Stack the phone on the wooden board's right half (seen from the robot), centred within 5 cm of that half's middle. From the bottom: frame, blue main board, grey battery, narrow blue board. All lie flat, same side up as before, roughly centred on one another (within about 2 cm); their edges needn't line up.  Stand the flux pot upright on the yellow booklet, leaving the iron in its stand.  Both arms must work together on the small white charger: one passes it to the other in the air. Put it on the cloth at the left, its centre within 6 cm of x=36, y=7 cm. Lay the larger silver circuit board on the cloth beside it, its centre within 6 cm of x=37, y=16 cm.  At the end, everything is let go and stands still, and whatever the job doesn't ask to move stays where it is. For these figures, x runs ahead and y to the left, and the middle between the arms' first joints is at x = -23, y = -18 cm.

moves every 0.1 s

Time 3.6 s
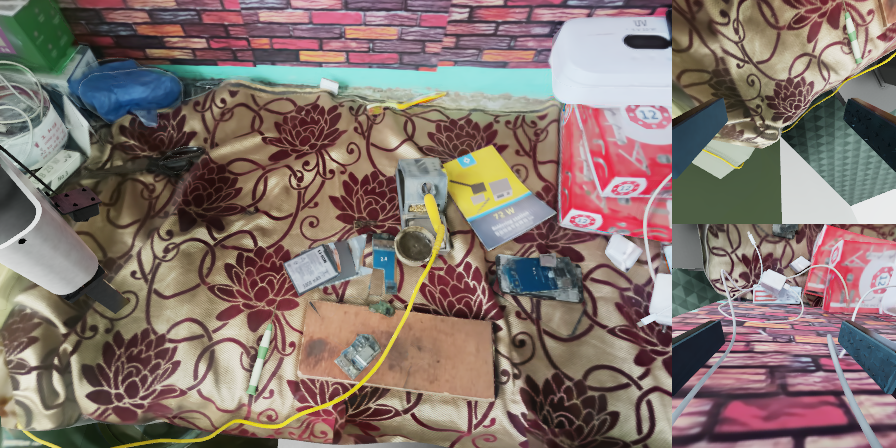C563 R638577303500600503504497600095e603542266 L431614296500600493573496431094e397578264

R500500502e500500500
R500501506500500499500e500499500 L501498501
R500502512501500497500e499499500 L500498501
R498502518501499496500e499498499
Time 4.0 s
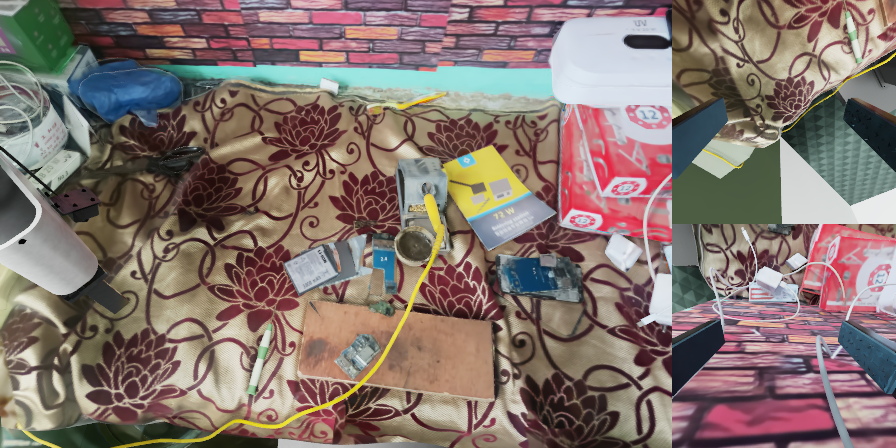C563 R638578306503600504503496600095e603542266 L430615296499600493573496431094e397578264

R496504523501499496500e500496499
R493505528502499495500e499496499
R489507532502498494500e498496499
R484510534503498495500e498495498
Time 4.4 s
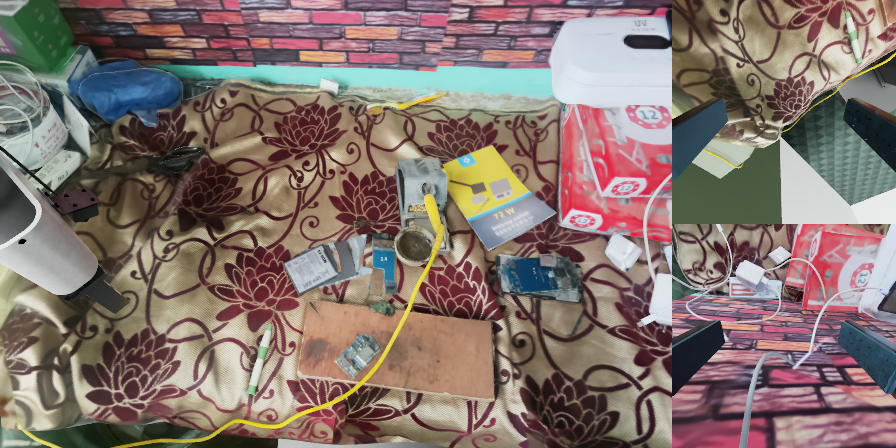C563 R635581319511599506501494600095e602540265 L430614296499600493573496431094e397578264

R479513534503498496500e498495498
R473517534503498496500e499494498
R466521533504497497500e498494498
R462524528503498499500e498493498
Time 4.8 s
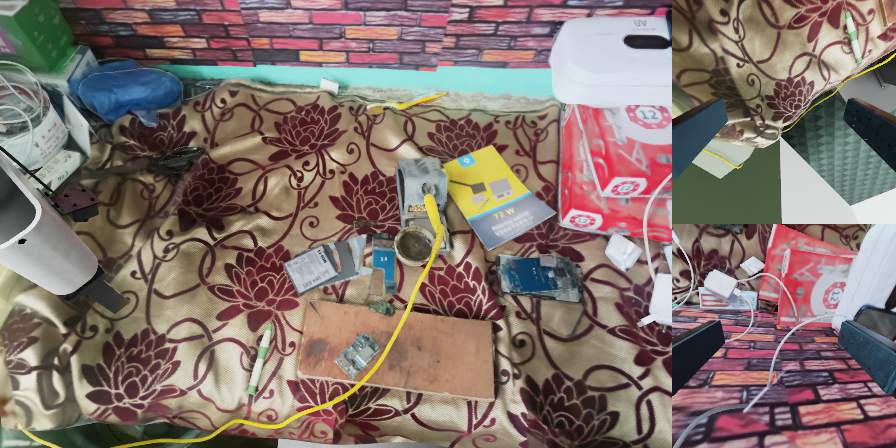C563 R622590334516598511497489599095e601538265 L430614296500600493573496431094e397578264

R458528522502499501500e500492498
R455532517502499502500e498494498
R452537509502500502500e497494497
R453539500501501503500e494497497
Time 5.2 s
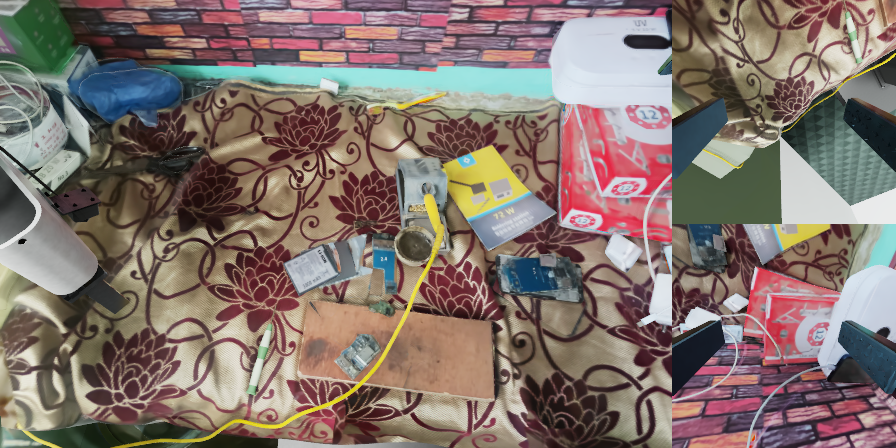C563 R602603341513598515497485599095e600534263 L430614296500600493573496431094e397578264

R453540493499502504500e499492497
R456543484498503505500e506485499
R465542478497505505500e504486499
R465539474496505505500e499495498
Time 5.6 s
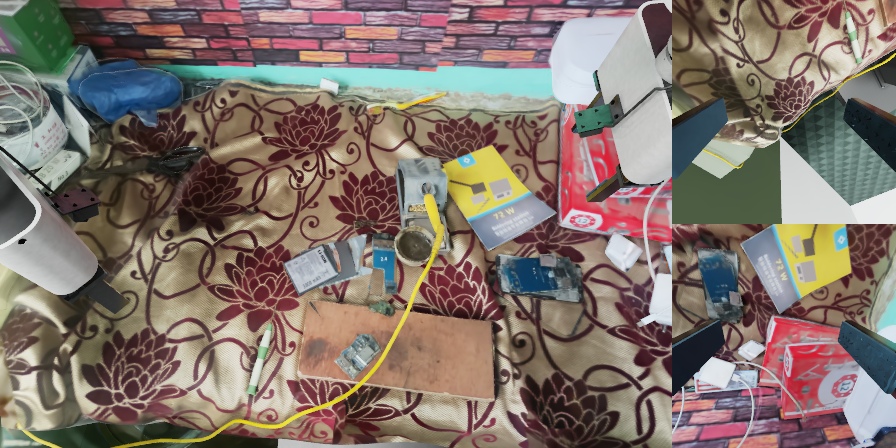C563 R583622334507599511504489599095e599531262 L430614296500600493573496431094e397578264

R470537471496506504500e499497499
R475535468496505504500e499494498
R481529469496506503500e499494498
R486525469496506502500e499496498
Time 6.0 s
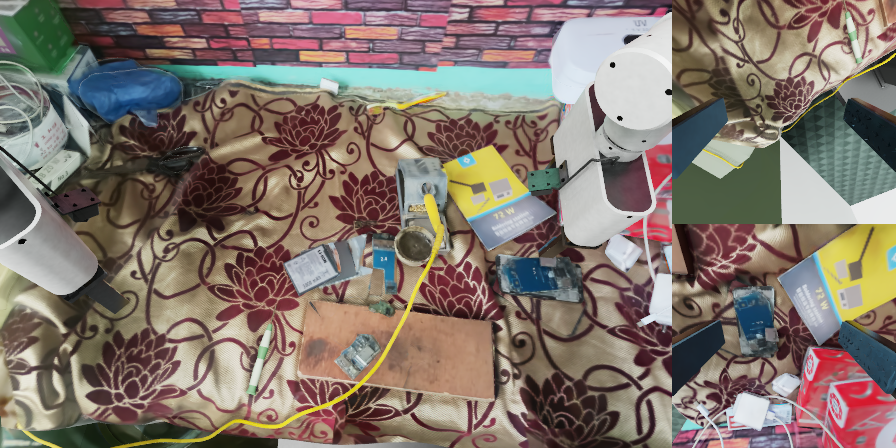C563 R572637320502600504513496599095e598530262 L430614296500600493573496431094e397578264

R489522473496505502500e499496498
R492517478497505502500e499498499
R495512484498504501500e500497499
R498506491e500499500
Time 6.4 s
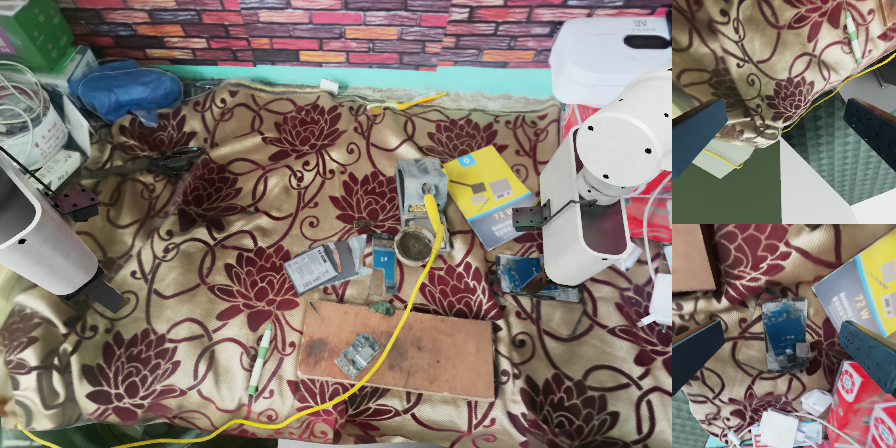C563 R569644311500600500519500598095e598529261 L430614296500600493573496431094e397578264

R500502497e500499500
hold
hold
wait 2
R509519502500501501500e504511505
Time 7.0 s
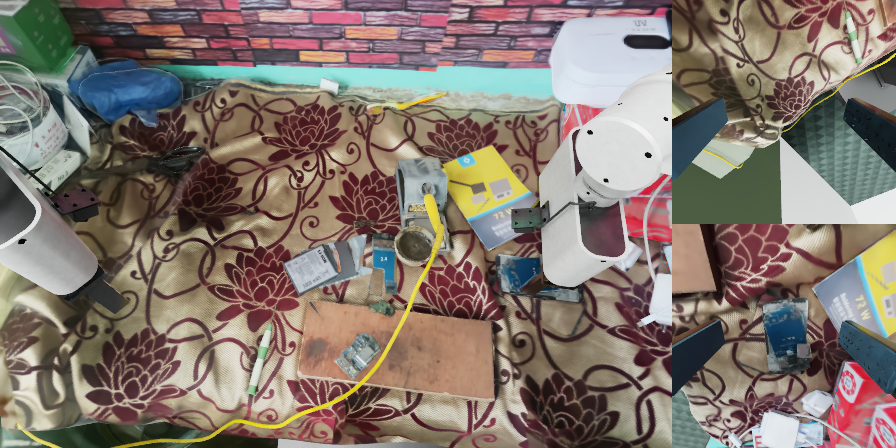C563 R569645312500600501519499598095e598530261 L430614296500600493573496431094e397578264

R525556504500502501500e510532512
R529563501499503500500e510538512
R517534498e505521506
R504508498
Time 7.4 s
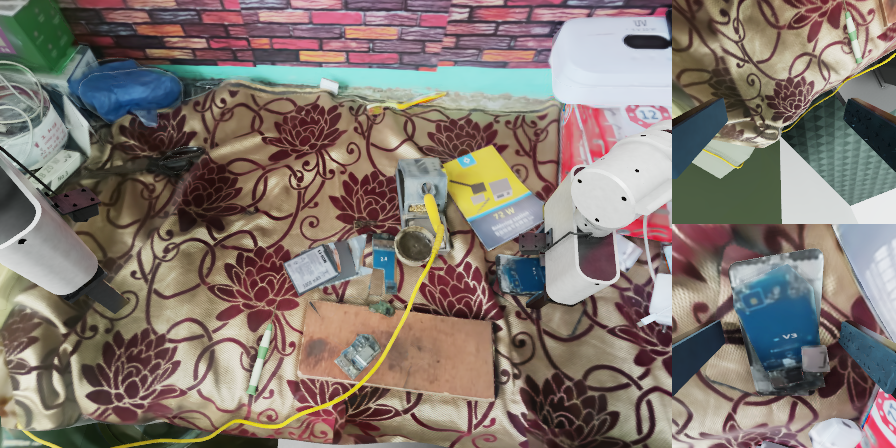C563 R578663311500600499522501598095e601540265 L430614296500600493573496431094e397578264

hold
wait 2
R499501500
R499502500
R499502500
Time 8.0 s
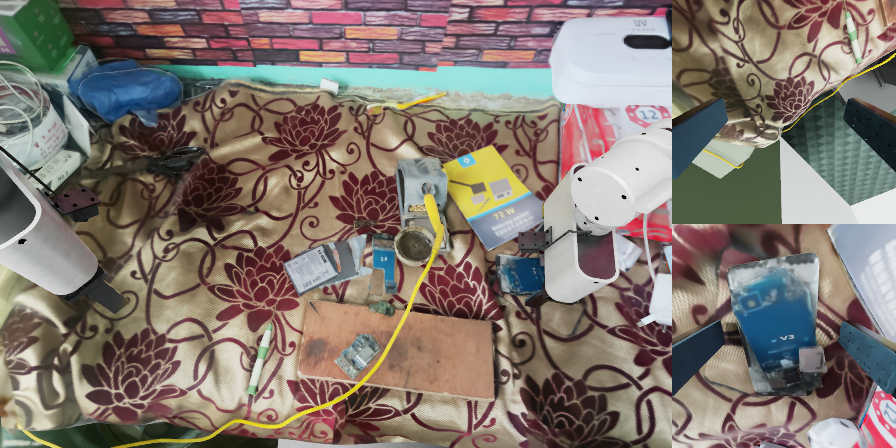C563 R578663311500600500522500598095e601540265 L430614296500600493573496431094e397578264

R499502500
R499502500e510502505
R499502500e511502506
R498502501
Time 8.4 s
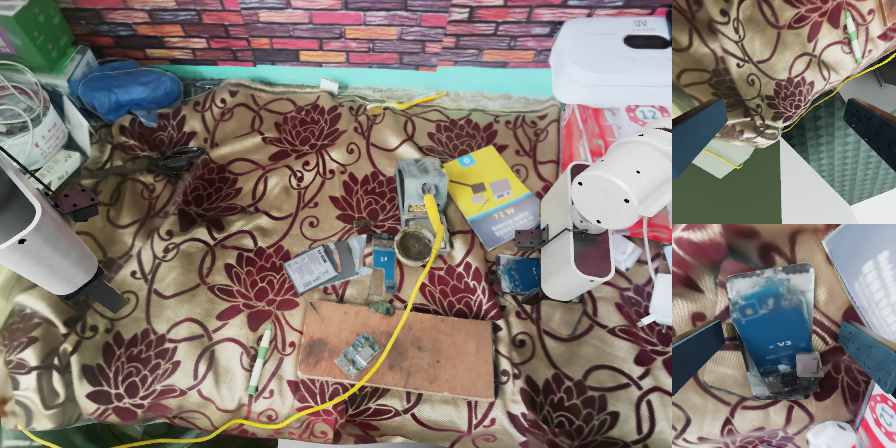C563 R577663312500600500522500598095e603541266 L430614296500600493573496431094e397578264

R499503500
R500503500
R500502500
R500502500
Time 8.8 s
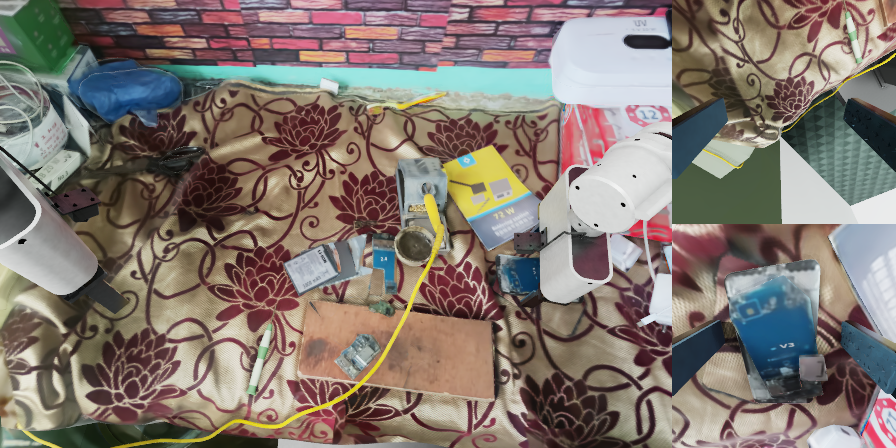C563 R577665312500600500522500598095e603542266 L430614296500600493573496431094e397578264

R500502500e506502503
R500503500e507502503
R501503500
R500503500
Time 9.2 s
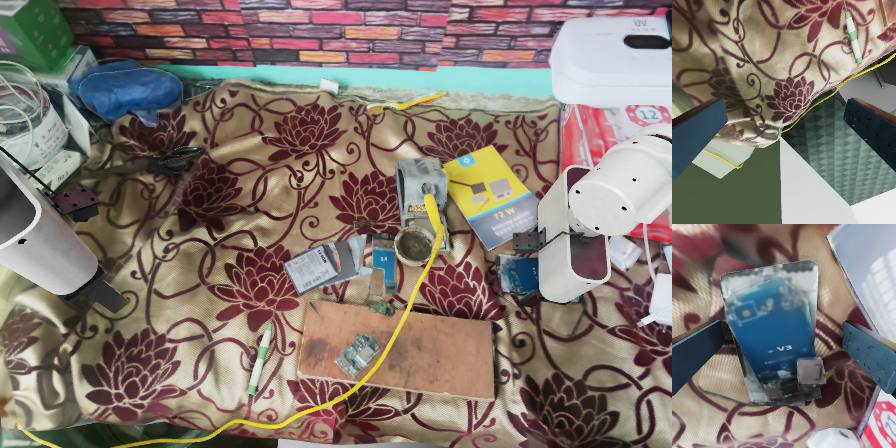C563 R577665312500600500521500598095e605543267 L430614296500600493573496431094e397578264

R500502500
R500502500
R500503500
R500503500
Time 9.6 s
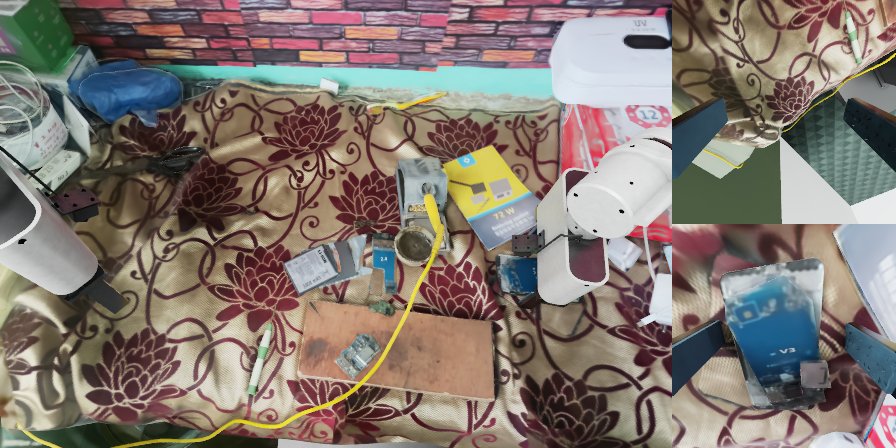C563 R576666312500600500522500598095e605544267 L430614296500600493573496431094e397578264

R500500500
hold
hold
hold
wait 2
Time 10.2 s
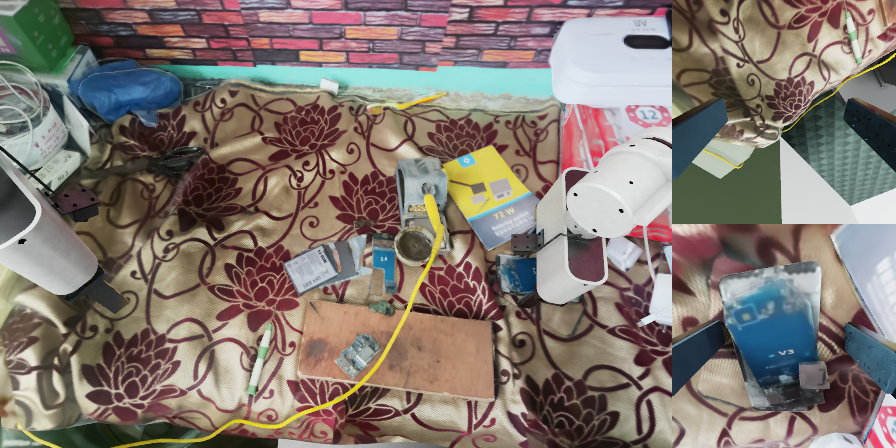C563 R576666312499600500522500597095e605544267 L430614296500600493573496431094e397578264

R500499500500500500460
R500499500500500500460
R500500500500500500460
R500500500500500500460
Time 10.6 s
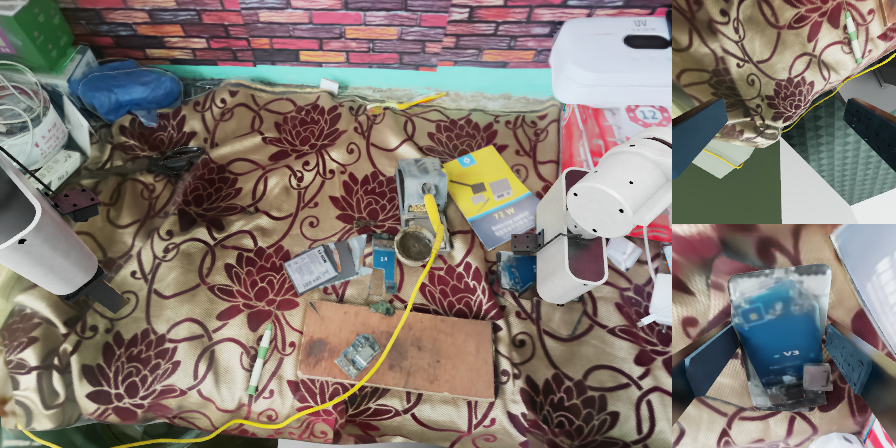C563 R576666312499600500522500597067e605544267 L430614296500600493573496431094e397578264

R500499500500500500460
R500500500500500500460
R496493495500499500460
R493486490500498500490
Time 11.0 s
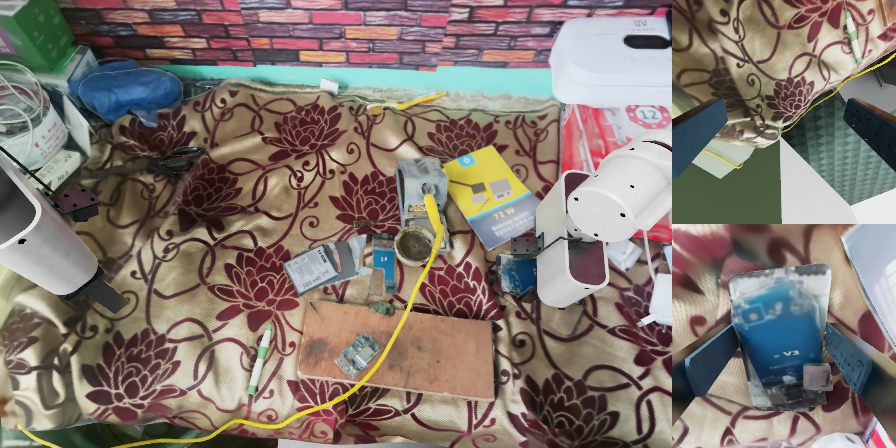C563 R575665310500600499521501598067e604541266 L430614296500600493573496431094e397578264

R486478483500490500490
R481474476500483500490
R475471472501481500490
R473470471501482500490
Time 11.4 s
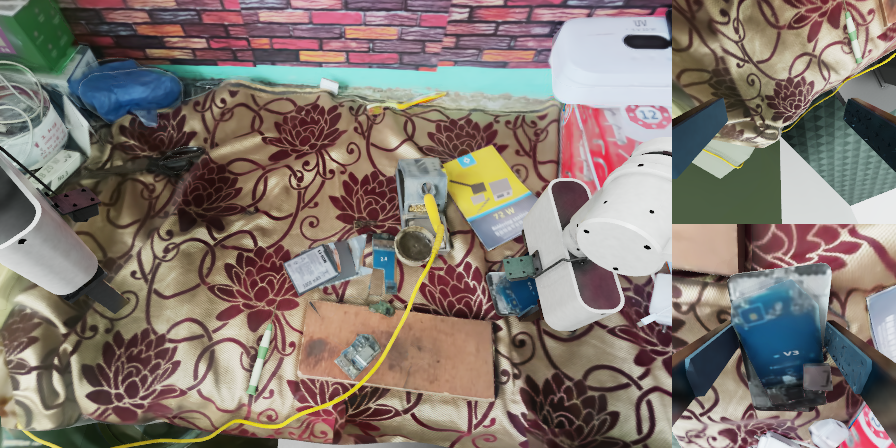C563 R567654299500600499498501600067e601530263 L430614296500600493573496431094e397578264

R475473474500481500490e498477492
R480479480500481500490e502486497
R489489491501490500490
R497497498
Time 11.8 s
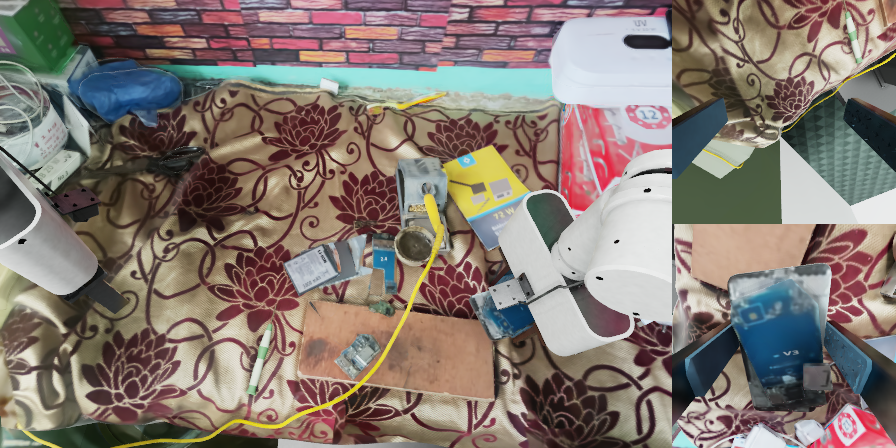C563 R559647292500600499478501597067e600523261 L430614296500600493573496431094e397578264

hold
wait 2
R500501498e501502501
R497505493499498499490e501507503
R494511487498497498490e500514505
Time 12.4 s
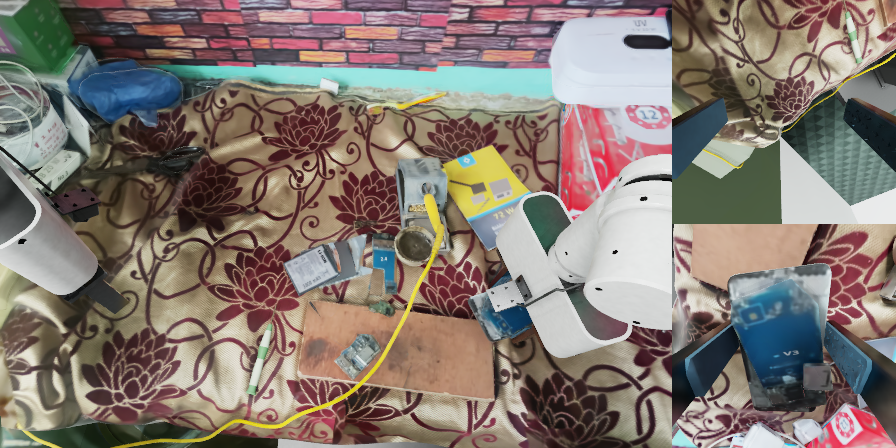C563 R558648291501600500476501597067e600525261 L430614296500600493573496431094e397578264

R490515482497497498490e500520507
R487517480497496498490e500524508
R484517480498496499490e501527508
R482515482e501528507
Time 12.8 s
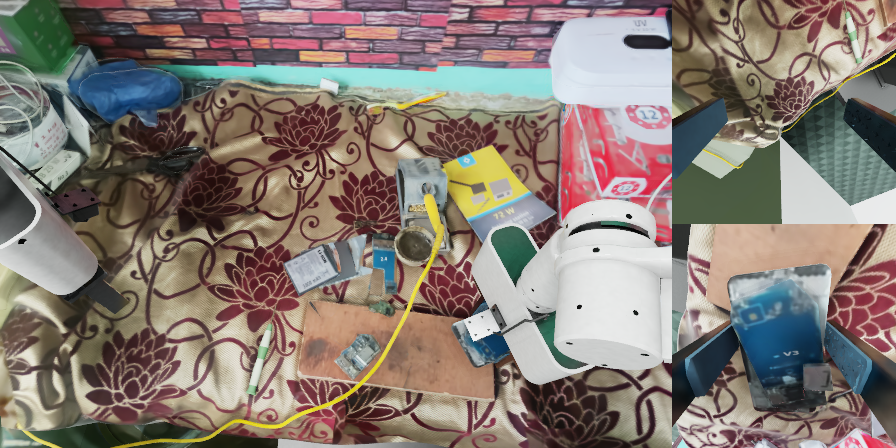C563 R552655284503600497472504596067e600535264 L430614296500600493573496431094e397578264

R480514485501498501490e501530506
R479512488e501530505
R480510492502500502490e500528503
R482507495502502502490e501523502
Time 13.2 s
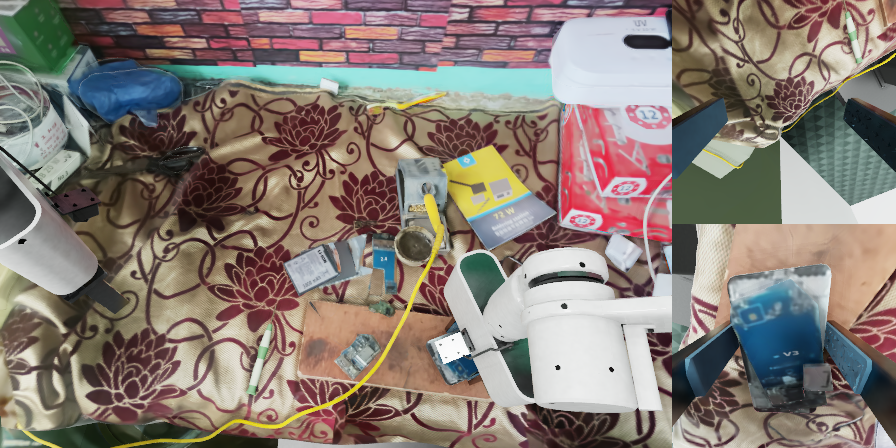C563 R544660280501600499472501596067e601547266 L430614296500600493573496431094e397578264

R487505497501501502490e501518501
R492503498e501511501
R497501499e500504500
hold
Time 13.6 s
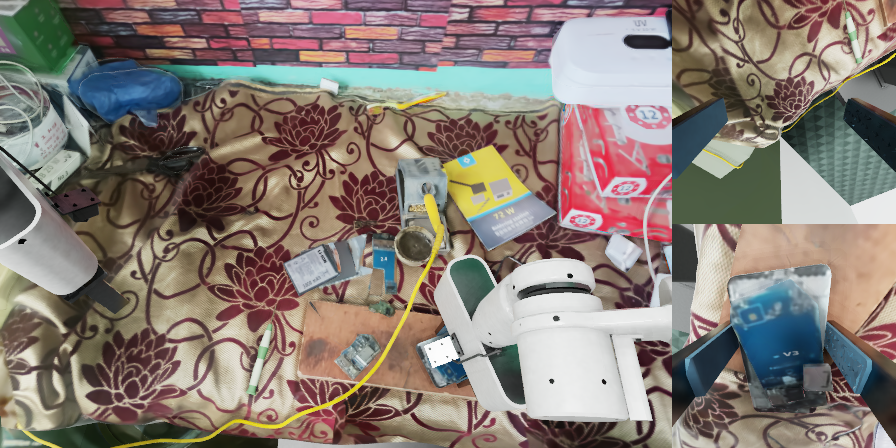C563 R541660279500600499472500596067e601551266 L430614296500600493573496431094e397578264

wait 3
R500501500
R500502500
R500503500
R500503500e495492497
R500502500e494490497
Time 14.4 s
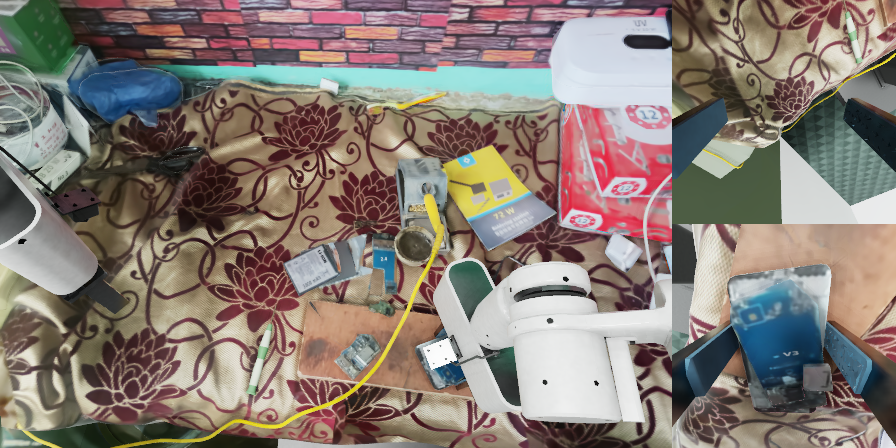C563 R541662279500600499472501596067e600551266 L430614296500600493573496431094e397578264

hold
hold
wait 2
R500499500
R500498500
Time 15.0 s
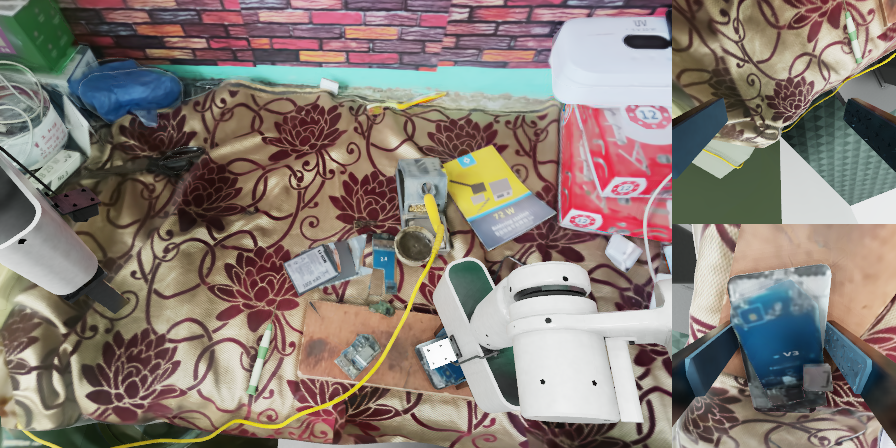C563 R541662279500600499472501596067e599550265 L430614296500600493573496431094e397578264

R500498500500500500515
R500499500500500500515
R500500500500500500512
hold
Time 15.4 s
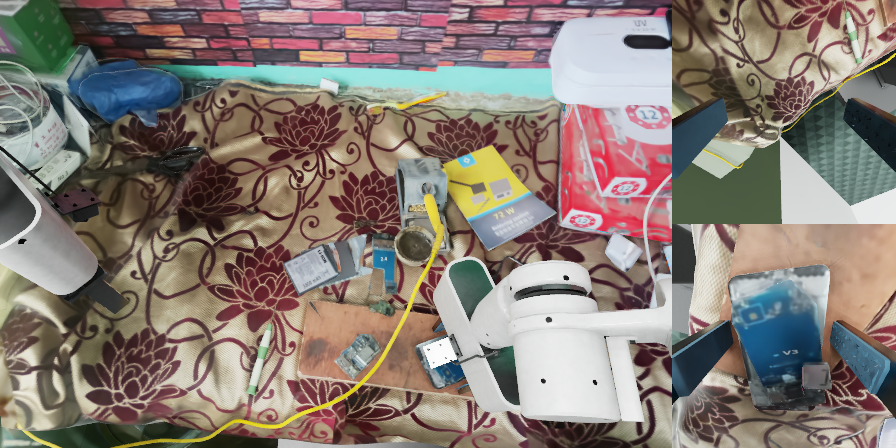C563 R541662279500600499472501596081e599549266 L430614296500600493573496431094e397578264

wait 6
R502491500500499500500
R503483501501498500500
R509473504504492500500
R516465507506486499500
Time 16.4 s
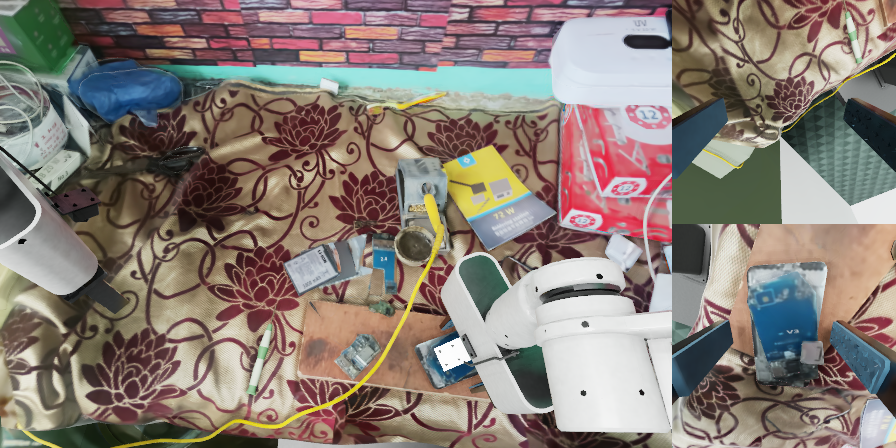C563 R543653279500600502464498593081e603541266 L430614296500600493573496431094e397578264

R521463512506484499500e518457500
R524462518506484500500e522456499
R522464527507485500500
R518467533507486500500
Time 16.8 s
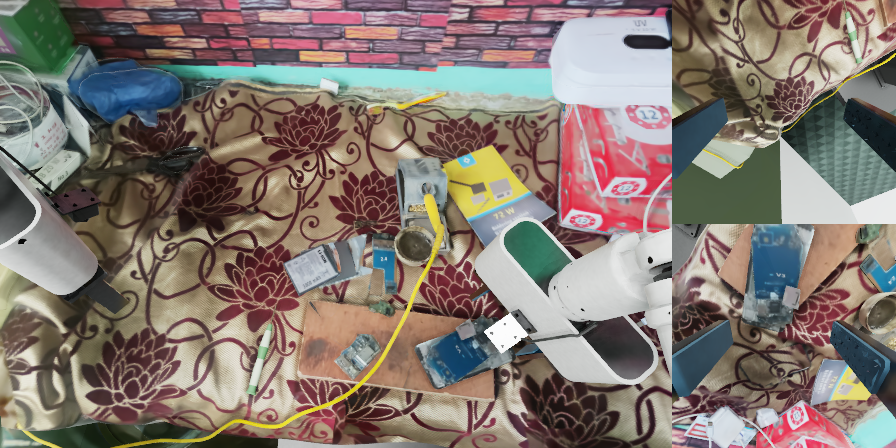C563 R553638288499599512442490581081e611526266 L430614296500600493573496431094e397578264

R512474531506485499500
R505480528507485499500
R501489515504492500500
R501497504
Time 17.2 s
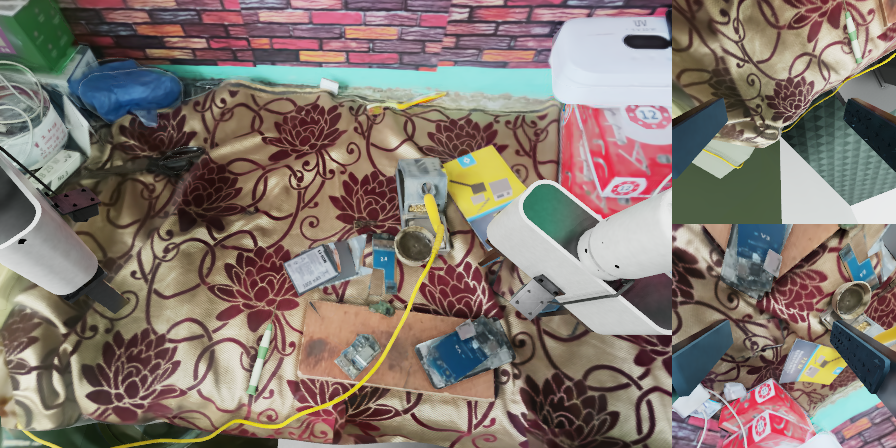C563 R556631296498598519429486569081e616522266 L430614296500600493573496431094e397578264

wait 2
R499501500500499500500e500500500
R498504500500496500500e499501500
R496508499500493501500e498500499
R493512498500490501500e496500499
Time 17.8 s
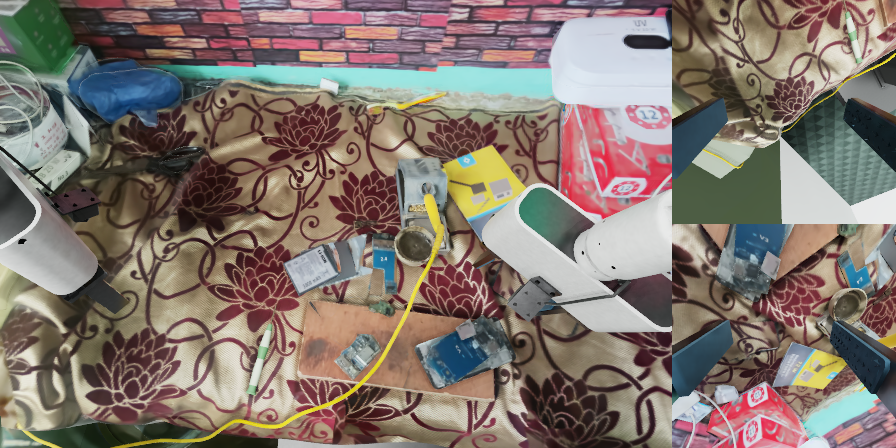C563 R554633296495598519424484564081e616522266 L430614296500600493573496431094e397578264

R491514498500487501500e494501499
R490517498500485502500e494501498
R490519498501483503500e493501498
R490520499502481503500e492501497
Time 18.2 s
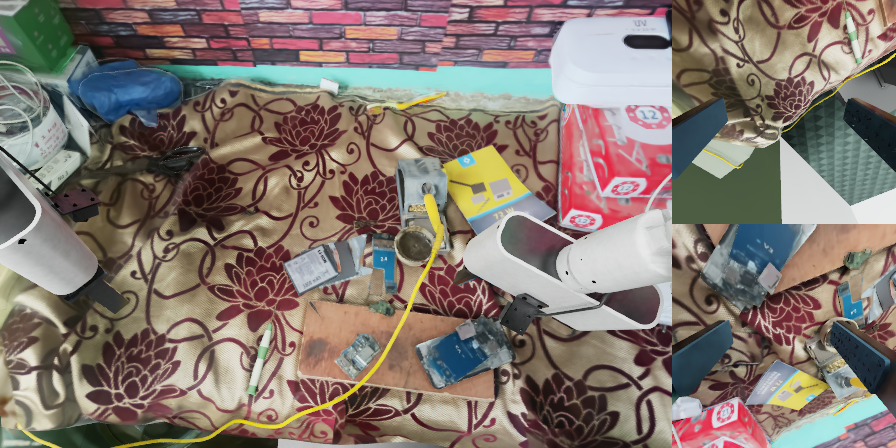C563 R550640296488598517412481543081e613523265 L430614296500600493573496431094e397578264

R490520500502479503500e490502497
R490519502503478503500e490502497
R490519504505477503500e490503497
R491518505506477503500e490503497
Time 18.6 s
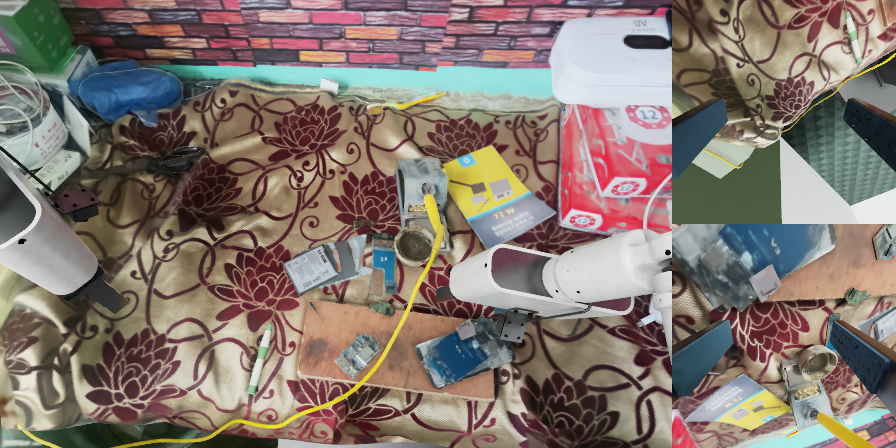C563 R546649296478596517403476508081e609524264 L430614296500600493573496431094e397578264

R493516507508477503500e490503496
R493513510509476504500e490502496
R496511512510476504500e491503496
R496508514511477504500e491503496
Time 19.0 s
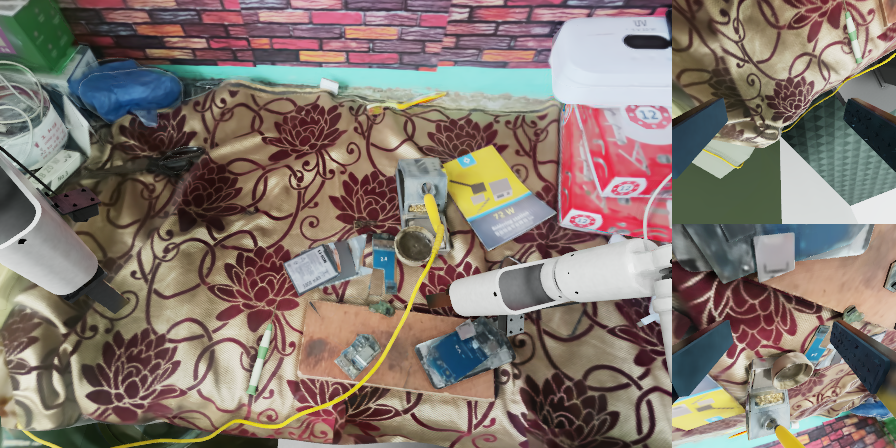C563 R543654301465592520409473469081e605525263 L430614296500600493573496431094e397578264

R496504515513477503500e491503496
R497501516513480503500e491503496
R498499516514480502500e493503497
R498497515514479502500e493503497
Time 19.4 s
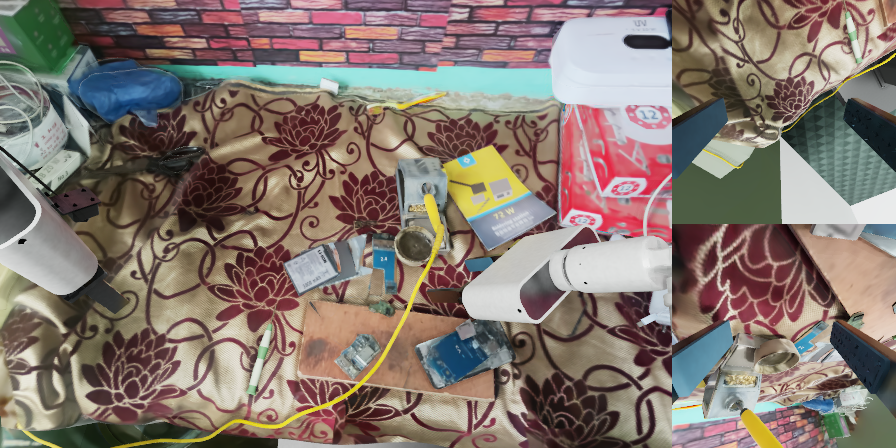C563 R542655308455586526425480437081e601527262 L430614296500600493573496431094e397578264

R499495516513482502500e494503497
R500493514514483501500e495503497
R499492513512486501500e495502498
R499493511510489501500e496502498
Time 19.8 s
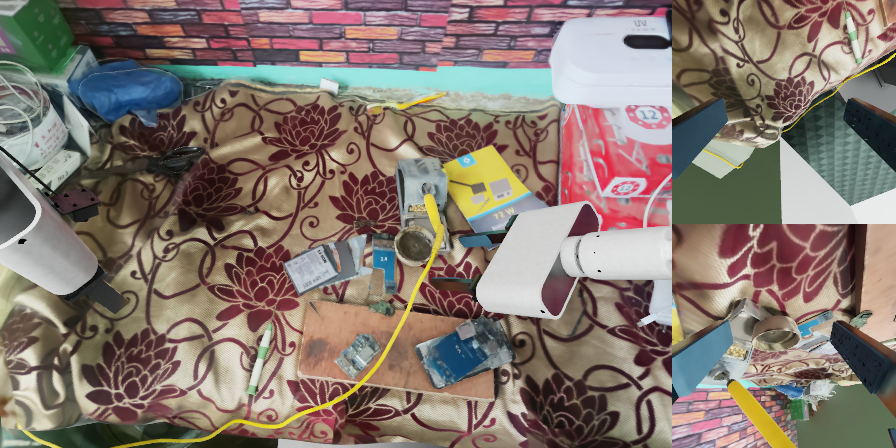C563 R542652314447580530442493419081e599528261 L430614296500600493573496431094e397578264

R500494508509490501500e497502499
R500495506506494501500e497502499
R499497504503497500500e498501499
R499499502e499500500
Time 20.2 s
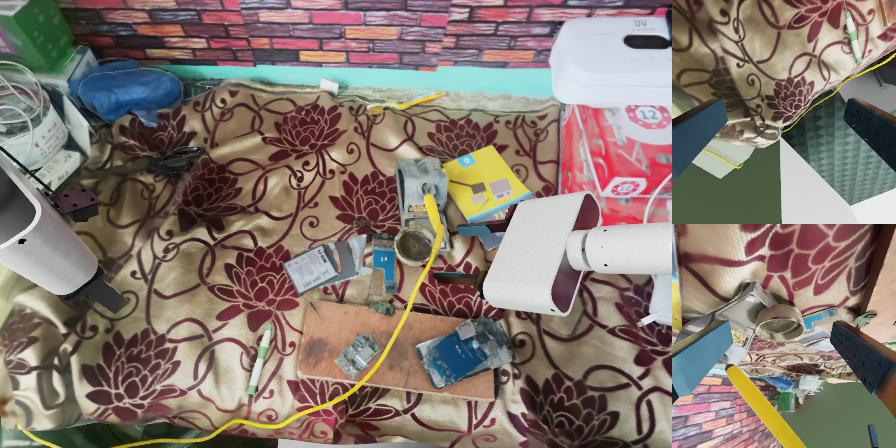C563 R542650316445577532449499414081e598528260 L430614296500600493573496431094e397578264

hold
hold
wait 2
R496503502
R492506505
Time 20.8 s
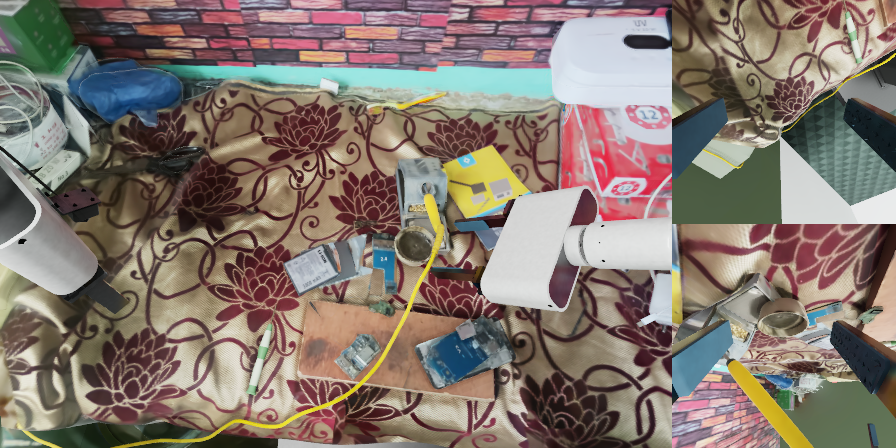C563 R541650318445577533449500414081e598529261 L430614296500600493573496431094e397578264

R490507507e511511509
R494506503e514509510
R495506504
R492507504500499500500
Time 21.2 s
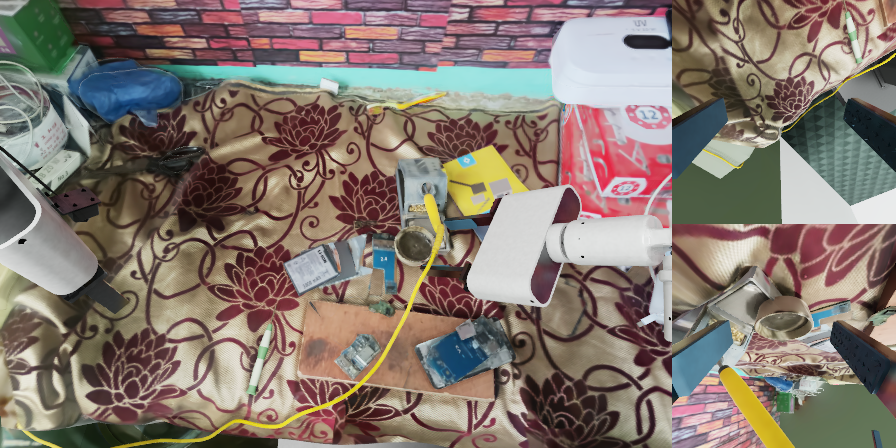C563 R538653320445577532450500414081e602533263 L430614296500600493573496431094e397578264

R492507504
R494506504
R494505503e510510507
R494505503e512511508
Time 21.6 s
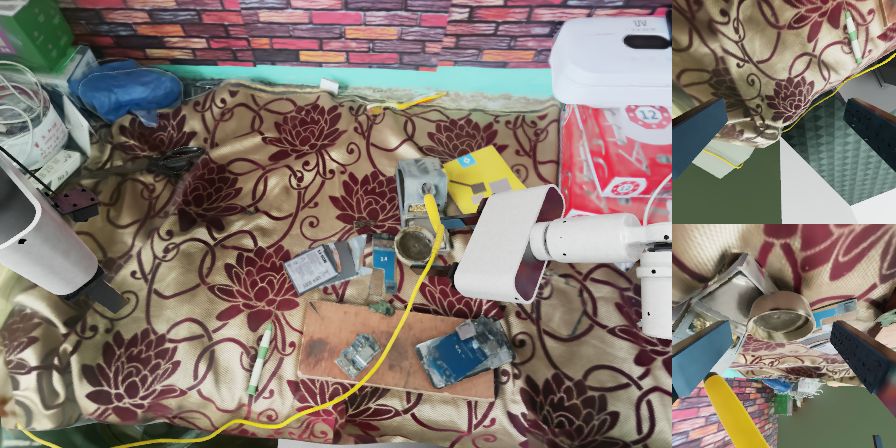C563 R535655321444577532451500413081e604537265 L430614296500600493573496431094e397578264

R496505503
R495504503
R495504502
R496504502
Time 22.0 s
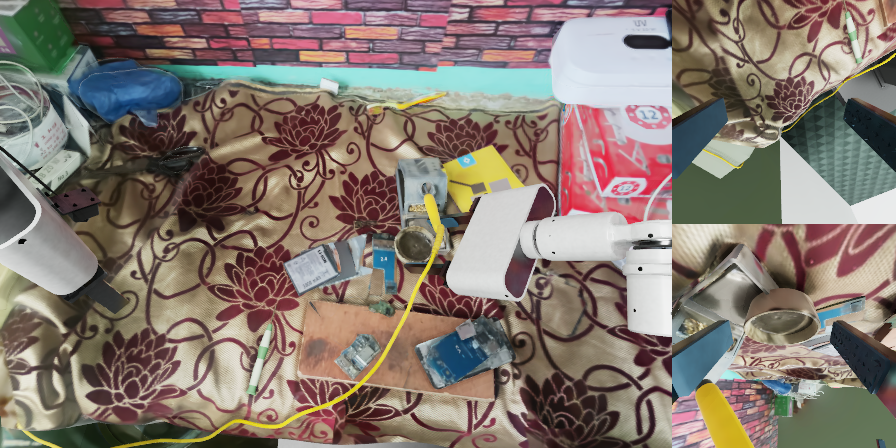C563 R533657322444577532451500413081e605540266 L430614296500600493573496431094e397578264

R497503502
R497502501
R497502501e507507504
R497502502e508507504
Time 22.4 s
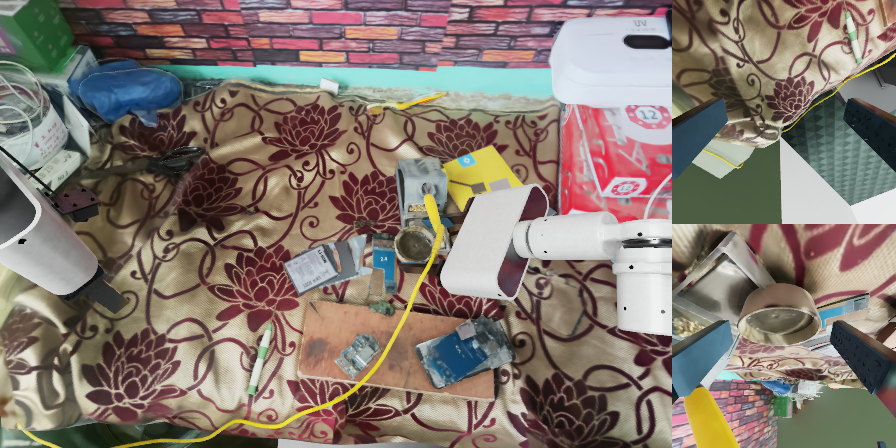C563 R531658323444577532451500413081e607543267 L430614296500600493573496431094e397578264

R498502502
R498503501
R498502501
R498502501
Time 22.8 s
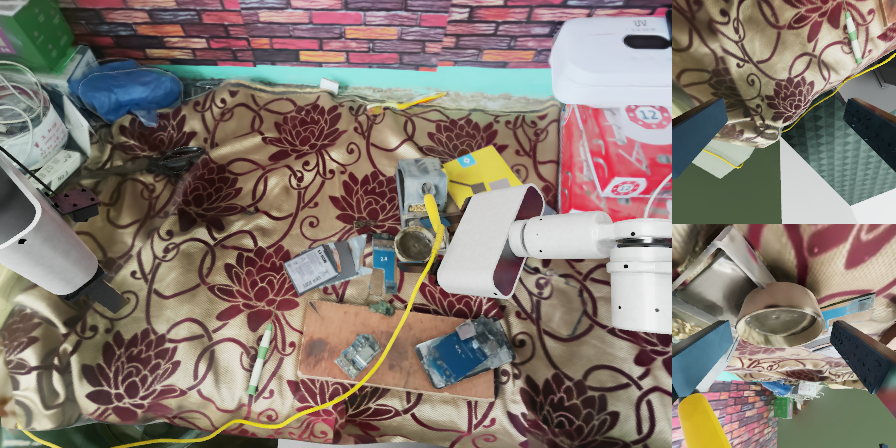C563 R530659324444577532451500413081e608545268 L430614296500600493573496431094e397578264

R498502501
R499501500
R499501501
R498501501
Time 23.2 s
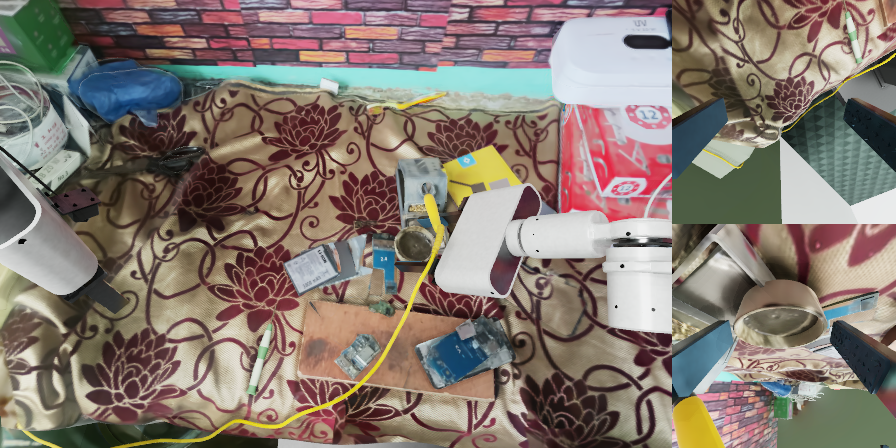C563 R530659324444577532451500413081e608546268 L430614296500600493573496431094e397578264

R498502501
R499502501
R499502501
R498501501
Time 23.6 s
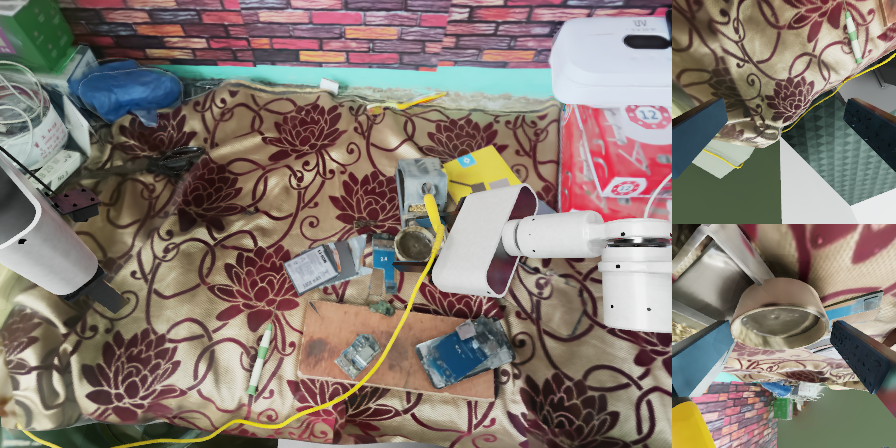C563 R529660324444577532451500413081e609548268 L430614296500600493573496431094e397578264

R499501501
hold
hold
hold
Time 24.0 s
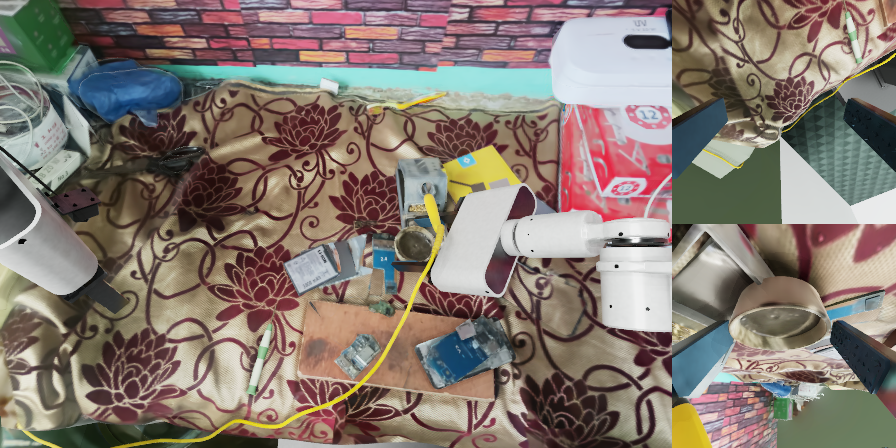C563 R529660325444577532451500413081e610548269 L430614296500600493573496431094e397578264

hold
hold
R499500500500500501460e495498498
R499500500500500501460e495498498
R500500500501499500460
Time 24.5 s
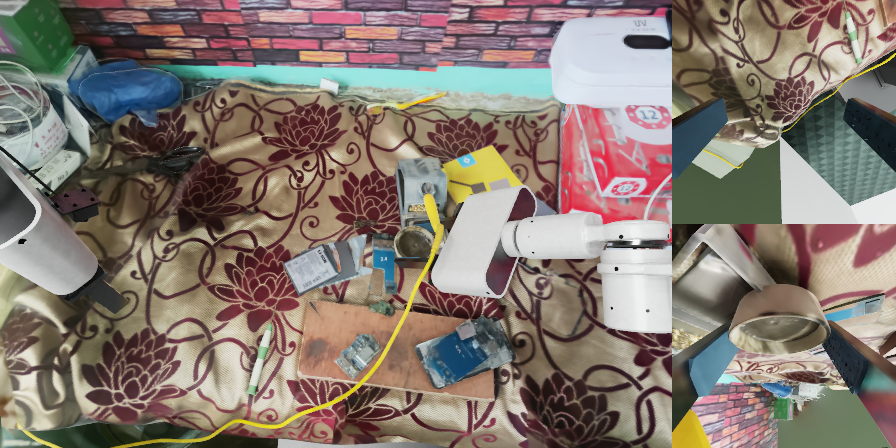C563 R529661324444576531451499413064e609548268 L430614296500600493573496431094e397578264

R501500500500500500460
R499499500500501500460
R500501500500500500460
Re504502502
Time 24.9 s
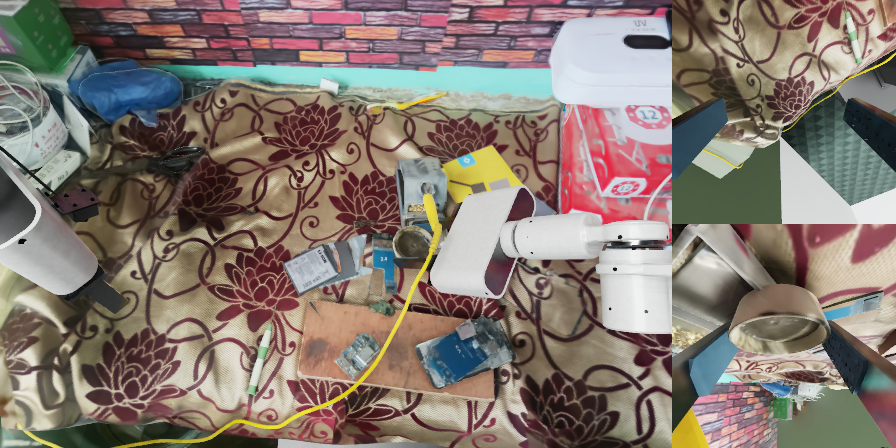C563 R528660324444576532451500413064e608548268 L430614296500600493573496431094e397578264

hold
hold
hold
hold
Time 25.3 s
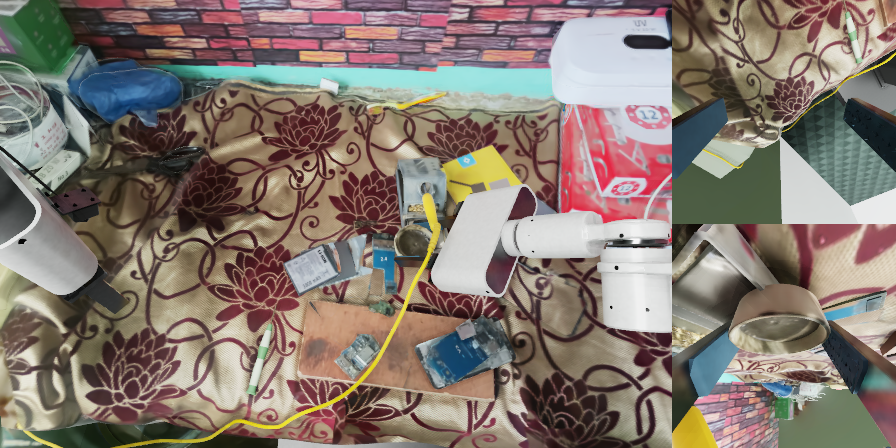C563 R529660325444576532450499413064e608547268 L430614296500600493573496431094e397578264

hold
R505493498
R510486496
R521479497500503500490
R530473498500504500490
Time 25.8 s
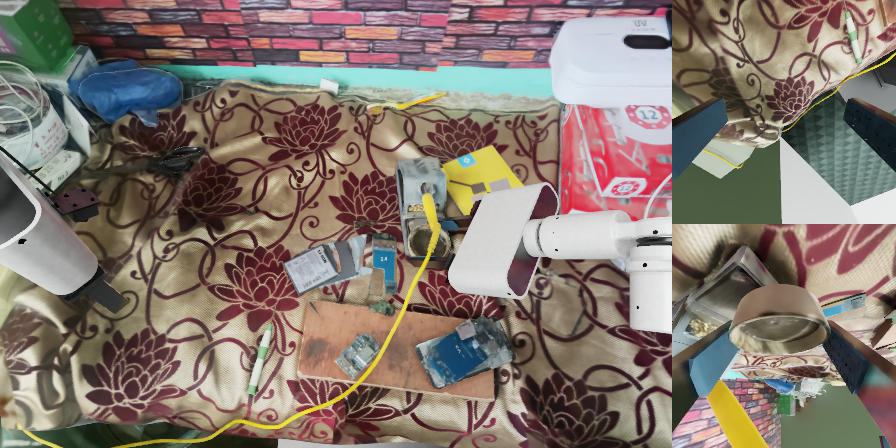C563 R535654322444577532449499414064e607538267 L430614296500600493573496431094e397578264

R531474504500504500490
R527478508501504500490
R515489506
R503497502e508498502
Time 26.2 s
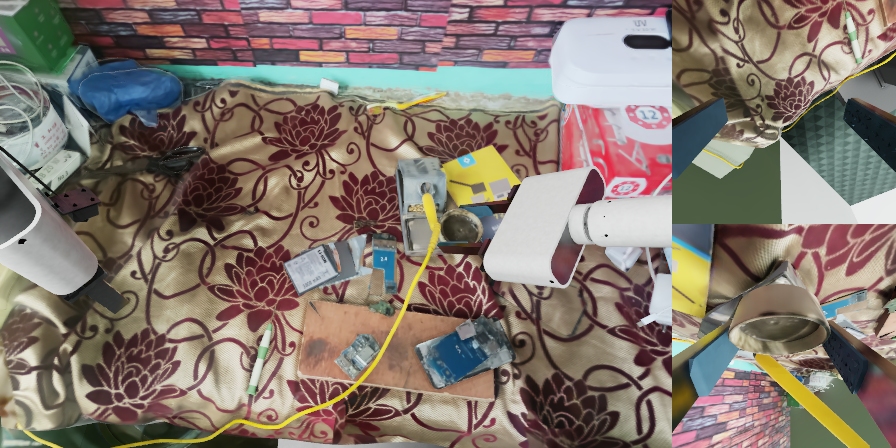C563 R544647325446576536446501416064e609528265 L430614296500600493573496431094e397578264

Re507501503
hold
hold
hold
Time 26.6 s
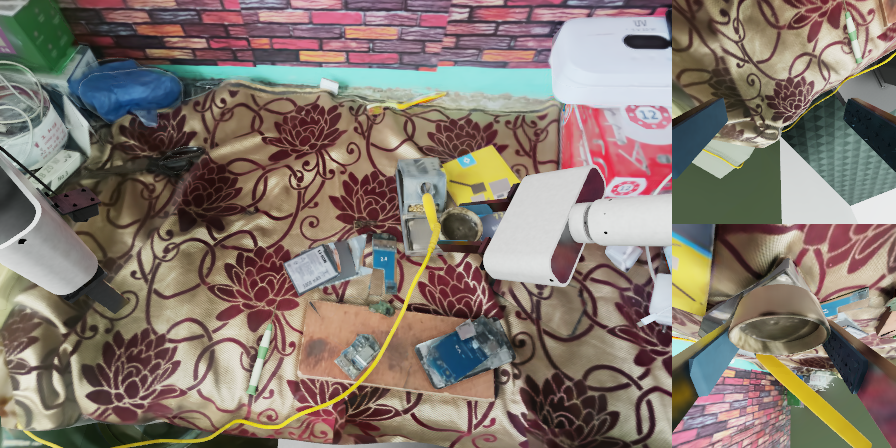C563 R544646325446576536445501416064e611529266 L430614296500600493573496431094e397578264

hold
R507505508499503499490e502505502
R523517526498511499490e499515503
R539528544499518498490e494526503
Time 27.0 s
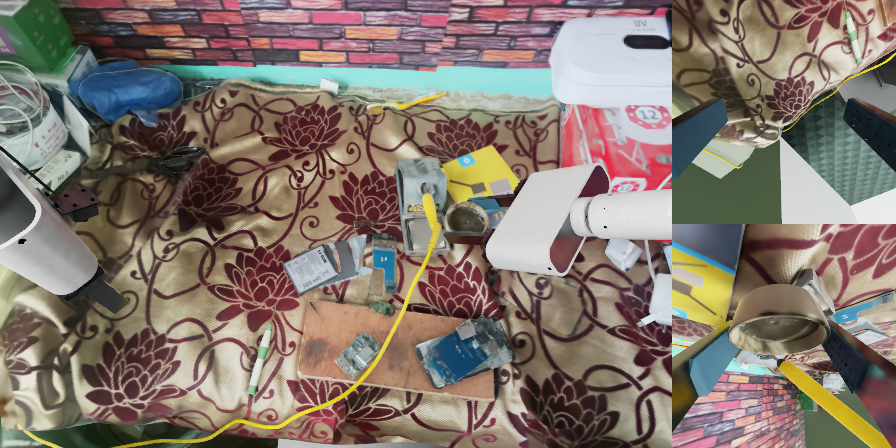C563 R551651332451577540436499423064e610533266 L430614296500600493573496431094e397578264

R546531551500521498490e491533502
R542526550501520500490e491534501
R532519541502516501490e493530500
R516510523501509501490e496519499
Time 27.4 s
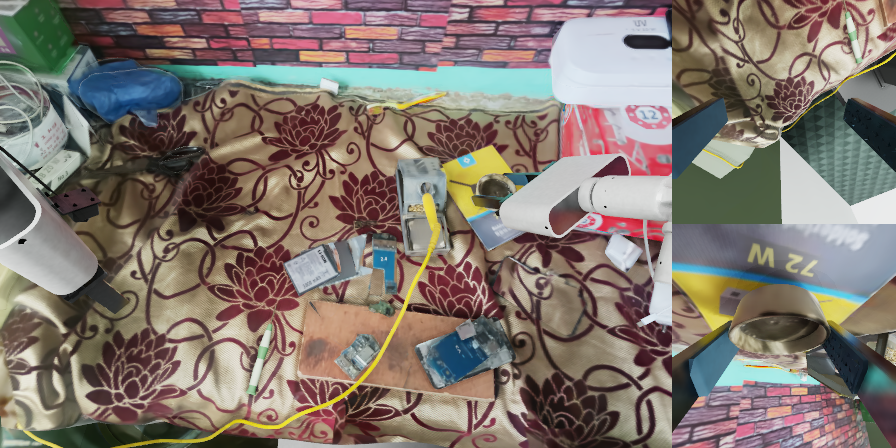C563 R568661350464577553418500443064e608545267 L430614296500600493573496431094e397578264

R506504508500503501490e499507500
hold
hold
hold
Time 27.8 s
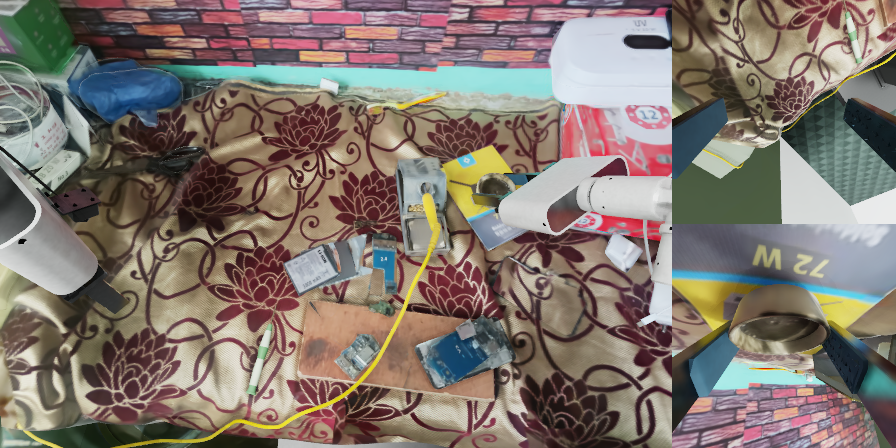C563 R568662351464577553417499445064e607547267 L430614296500600493573496431094e397578264

hold
R500501500
R500502500
R501502500
R500502500
R500503500
R500503500
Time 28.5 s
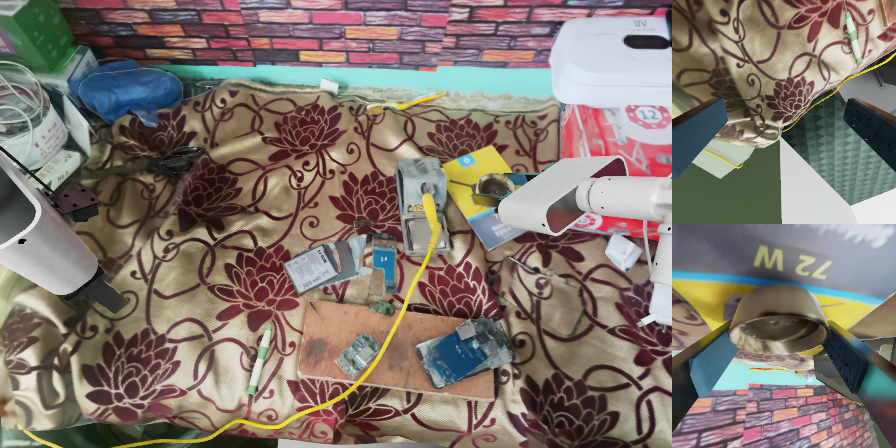C563 R568662351464576553417499444064e607547267 L430614296500600493573496431094e397578264

R500502500
R500502501
R500503501
R500503500
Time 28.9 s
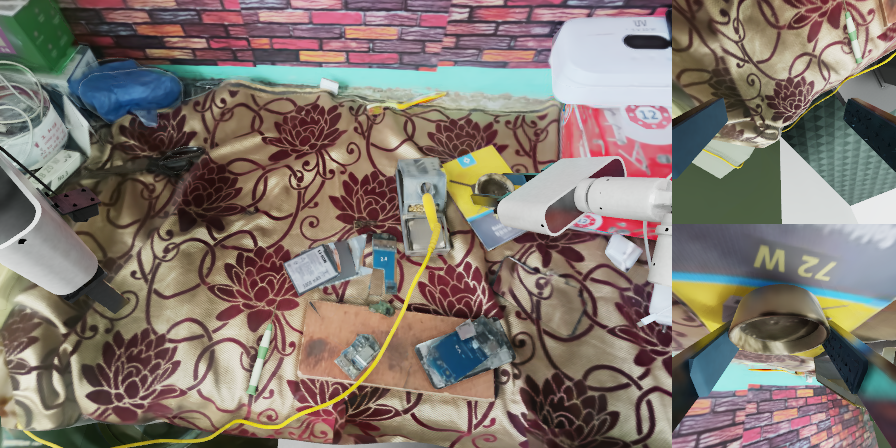C563 R568663352463576553417499444064e607548267 L430614296500600493573496431094e397578264

R500500500
R500500500
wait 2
R500499500
R500498500
R500499500500500500515
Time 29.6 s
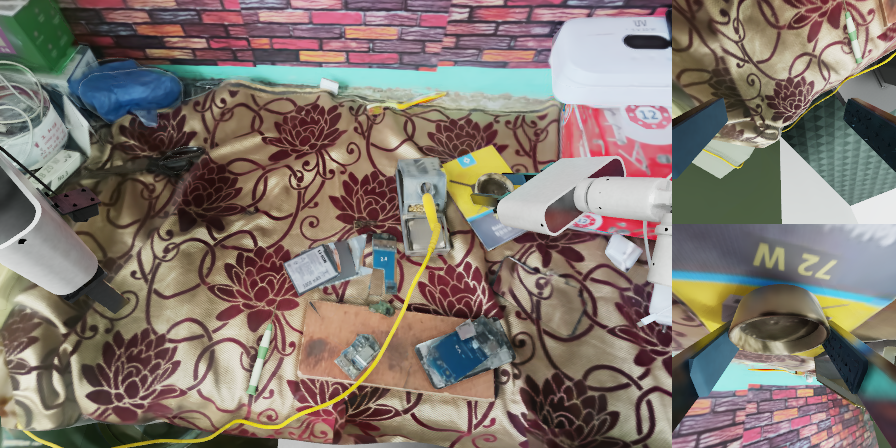C563 R568663352463576553417499444065e607549267 L430614296500600493573496431094e397578264

R500499500500500500515
R500500500500500500512
hold
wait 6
R500492500500501500500
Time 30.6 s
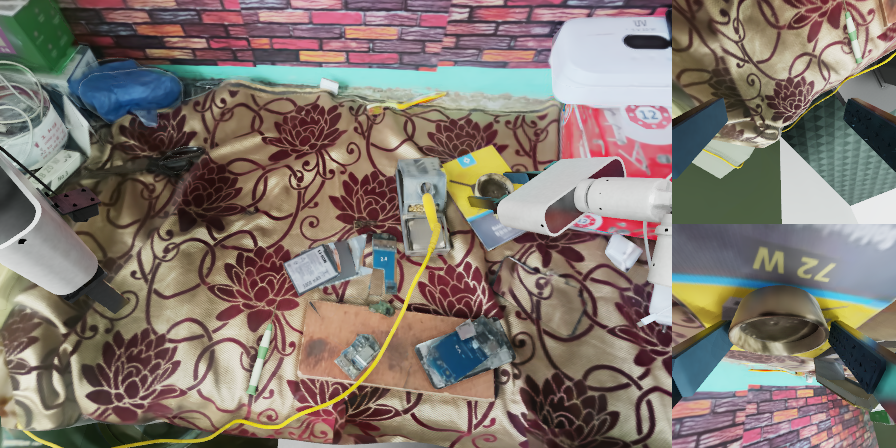C563 R568663351464577553417499444078e607547267 L430614296500600493573496431094e397578264

R501484500499502500500
R501472499498509500500
R502465498496516500500
R501459496496517500481
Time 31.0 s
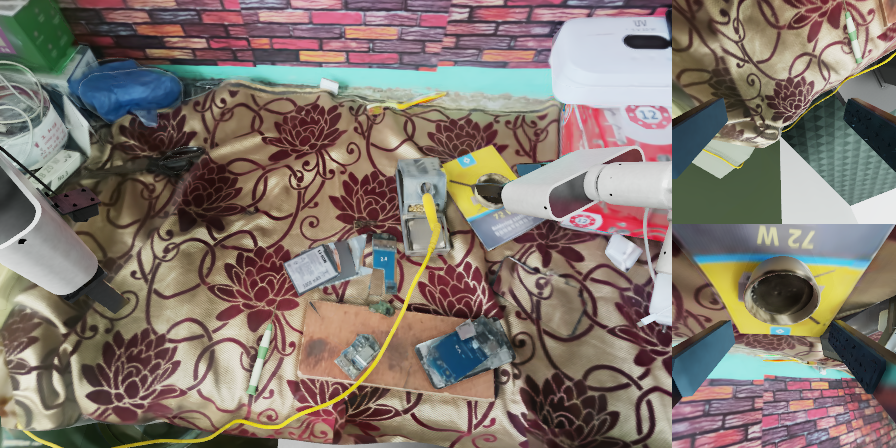C563 R570652351473579555409497459074e603536264 L430614296500600493573496431094e397578264

R504457494496516500481
R507456492496517500489
R510457490496517500500
R513467490496517500500
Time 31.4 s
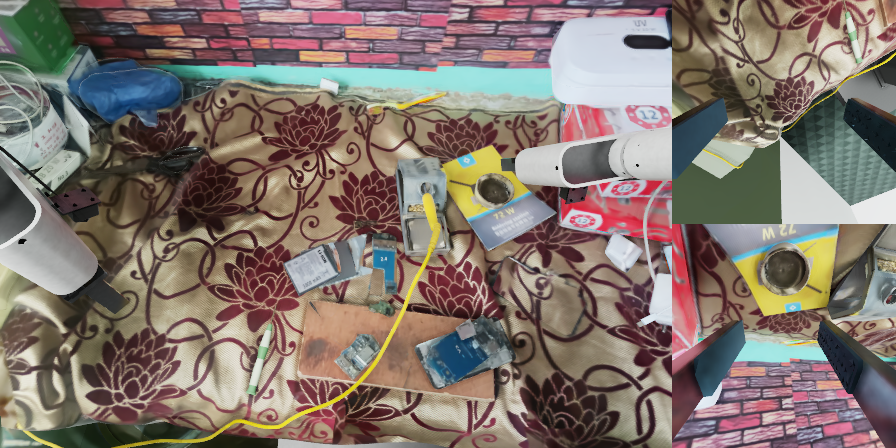C563 R573634347487582555401495484060e600519258 L430614296500600493573496431094e397578264

R518478491496517499500
R511489494497509499500
R502497498
hold
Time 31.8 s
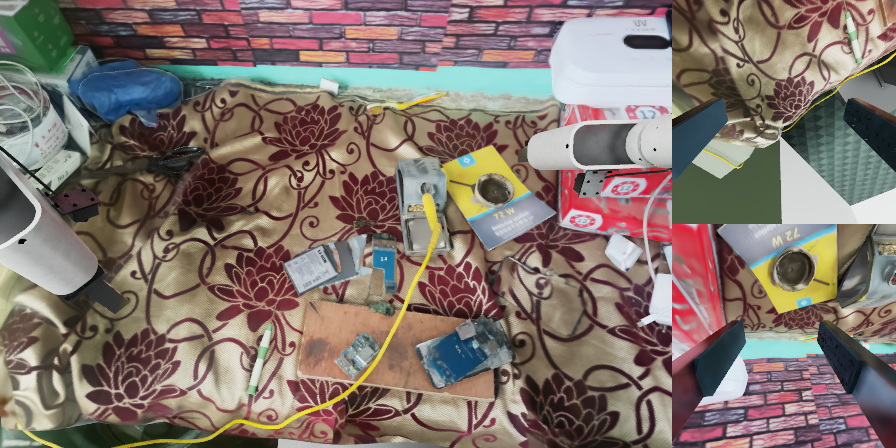C563 R576629345493584554400495495059e600514255 L430614296500600493573496431094e397578264

hold
R504503498499502501500e499500500
R514512490497508501500e499502500
R526523480494516501500e498504501
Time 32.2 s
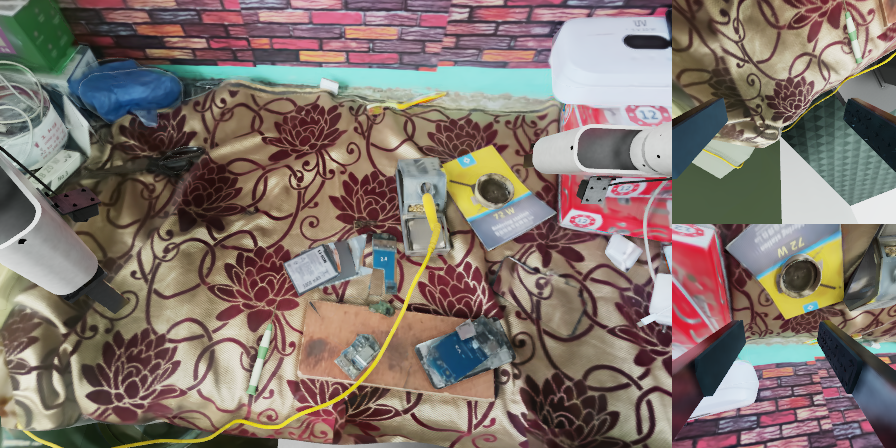C563 R580632342496586551400493505059e599515255 L430614296500600493573496431094e397578264

R538531472492521500500e497507501
R544532467491525500500e496507501
R549531463491526499500e496508501
R548528463493527499500e496508501
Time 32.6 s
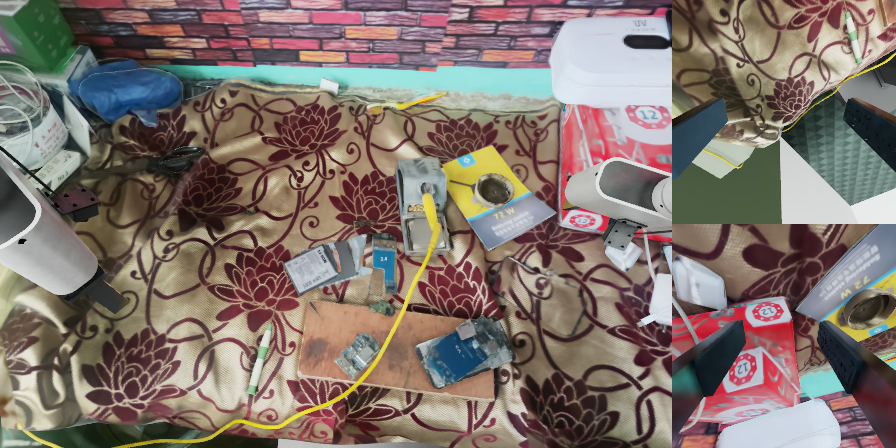C563 R599646327513592538410495543059e598518256 L430614296500600493573496431094e397578264

R542521467496524498500e497507501
R533515474497518498500e498505501
R520508485498510499500e499503500
R507503494499504500500e499501500
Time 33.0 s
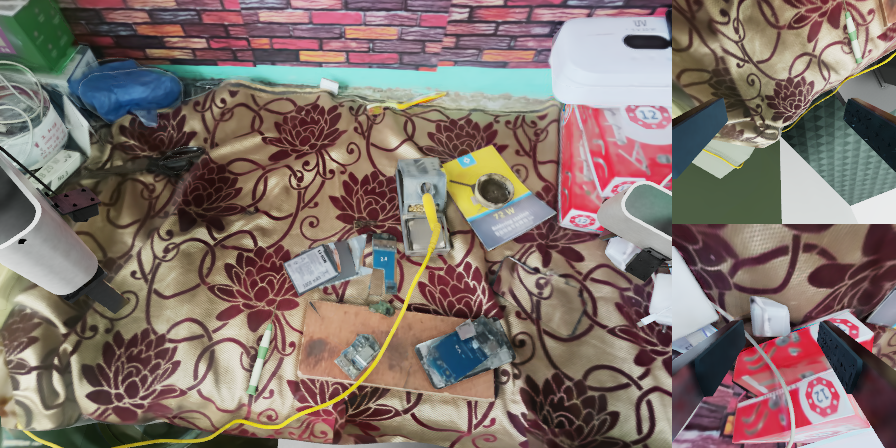C563 R611651317523593530422499563059e597519256 L430614296500600493573496431094e397578264

R501501498
hold
hold
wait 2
R500502500
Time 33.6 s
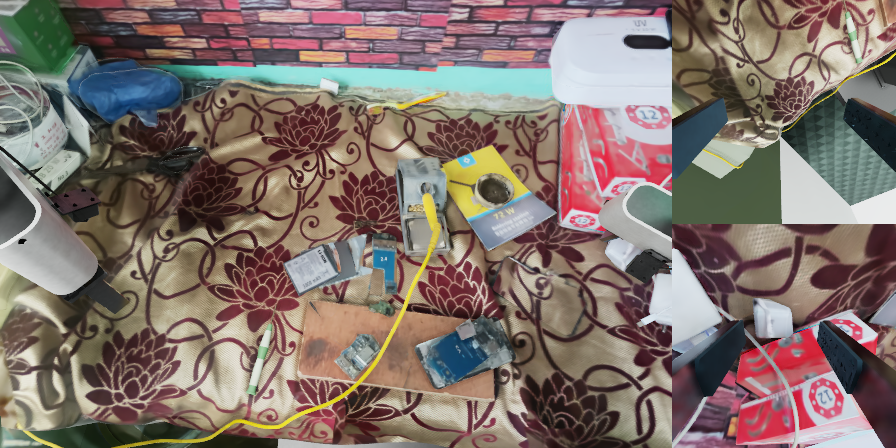C563 R611652316523593529422499563059e597520256 L430614296500600493573496431094e397578264

R501502501
R501502500
R500503500
R500503500
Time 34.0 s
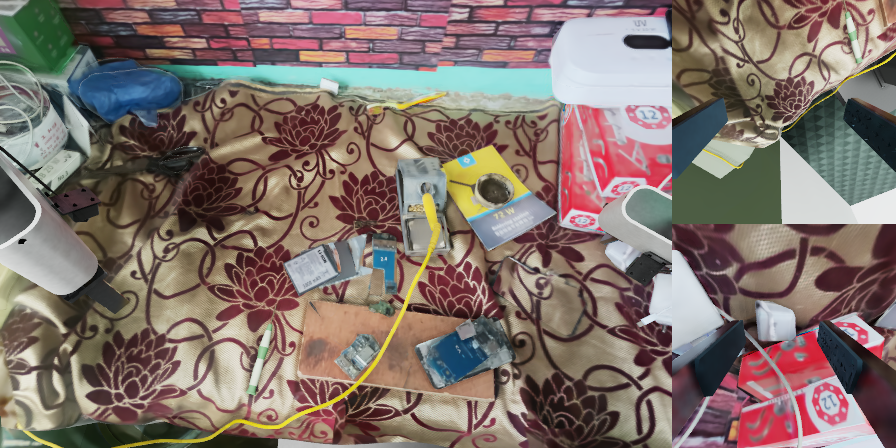C563 R612653316523593529422500563059e597520257 L430614296500600493573496431094e397578264

R501502500e507500504
R501502500e508500505
R501502501
R501502500500499499500
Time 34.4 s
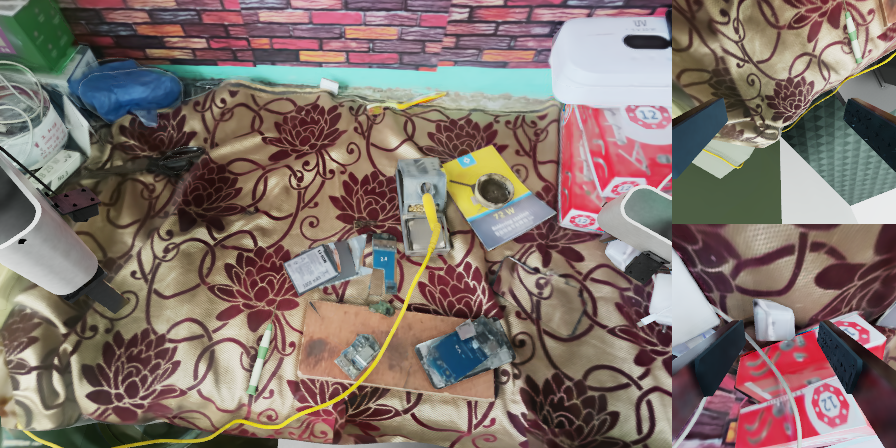C563 R612654317523593530422499563059e599521258 L430614296500600493573496431094e397578264

R501502500
R500502500e506501504
R500502501e508500504
R501502501
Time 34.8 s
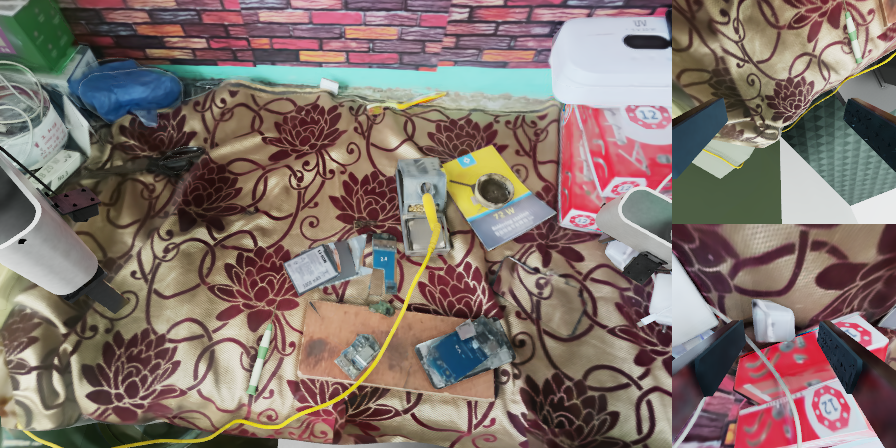C563 R612655317524592530422499563059e600521259 L430614296500600493573496431094e397578264

R501503500
R501503500
R500502500
R500502500
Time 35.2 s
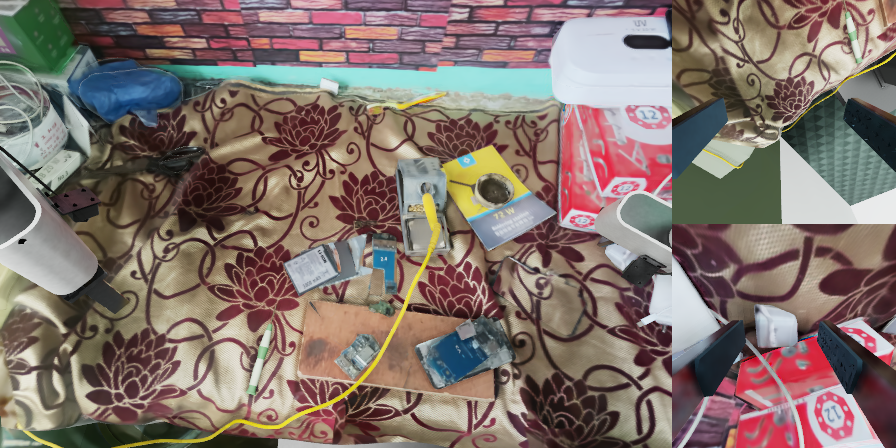C563 R612656316524593529422500563059e600522259 L430614296500600493573496431094e397578264

R501502500e508500504
R501502501e510500505
R501502501
R501502500
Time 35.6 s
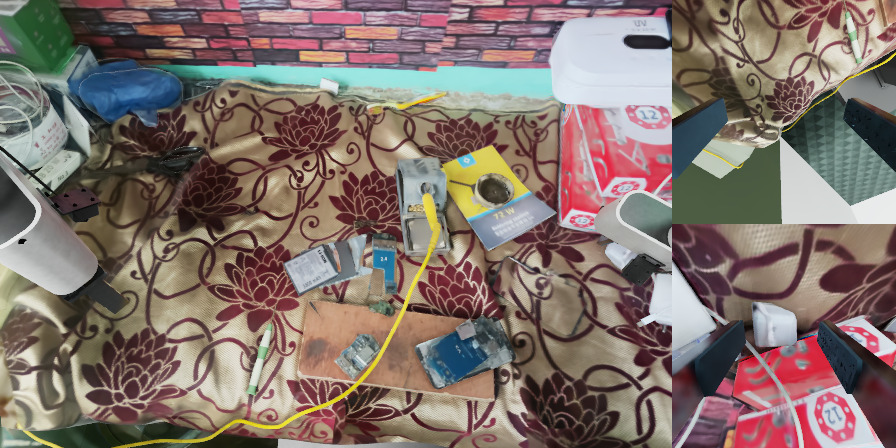C563 R613656317524593530422500563059e602523260 L430614296500600493573496431094e397578264

R500502500
R500503500
R501503501500499500500e508501504
R501502501e509501505
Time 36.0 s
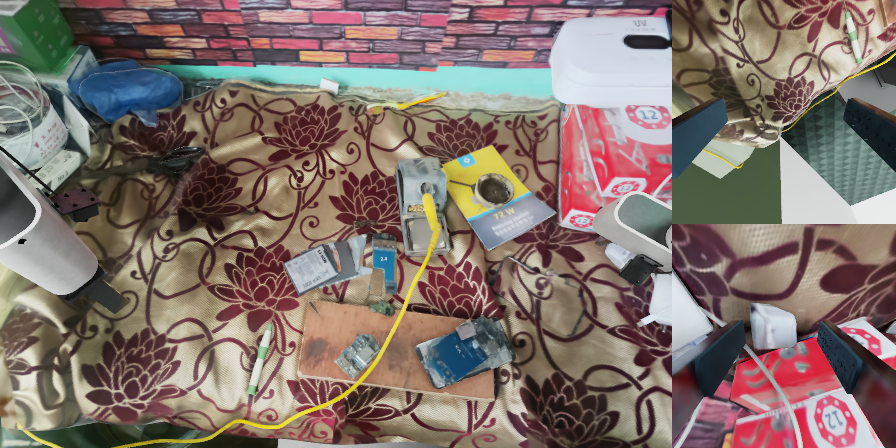C563 R613657318523592530422499562059e603523261 L430614296500600493573496431094e397578264

R501502501
R501502500
R501502500
R500502500
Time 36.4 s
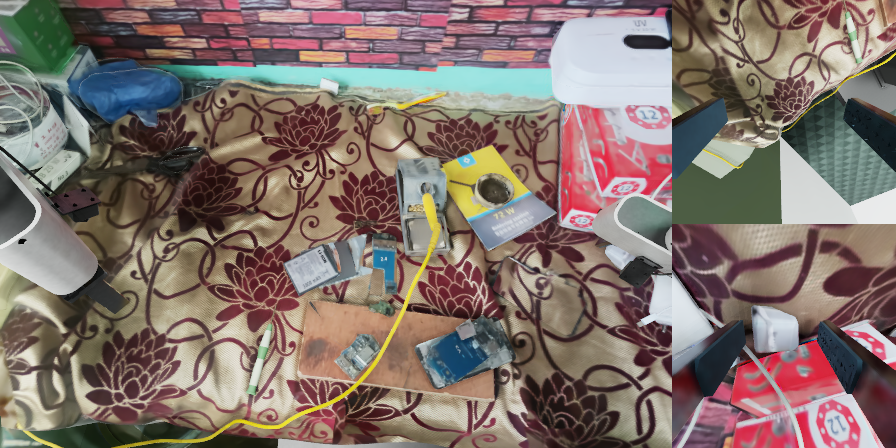C563 R613658317523593530422500562059e604524262 L430614296500600493573496431094e397578264

R500502500e508502504
R501503501e510502505
R501503501
R501502500
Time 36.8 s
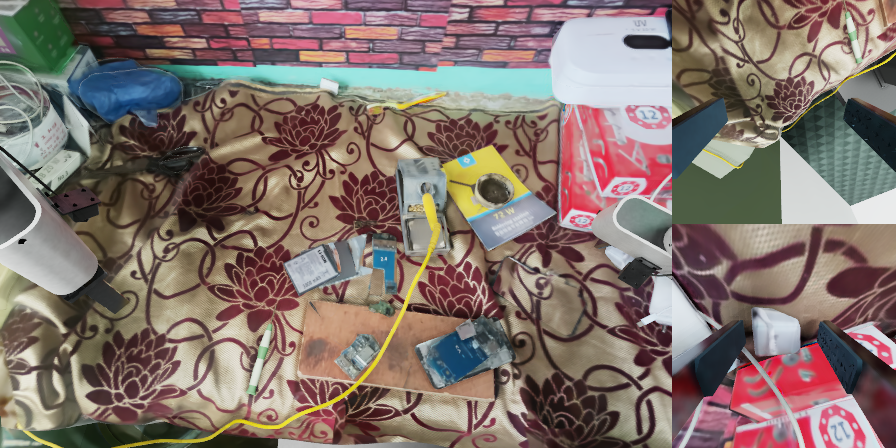C563 R613660317523593530422500562059e607525263 L430614296500600493573496431094e397578264

R501502500
R500502501
R500502500e509502504
R501502500e510502505
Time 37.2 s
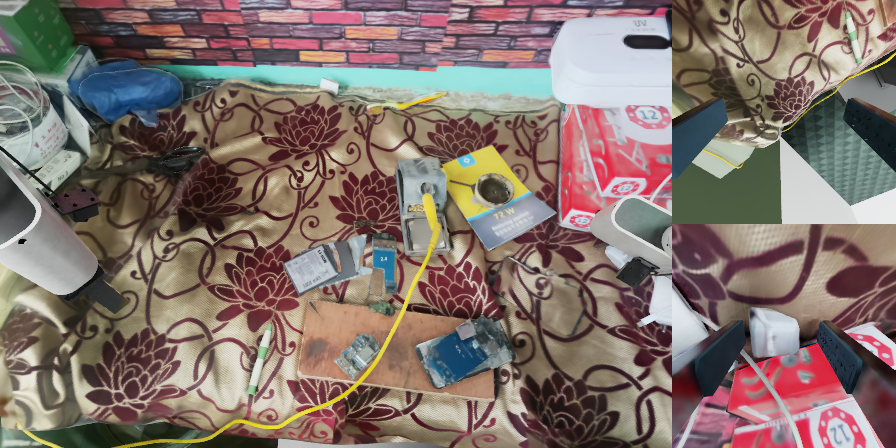C563 R614660318523592530422500562059e608526264 L430614296500600493573496431094e397578264

R501502501
R501503501
R501503500
R500502500
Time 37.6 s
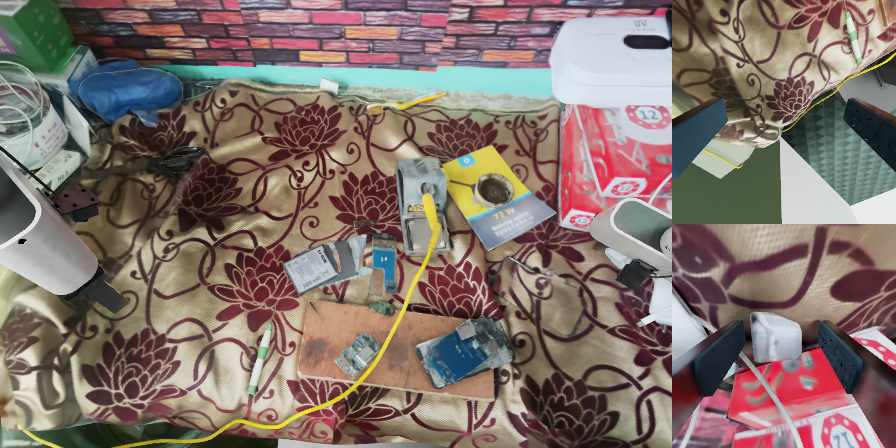C563 R614661317523593529421500562059e609527264 L430614296500600493573496431094e397578264

R500502501e508502504
R501502501e510502504
R501502501
R500502501
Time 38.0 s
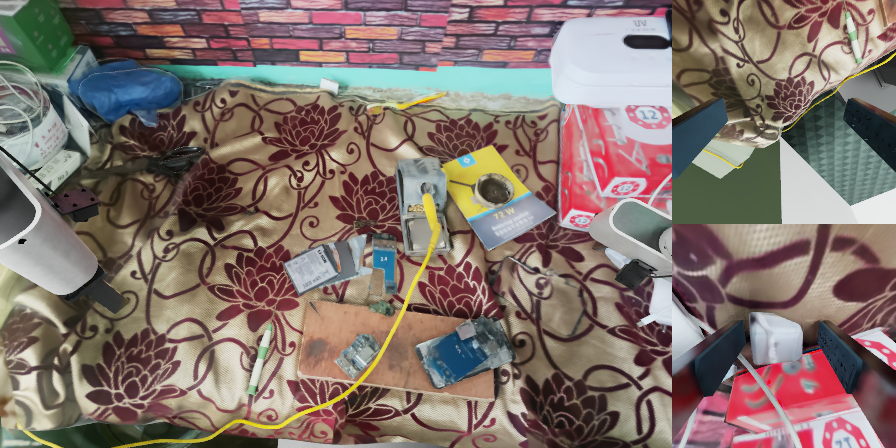C563 R614662318523593530421500562059e611528265 L430614296500600493573496431094e397578264

R501502500
R501502500
R500502501e508503503
R500503501e509503504
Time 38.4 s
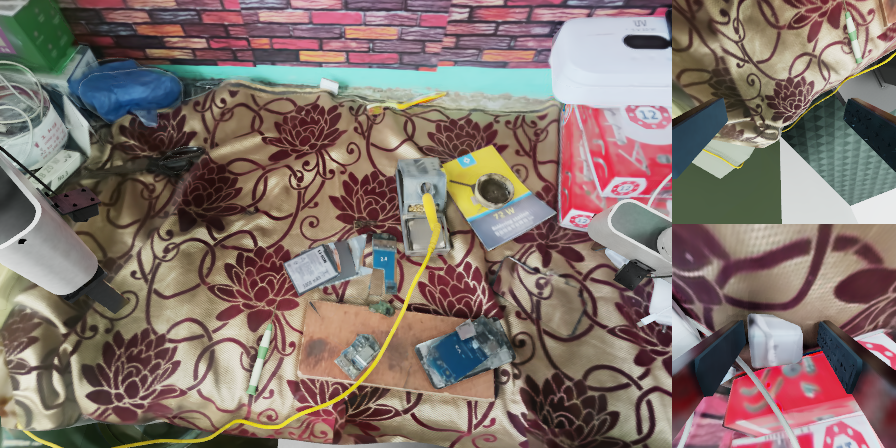C563 R614663318523593530421500562059e613529266 L430614296500600493573496431094e397578264

R501503501
R501502500
R501502500
R501502501
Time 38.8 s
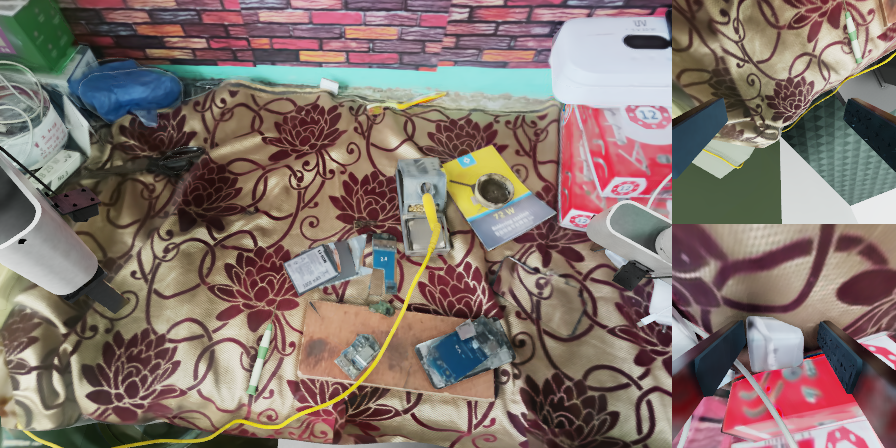C563 R614664318523593529421500562059e614530266 L430614296500600493573496431094e397578264

hold
Re507501502
Re506501502
hold
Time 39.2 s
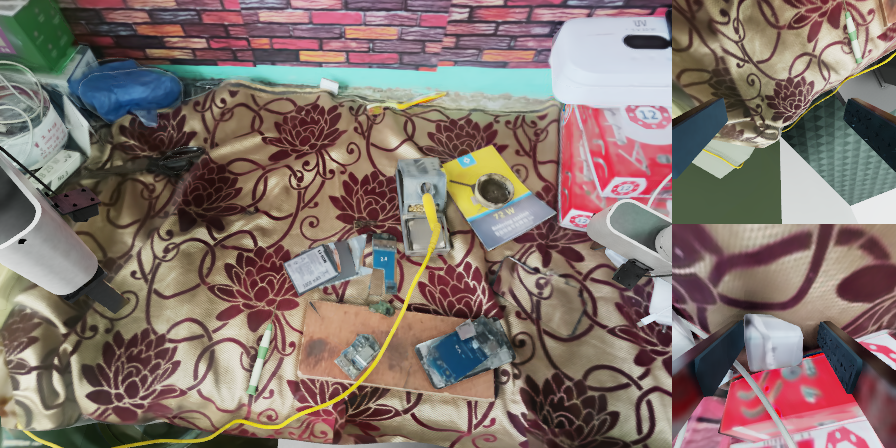C563 R615664319523593530421500562059e615530267 L430614296500600493573496431094e397578264

hold
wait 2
R500501501e501501500
R501502502e500503501
R502503501e500503501
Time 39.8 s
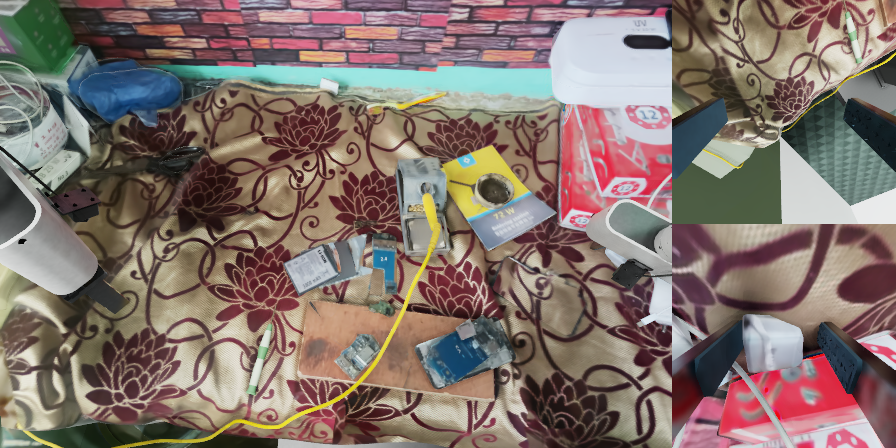C563 R615665319523593530421500562059e615531267 L430614296500600493573496431094e397578264

R501502501e500502500
hold
hold
hold
hold
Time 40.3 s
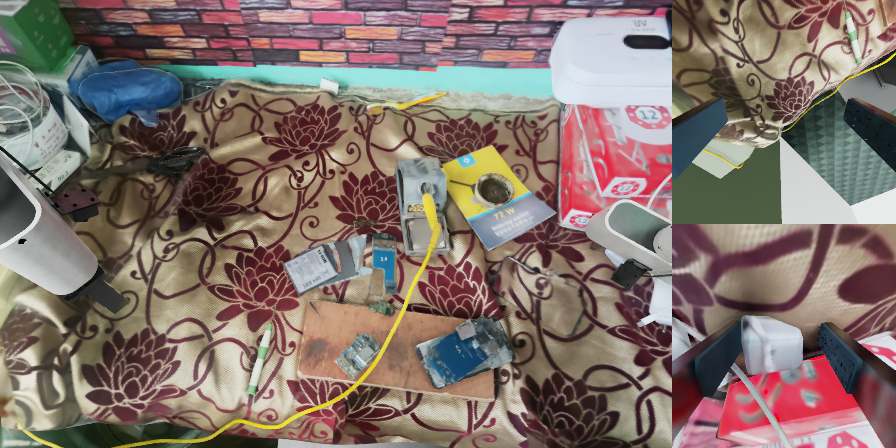C563 R615665319523593530421500562059e615531267 L430614296500600493573496431094e397578264

R500500500500500500460
R500500500500500500460
R500499500500500500460
R500500500500500500460
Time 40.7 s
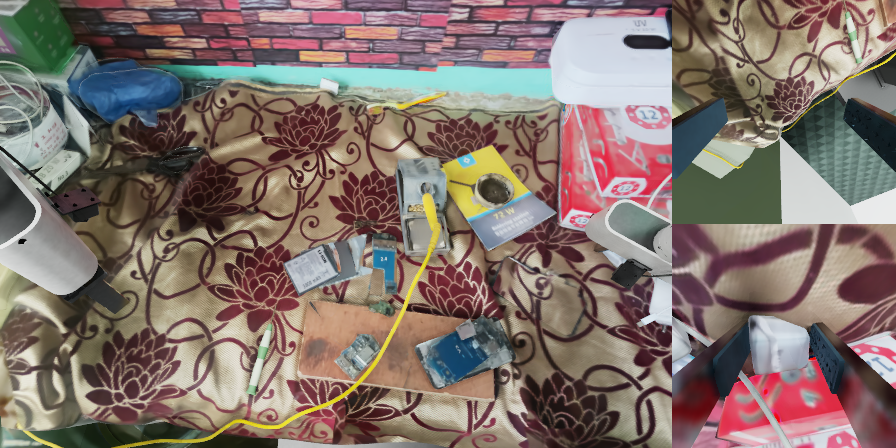C563 R615665319523593530421500562046e615531267 L430614296500600493573496431094e397578264

R500500500500500500460
R500500499500500500460
R495493495
R489486490
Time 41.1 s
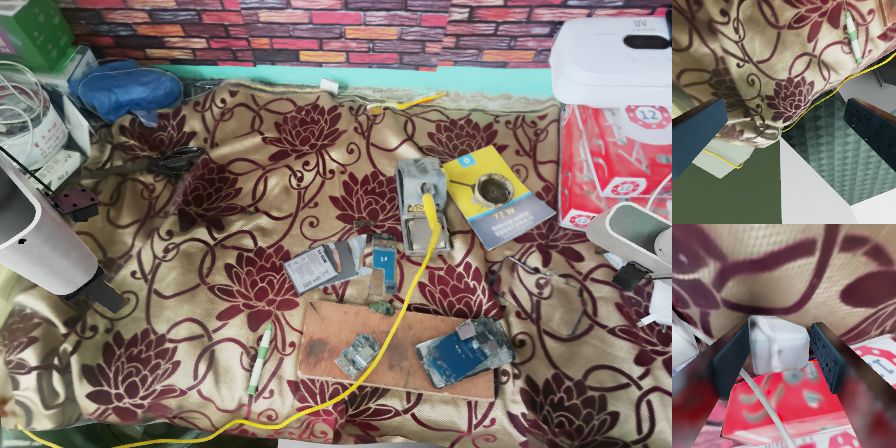C563 R614664317523593529421500562046e614529266 L430614296500600493573496431094e397578264

R479478484500502503490
R472472480500503506490
R464468486500503506490e504474492
R457466492499503505490e506481495
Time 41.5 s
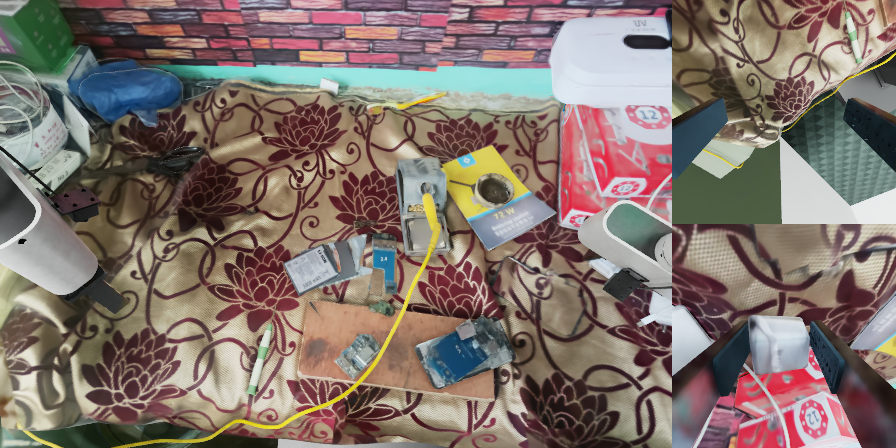C563 R600652310518594528424495565046e613519263 L430614296500600493573496431094e397578264

R456467506499503506490
R459468519500503506490
R468474522500503506490
R478480520499504506490
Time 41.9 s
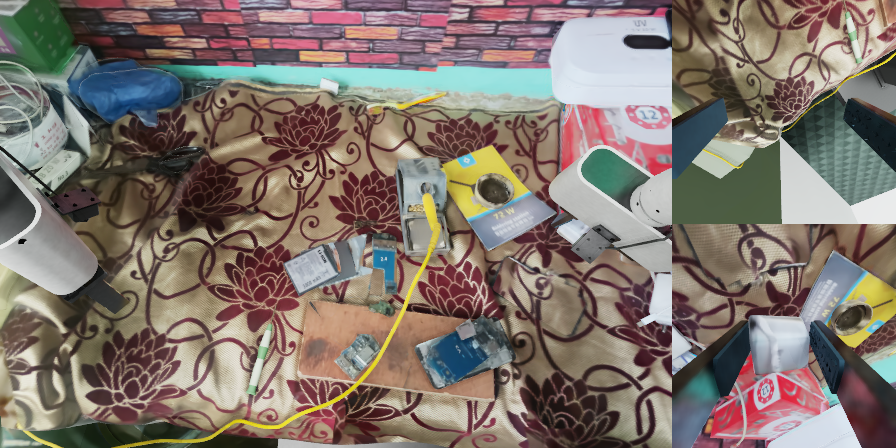C563 R584639319510595528427488568046e615517263 L430614296500600493573496431094e397578264

R488490511499503503490
R497498503
hold
hold
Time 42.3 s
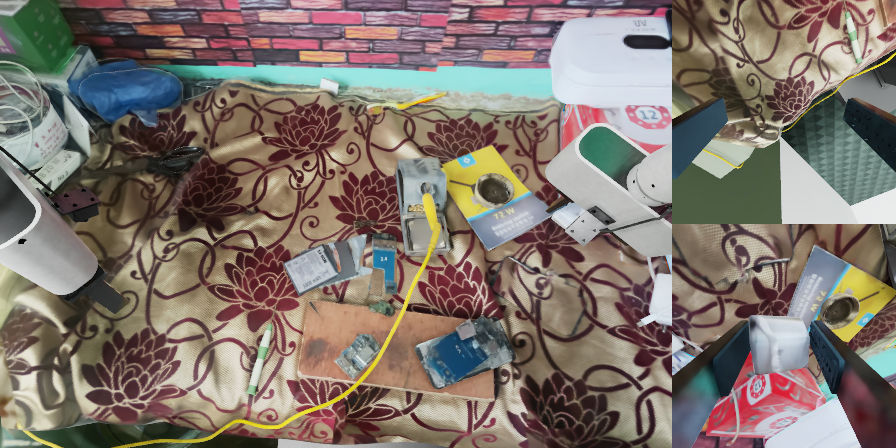C563 R583637322509596528429487570046e615518264 L430614296500600493573496431094e397578264

hold
R492499500501501503490e500499499
R471496502501505510490e497497498
R444490504502510520490e493497497
R422481505502515528490e490495495
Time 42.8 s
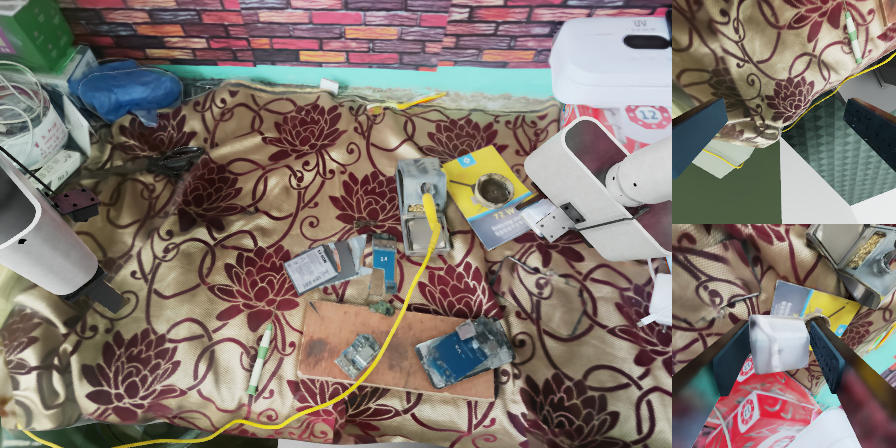C563 R566635322492595529442472576046e613518263 L430614296500600493573496431094e397578264

R407469506501518534490e487494494
R398456508499520539490e486494493
R400445508497520540490e486494492
R407435508495519539490e486494492
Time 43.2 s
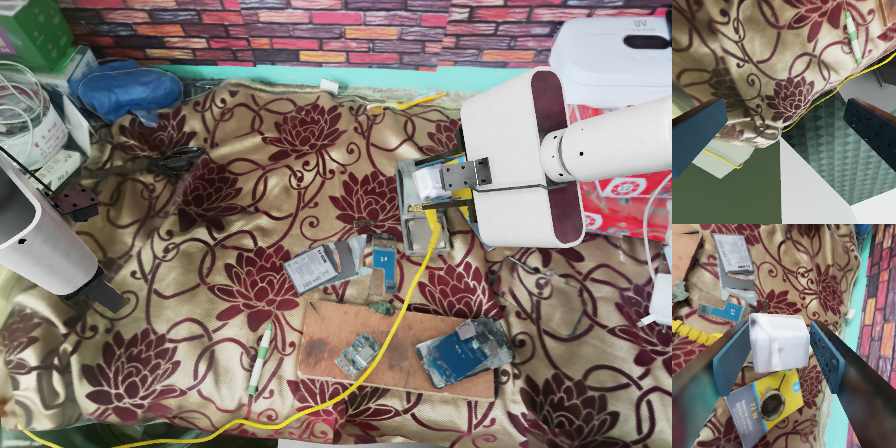C563 R524615327451579537491453588046e608515260 L430614296500600493573496431094e397578264

R422434506494516536490e487495492
R437437506494514532490e489495493
R458451504495510524490e492497495
R476470502498505514490e496498497
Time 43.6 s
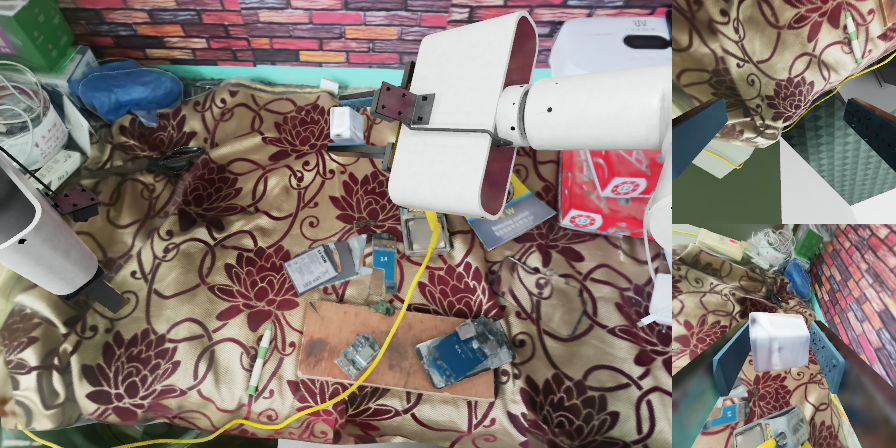C563 R500591330430555544526462589046e604513258 L430614296500600493573496431094e397578264

R491489501499501505490e499500499
R498498500
hold
hold
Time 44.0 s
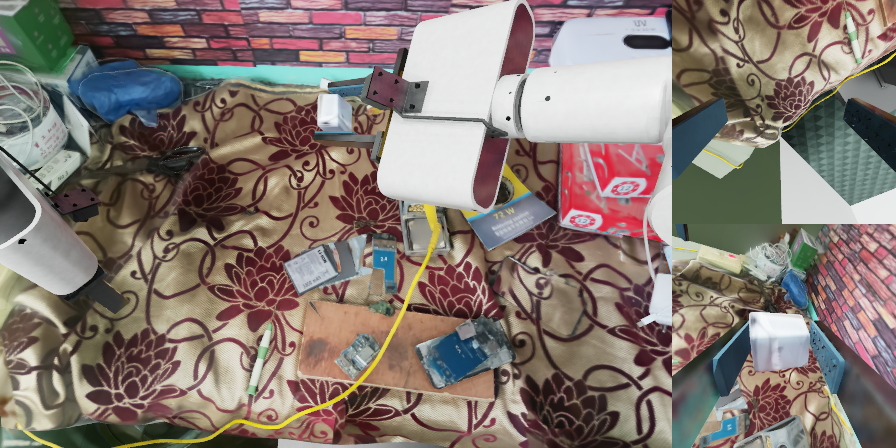C563 R498588330428553545527463589046e603513257 L430614296500600493573496431094e397578264

hold
L503500501500499498500e501500500
L510500504499497494500e504502501
L520501509497495488500e508505502
L530500513495493482500e511507503
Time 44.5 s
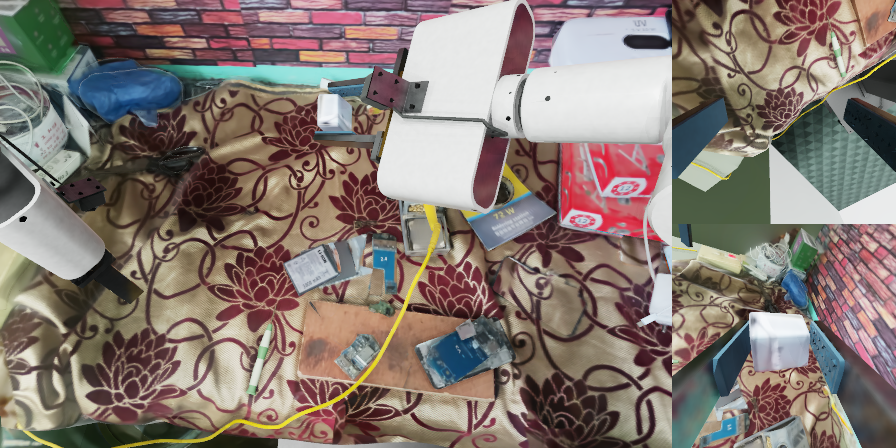C563 R498588330428553545527463589046e603513257 L436614298512599490576484436094e399580265

L538498516494491477500e514510503
L543495519493489472500e517512502
L549491523492488468500e520514502
L551487525491488465500e522514502
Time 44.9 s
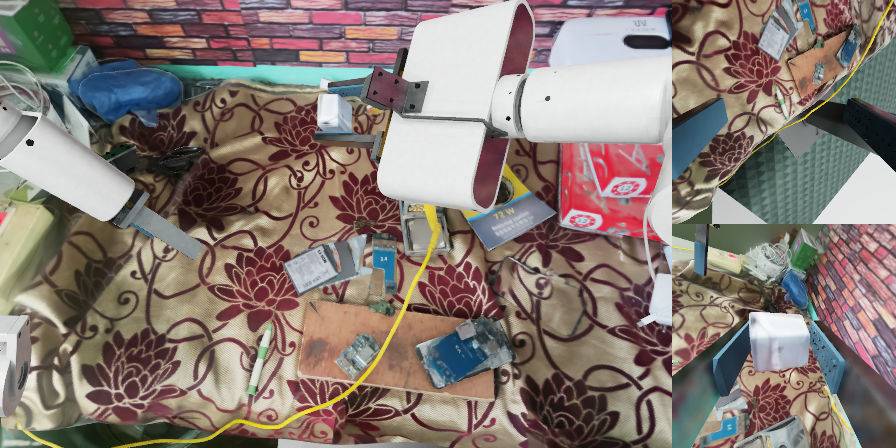C563 R498588330428553545528463589046e603513257 L456612307555582485569445453094e407585266

L551482527490487463500e524515501
L549479528488487462500e526515501
L544477528487487462500e526514500
L539477527487488463500e526514499
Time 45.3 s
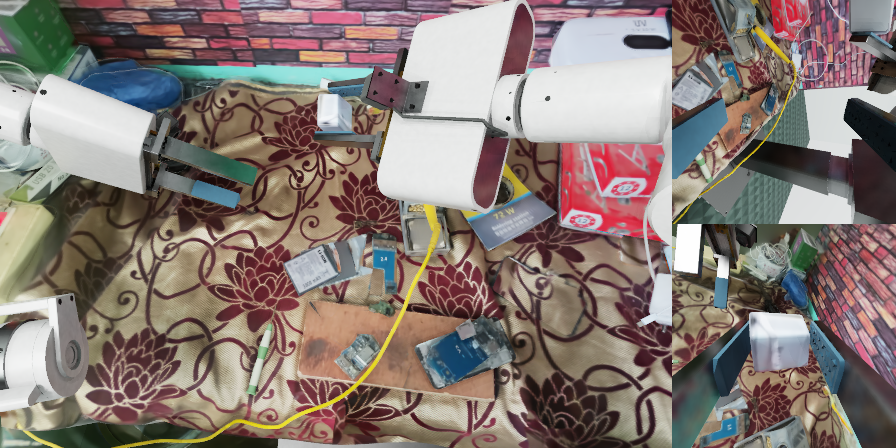C563 R498588330428553545528463589046e603513257 L476603318592537488534408479094e417590265

L534479526487489465500e526512499
L529480524487490468500e525511498
L522484520488492473500e521509498
L517488516489493478500e518508498
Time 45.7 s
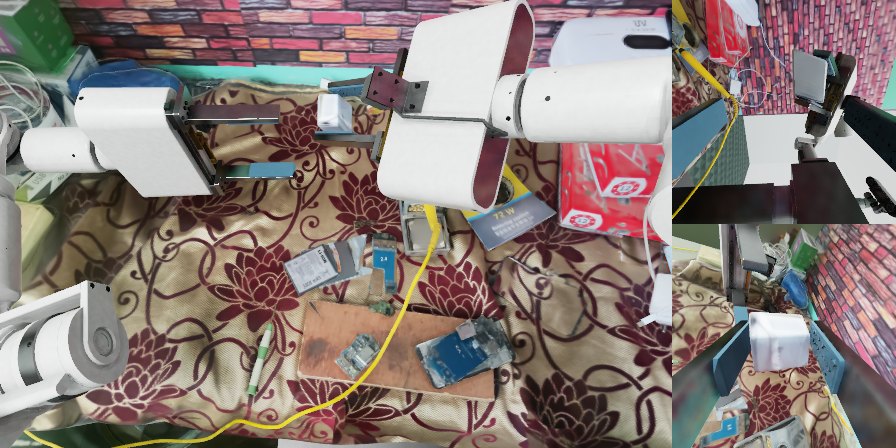C563 R498588330428553545528463589046e603513257 L487595327600493499493400501094e426594265

L512492512492495484500e515506498
L507496507496497491500e508502499
L503498503498499497500e503501499
hold
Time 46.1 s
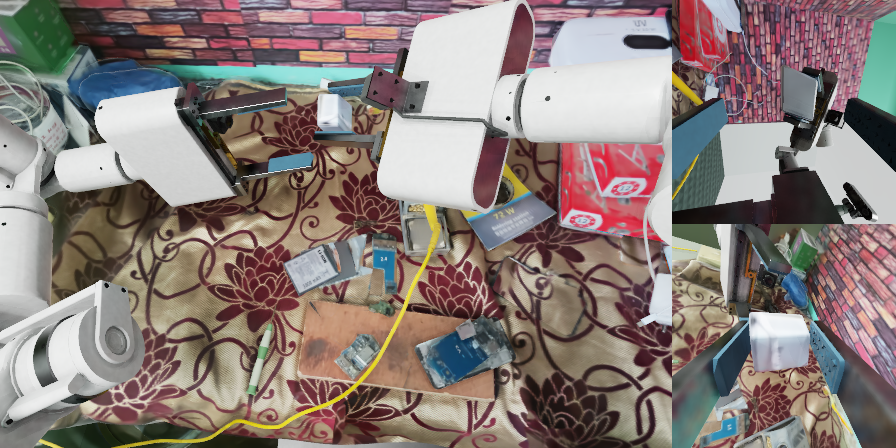C563 R498588330428553545528463589046e603513257 L490594330598481503481402507094e431596264

hold
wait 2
L512496500e512502500
L534486501e534503500
L538485501e537502500
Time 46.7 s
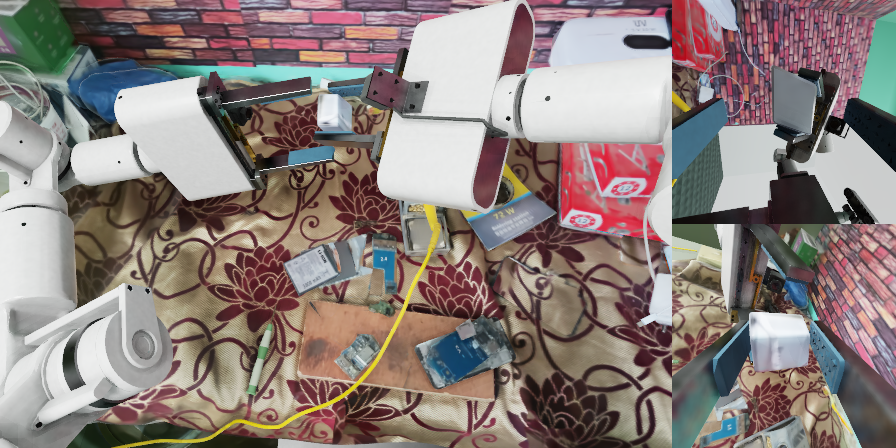C563 R498588330428553545528463589046e603513257 L499590330598481503481402507094e438597263

L519492500e518499500
L504498500
hold
hold
hold
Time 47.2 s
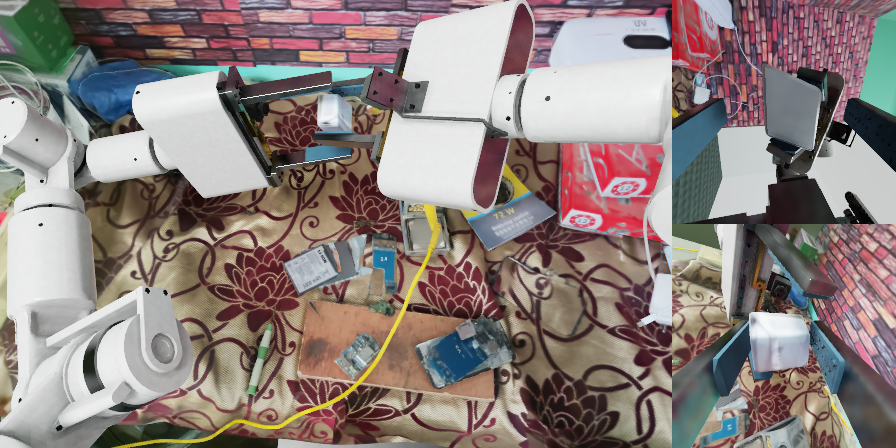C563 R498588330428553545528463589046e603513257 L502589330598481503481402507094e442597263

L500500500500500500460
L501500500500500500460
L501500500500500500460
L500500500500500500460
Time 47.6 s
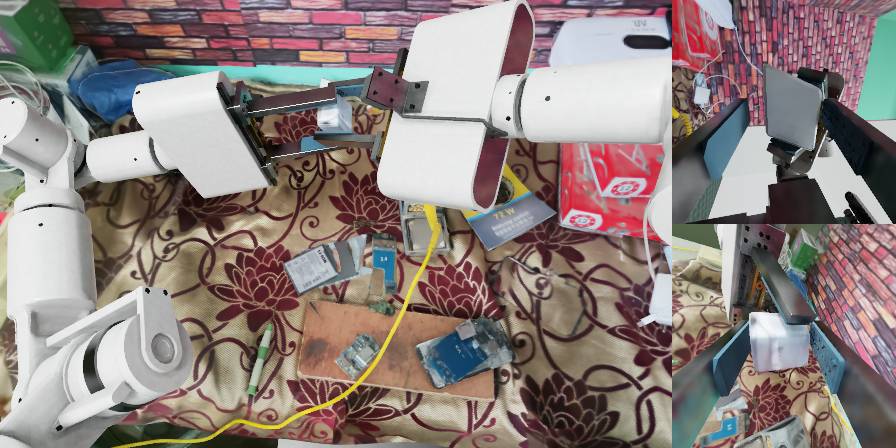C563 R498588330428553545528463589046e603513257 L502589330598481503481402507051e442597263

L500500500500500500460
L500500500500500500460
L500500500500500500468
L500500500500500500468
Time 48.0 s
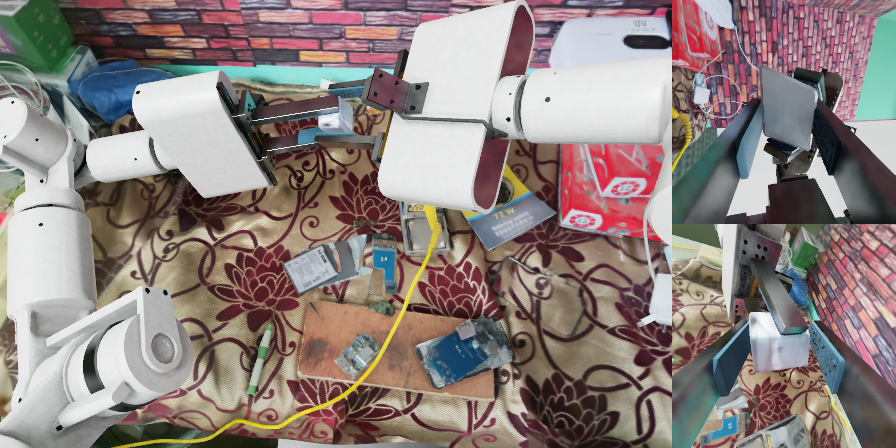C563 R498588330428553545527463589046e603513257 L502589330598481503481402507034e442597263

R500500500500500500521 L500500500500500500468
R500500500500501500521
R500500500500500500517
hold
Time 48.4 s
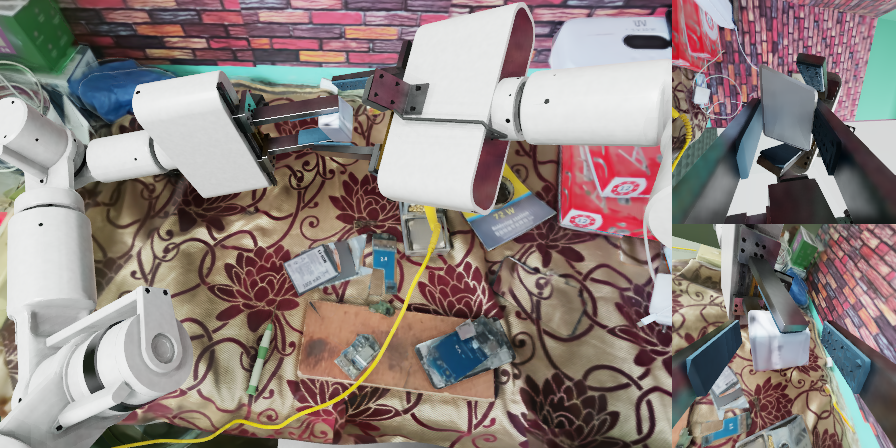C563 R498589330428553545528463589066e603513257 L502589330598481503481402507034e442597263

hold
hold
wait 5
R508502500502500497500e499493495
R532509500505500488500e500478486
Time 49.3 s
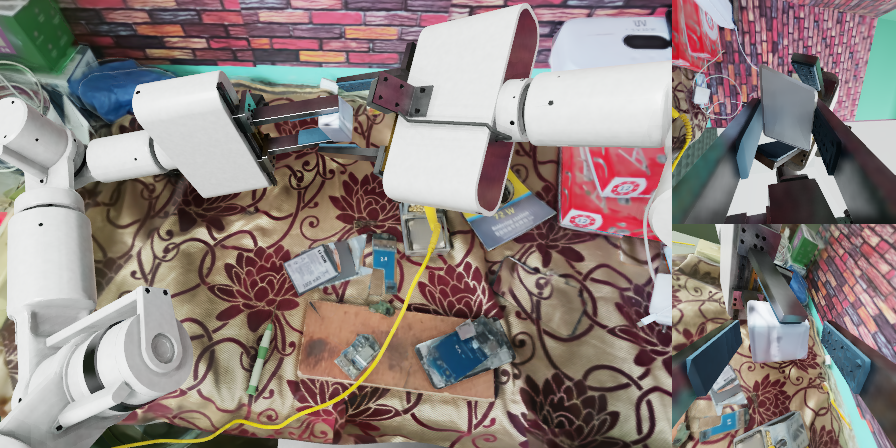C563 R502590330431556546526460588066e603510256 L502589330598481503481402507034e442597263

R566513504508501478500e502463476
R597510512509504472500e504455468
R615501518509509472500e505456464
R608492517508510477500e505464466
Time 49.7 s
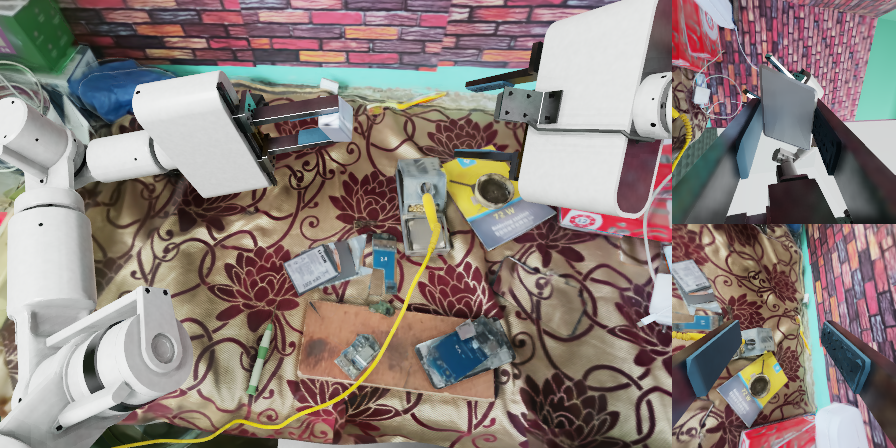C563 R543594334460572557515444582066e603495244 L502589330598481503481402507034e442597263

R573491510505507485500e505479479
R529493505502503495500e503491491
R505498501
hold
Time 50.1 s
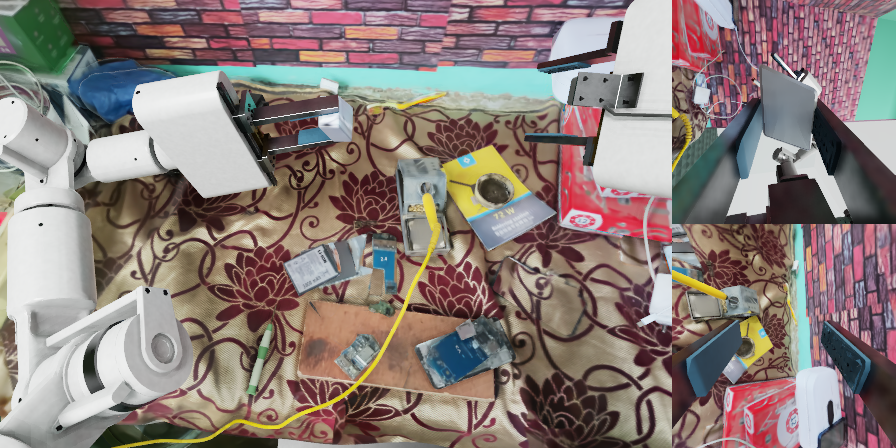C563 R556591335469573561512440579066e605490239 L502589330598481503481402507034e442597263

hold
hold
L502508500502500503490e498500501
L507528500505500512490e497501500
L510553500510500523490e497503499
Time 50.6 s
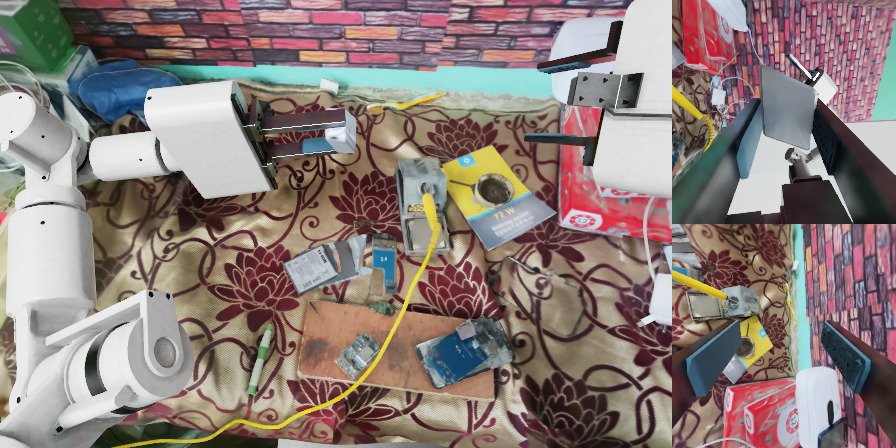C563 R556591335469573561512440579066e605490239 L504597330600493502493400500034e441598263

L507575499516502532490e496505498
L498590499521505539490e495506497
L486595501525509543490e495507497
L473591504529513545490e496508496
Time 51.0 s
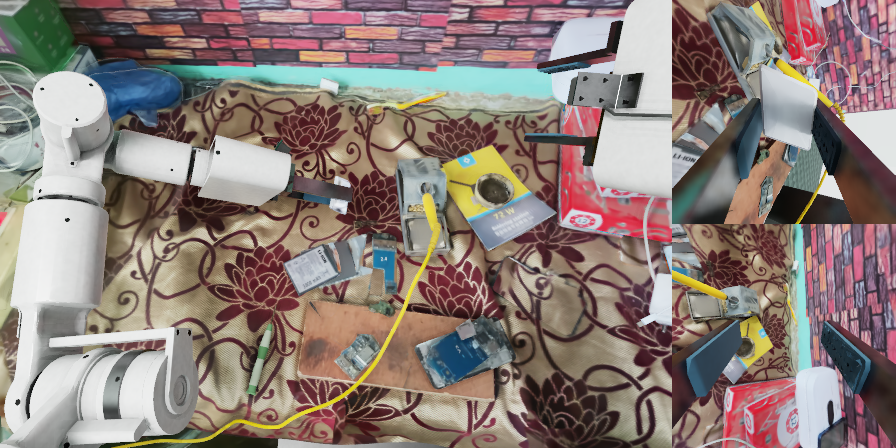C563 R556591335469573561512440579066e605490239 L501635330587550501546420462034e439600262

L463579509531517544490e498509496
L460563513530521542490e498507497
L462544516527522537490e499506498
L470528516522521530490e500505498
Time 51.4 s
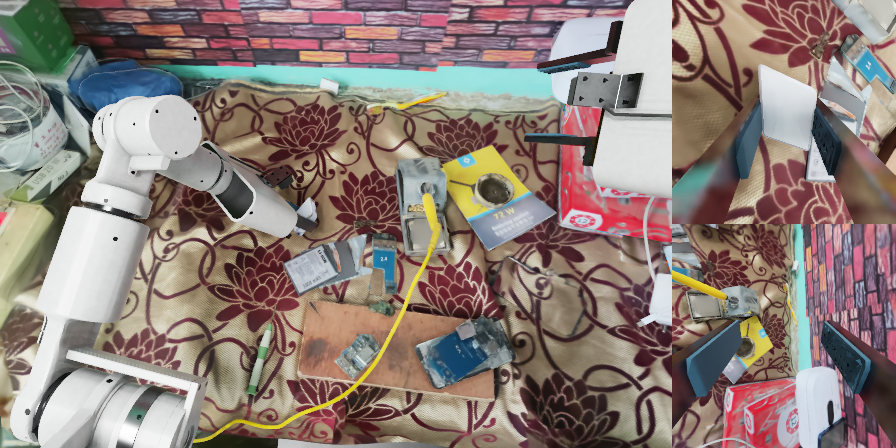C563 R556591335469573561512440579066e605490239 L485660336548587512556480420034e439603261

L479516514516516522490e500504498
L490507509510510513490e500503499
L496502503504504505490e500501499
hold
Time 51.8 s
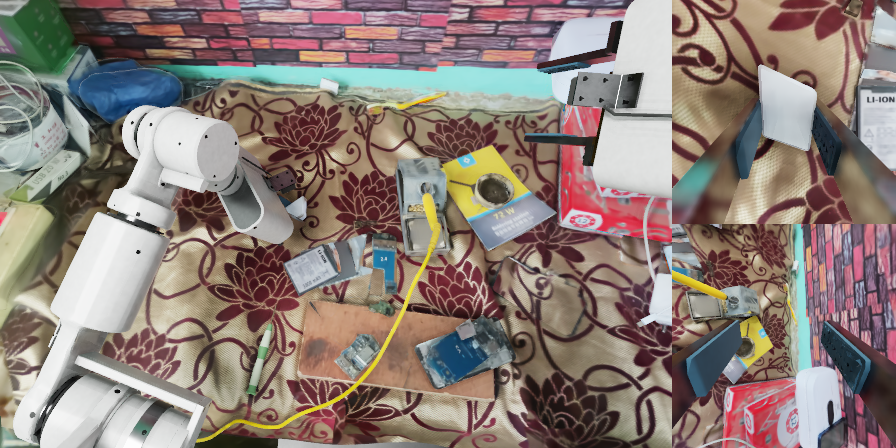C563 R556591335469573561512440579066e605489239 L481663340535592518547500412034e439604260

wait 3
L500501500
L500502500
L500502500
L500503500
L500503500
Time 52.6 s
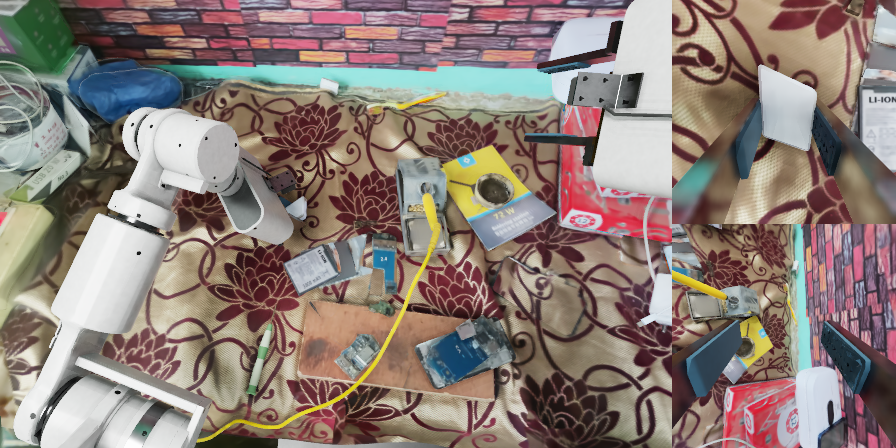C563 R556591335469573561512440579066e605489239 L481663340536592519546500411034e439604260

hold
L500501500
L500500500
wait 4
L500499500
L500499500500500500518
L500500500500500500518
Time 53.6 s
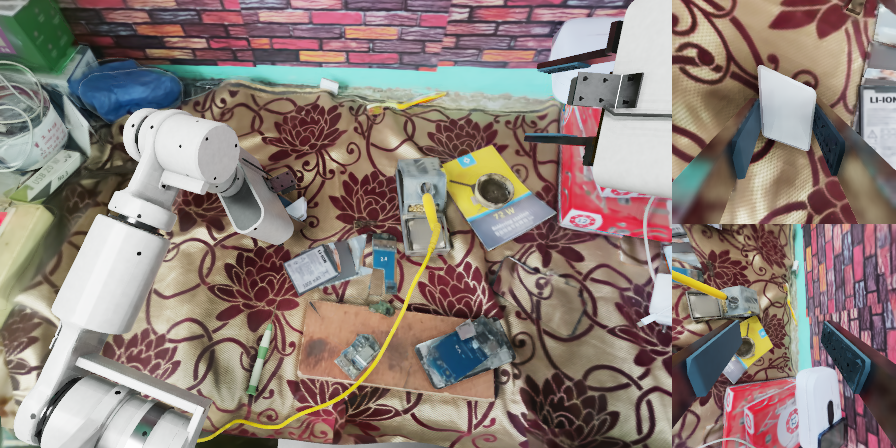C563 R556591335469573561512440579066e605489239 L481663340536592519546500411043e439604260

L500500500500500500514
hold
hold
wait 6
L500494500
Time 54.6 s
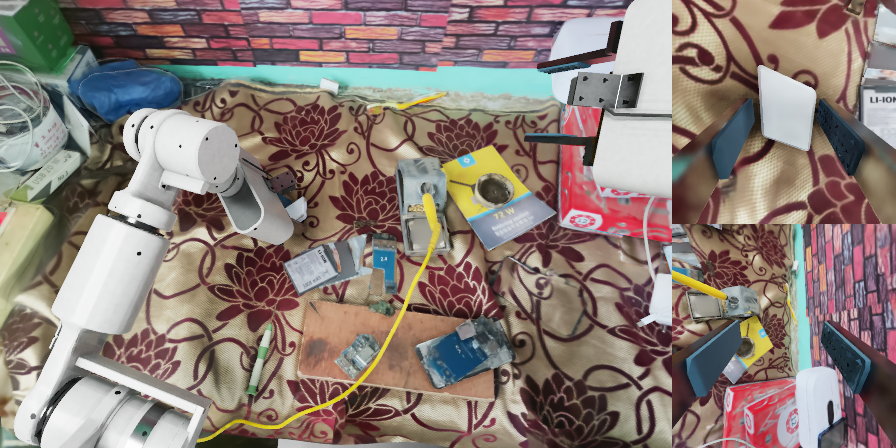C563 R556591335469573561512440579066e605490239 L481663340536592519546500411051e439604260

L500488500500502500500
L503480500500509498500
L506474501500515497500
L509476500499516497538
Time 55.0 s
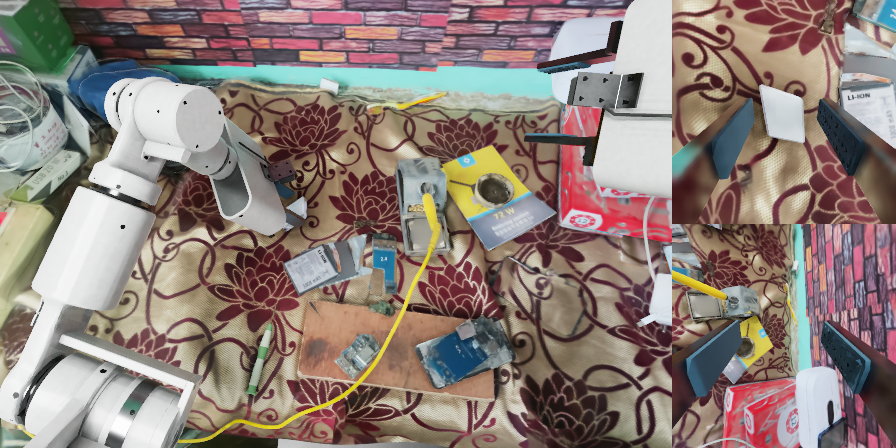C563 R556591335469573561512440579066e605490239 L483655340540591513532499405056e437598264

L512481498499516496538
L507489499500509498527
L501496501500501500514
hold
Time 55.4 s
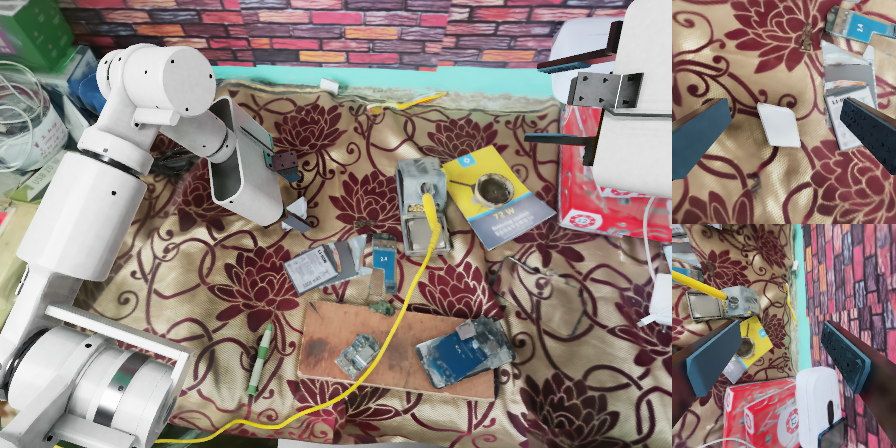C563 R556591335469573561512440579066e605490239 L485651339544590507521498402088e437592268

hold
hold
L505500494500504499500e499501500
L516500479500515498500e498502499
L527501458500527497500e497504498
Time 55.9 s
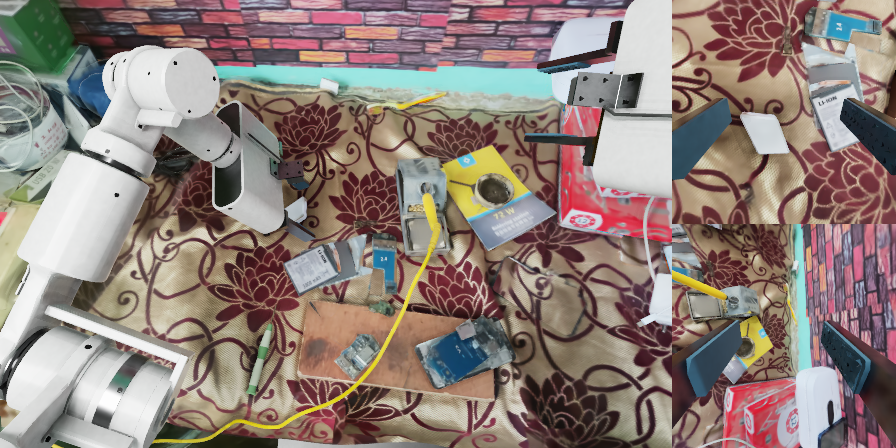C563 R556591335469573561512440579066e605490239 L490651333546589500506497400088e437592268

L533501439499536495500e495507497
L533502424498542493500e495507497
L528500419498543492500e495507497
L519498423497540491500e496506497
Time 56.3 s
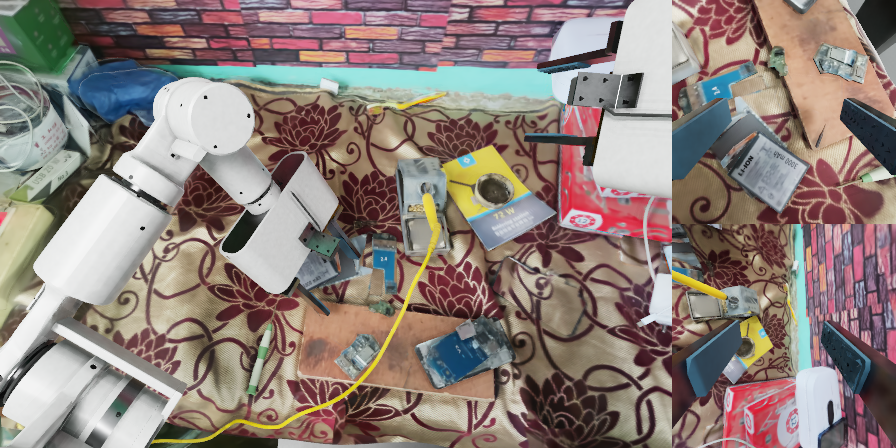C563 R556591335469573561512440579066e605490239 L501651300546583469446498416088e434595267

L511497436496531491500e498504498
L505498460497518495500e498503498
L501500484499507498500e500501500
L500500498
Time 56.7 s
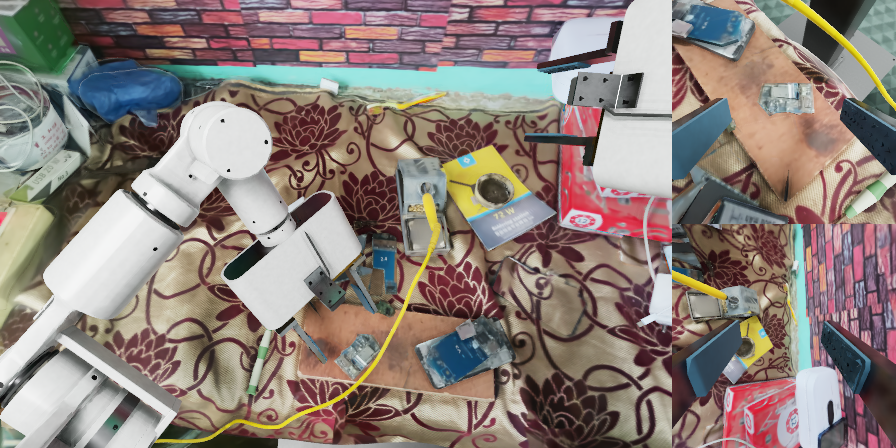C563 R556591335469573561512440579066e605490239 L503650286542579455427500431088e434597266

hold
hold
hold
L506509494e502504497
L517526483e504515490
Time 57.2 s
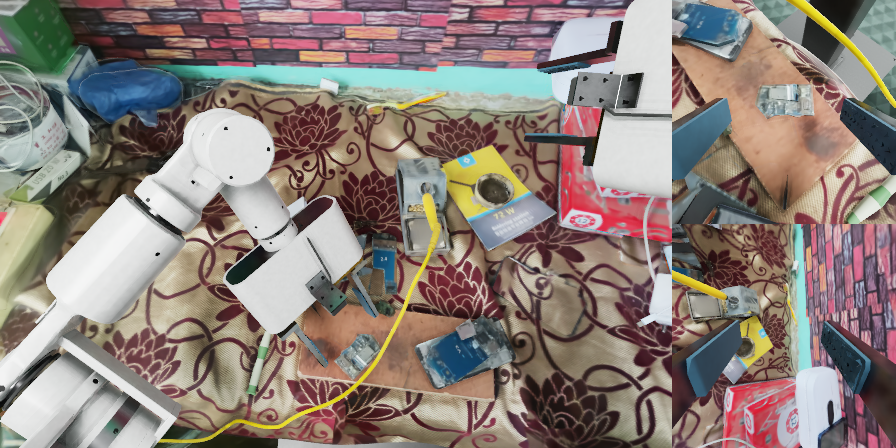C563 R556591335469573561512440579066e605490239 L504653284542579455427500431088e433598265

L519529480e505517489
L509515489e503508495
L502504497
hold
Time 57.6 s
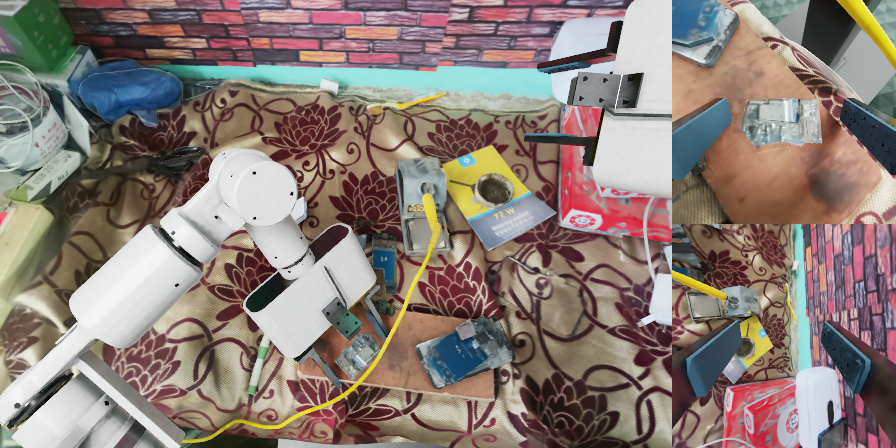C563 R556591335469573561512440579066e605490239 L508659279542579454427499432088e434602262

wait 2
L500501501
hold
L501501501
L501502502
L501502502
L501502501
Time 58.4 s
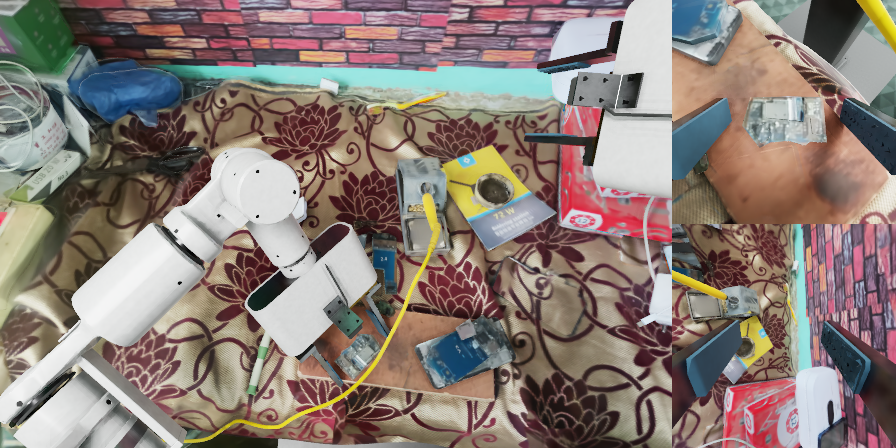C563 R556591335469573561512440579066e605490239 L508660280542579455427499432088e435602262

L501502501
L500502501
L500502501
L500502500
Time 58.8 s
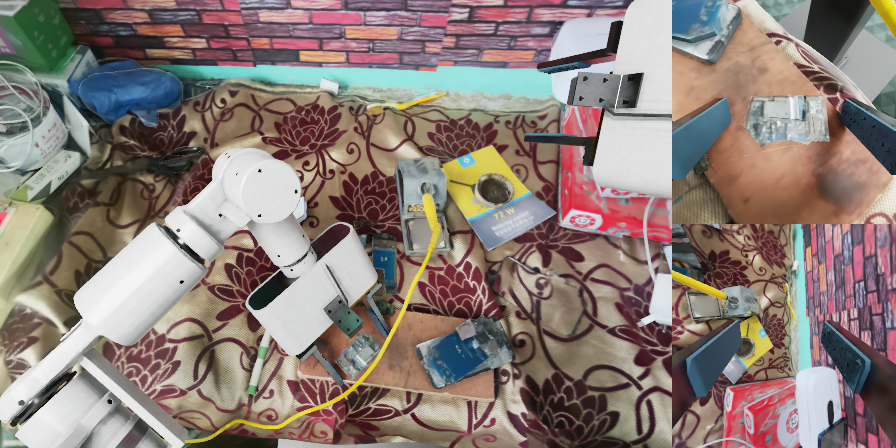C563 R556591335469573561512440579066e605490239 L508661280542579455427500432088e435602263

L500500500
L500500500
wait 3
L500499500
L500499500500500500460
L500500500500500500460
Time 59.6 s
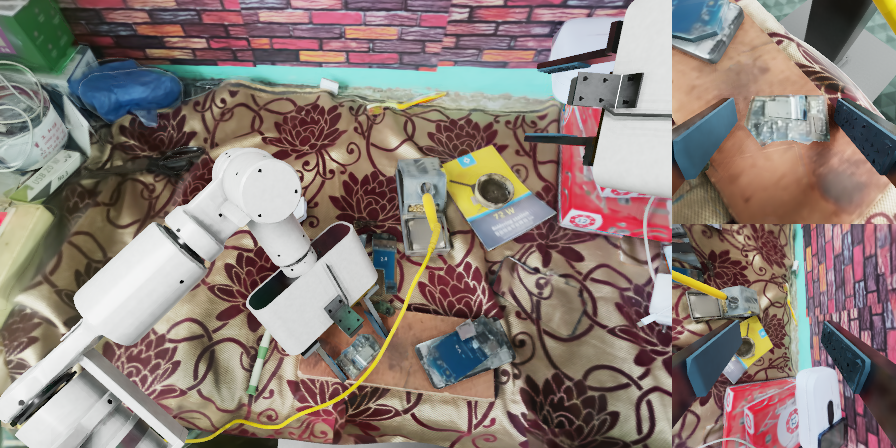C563 R556591335469573561512440579066e605490239 L509661280542579455427499432073e435602263

L500500500500500500460
L500499500500500500460
L500499500500500500460
L500500500500500500460
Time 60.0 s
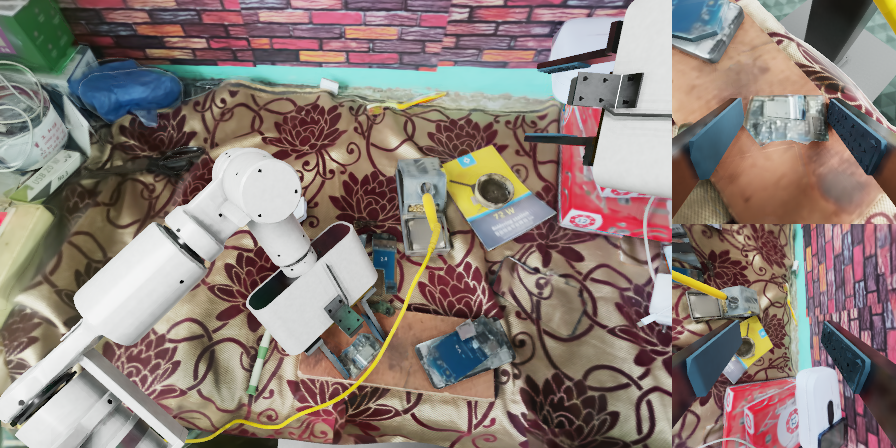C563 R556591335469573561512440579066e605490239 L508661280542579455427499432067e434602262

L495493500500499500490
L490485500500498500490
L480479504500491500490
L473474508500484499490
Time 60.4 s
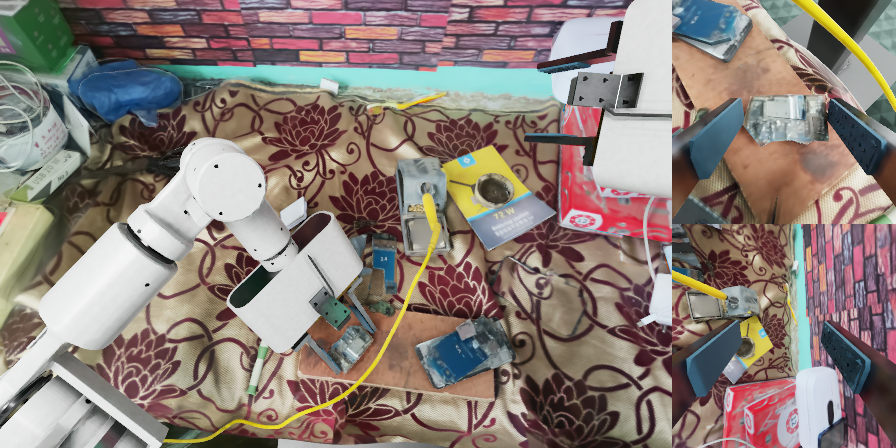C563 R556591335469573561512440579066e605490239 L503653282547579460435500424067e428602262

L471472517500483499490
L470472526500483500490
L478478527500482501490
L487481526501483500490
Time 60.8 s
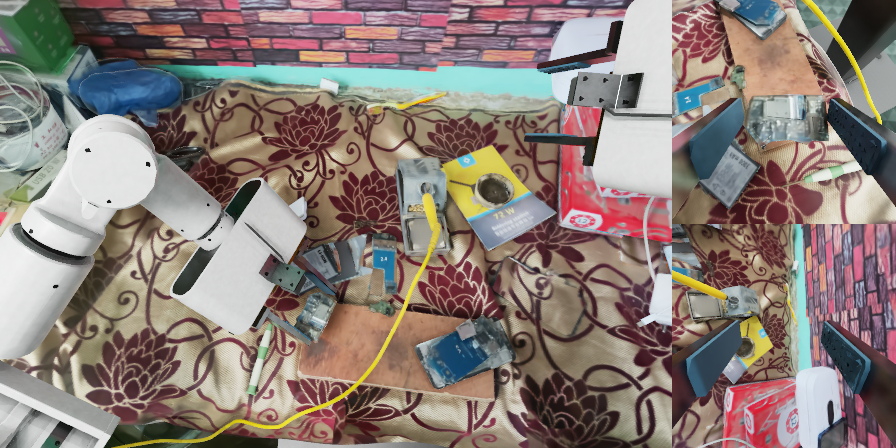C563 R556591335469573561512440579066e605490239 L493643292555579473457499410067e417602259

L494490514500491500490
L499497503
hold
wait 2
L497502515501493499490e499502498
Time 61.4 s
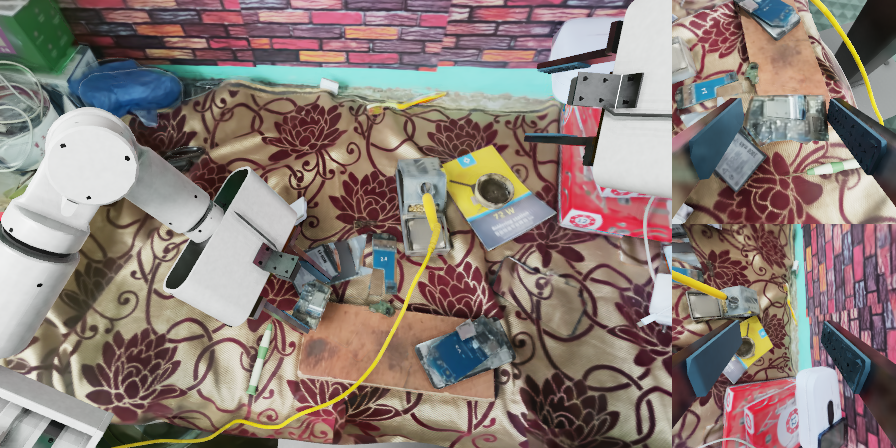C563 R556591335469573561512440579066e605490239 L492641295557579477463500407067e415602259

L486511551501478498490e500505495
L465524586501462498490e501507493
L441536598500454499490e502510491
L423545587499454501490e503510491
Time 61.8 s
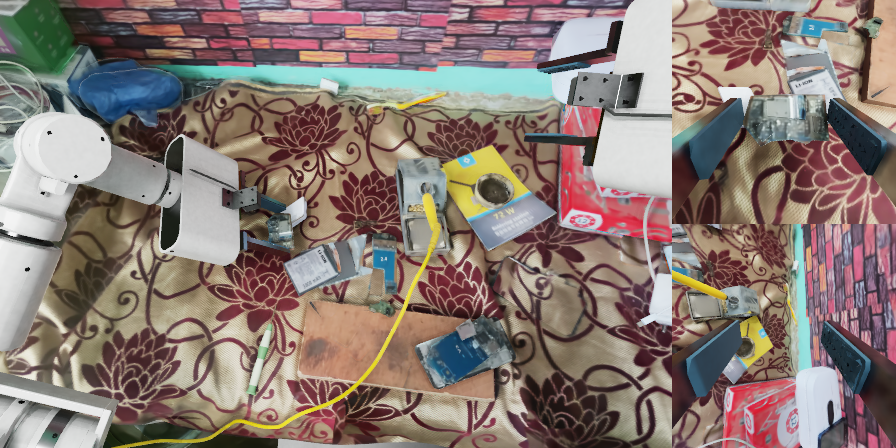C563 R556591335469573561512440579066e605490239 L474653331561578513519501402067e416605256

L424545561498462502490e503509491
L448533532498476501490e502506494
L480513509499491501490e501503497
L497502501
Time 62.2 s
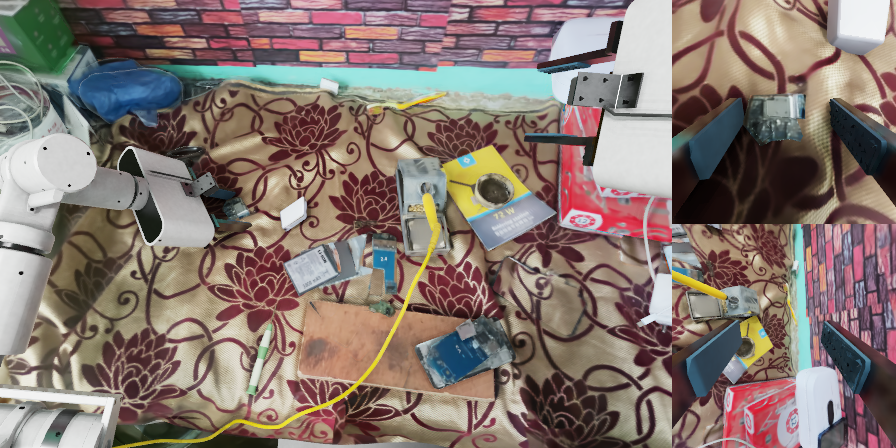C563 R556591335469573561512440579066e605490239 L457664344553580528547499412067e416607254

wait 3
L500501500
L500502500
L500502500
L500502500
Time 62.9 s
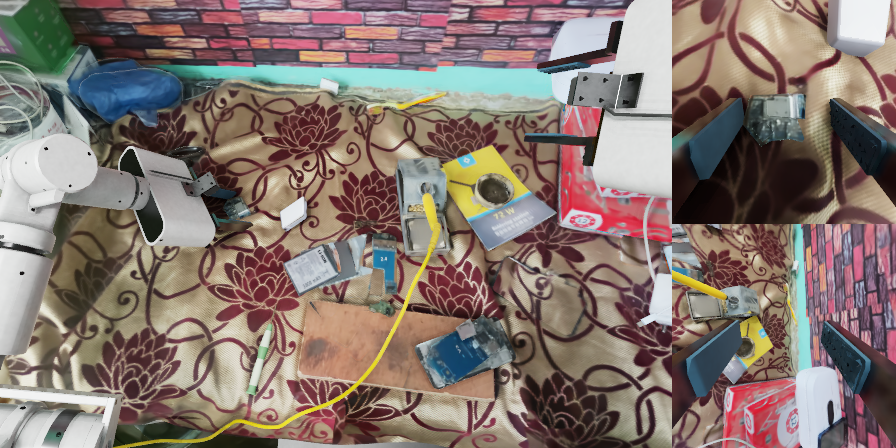C563 R556591335469573561512440579066e605490239 L457664344554580528547499412067e416607254

L500502500
hold
L500502500
L500503500
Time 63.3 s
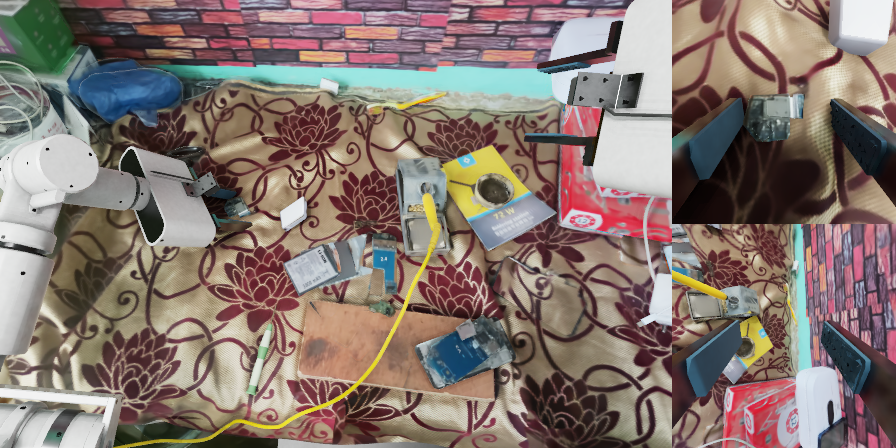C563 R556591335469573561512440579066e605490239 L457665344554580528547500412067e416607254

L500502500
L500502500
L500503500
hold
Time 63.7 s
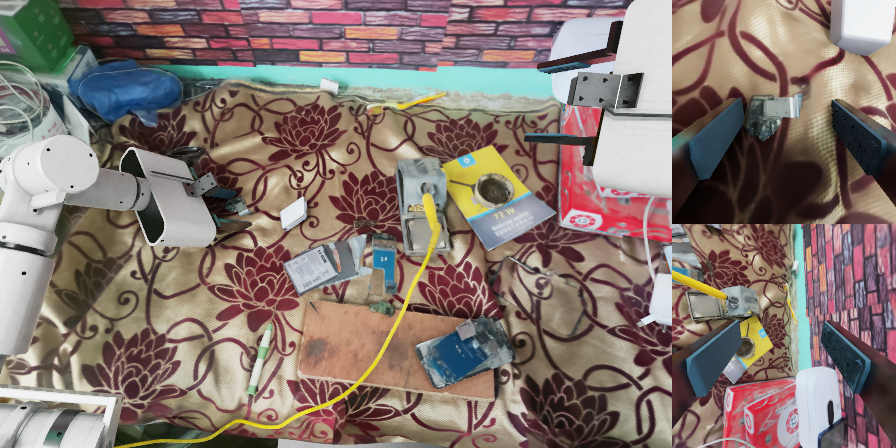C563 R556591335469573561512440579066e605490239 L457665344554579529547500412067e416607254

L500500500
hold
L500500499
hold
L500499500
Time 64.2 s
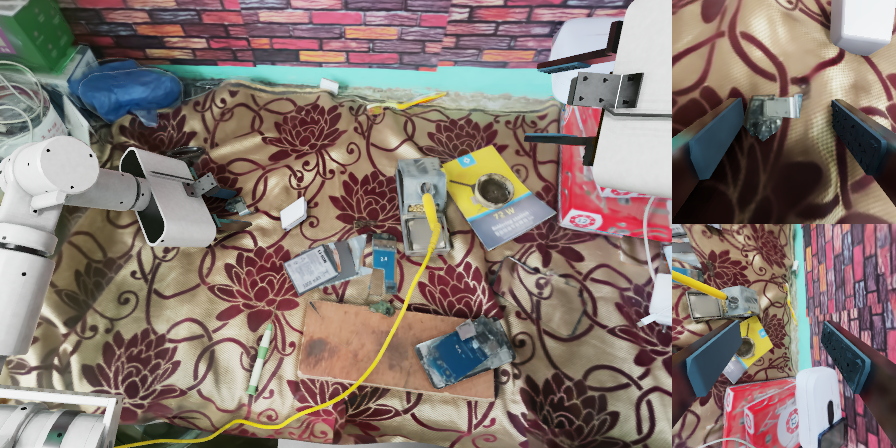C563 R556591335469573561512440579066e605490239 L457665344554579529547500412067e416607253

L500497500
L500498500500500500515
L500500500500500500515
L500500500500500500512
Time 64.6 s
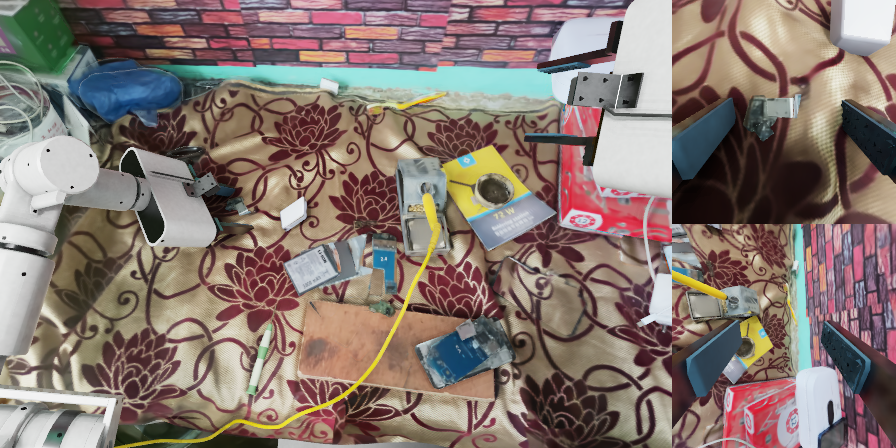C563 R556591335469573561512440579066e605490239 L457665344554579529548500412081e417607254

hold
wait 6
L504492502499500501500
L509484504
L520476500496500508500
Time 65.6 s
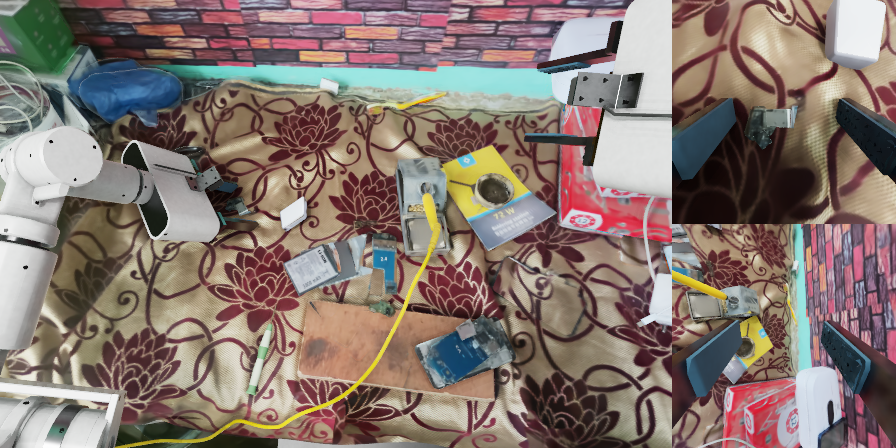C563 R556591335469573561512440579066e605490239 L460661344551582527548499412081e419605256

L529471496492500514500
L526472488492502515500
L518477480492502515500
L510488488496501509500
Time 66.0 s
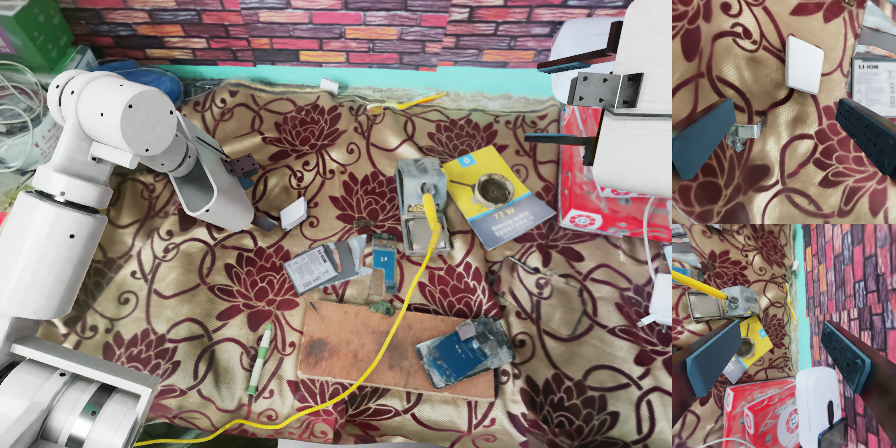C563 R556591335469573561512440579066e605490239 L470651339533593517547499412081e427599263

L502497497
hold
hold
L514506487498501502500e510508496
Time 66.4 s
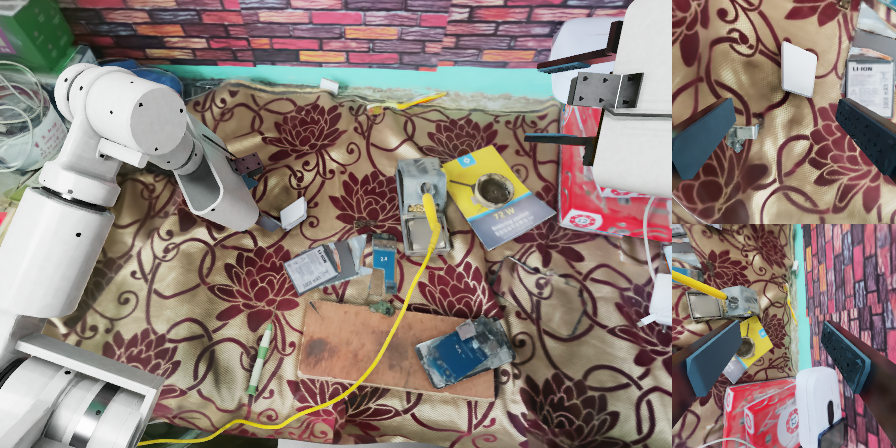C563 R556591335469573561512440579066e605490239 L471651337531594516547500412081e430600263

L544515459496501507500e534523487
L564514440495500508500e551532477
L552507450497500505500e543524480
L524502477e519510490
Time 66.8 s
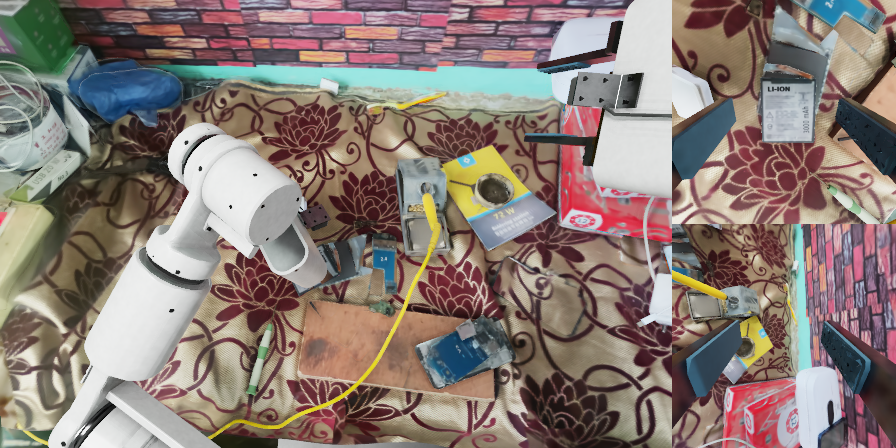C563 R556591335469573561512440579066e605490239 L491655317523597512546500411081e445609256

L504501495
hold
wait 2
L499510501e502504495
L497529500e506513486
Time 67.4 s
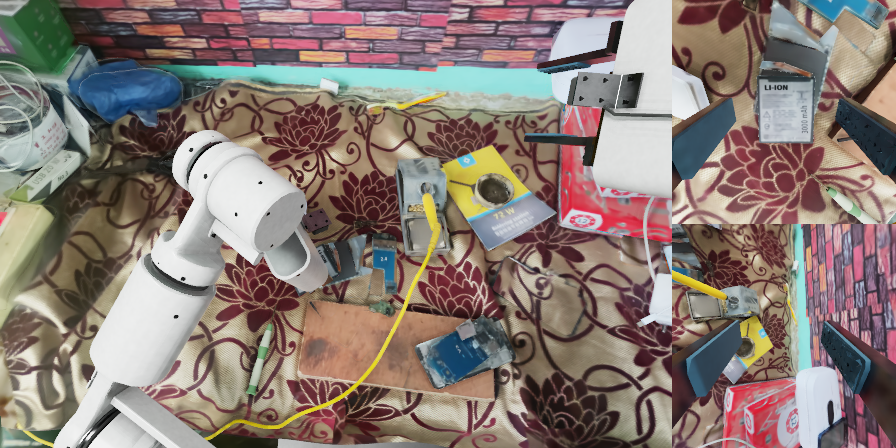C563 R556591335469573561512440579066e605490239 L490658317522597512547500411081e445610254

L496534498e506514484
L498518498e503507492
L499504500
hold
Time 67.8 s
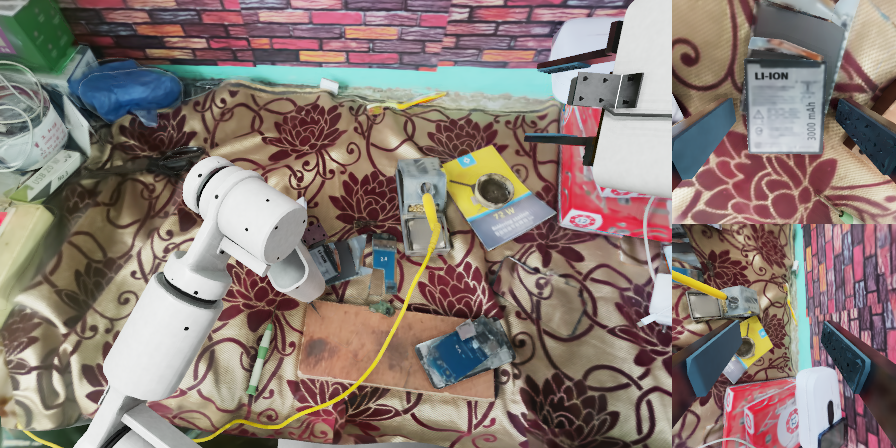C563 R556591335469573561512440579066e605490239 L489665316522597511547499412081e446614251

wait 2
L501501500
L502501500
L502502500
L502502501e489498504
L502501501e487497505
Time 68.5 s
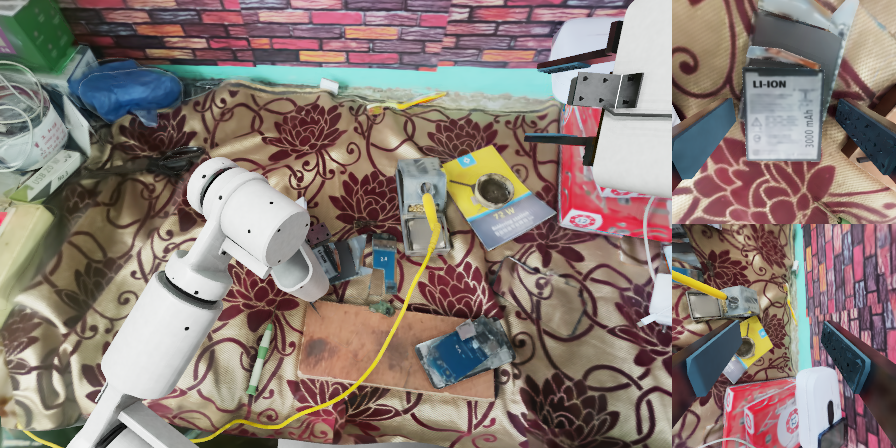C563 R556591335469573561512440579066e605490239 L490665317523597511547500412081e445613251

L499502500
L500502500
L500502500
L500503500e491498503
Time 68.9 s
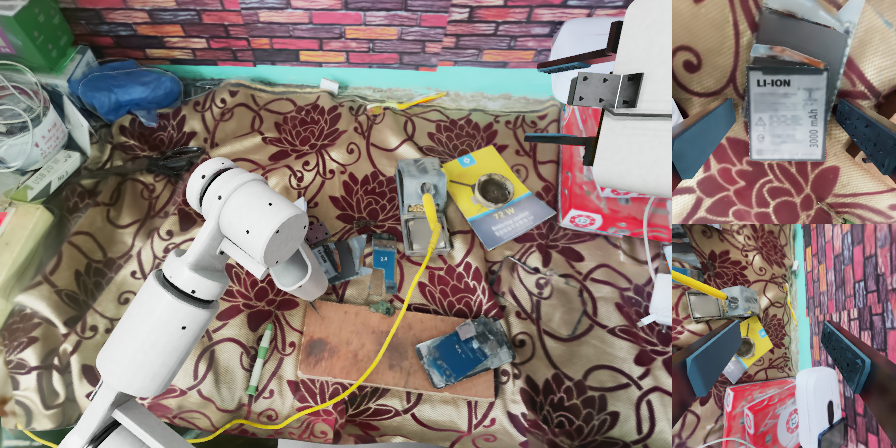C563 R556591335469573561512440579066e605490239 L490666317523597512547500412081e443613252

L500503500e490498503
L499503500
L500500500
L500500500
L499500500
L500499499
hold
L500499500
hold
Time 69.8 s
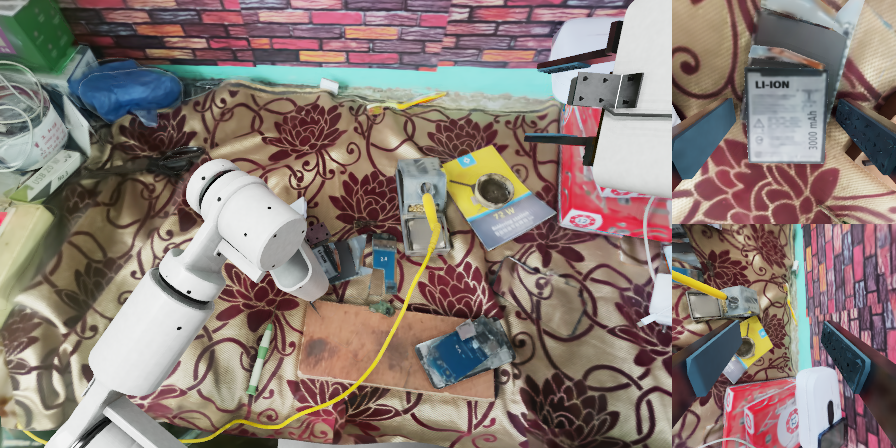C563 R556591335469573561512440579066e605490239 L490666317523597512547500412081e441613253

L500500500500500500460
L500500500500500500460
L500500500500500500460
L500500500500500500460e494498502
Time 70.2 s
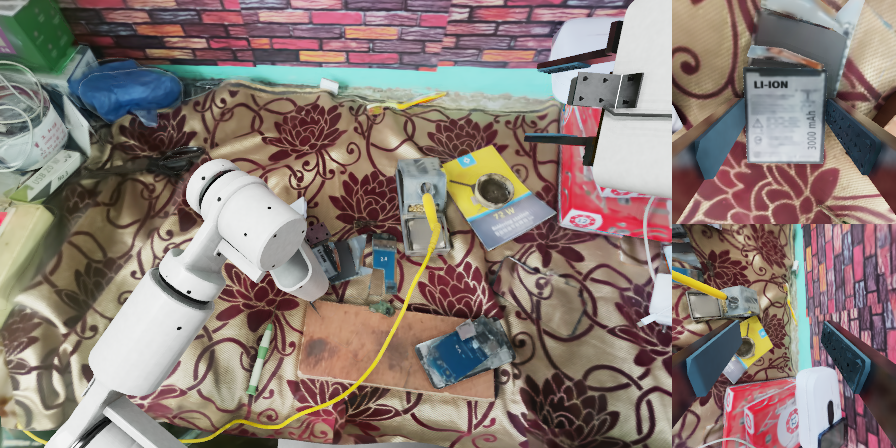C563 R556591335469573561512440579066e605490239 L490666317523597512547500412063e441613253

L500500500500500500460e494498502
L500500500500500500460
hold
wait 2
L500491498500501500490
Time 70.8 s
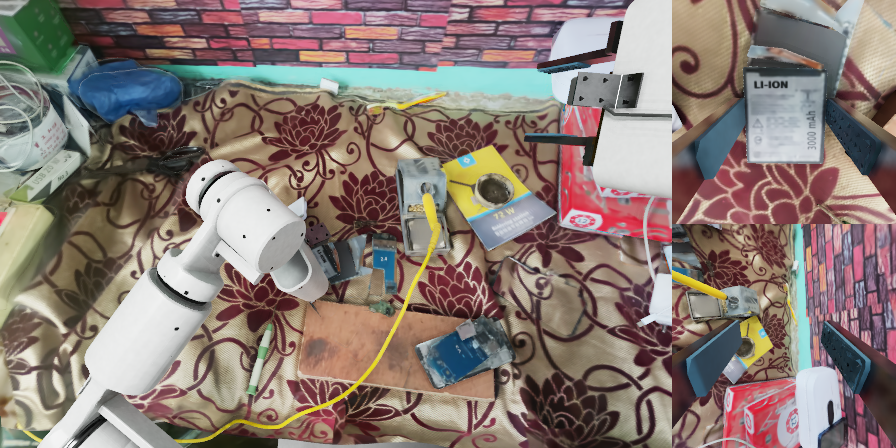C563 R556591335469573561512440579066e605490239 L490666317523597512547500412063e440612253

L500483496500502500490
L504473491500510500490
L507465485500518500490
L510462480500519500490
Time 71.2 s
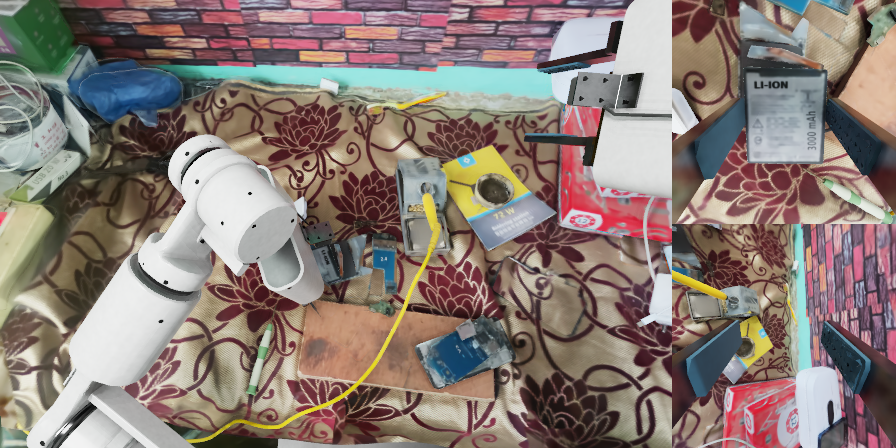C563 R556591335469573561512440579066e605490239 L492653312524597507530499405063e439608257

L512460476500519500490
L515461474500519500490e501483515
L517463473500519500490e503481515
L520465473500519500490
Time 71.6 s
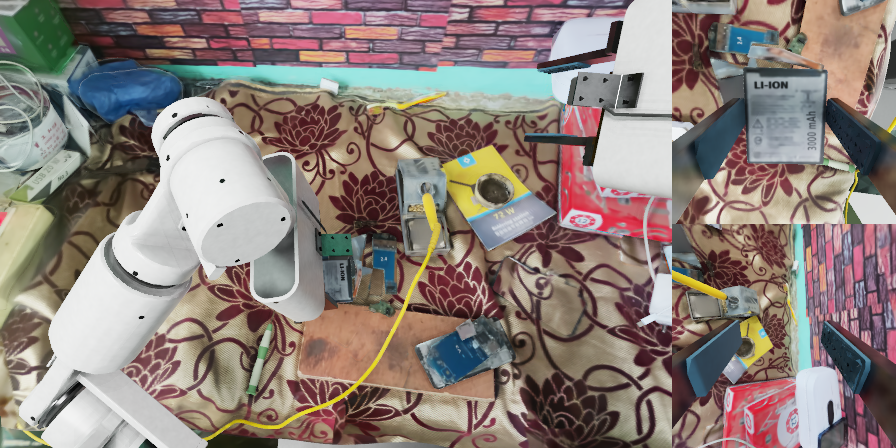C563 R556591335469573561512440579066e605490239 L498637300526597500502499400063e441601263

L521468474500519500490
L525468473500519500490
L528469473500519500490e510471517
L531471476500519500490e508467518
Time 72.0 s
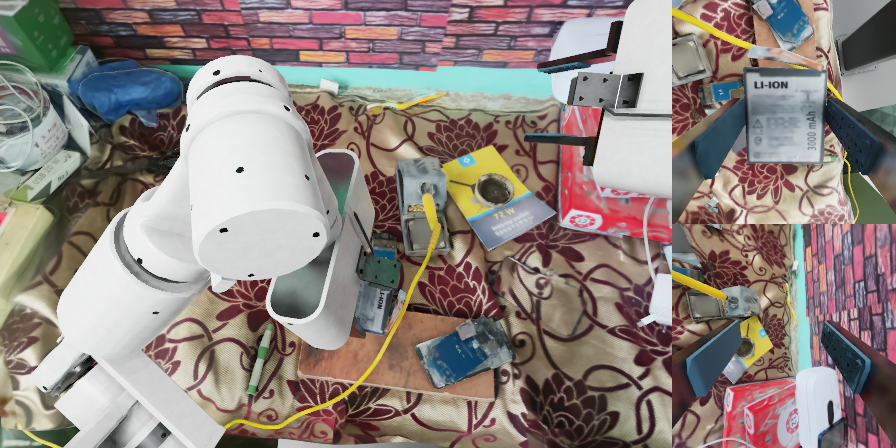C563 R556591335469573561512440579066e605490239 L509624288524597492473499404063e448592268

L531472477500520501490
L529476481501520500490
L524481486501519500490e510468511
L513490493500510500490e500477509
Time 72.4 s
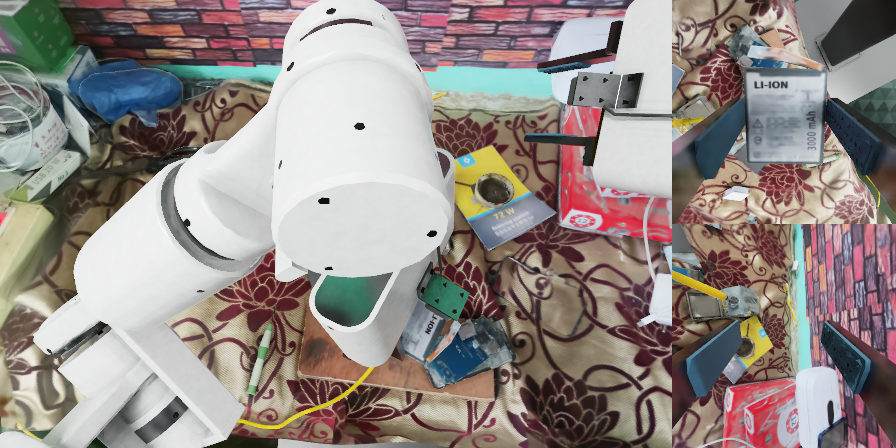C563 R556591335469573561512440579066e605490239 L520614281522597486448500415063e455580273

L503497499
hold
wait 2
L504505499e501501500
L516518499498500500490e506504498
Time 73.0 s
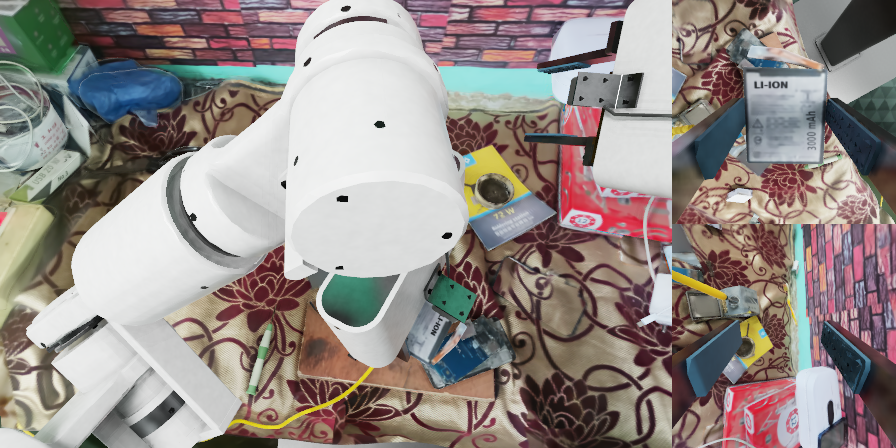C563 R556591335469573561512440579066e605490239 L522616281521597486447499415063e455579273

L530536499497500499490e511509495
L539551499497499499490e515512492
L539560500e518513491
L534562501501500500490e518513490
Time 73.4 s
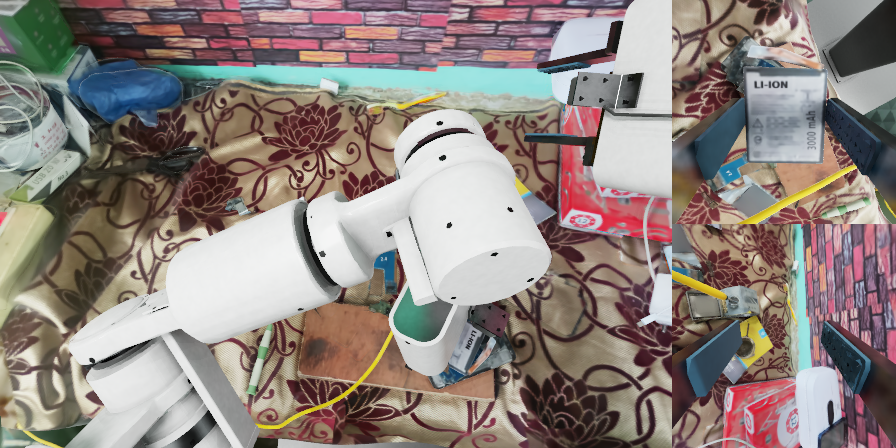C563 R556591335469573561512440579066e605490239 L537638280522596483448497414063e461584270

L528559503502501501490e517512490
L520547503503501501490e514509492
L511530501e507506495
L504511500e502502498
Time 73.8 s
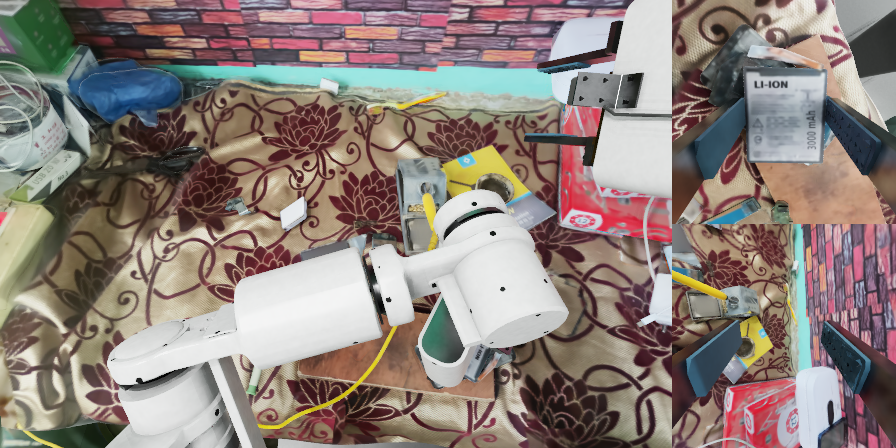C563 R556591335469573561512440579066e605490239 L544656280521597486448499415063e465587266

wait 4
L500501500
L500502500
L500502500
L500502500e507514490
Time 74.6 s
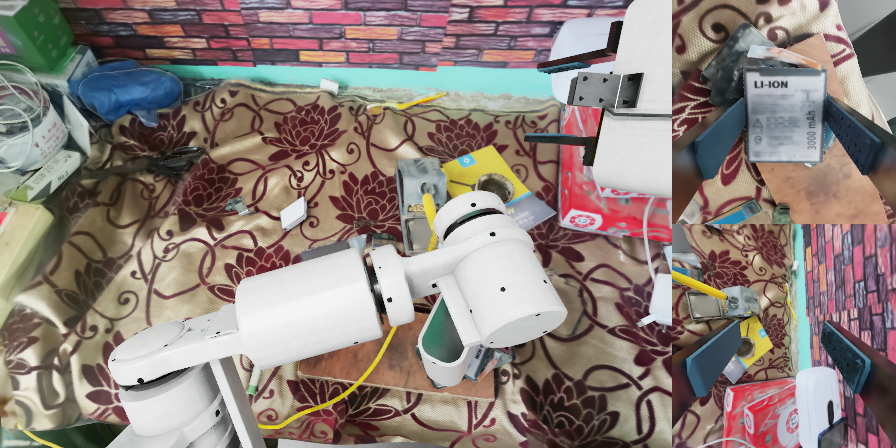C563 R556591335469573561512440579066e605490239 L544656281521597486448499415063e466588266

L500503500e508516488
L501503499
L500503499
L500502499
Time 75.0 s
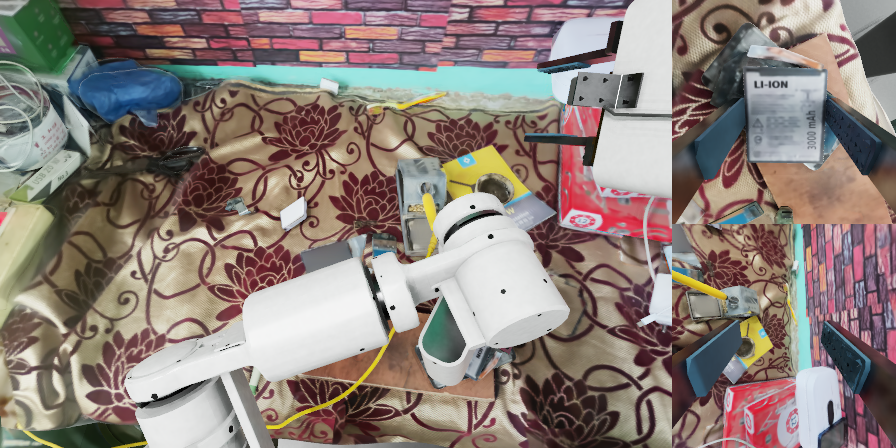C563 R556591335469573561512440579066e605490239 L545657281522597486448500415063e467591263

L500500500
L500500500
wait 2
L500499500
L500498500
L500499500500500500515
L500499500500500500515
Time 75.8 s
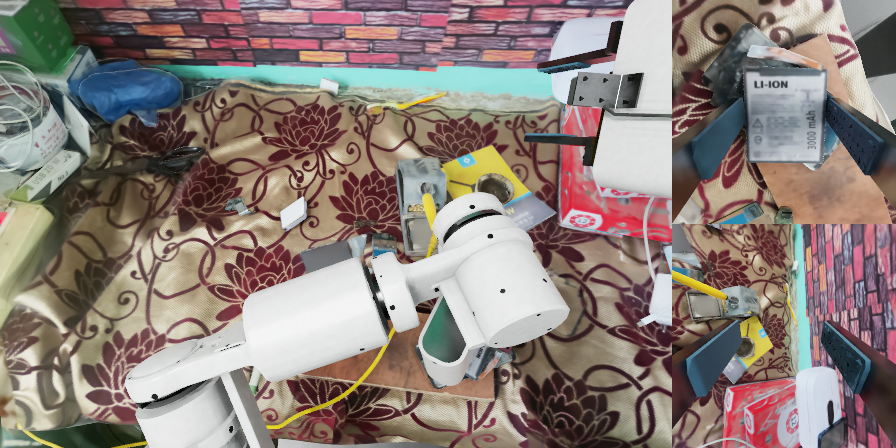C563 R556591335469573561512440579066e605490239 L545657281522597486448500415071e468591263

L500499500500500500512
hold
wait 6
L500491501
L500481502499499498500
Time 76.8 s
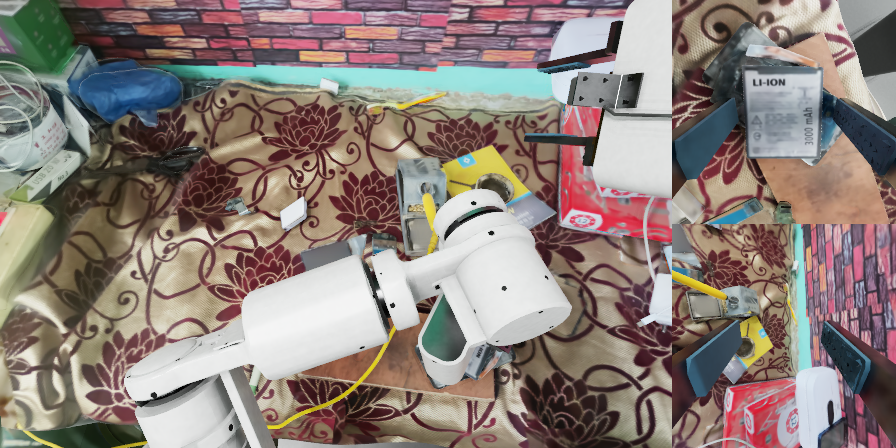C563 R556591335469573561512440579066e605490239 L545655281522597486448499415077e467590264

L498468510497496493500
L496460516496494489500
L491457525496494488460
L489457529495494488460
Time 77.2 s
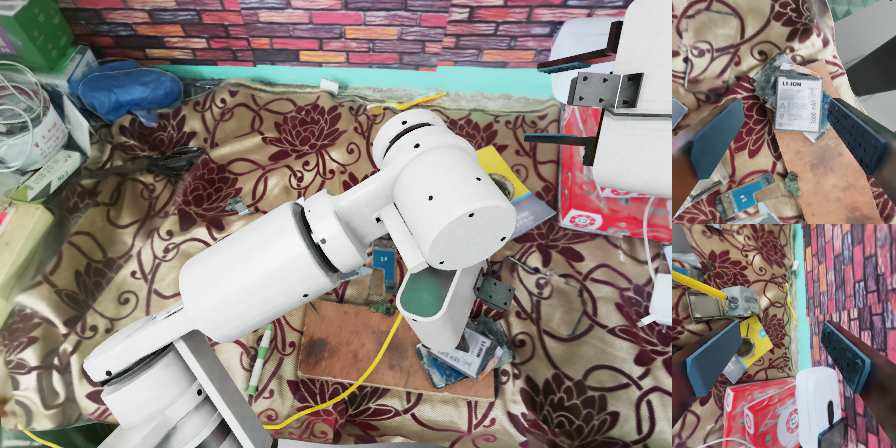C563 R556591335469573561512440579066e605490239 L543637289538591482455501411060e459587268

L487458533495493487460
L485460535495493487460e471478515
L483464536495493488467e472475514
L481465540495493488480
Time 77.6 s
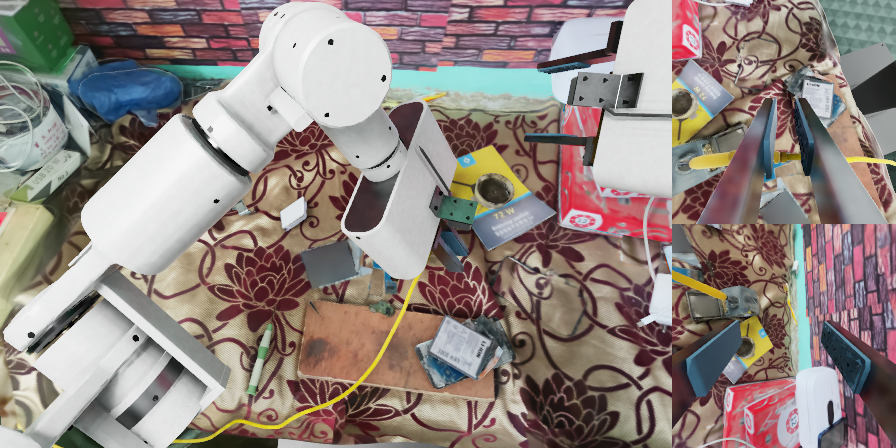C563 R556591335469573561512440579066e605490239 L537621304555581479464501407010e449579274

L483471534495493488493
L486477527495493488500
L492488515497496493500
L497496504
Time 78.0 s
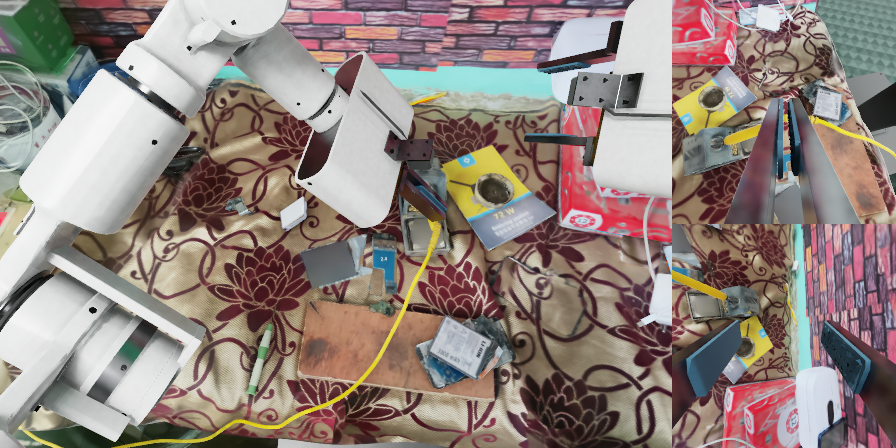C563 R556591335469573561512440579066e605490239 L531614314567572479472498404003e444576275

L500499499
L500500500
L487525502e489514496
L456580499500500499500e463543484
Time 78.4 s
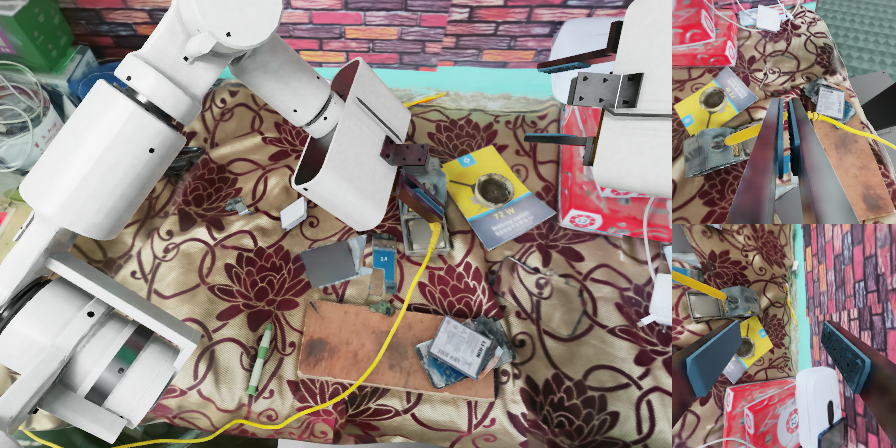C563 R556591335469573561512440579066e605490239 L528622314568570480471501404003e440579274

L431620488e444561470
L441600481e455548471
L472545488e480521485
L495508497
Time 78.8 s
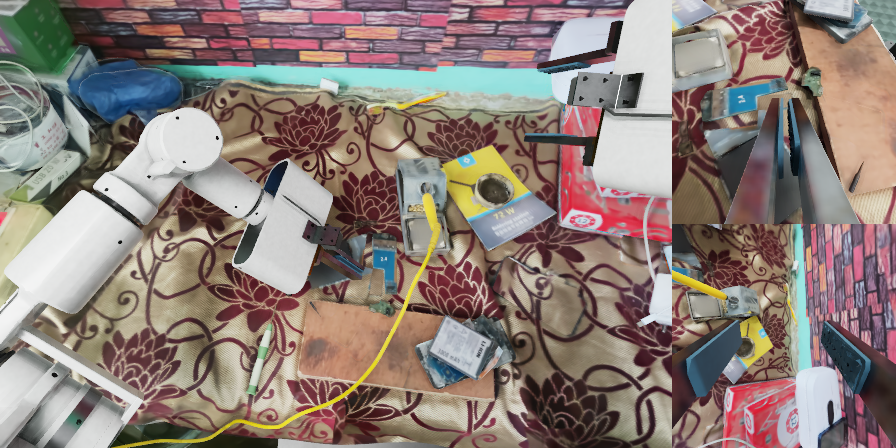C563 R556591335469573561512440579066e605490239 L508654310567571479471499404003e425596266

hold
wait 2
L508510500e509503500
L523529498e525509498
L526532495e527509497
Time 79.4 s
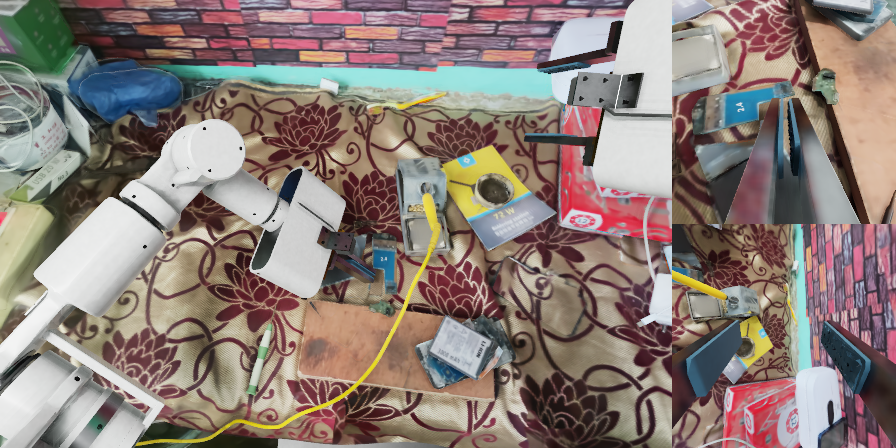C563 R556591335469573561512440579066e605490239 L514661309568571479471499404003e430597265

L514517496e514505499
L503504499
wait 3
L500501500
L499502500
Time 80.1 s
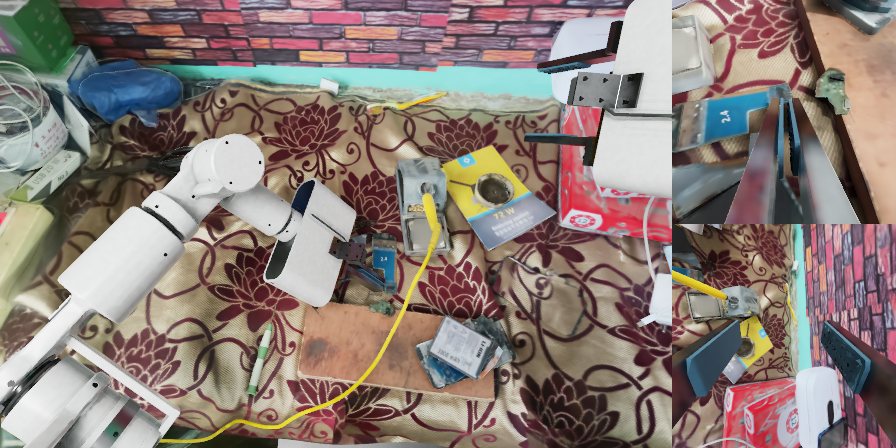C563 R556591335469573561512440579066e605490239 L516664308567571479471499404003e433599265

L499502500
L500502500
hold
L500502500
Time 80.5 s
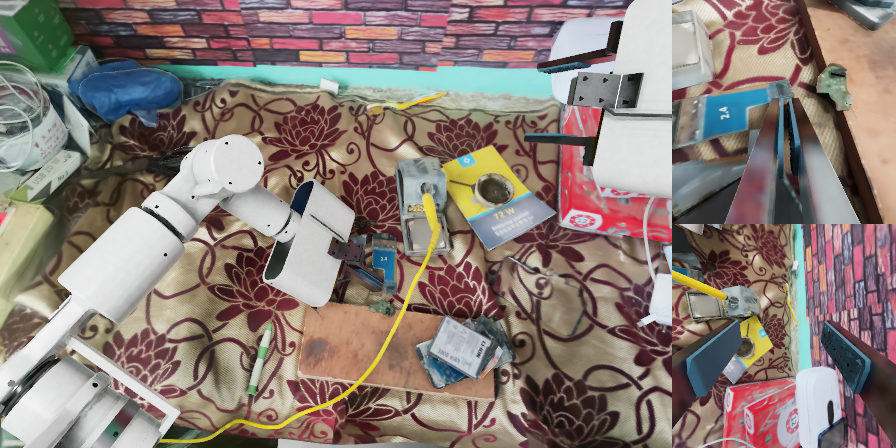C563 R556591335469573561512440579066e605490239 L516665308567571479471499404003e433599265

L500503500
L500502500
L500500500
hold
hold
hold
hold
L500499500
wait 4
L504499500
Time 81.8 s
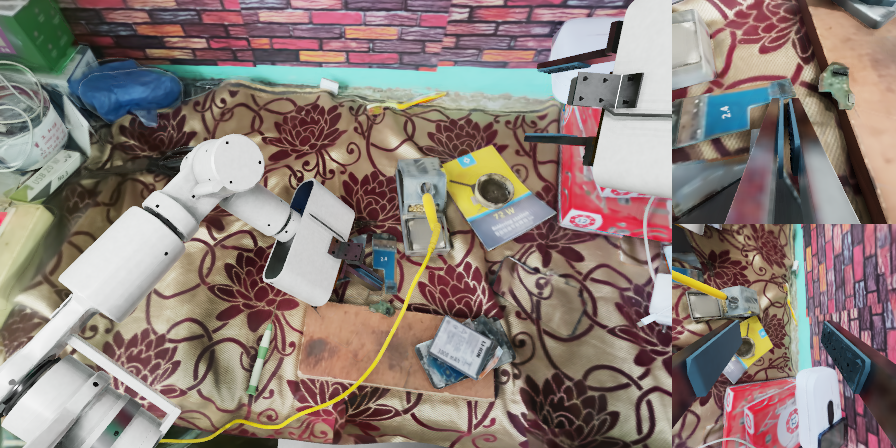C563 R556591335469573561512440579066e605490239 L516665308567571479471499404003e433599265

L508500499
L509500499
L509500499
L505499499
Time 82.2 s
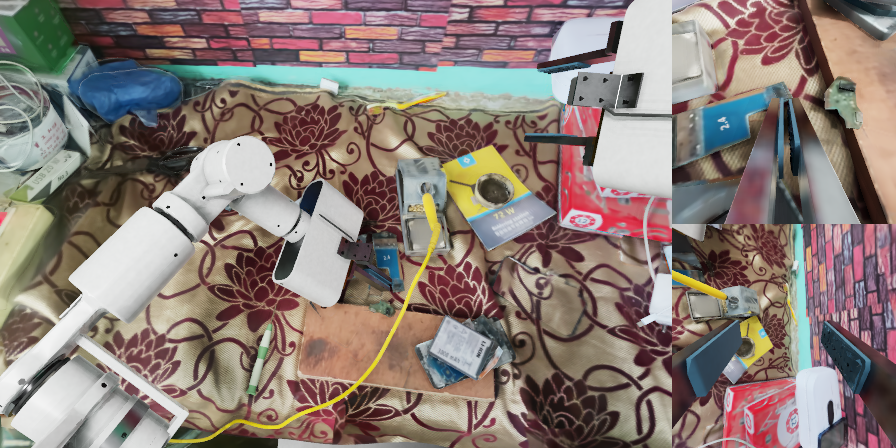C563 R556591335469573561512440579066e605490239 L520665308568571479471499404003e435599265

L505499499
L506500499
L505500500
L505500500
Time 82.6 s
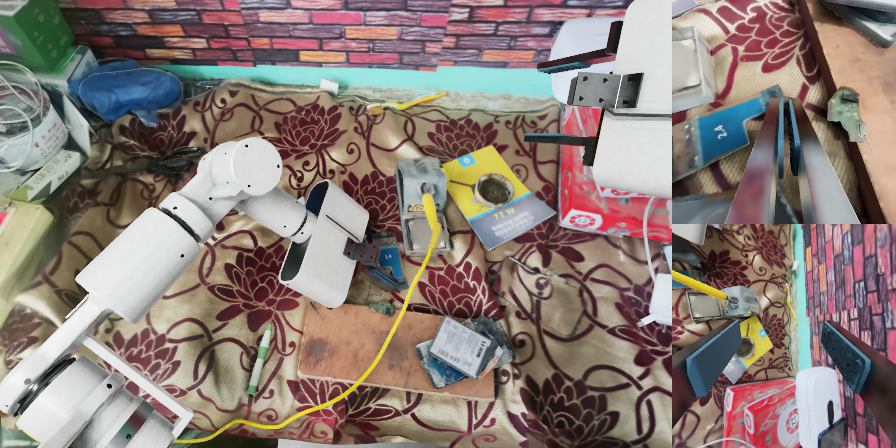C563 R556591335469573561512440579066e605490239 L522665308568571479471499404003e436599265

L505500500
L505500499
L504500499
L504499500
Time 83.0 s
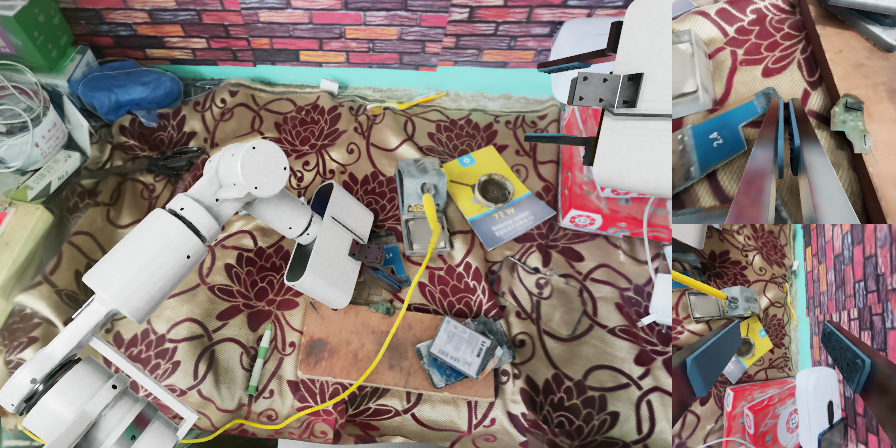C563 R556591335469573561512440579066e605490239 L523665307568571479471499404003e438599265

L504499500
L504500500
L503500500
L502499500
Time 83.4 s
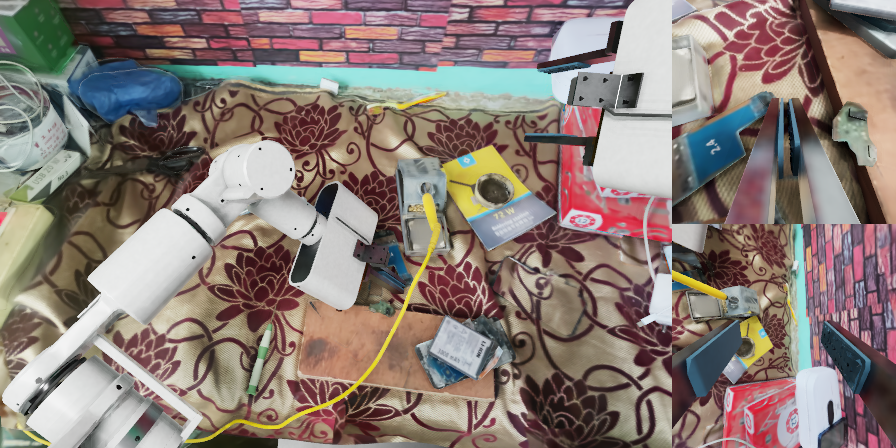C563 R556591335469573561512440579066e605490239 L525665307568571479471499404003e439599265

L502500499
L502500500
L502500500
L503499500
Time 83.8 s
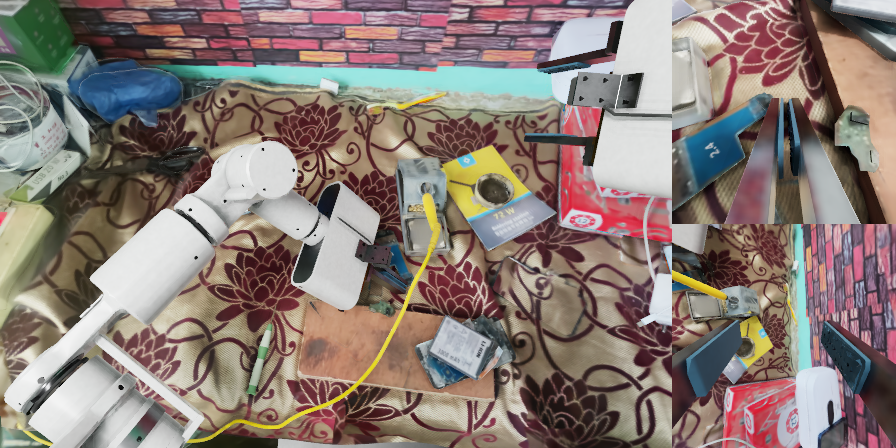C563 R556591335469573561512440579066e605490239 L526665307568571479471499404003e439599265

L503500500
L502500500
L502500500
L502500499
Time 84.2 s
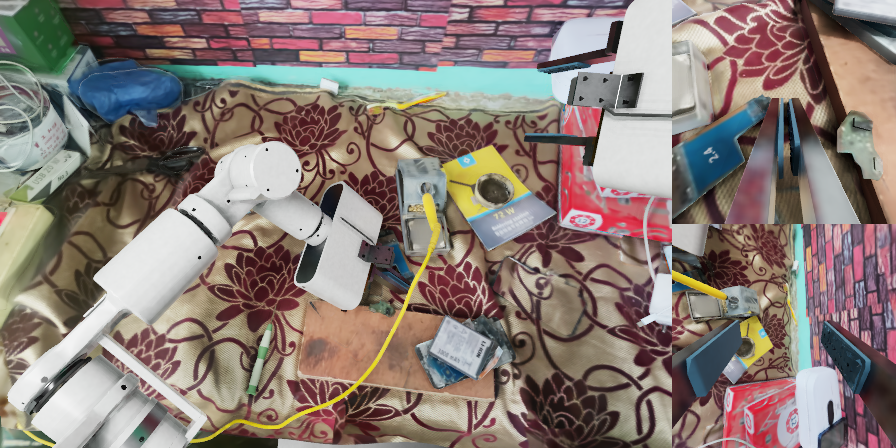C563 R556591335469573561512440579066e605490239 L527665307568571479471499404003e440598265

L502500499
L502500500e498496503
Le497496503
hold
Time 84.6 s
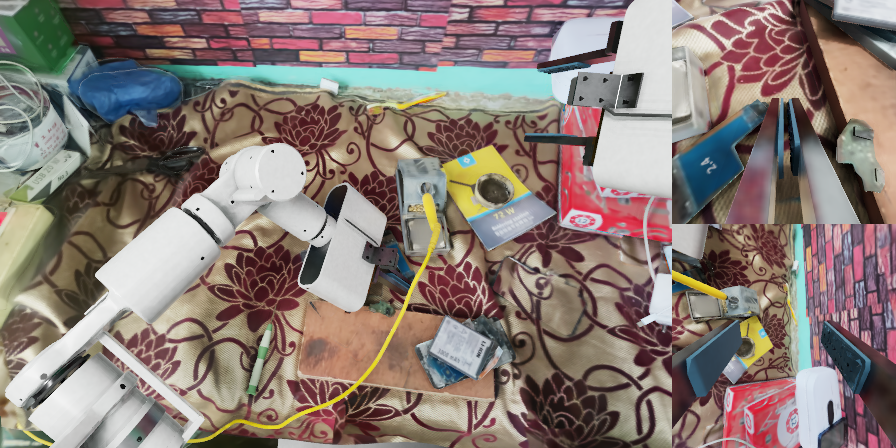C563 R556591335469573561512440579066e605490239 L528665306568571479471499404003e439598266

hold
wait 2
L497491500
L494483500
L484475500
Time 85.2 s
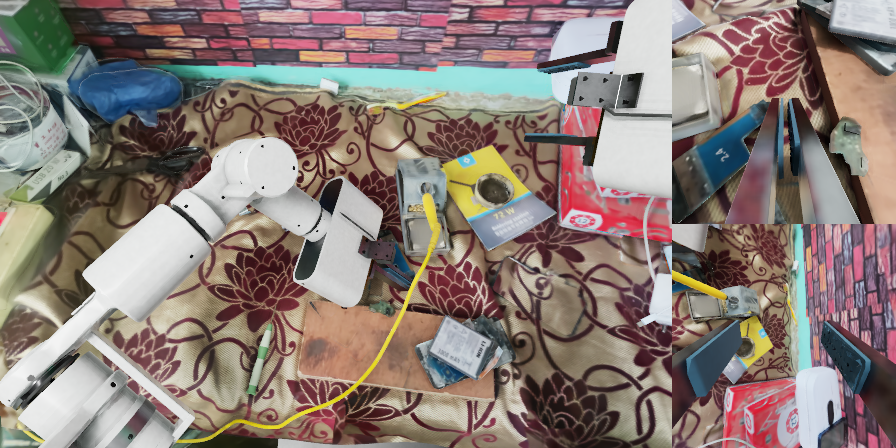C563 R556591335469573561512440579066e605490239 L525660307568571479472499404003e436597266

L476469500
L468467500
L464467500
L461468501
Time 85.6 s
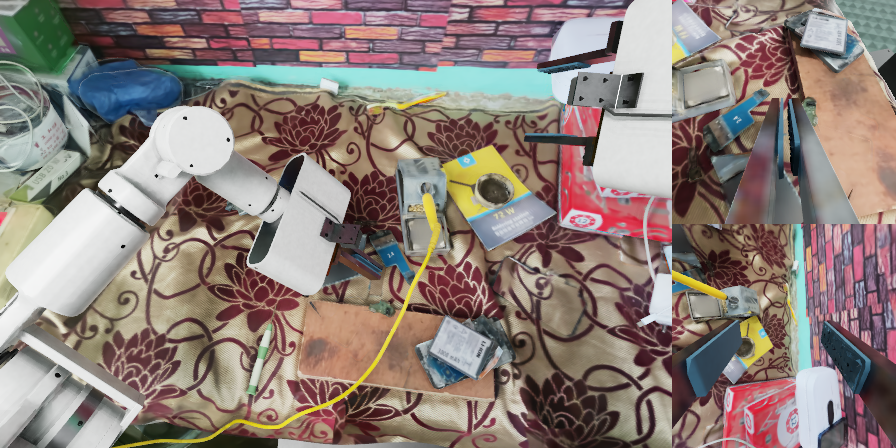C563 R556591335469573561512440579066e605490239 L512646307568571479471499404003e424595266

L461470501
L459472501
L459472500
L465477500
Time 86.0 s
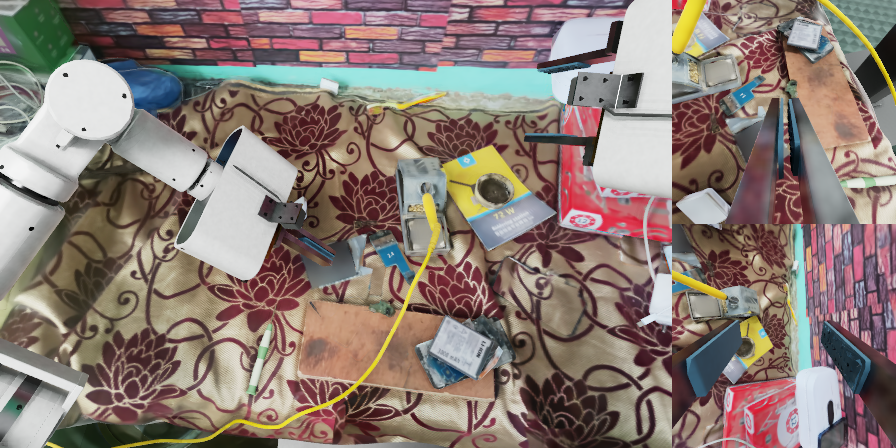C563 R556591335469573561512440579066e605490239 L495634308568571479471499404003e412590266

L471480500
L484489500
L496497500
hold
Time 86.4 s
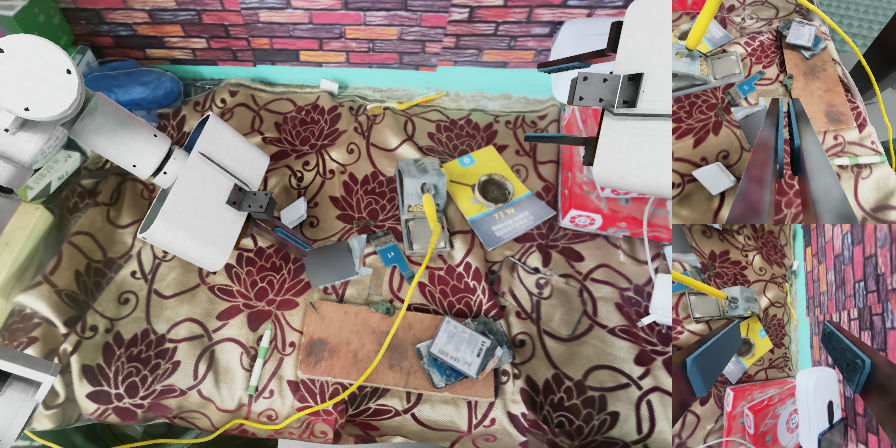C563 R556591335469573561512440579066e605490239 L489629309568571480472499404003e408587265

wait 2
R500501500500500499500e497501499
R501503500501498497500e497501500
R502506499501495495500e499502501
R503509498502493492500e499503503
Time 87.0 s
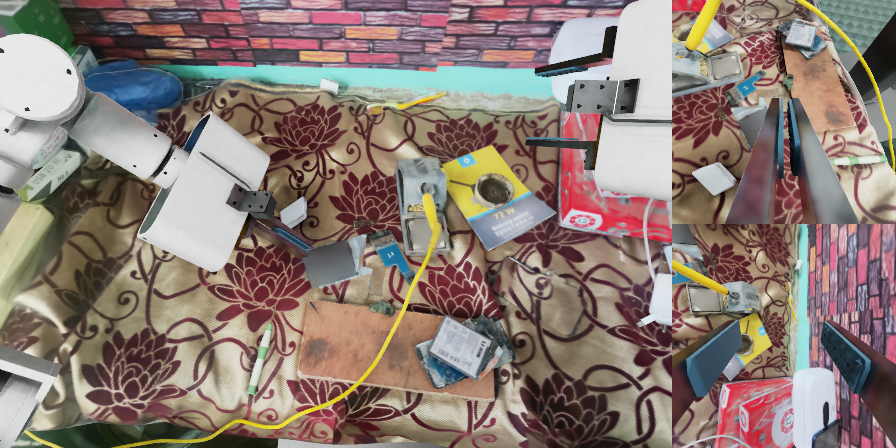C563 R557593335470574560506438579066e604490239 L489629309568571480472499404003e408587265

R504512496502491490500e499503503
R505513496503487487500e499504504
R506516496503486486500e499505505
R506518496503484484500e498506506
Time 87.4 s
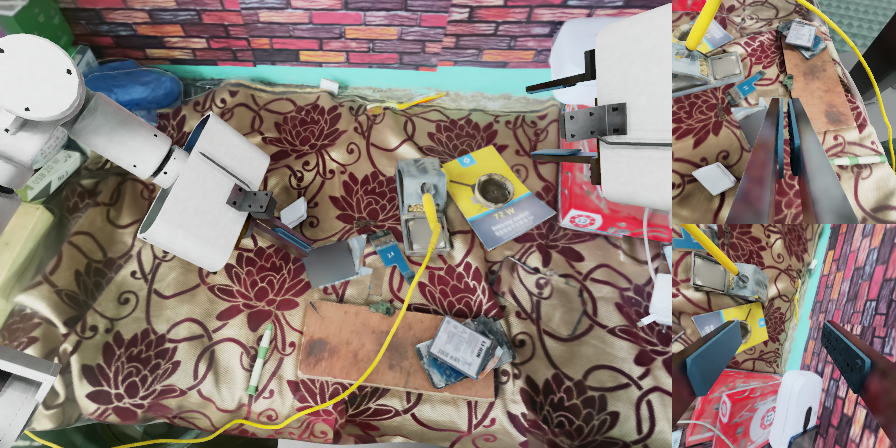C563 R559598333474577558478437575066e604492241 L489629309568571480472499404003e408587265

R508519496504482482500e498507506
R509521495504480480500e498508507
R510522495504477478500e498509508
R510522495504475478500e498509508
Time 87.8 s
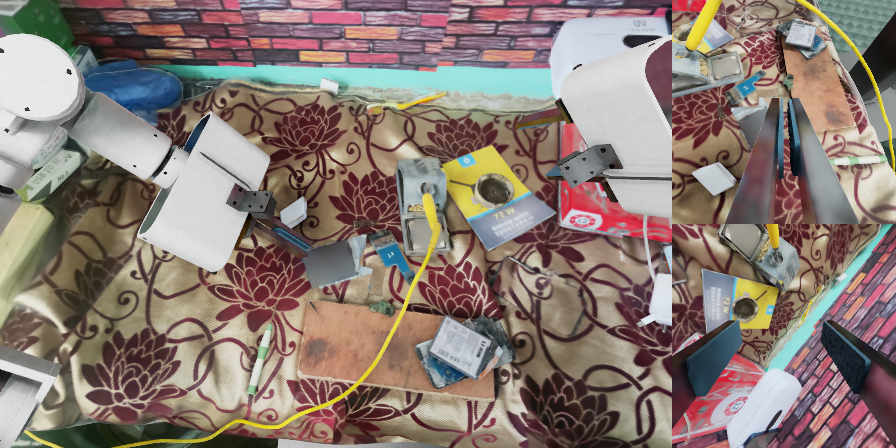C563 R562607331480582554438447557066e603495244 L489629309568571480472499404003e408587265

R510522496504474477500e498510508
R511522496504473476500e497511508
R511523495504470475500e497511508
R510522496504469475500e498512508
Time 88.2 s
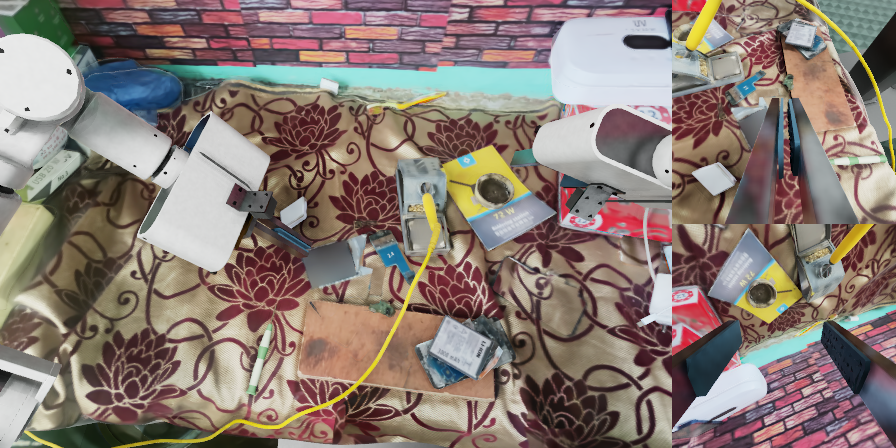C563 R567617329488584552405475519066e603500248 L489629309568571480472499404003e408587265

R509522497504468474500e498512509
R509522497504466474500e497513509
R507521497504465474500e497513508
R506520497504464473500e497514508
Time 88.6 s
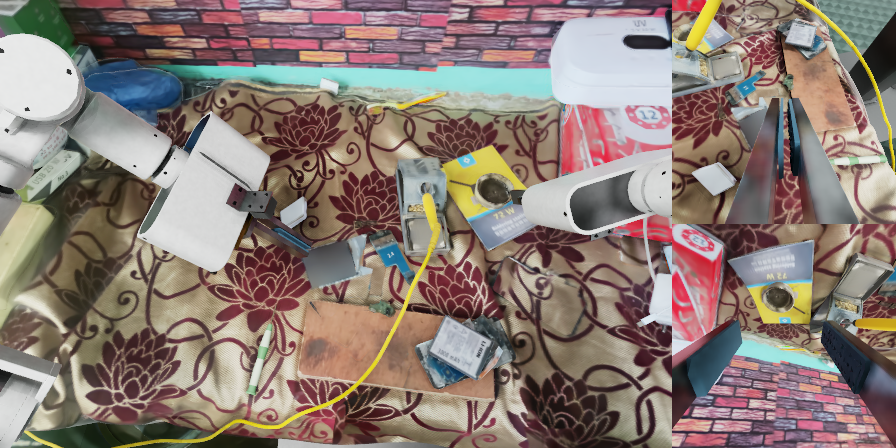C563 R570626328495585552407515468066e602505251 L489629309568571480472499404003e408587265

R504519498504464473500e497514508
R502519498504463474500e497515508
R500518498504463474500e498514508
R498517498505462474500e497515507
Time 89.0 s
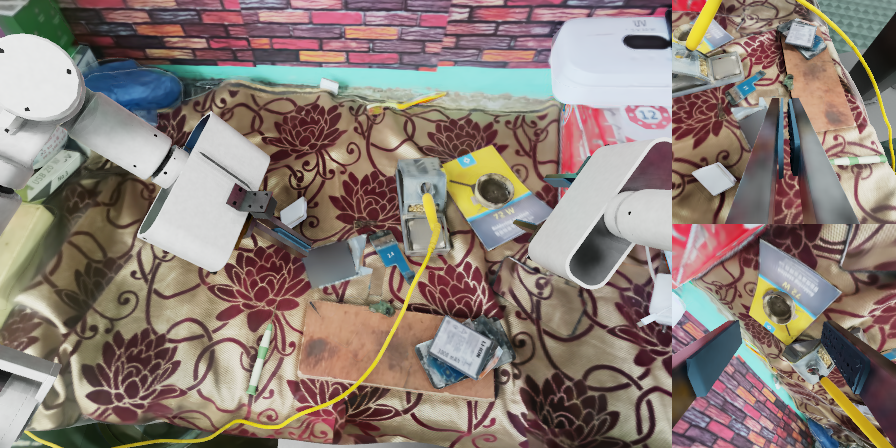C563 R570634327499583556451548427066e601511255 L489629309568571480472499404003e408587265

R495517497505462475500e497515507
R492516496505463476500e497515507
R490515496505463476500e497515506
R487515495505463476500e497515506
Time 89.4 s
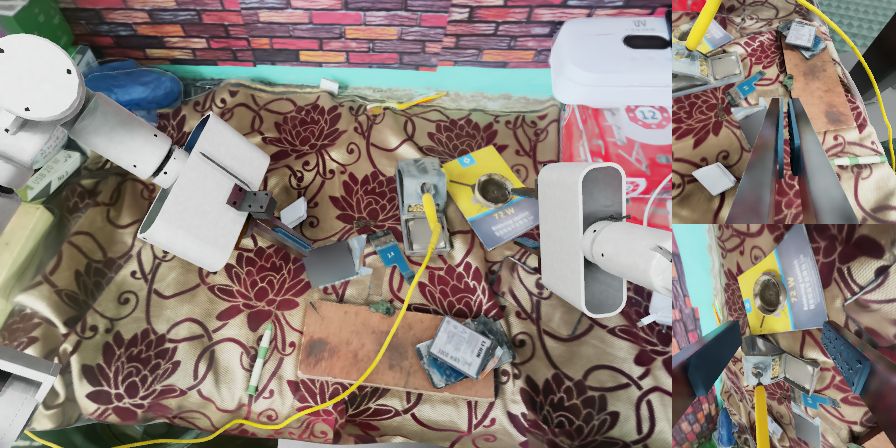C563 R566641325496580560518559421066e600518258 L489629309568571480472499404003e408587265

R485514494506464478500e497515505
R483514492506464479500e498515505
R482513491507465480500e498514504
R482512490507467481500e497514504
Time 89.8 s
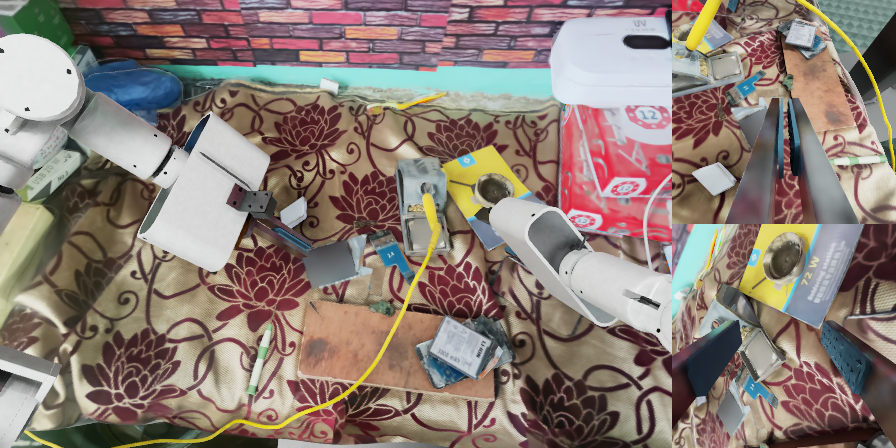C563 R559646322488577563572550452066e599524260 L489629309568571480472499404003e408587265

R480512488508467482500e497514503
R479511487508469484500e498513503
R480509486508471485500e498512503
R481508486508472486500e498511502
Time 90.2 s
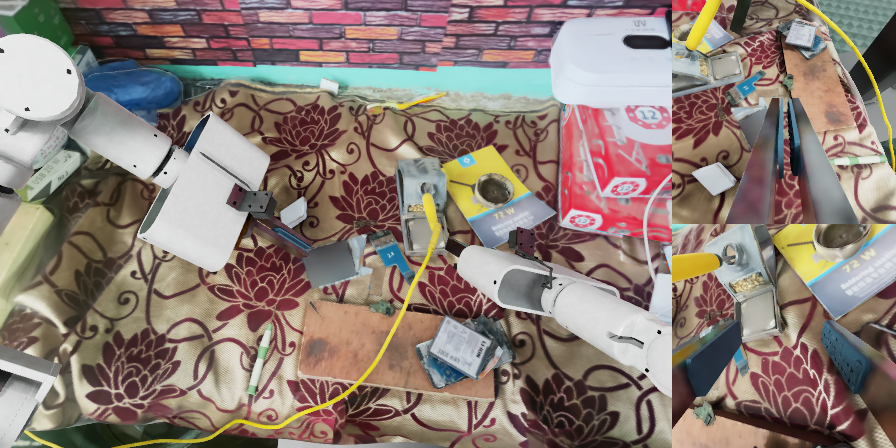C563 R550651317477574563595532497066e599529261 L489629309568571480472499404003e408587265

R481508485508473487500e498511502
R481507485508476489500e498510502
R483507485507478490500e498510501
R484506486507480491500e498509501
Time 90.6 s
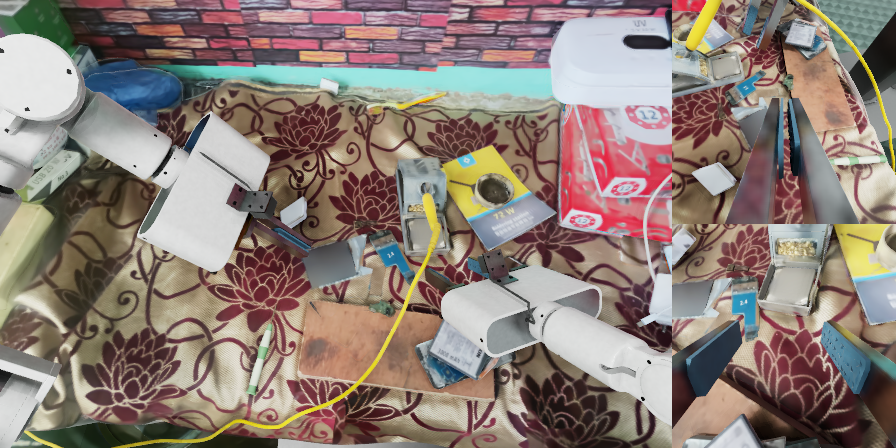C563 R542654310467573560593514534066e598533262 L489629309568571480472499404003e408587265

R486504488507483493500e498508501
R488503488506485494500e499506501
R490503490505487495500e499505500
R492502493504490496500e499504500
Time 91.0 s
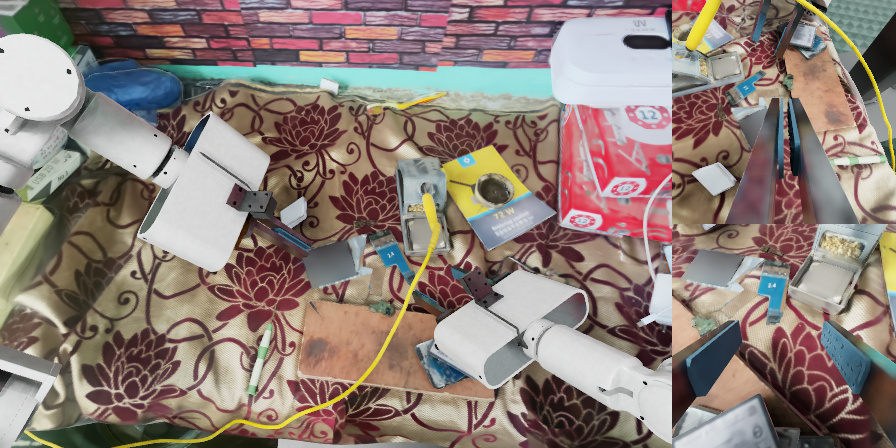C563 R536656305460571558584503554066e598536262 L489629309568571480472499404003e408587265

R495501495503494497500e499503500
R497501498502497499500e499502500
Re500501500
hold
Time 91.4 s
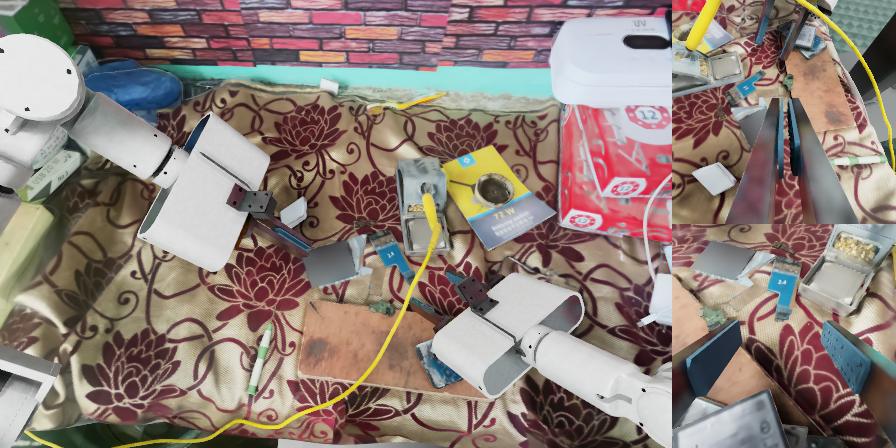C563 R535656303459571557582501558066e598537262 L489629309568571480472499404003e408587265

hold
hold
hold
R501499501500500499477
R500499500500500500477
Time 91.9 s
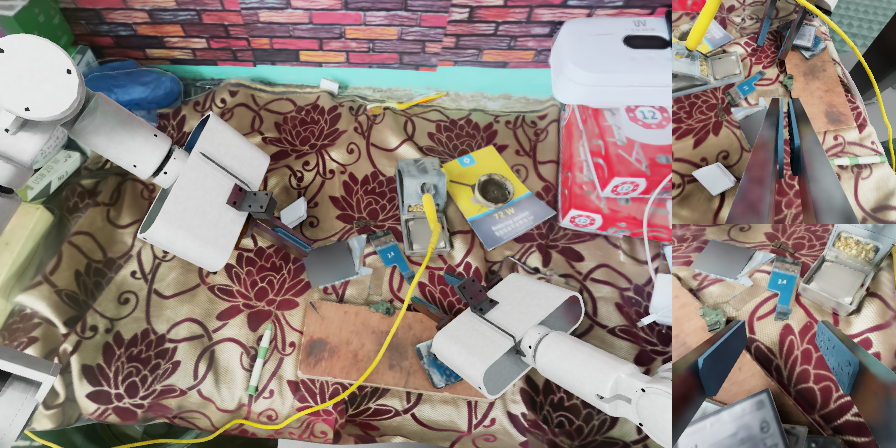C563 R535656303459571557582501558052e597537262 L489629309568571480472499404003e408587265

R500500500500500500486
hold
hold
hold
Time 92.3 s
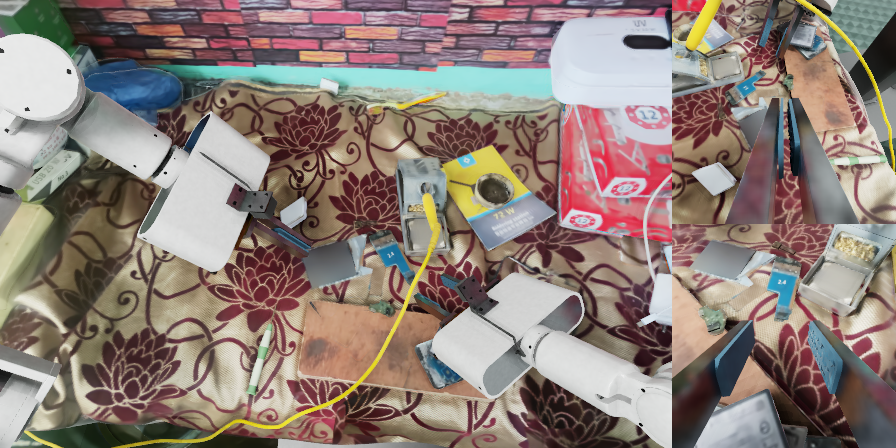C563 R535656303459571557582501558044e598538263 L489629309568571480472499404003e408587265

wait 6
R494505505e501508502
R483514517e504524506
R478522525e506536507
R485520520e504531504
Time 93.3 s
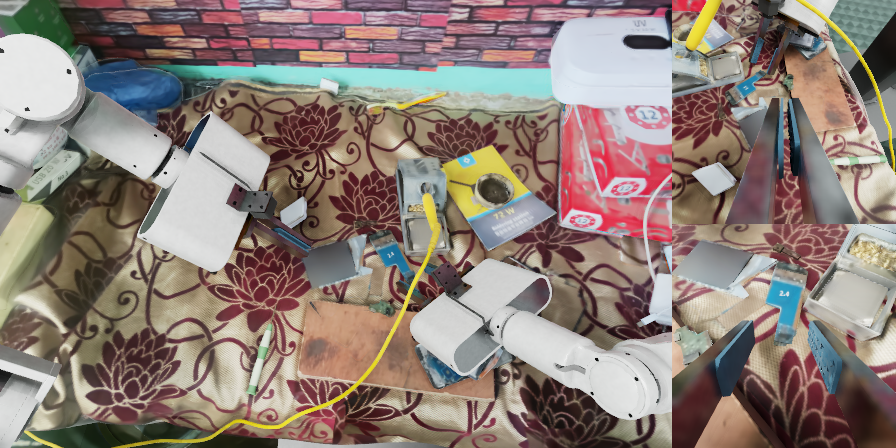C563 R529662311459571558581499559044e599546264 L489629309568571480472499404003e408587265

R495510507e502514502
R499503501
R500500500
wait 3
R500501500
R500502500
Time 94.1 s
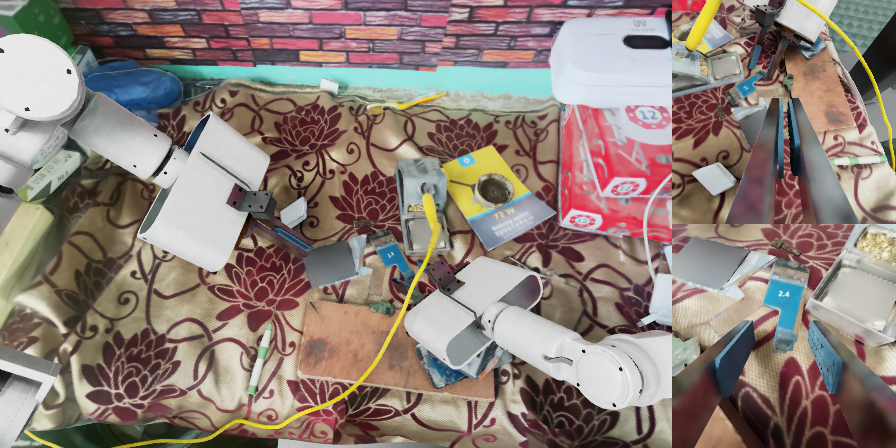C563 R528664312459571557581500558044e600549265 L489629309568571480472499404003e408587265

R500502500
R500503500e511511505
R500503500e513512506
R502504500
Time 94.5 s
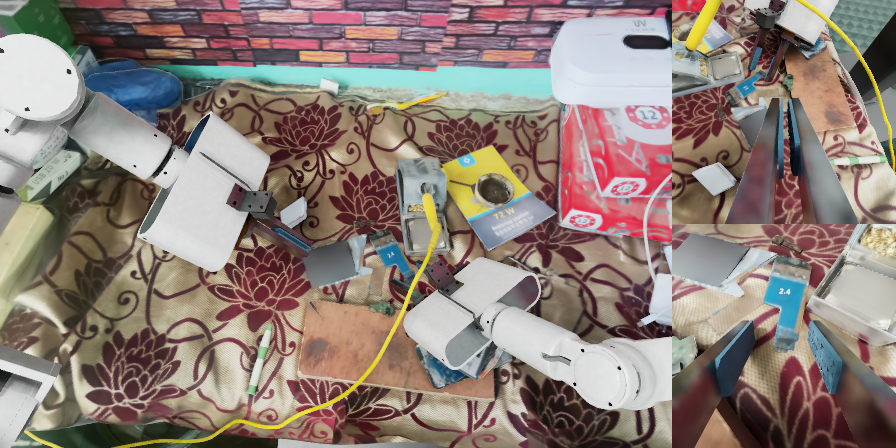C563 R528665312459571557581500559044e602552266 L489629309568571480472499404003e408587265

R500502500
R500500500
hold
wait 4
R500499500500500500460
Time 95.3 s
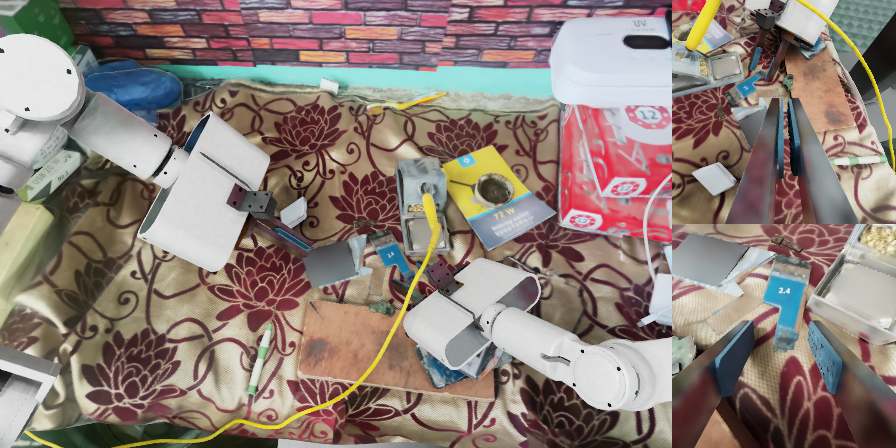C563 R528665312459571557581500558038e603553266 L489629309568571480472499404003e408587265

R500499500500500500460e509506504
R500500500500500500468e508507504
R500500500500501501477
R500500500500500500477
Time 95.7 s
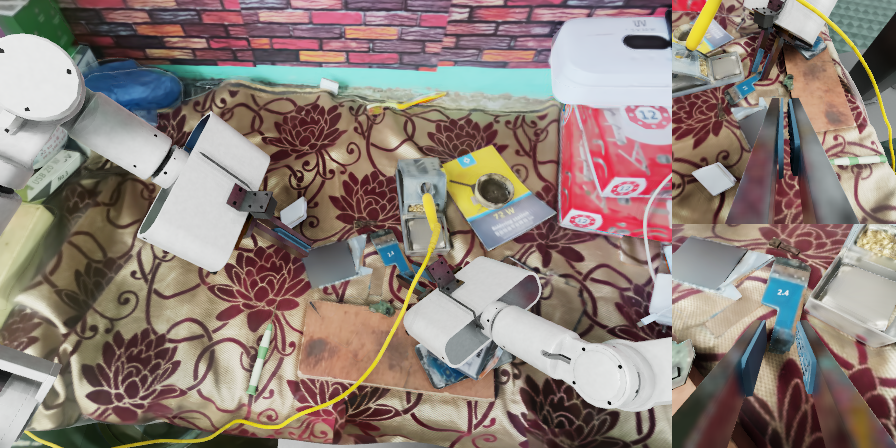C563 R528664313459571558582501558024e604554267 L489629309568571480472499404003e408587265

R500500500500500500477
hold
hold
hold
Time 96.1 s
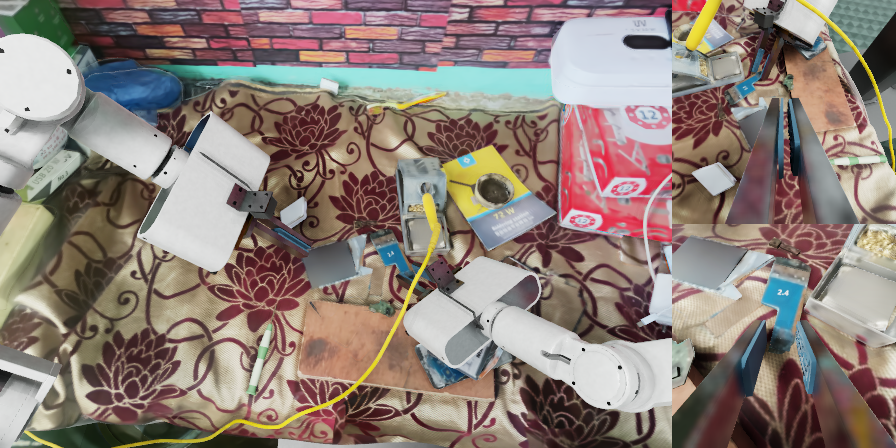C563 R528664313459570558582500558024e605554267 L489629309568571480472499404003e408587265

hold
hold
R502493494
R504486488500499499490
R508479477500496499490
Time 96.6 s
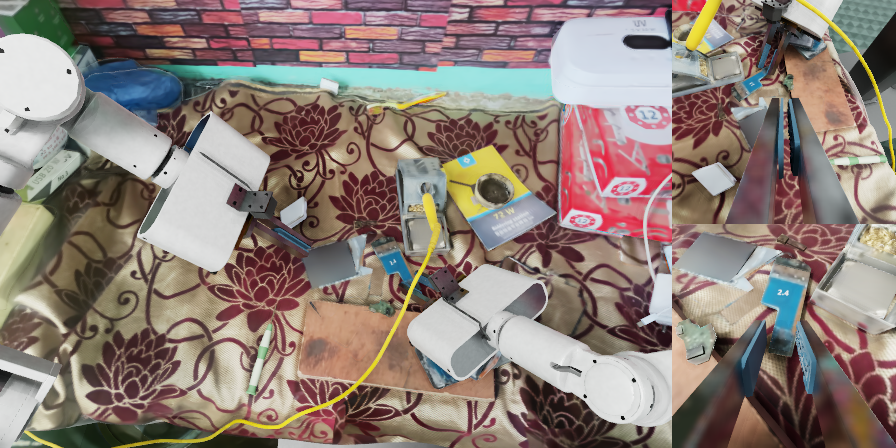C563 R529662307458572556580500560024e606550267 L489629309568571480472499404003e408587265

R511472469500494500490e520479507
R512469464500494500490e522479506
R512468461500495501490
R509472465501495501490
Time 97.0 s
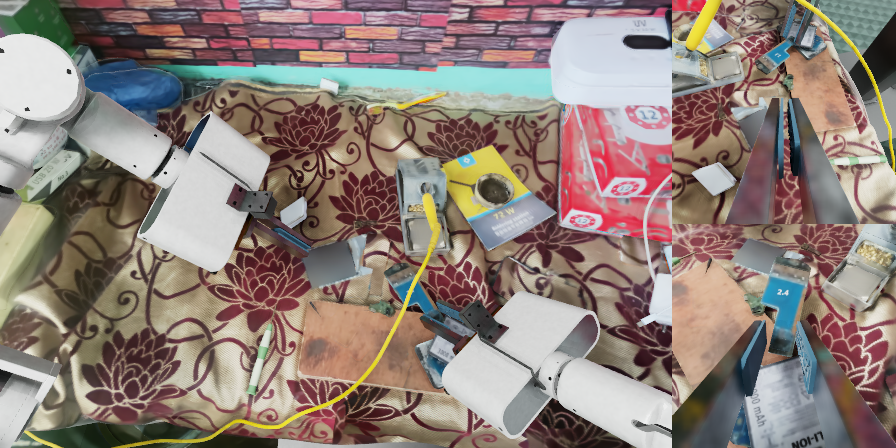C563 R533649291453572552575501566024e612541269 L489629309568571480472499404003e408587265

R508478471501494500490
R504489486500497500490
R501497498
hold
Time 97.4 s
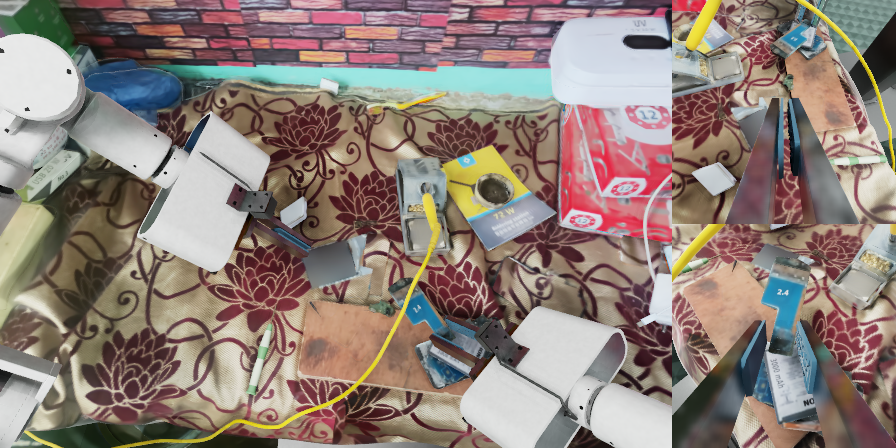C563 R534644285451571550572501569024e614537268 L489629309568571480472499404003e408587265

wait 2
R505503497501499499490e497500499
R517512489e492500497
R531519480501498500490e487502495
R537520475501497500490e485503494
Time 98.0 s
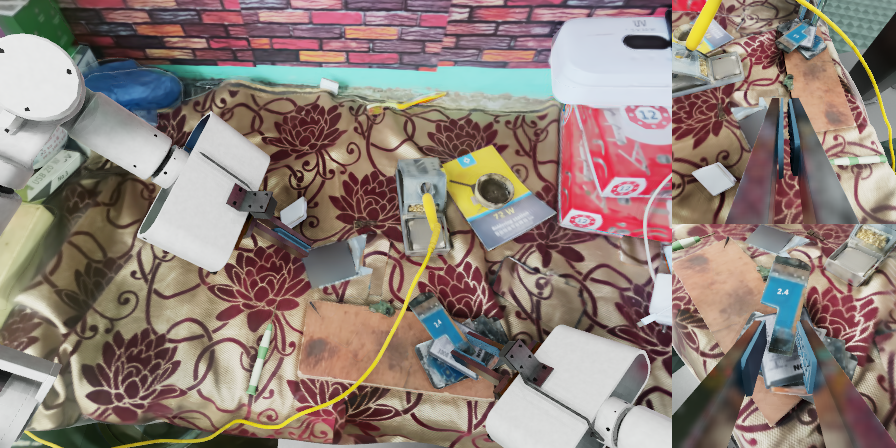C563 R544651279451571551572500570024e611537267 L489629309568571480472499404003e408587265

R534515476500497500490e486503495
R522509484e492502497
R508503493e497501499
R501500498
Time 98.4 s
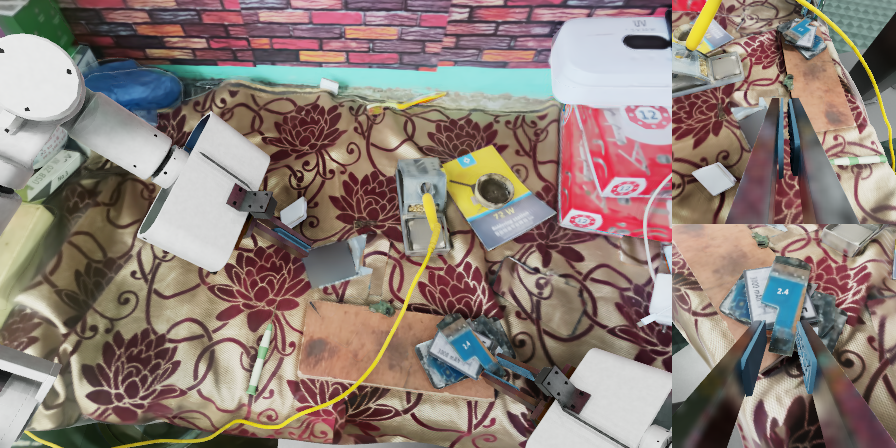C563 R552654274450571550570499571024e607538266 L489629309568571480472499404003e408587265

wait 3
R500501500
R500502500
R500503500e513507506
R500502500e516509507
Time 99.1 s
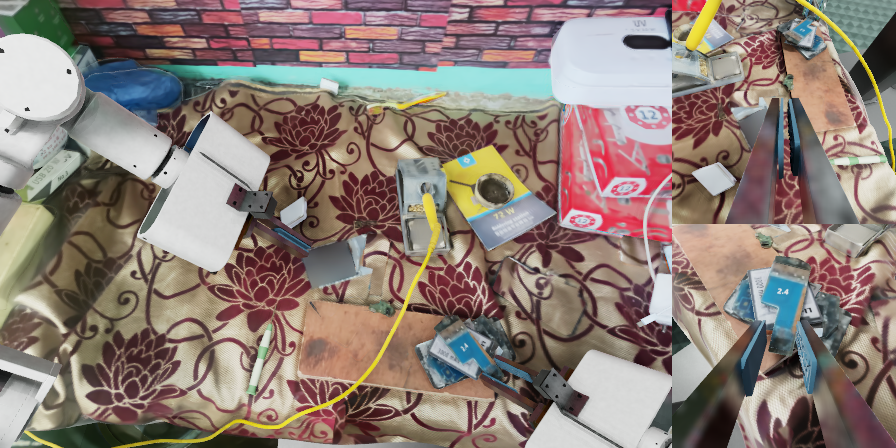C563 R552654273450571550570499572024e609540267 L489629309568571480472499404003e408587265

R501503501
R500503500
R500502500
R501502500e510505504
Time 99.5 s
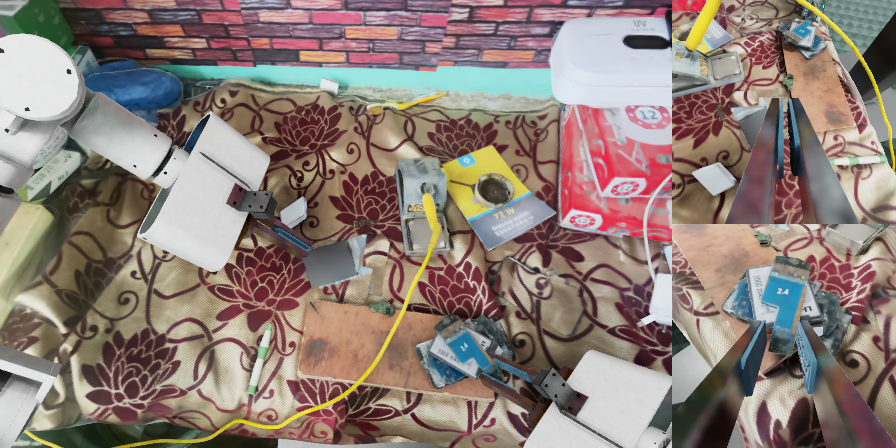C563 R552655274450571550570499571024e611542268 L489629309568571480472499404003e408587265

R500500500
hold
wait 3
R500499500
R500499500500500500516
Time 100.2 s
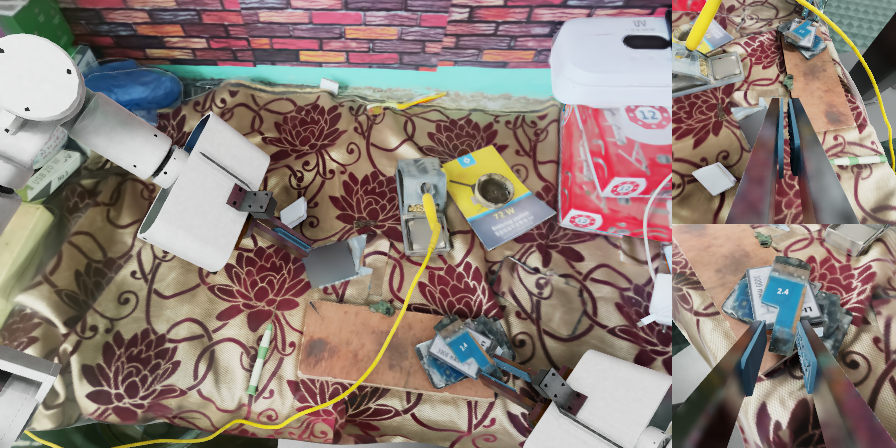C563 R552655274450571550570499571026e613543269 L489629309568571480472499404003e408587265

R500500500500500500516
R500500500500500500512
hold
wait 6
R498496502500499499500e496491498
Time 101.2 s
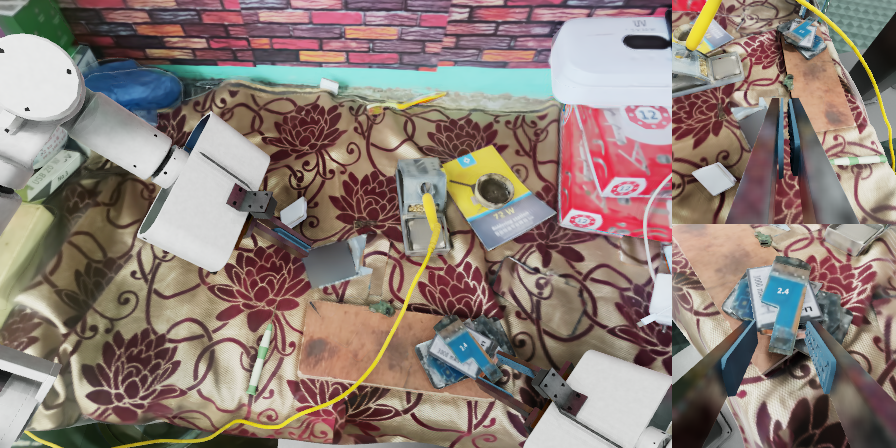C563 R552655273450571549570499572039e612540268 L489629309568571480472499404003e408587265

R495488507500498497500e486470491
R493478512500498495500e474448481
R496472514500499492500e468435469
R502471514501500490500e468437461
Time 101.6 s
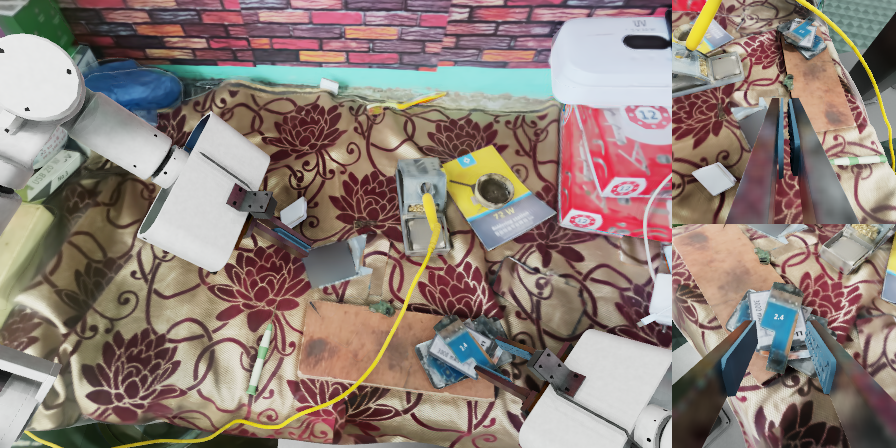C563 R550646278456576548569495573039e602522260 L489629309568571480472499404003e408587265

R507475513502501490500e473450462
R506484509501501493500e483470473
R502493504e494488489
R500498501
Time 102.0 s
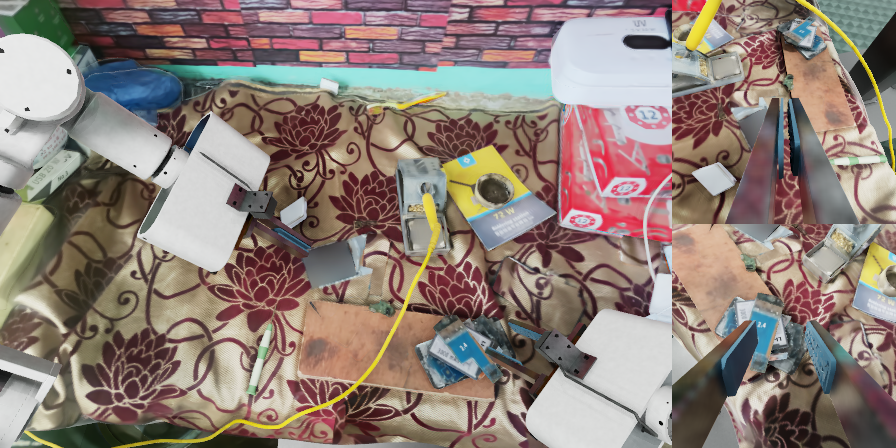C563 R552640281463579549569488572039e595509250 L489629309568571480472499404003e408587265

hold
hold
hold
L500501500500500500540
L500500500500500500540
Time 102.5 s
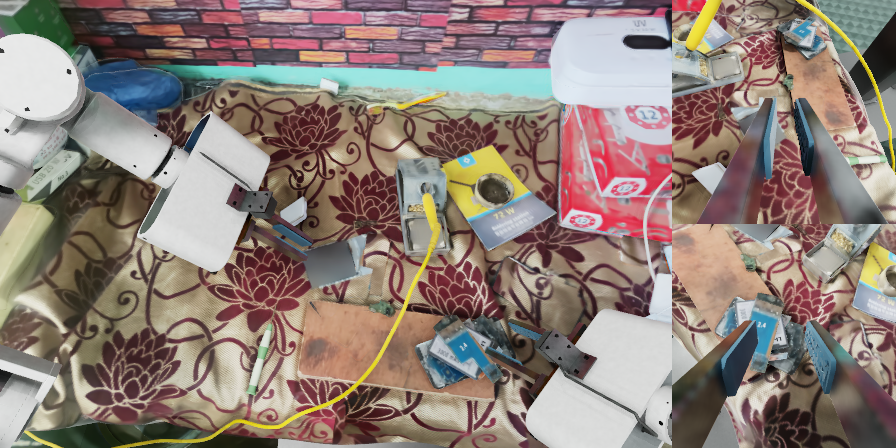C563 R552640281463579549569488572039e595509250 L489629309568571480472499404020e408587265

L500500500500500500540
L500500500500500500540
L500500500500500500540
L500500500500500500540
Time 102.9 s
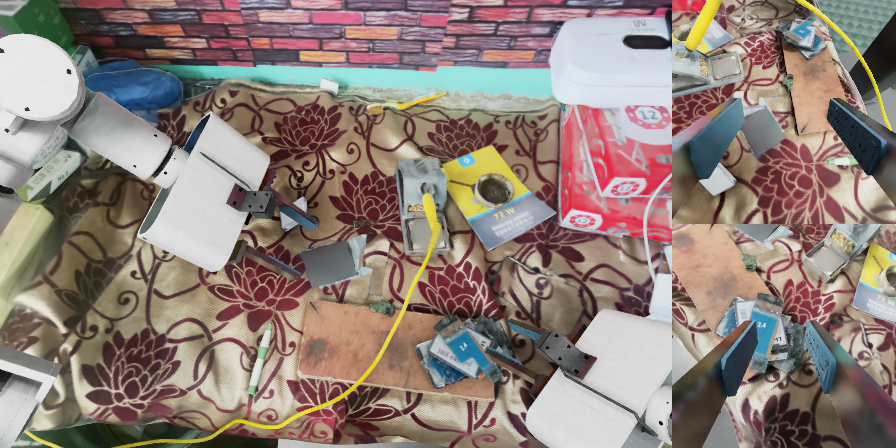C563 R552640281463579549569488572039e595509250 L489629309568571480472499404074e408587265

L500500500500500500527
L500500500500500500514
hold
hold
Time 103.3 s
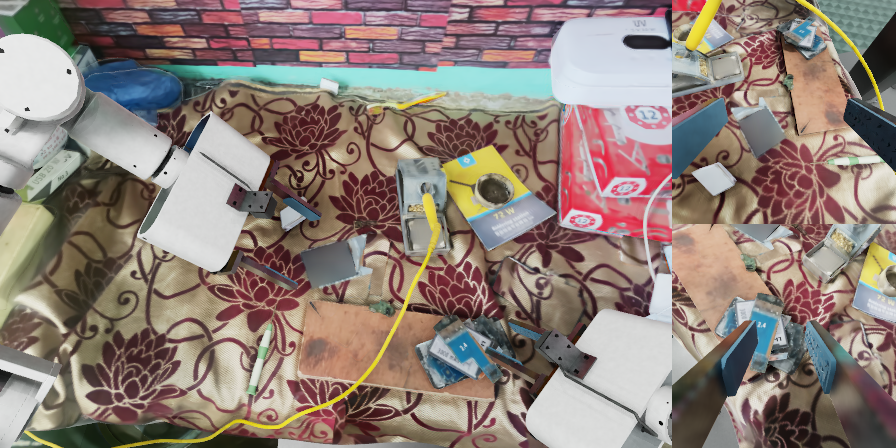C563 R552640281463579549569488572039e595509250 L489629309568571480472499404094e408587265

hold
hold
hold
hold
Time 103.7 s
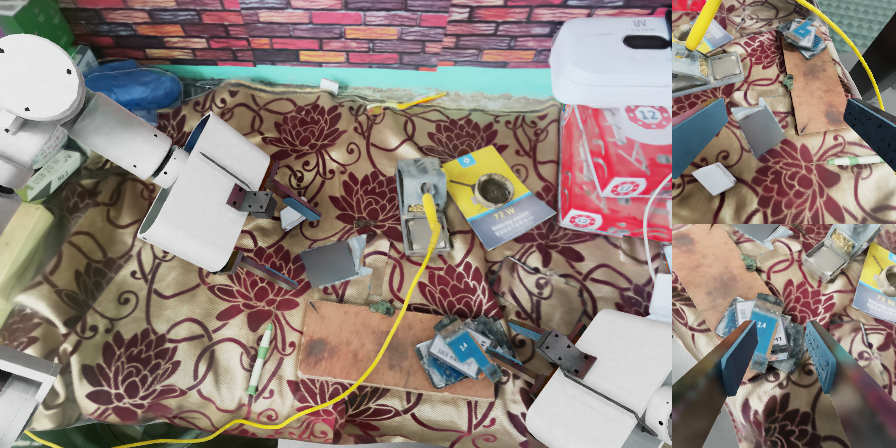C563 R552640281463579549569488572039e595509250 L489629309568571480472499404094e408587265

hold
hold
hold
hold
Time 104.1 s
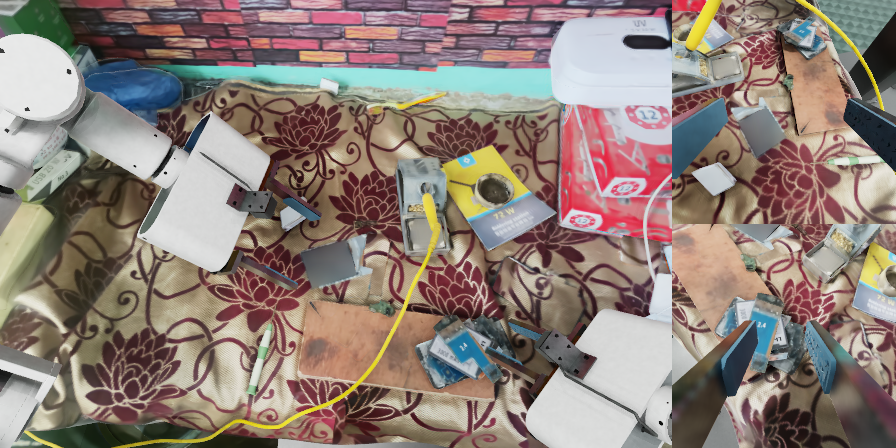C563 R552640281463579549569488572039e595509250 L489629309568571480472499404094e408587265

hold
hold
hold
hold
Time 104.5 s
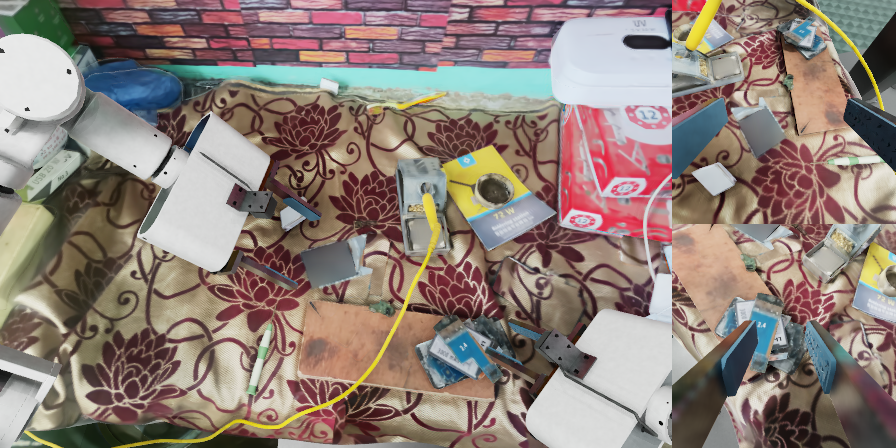C563 R552640281463579549569488572039e595509250 L489629309568571480472499404094e408587265

done
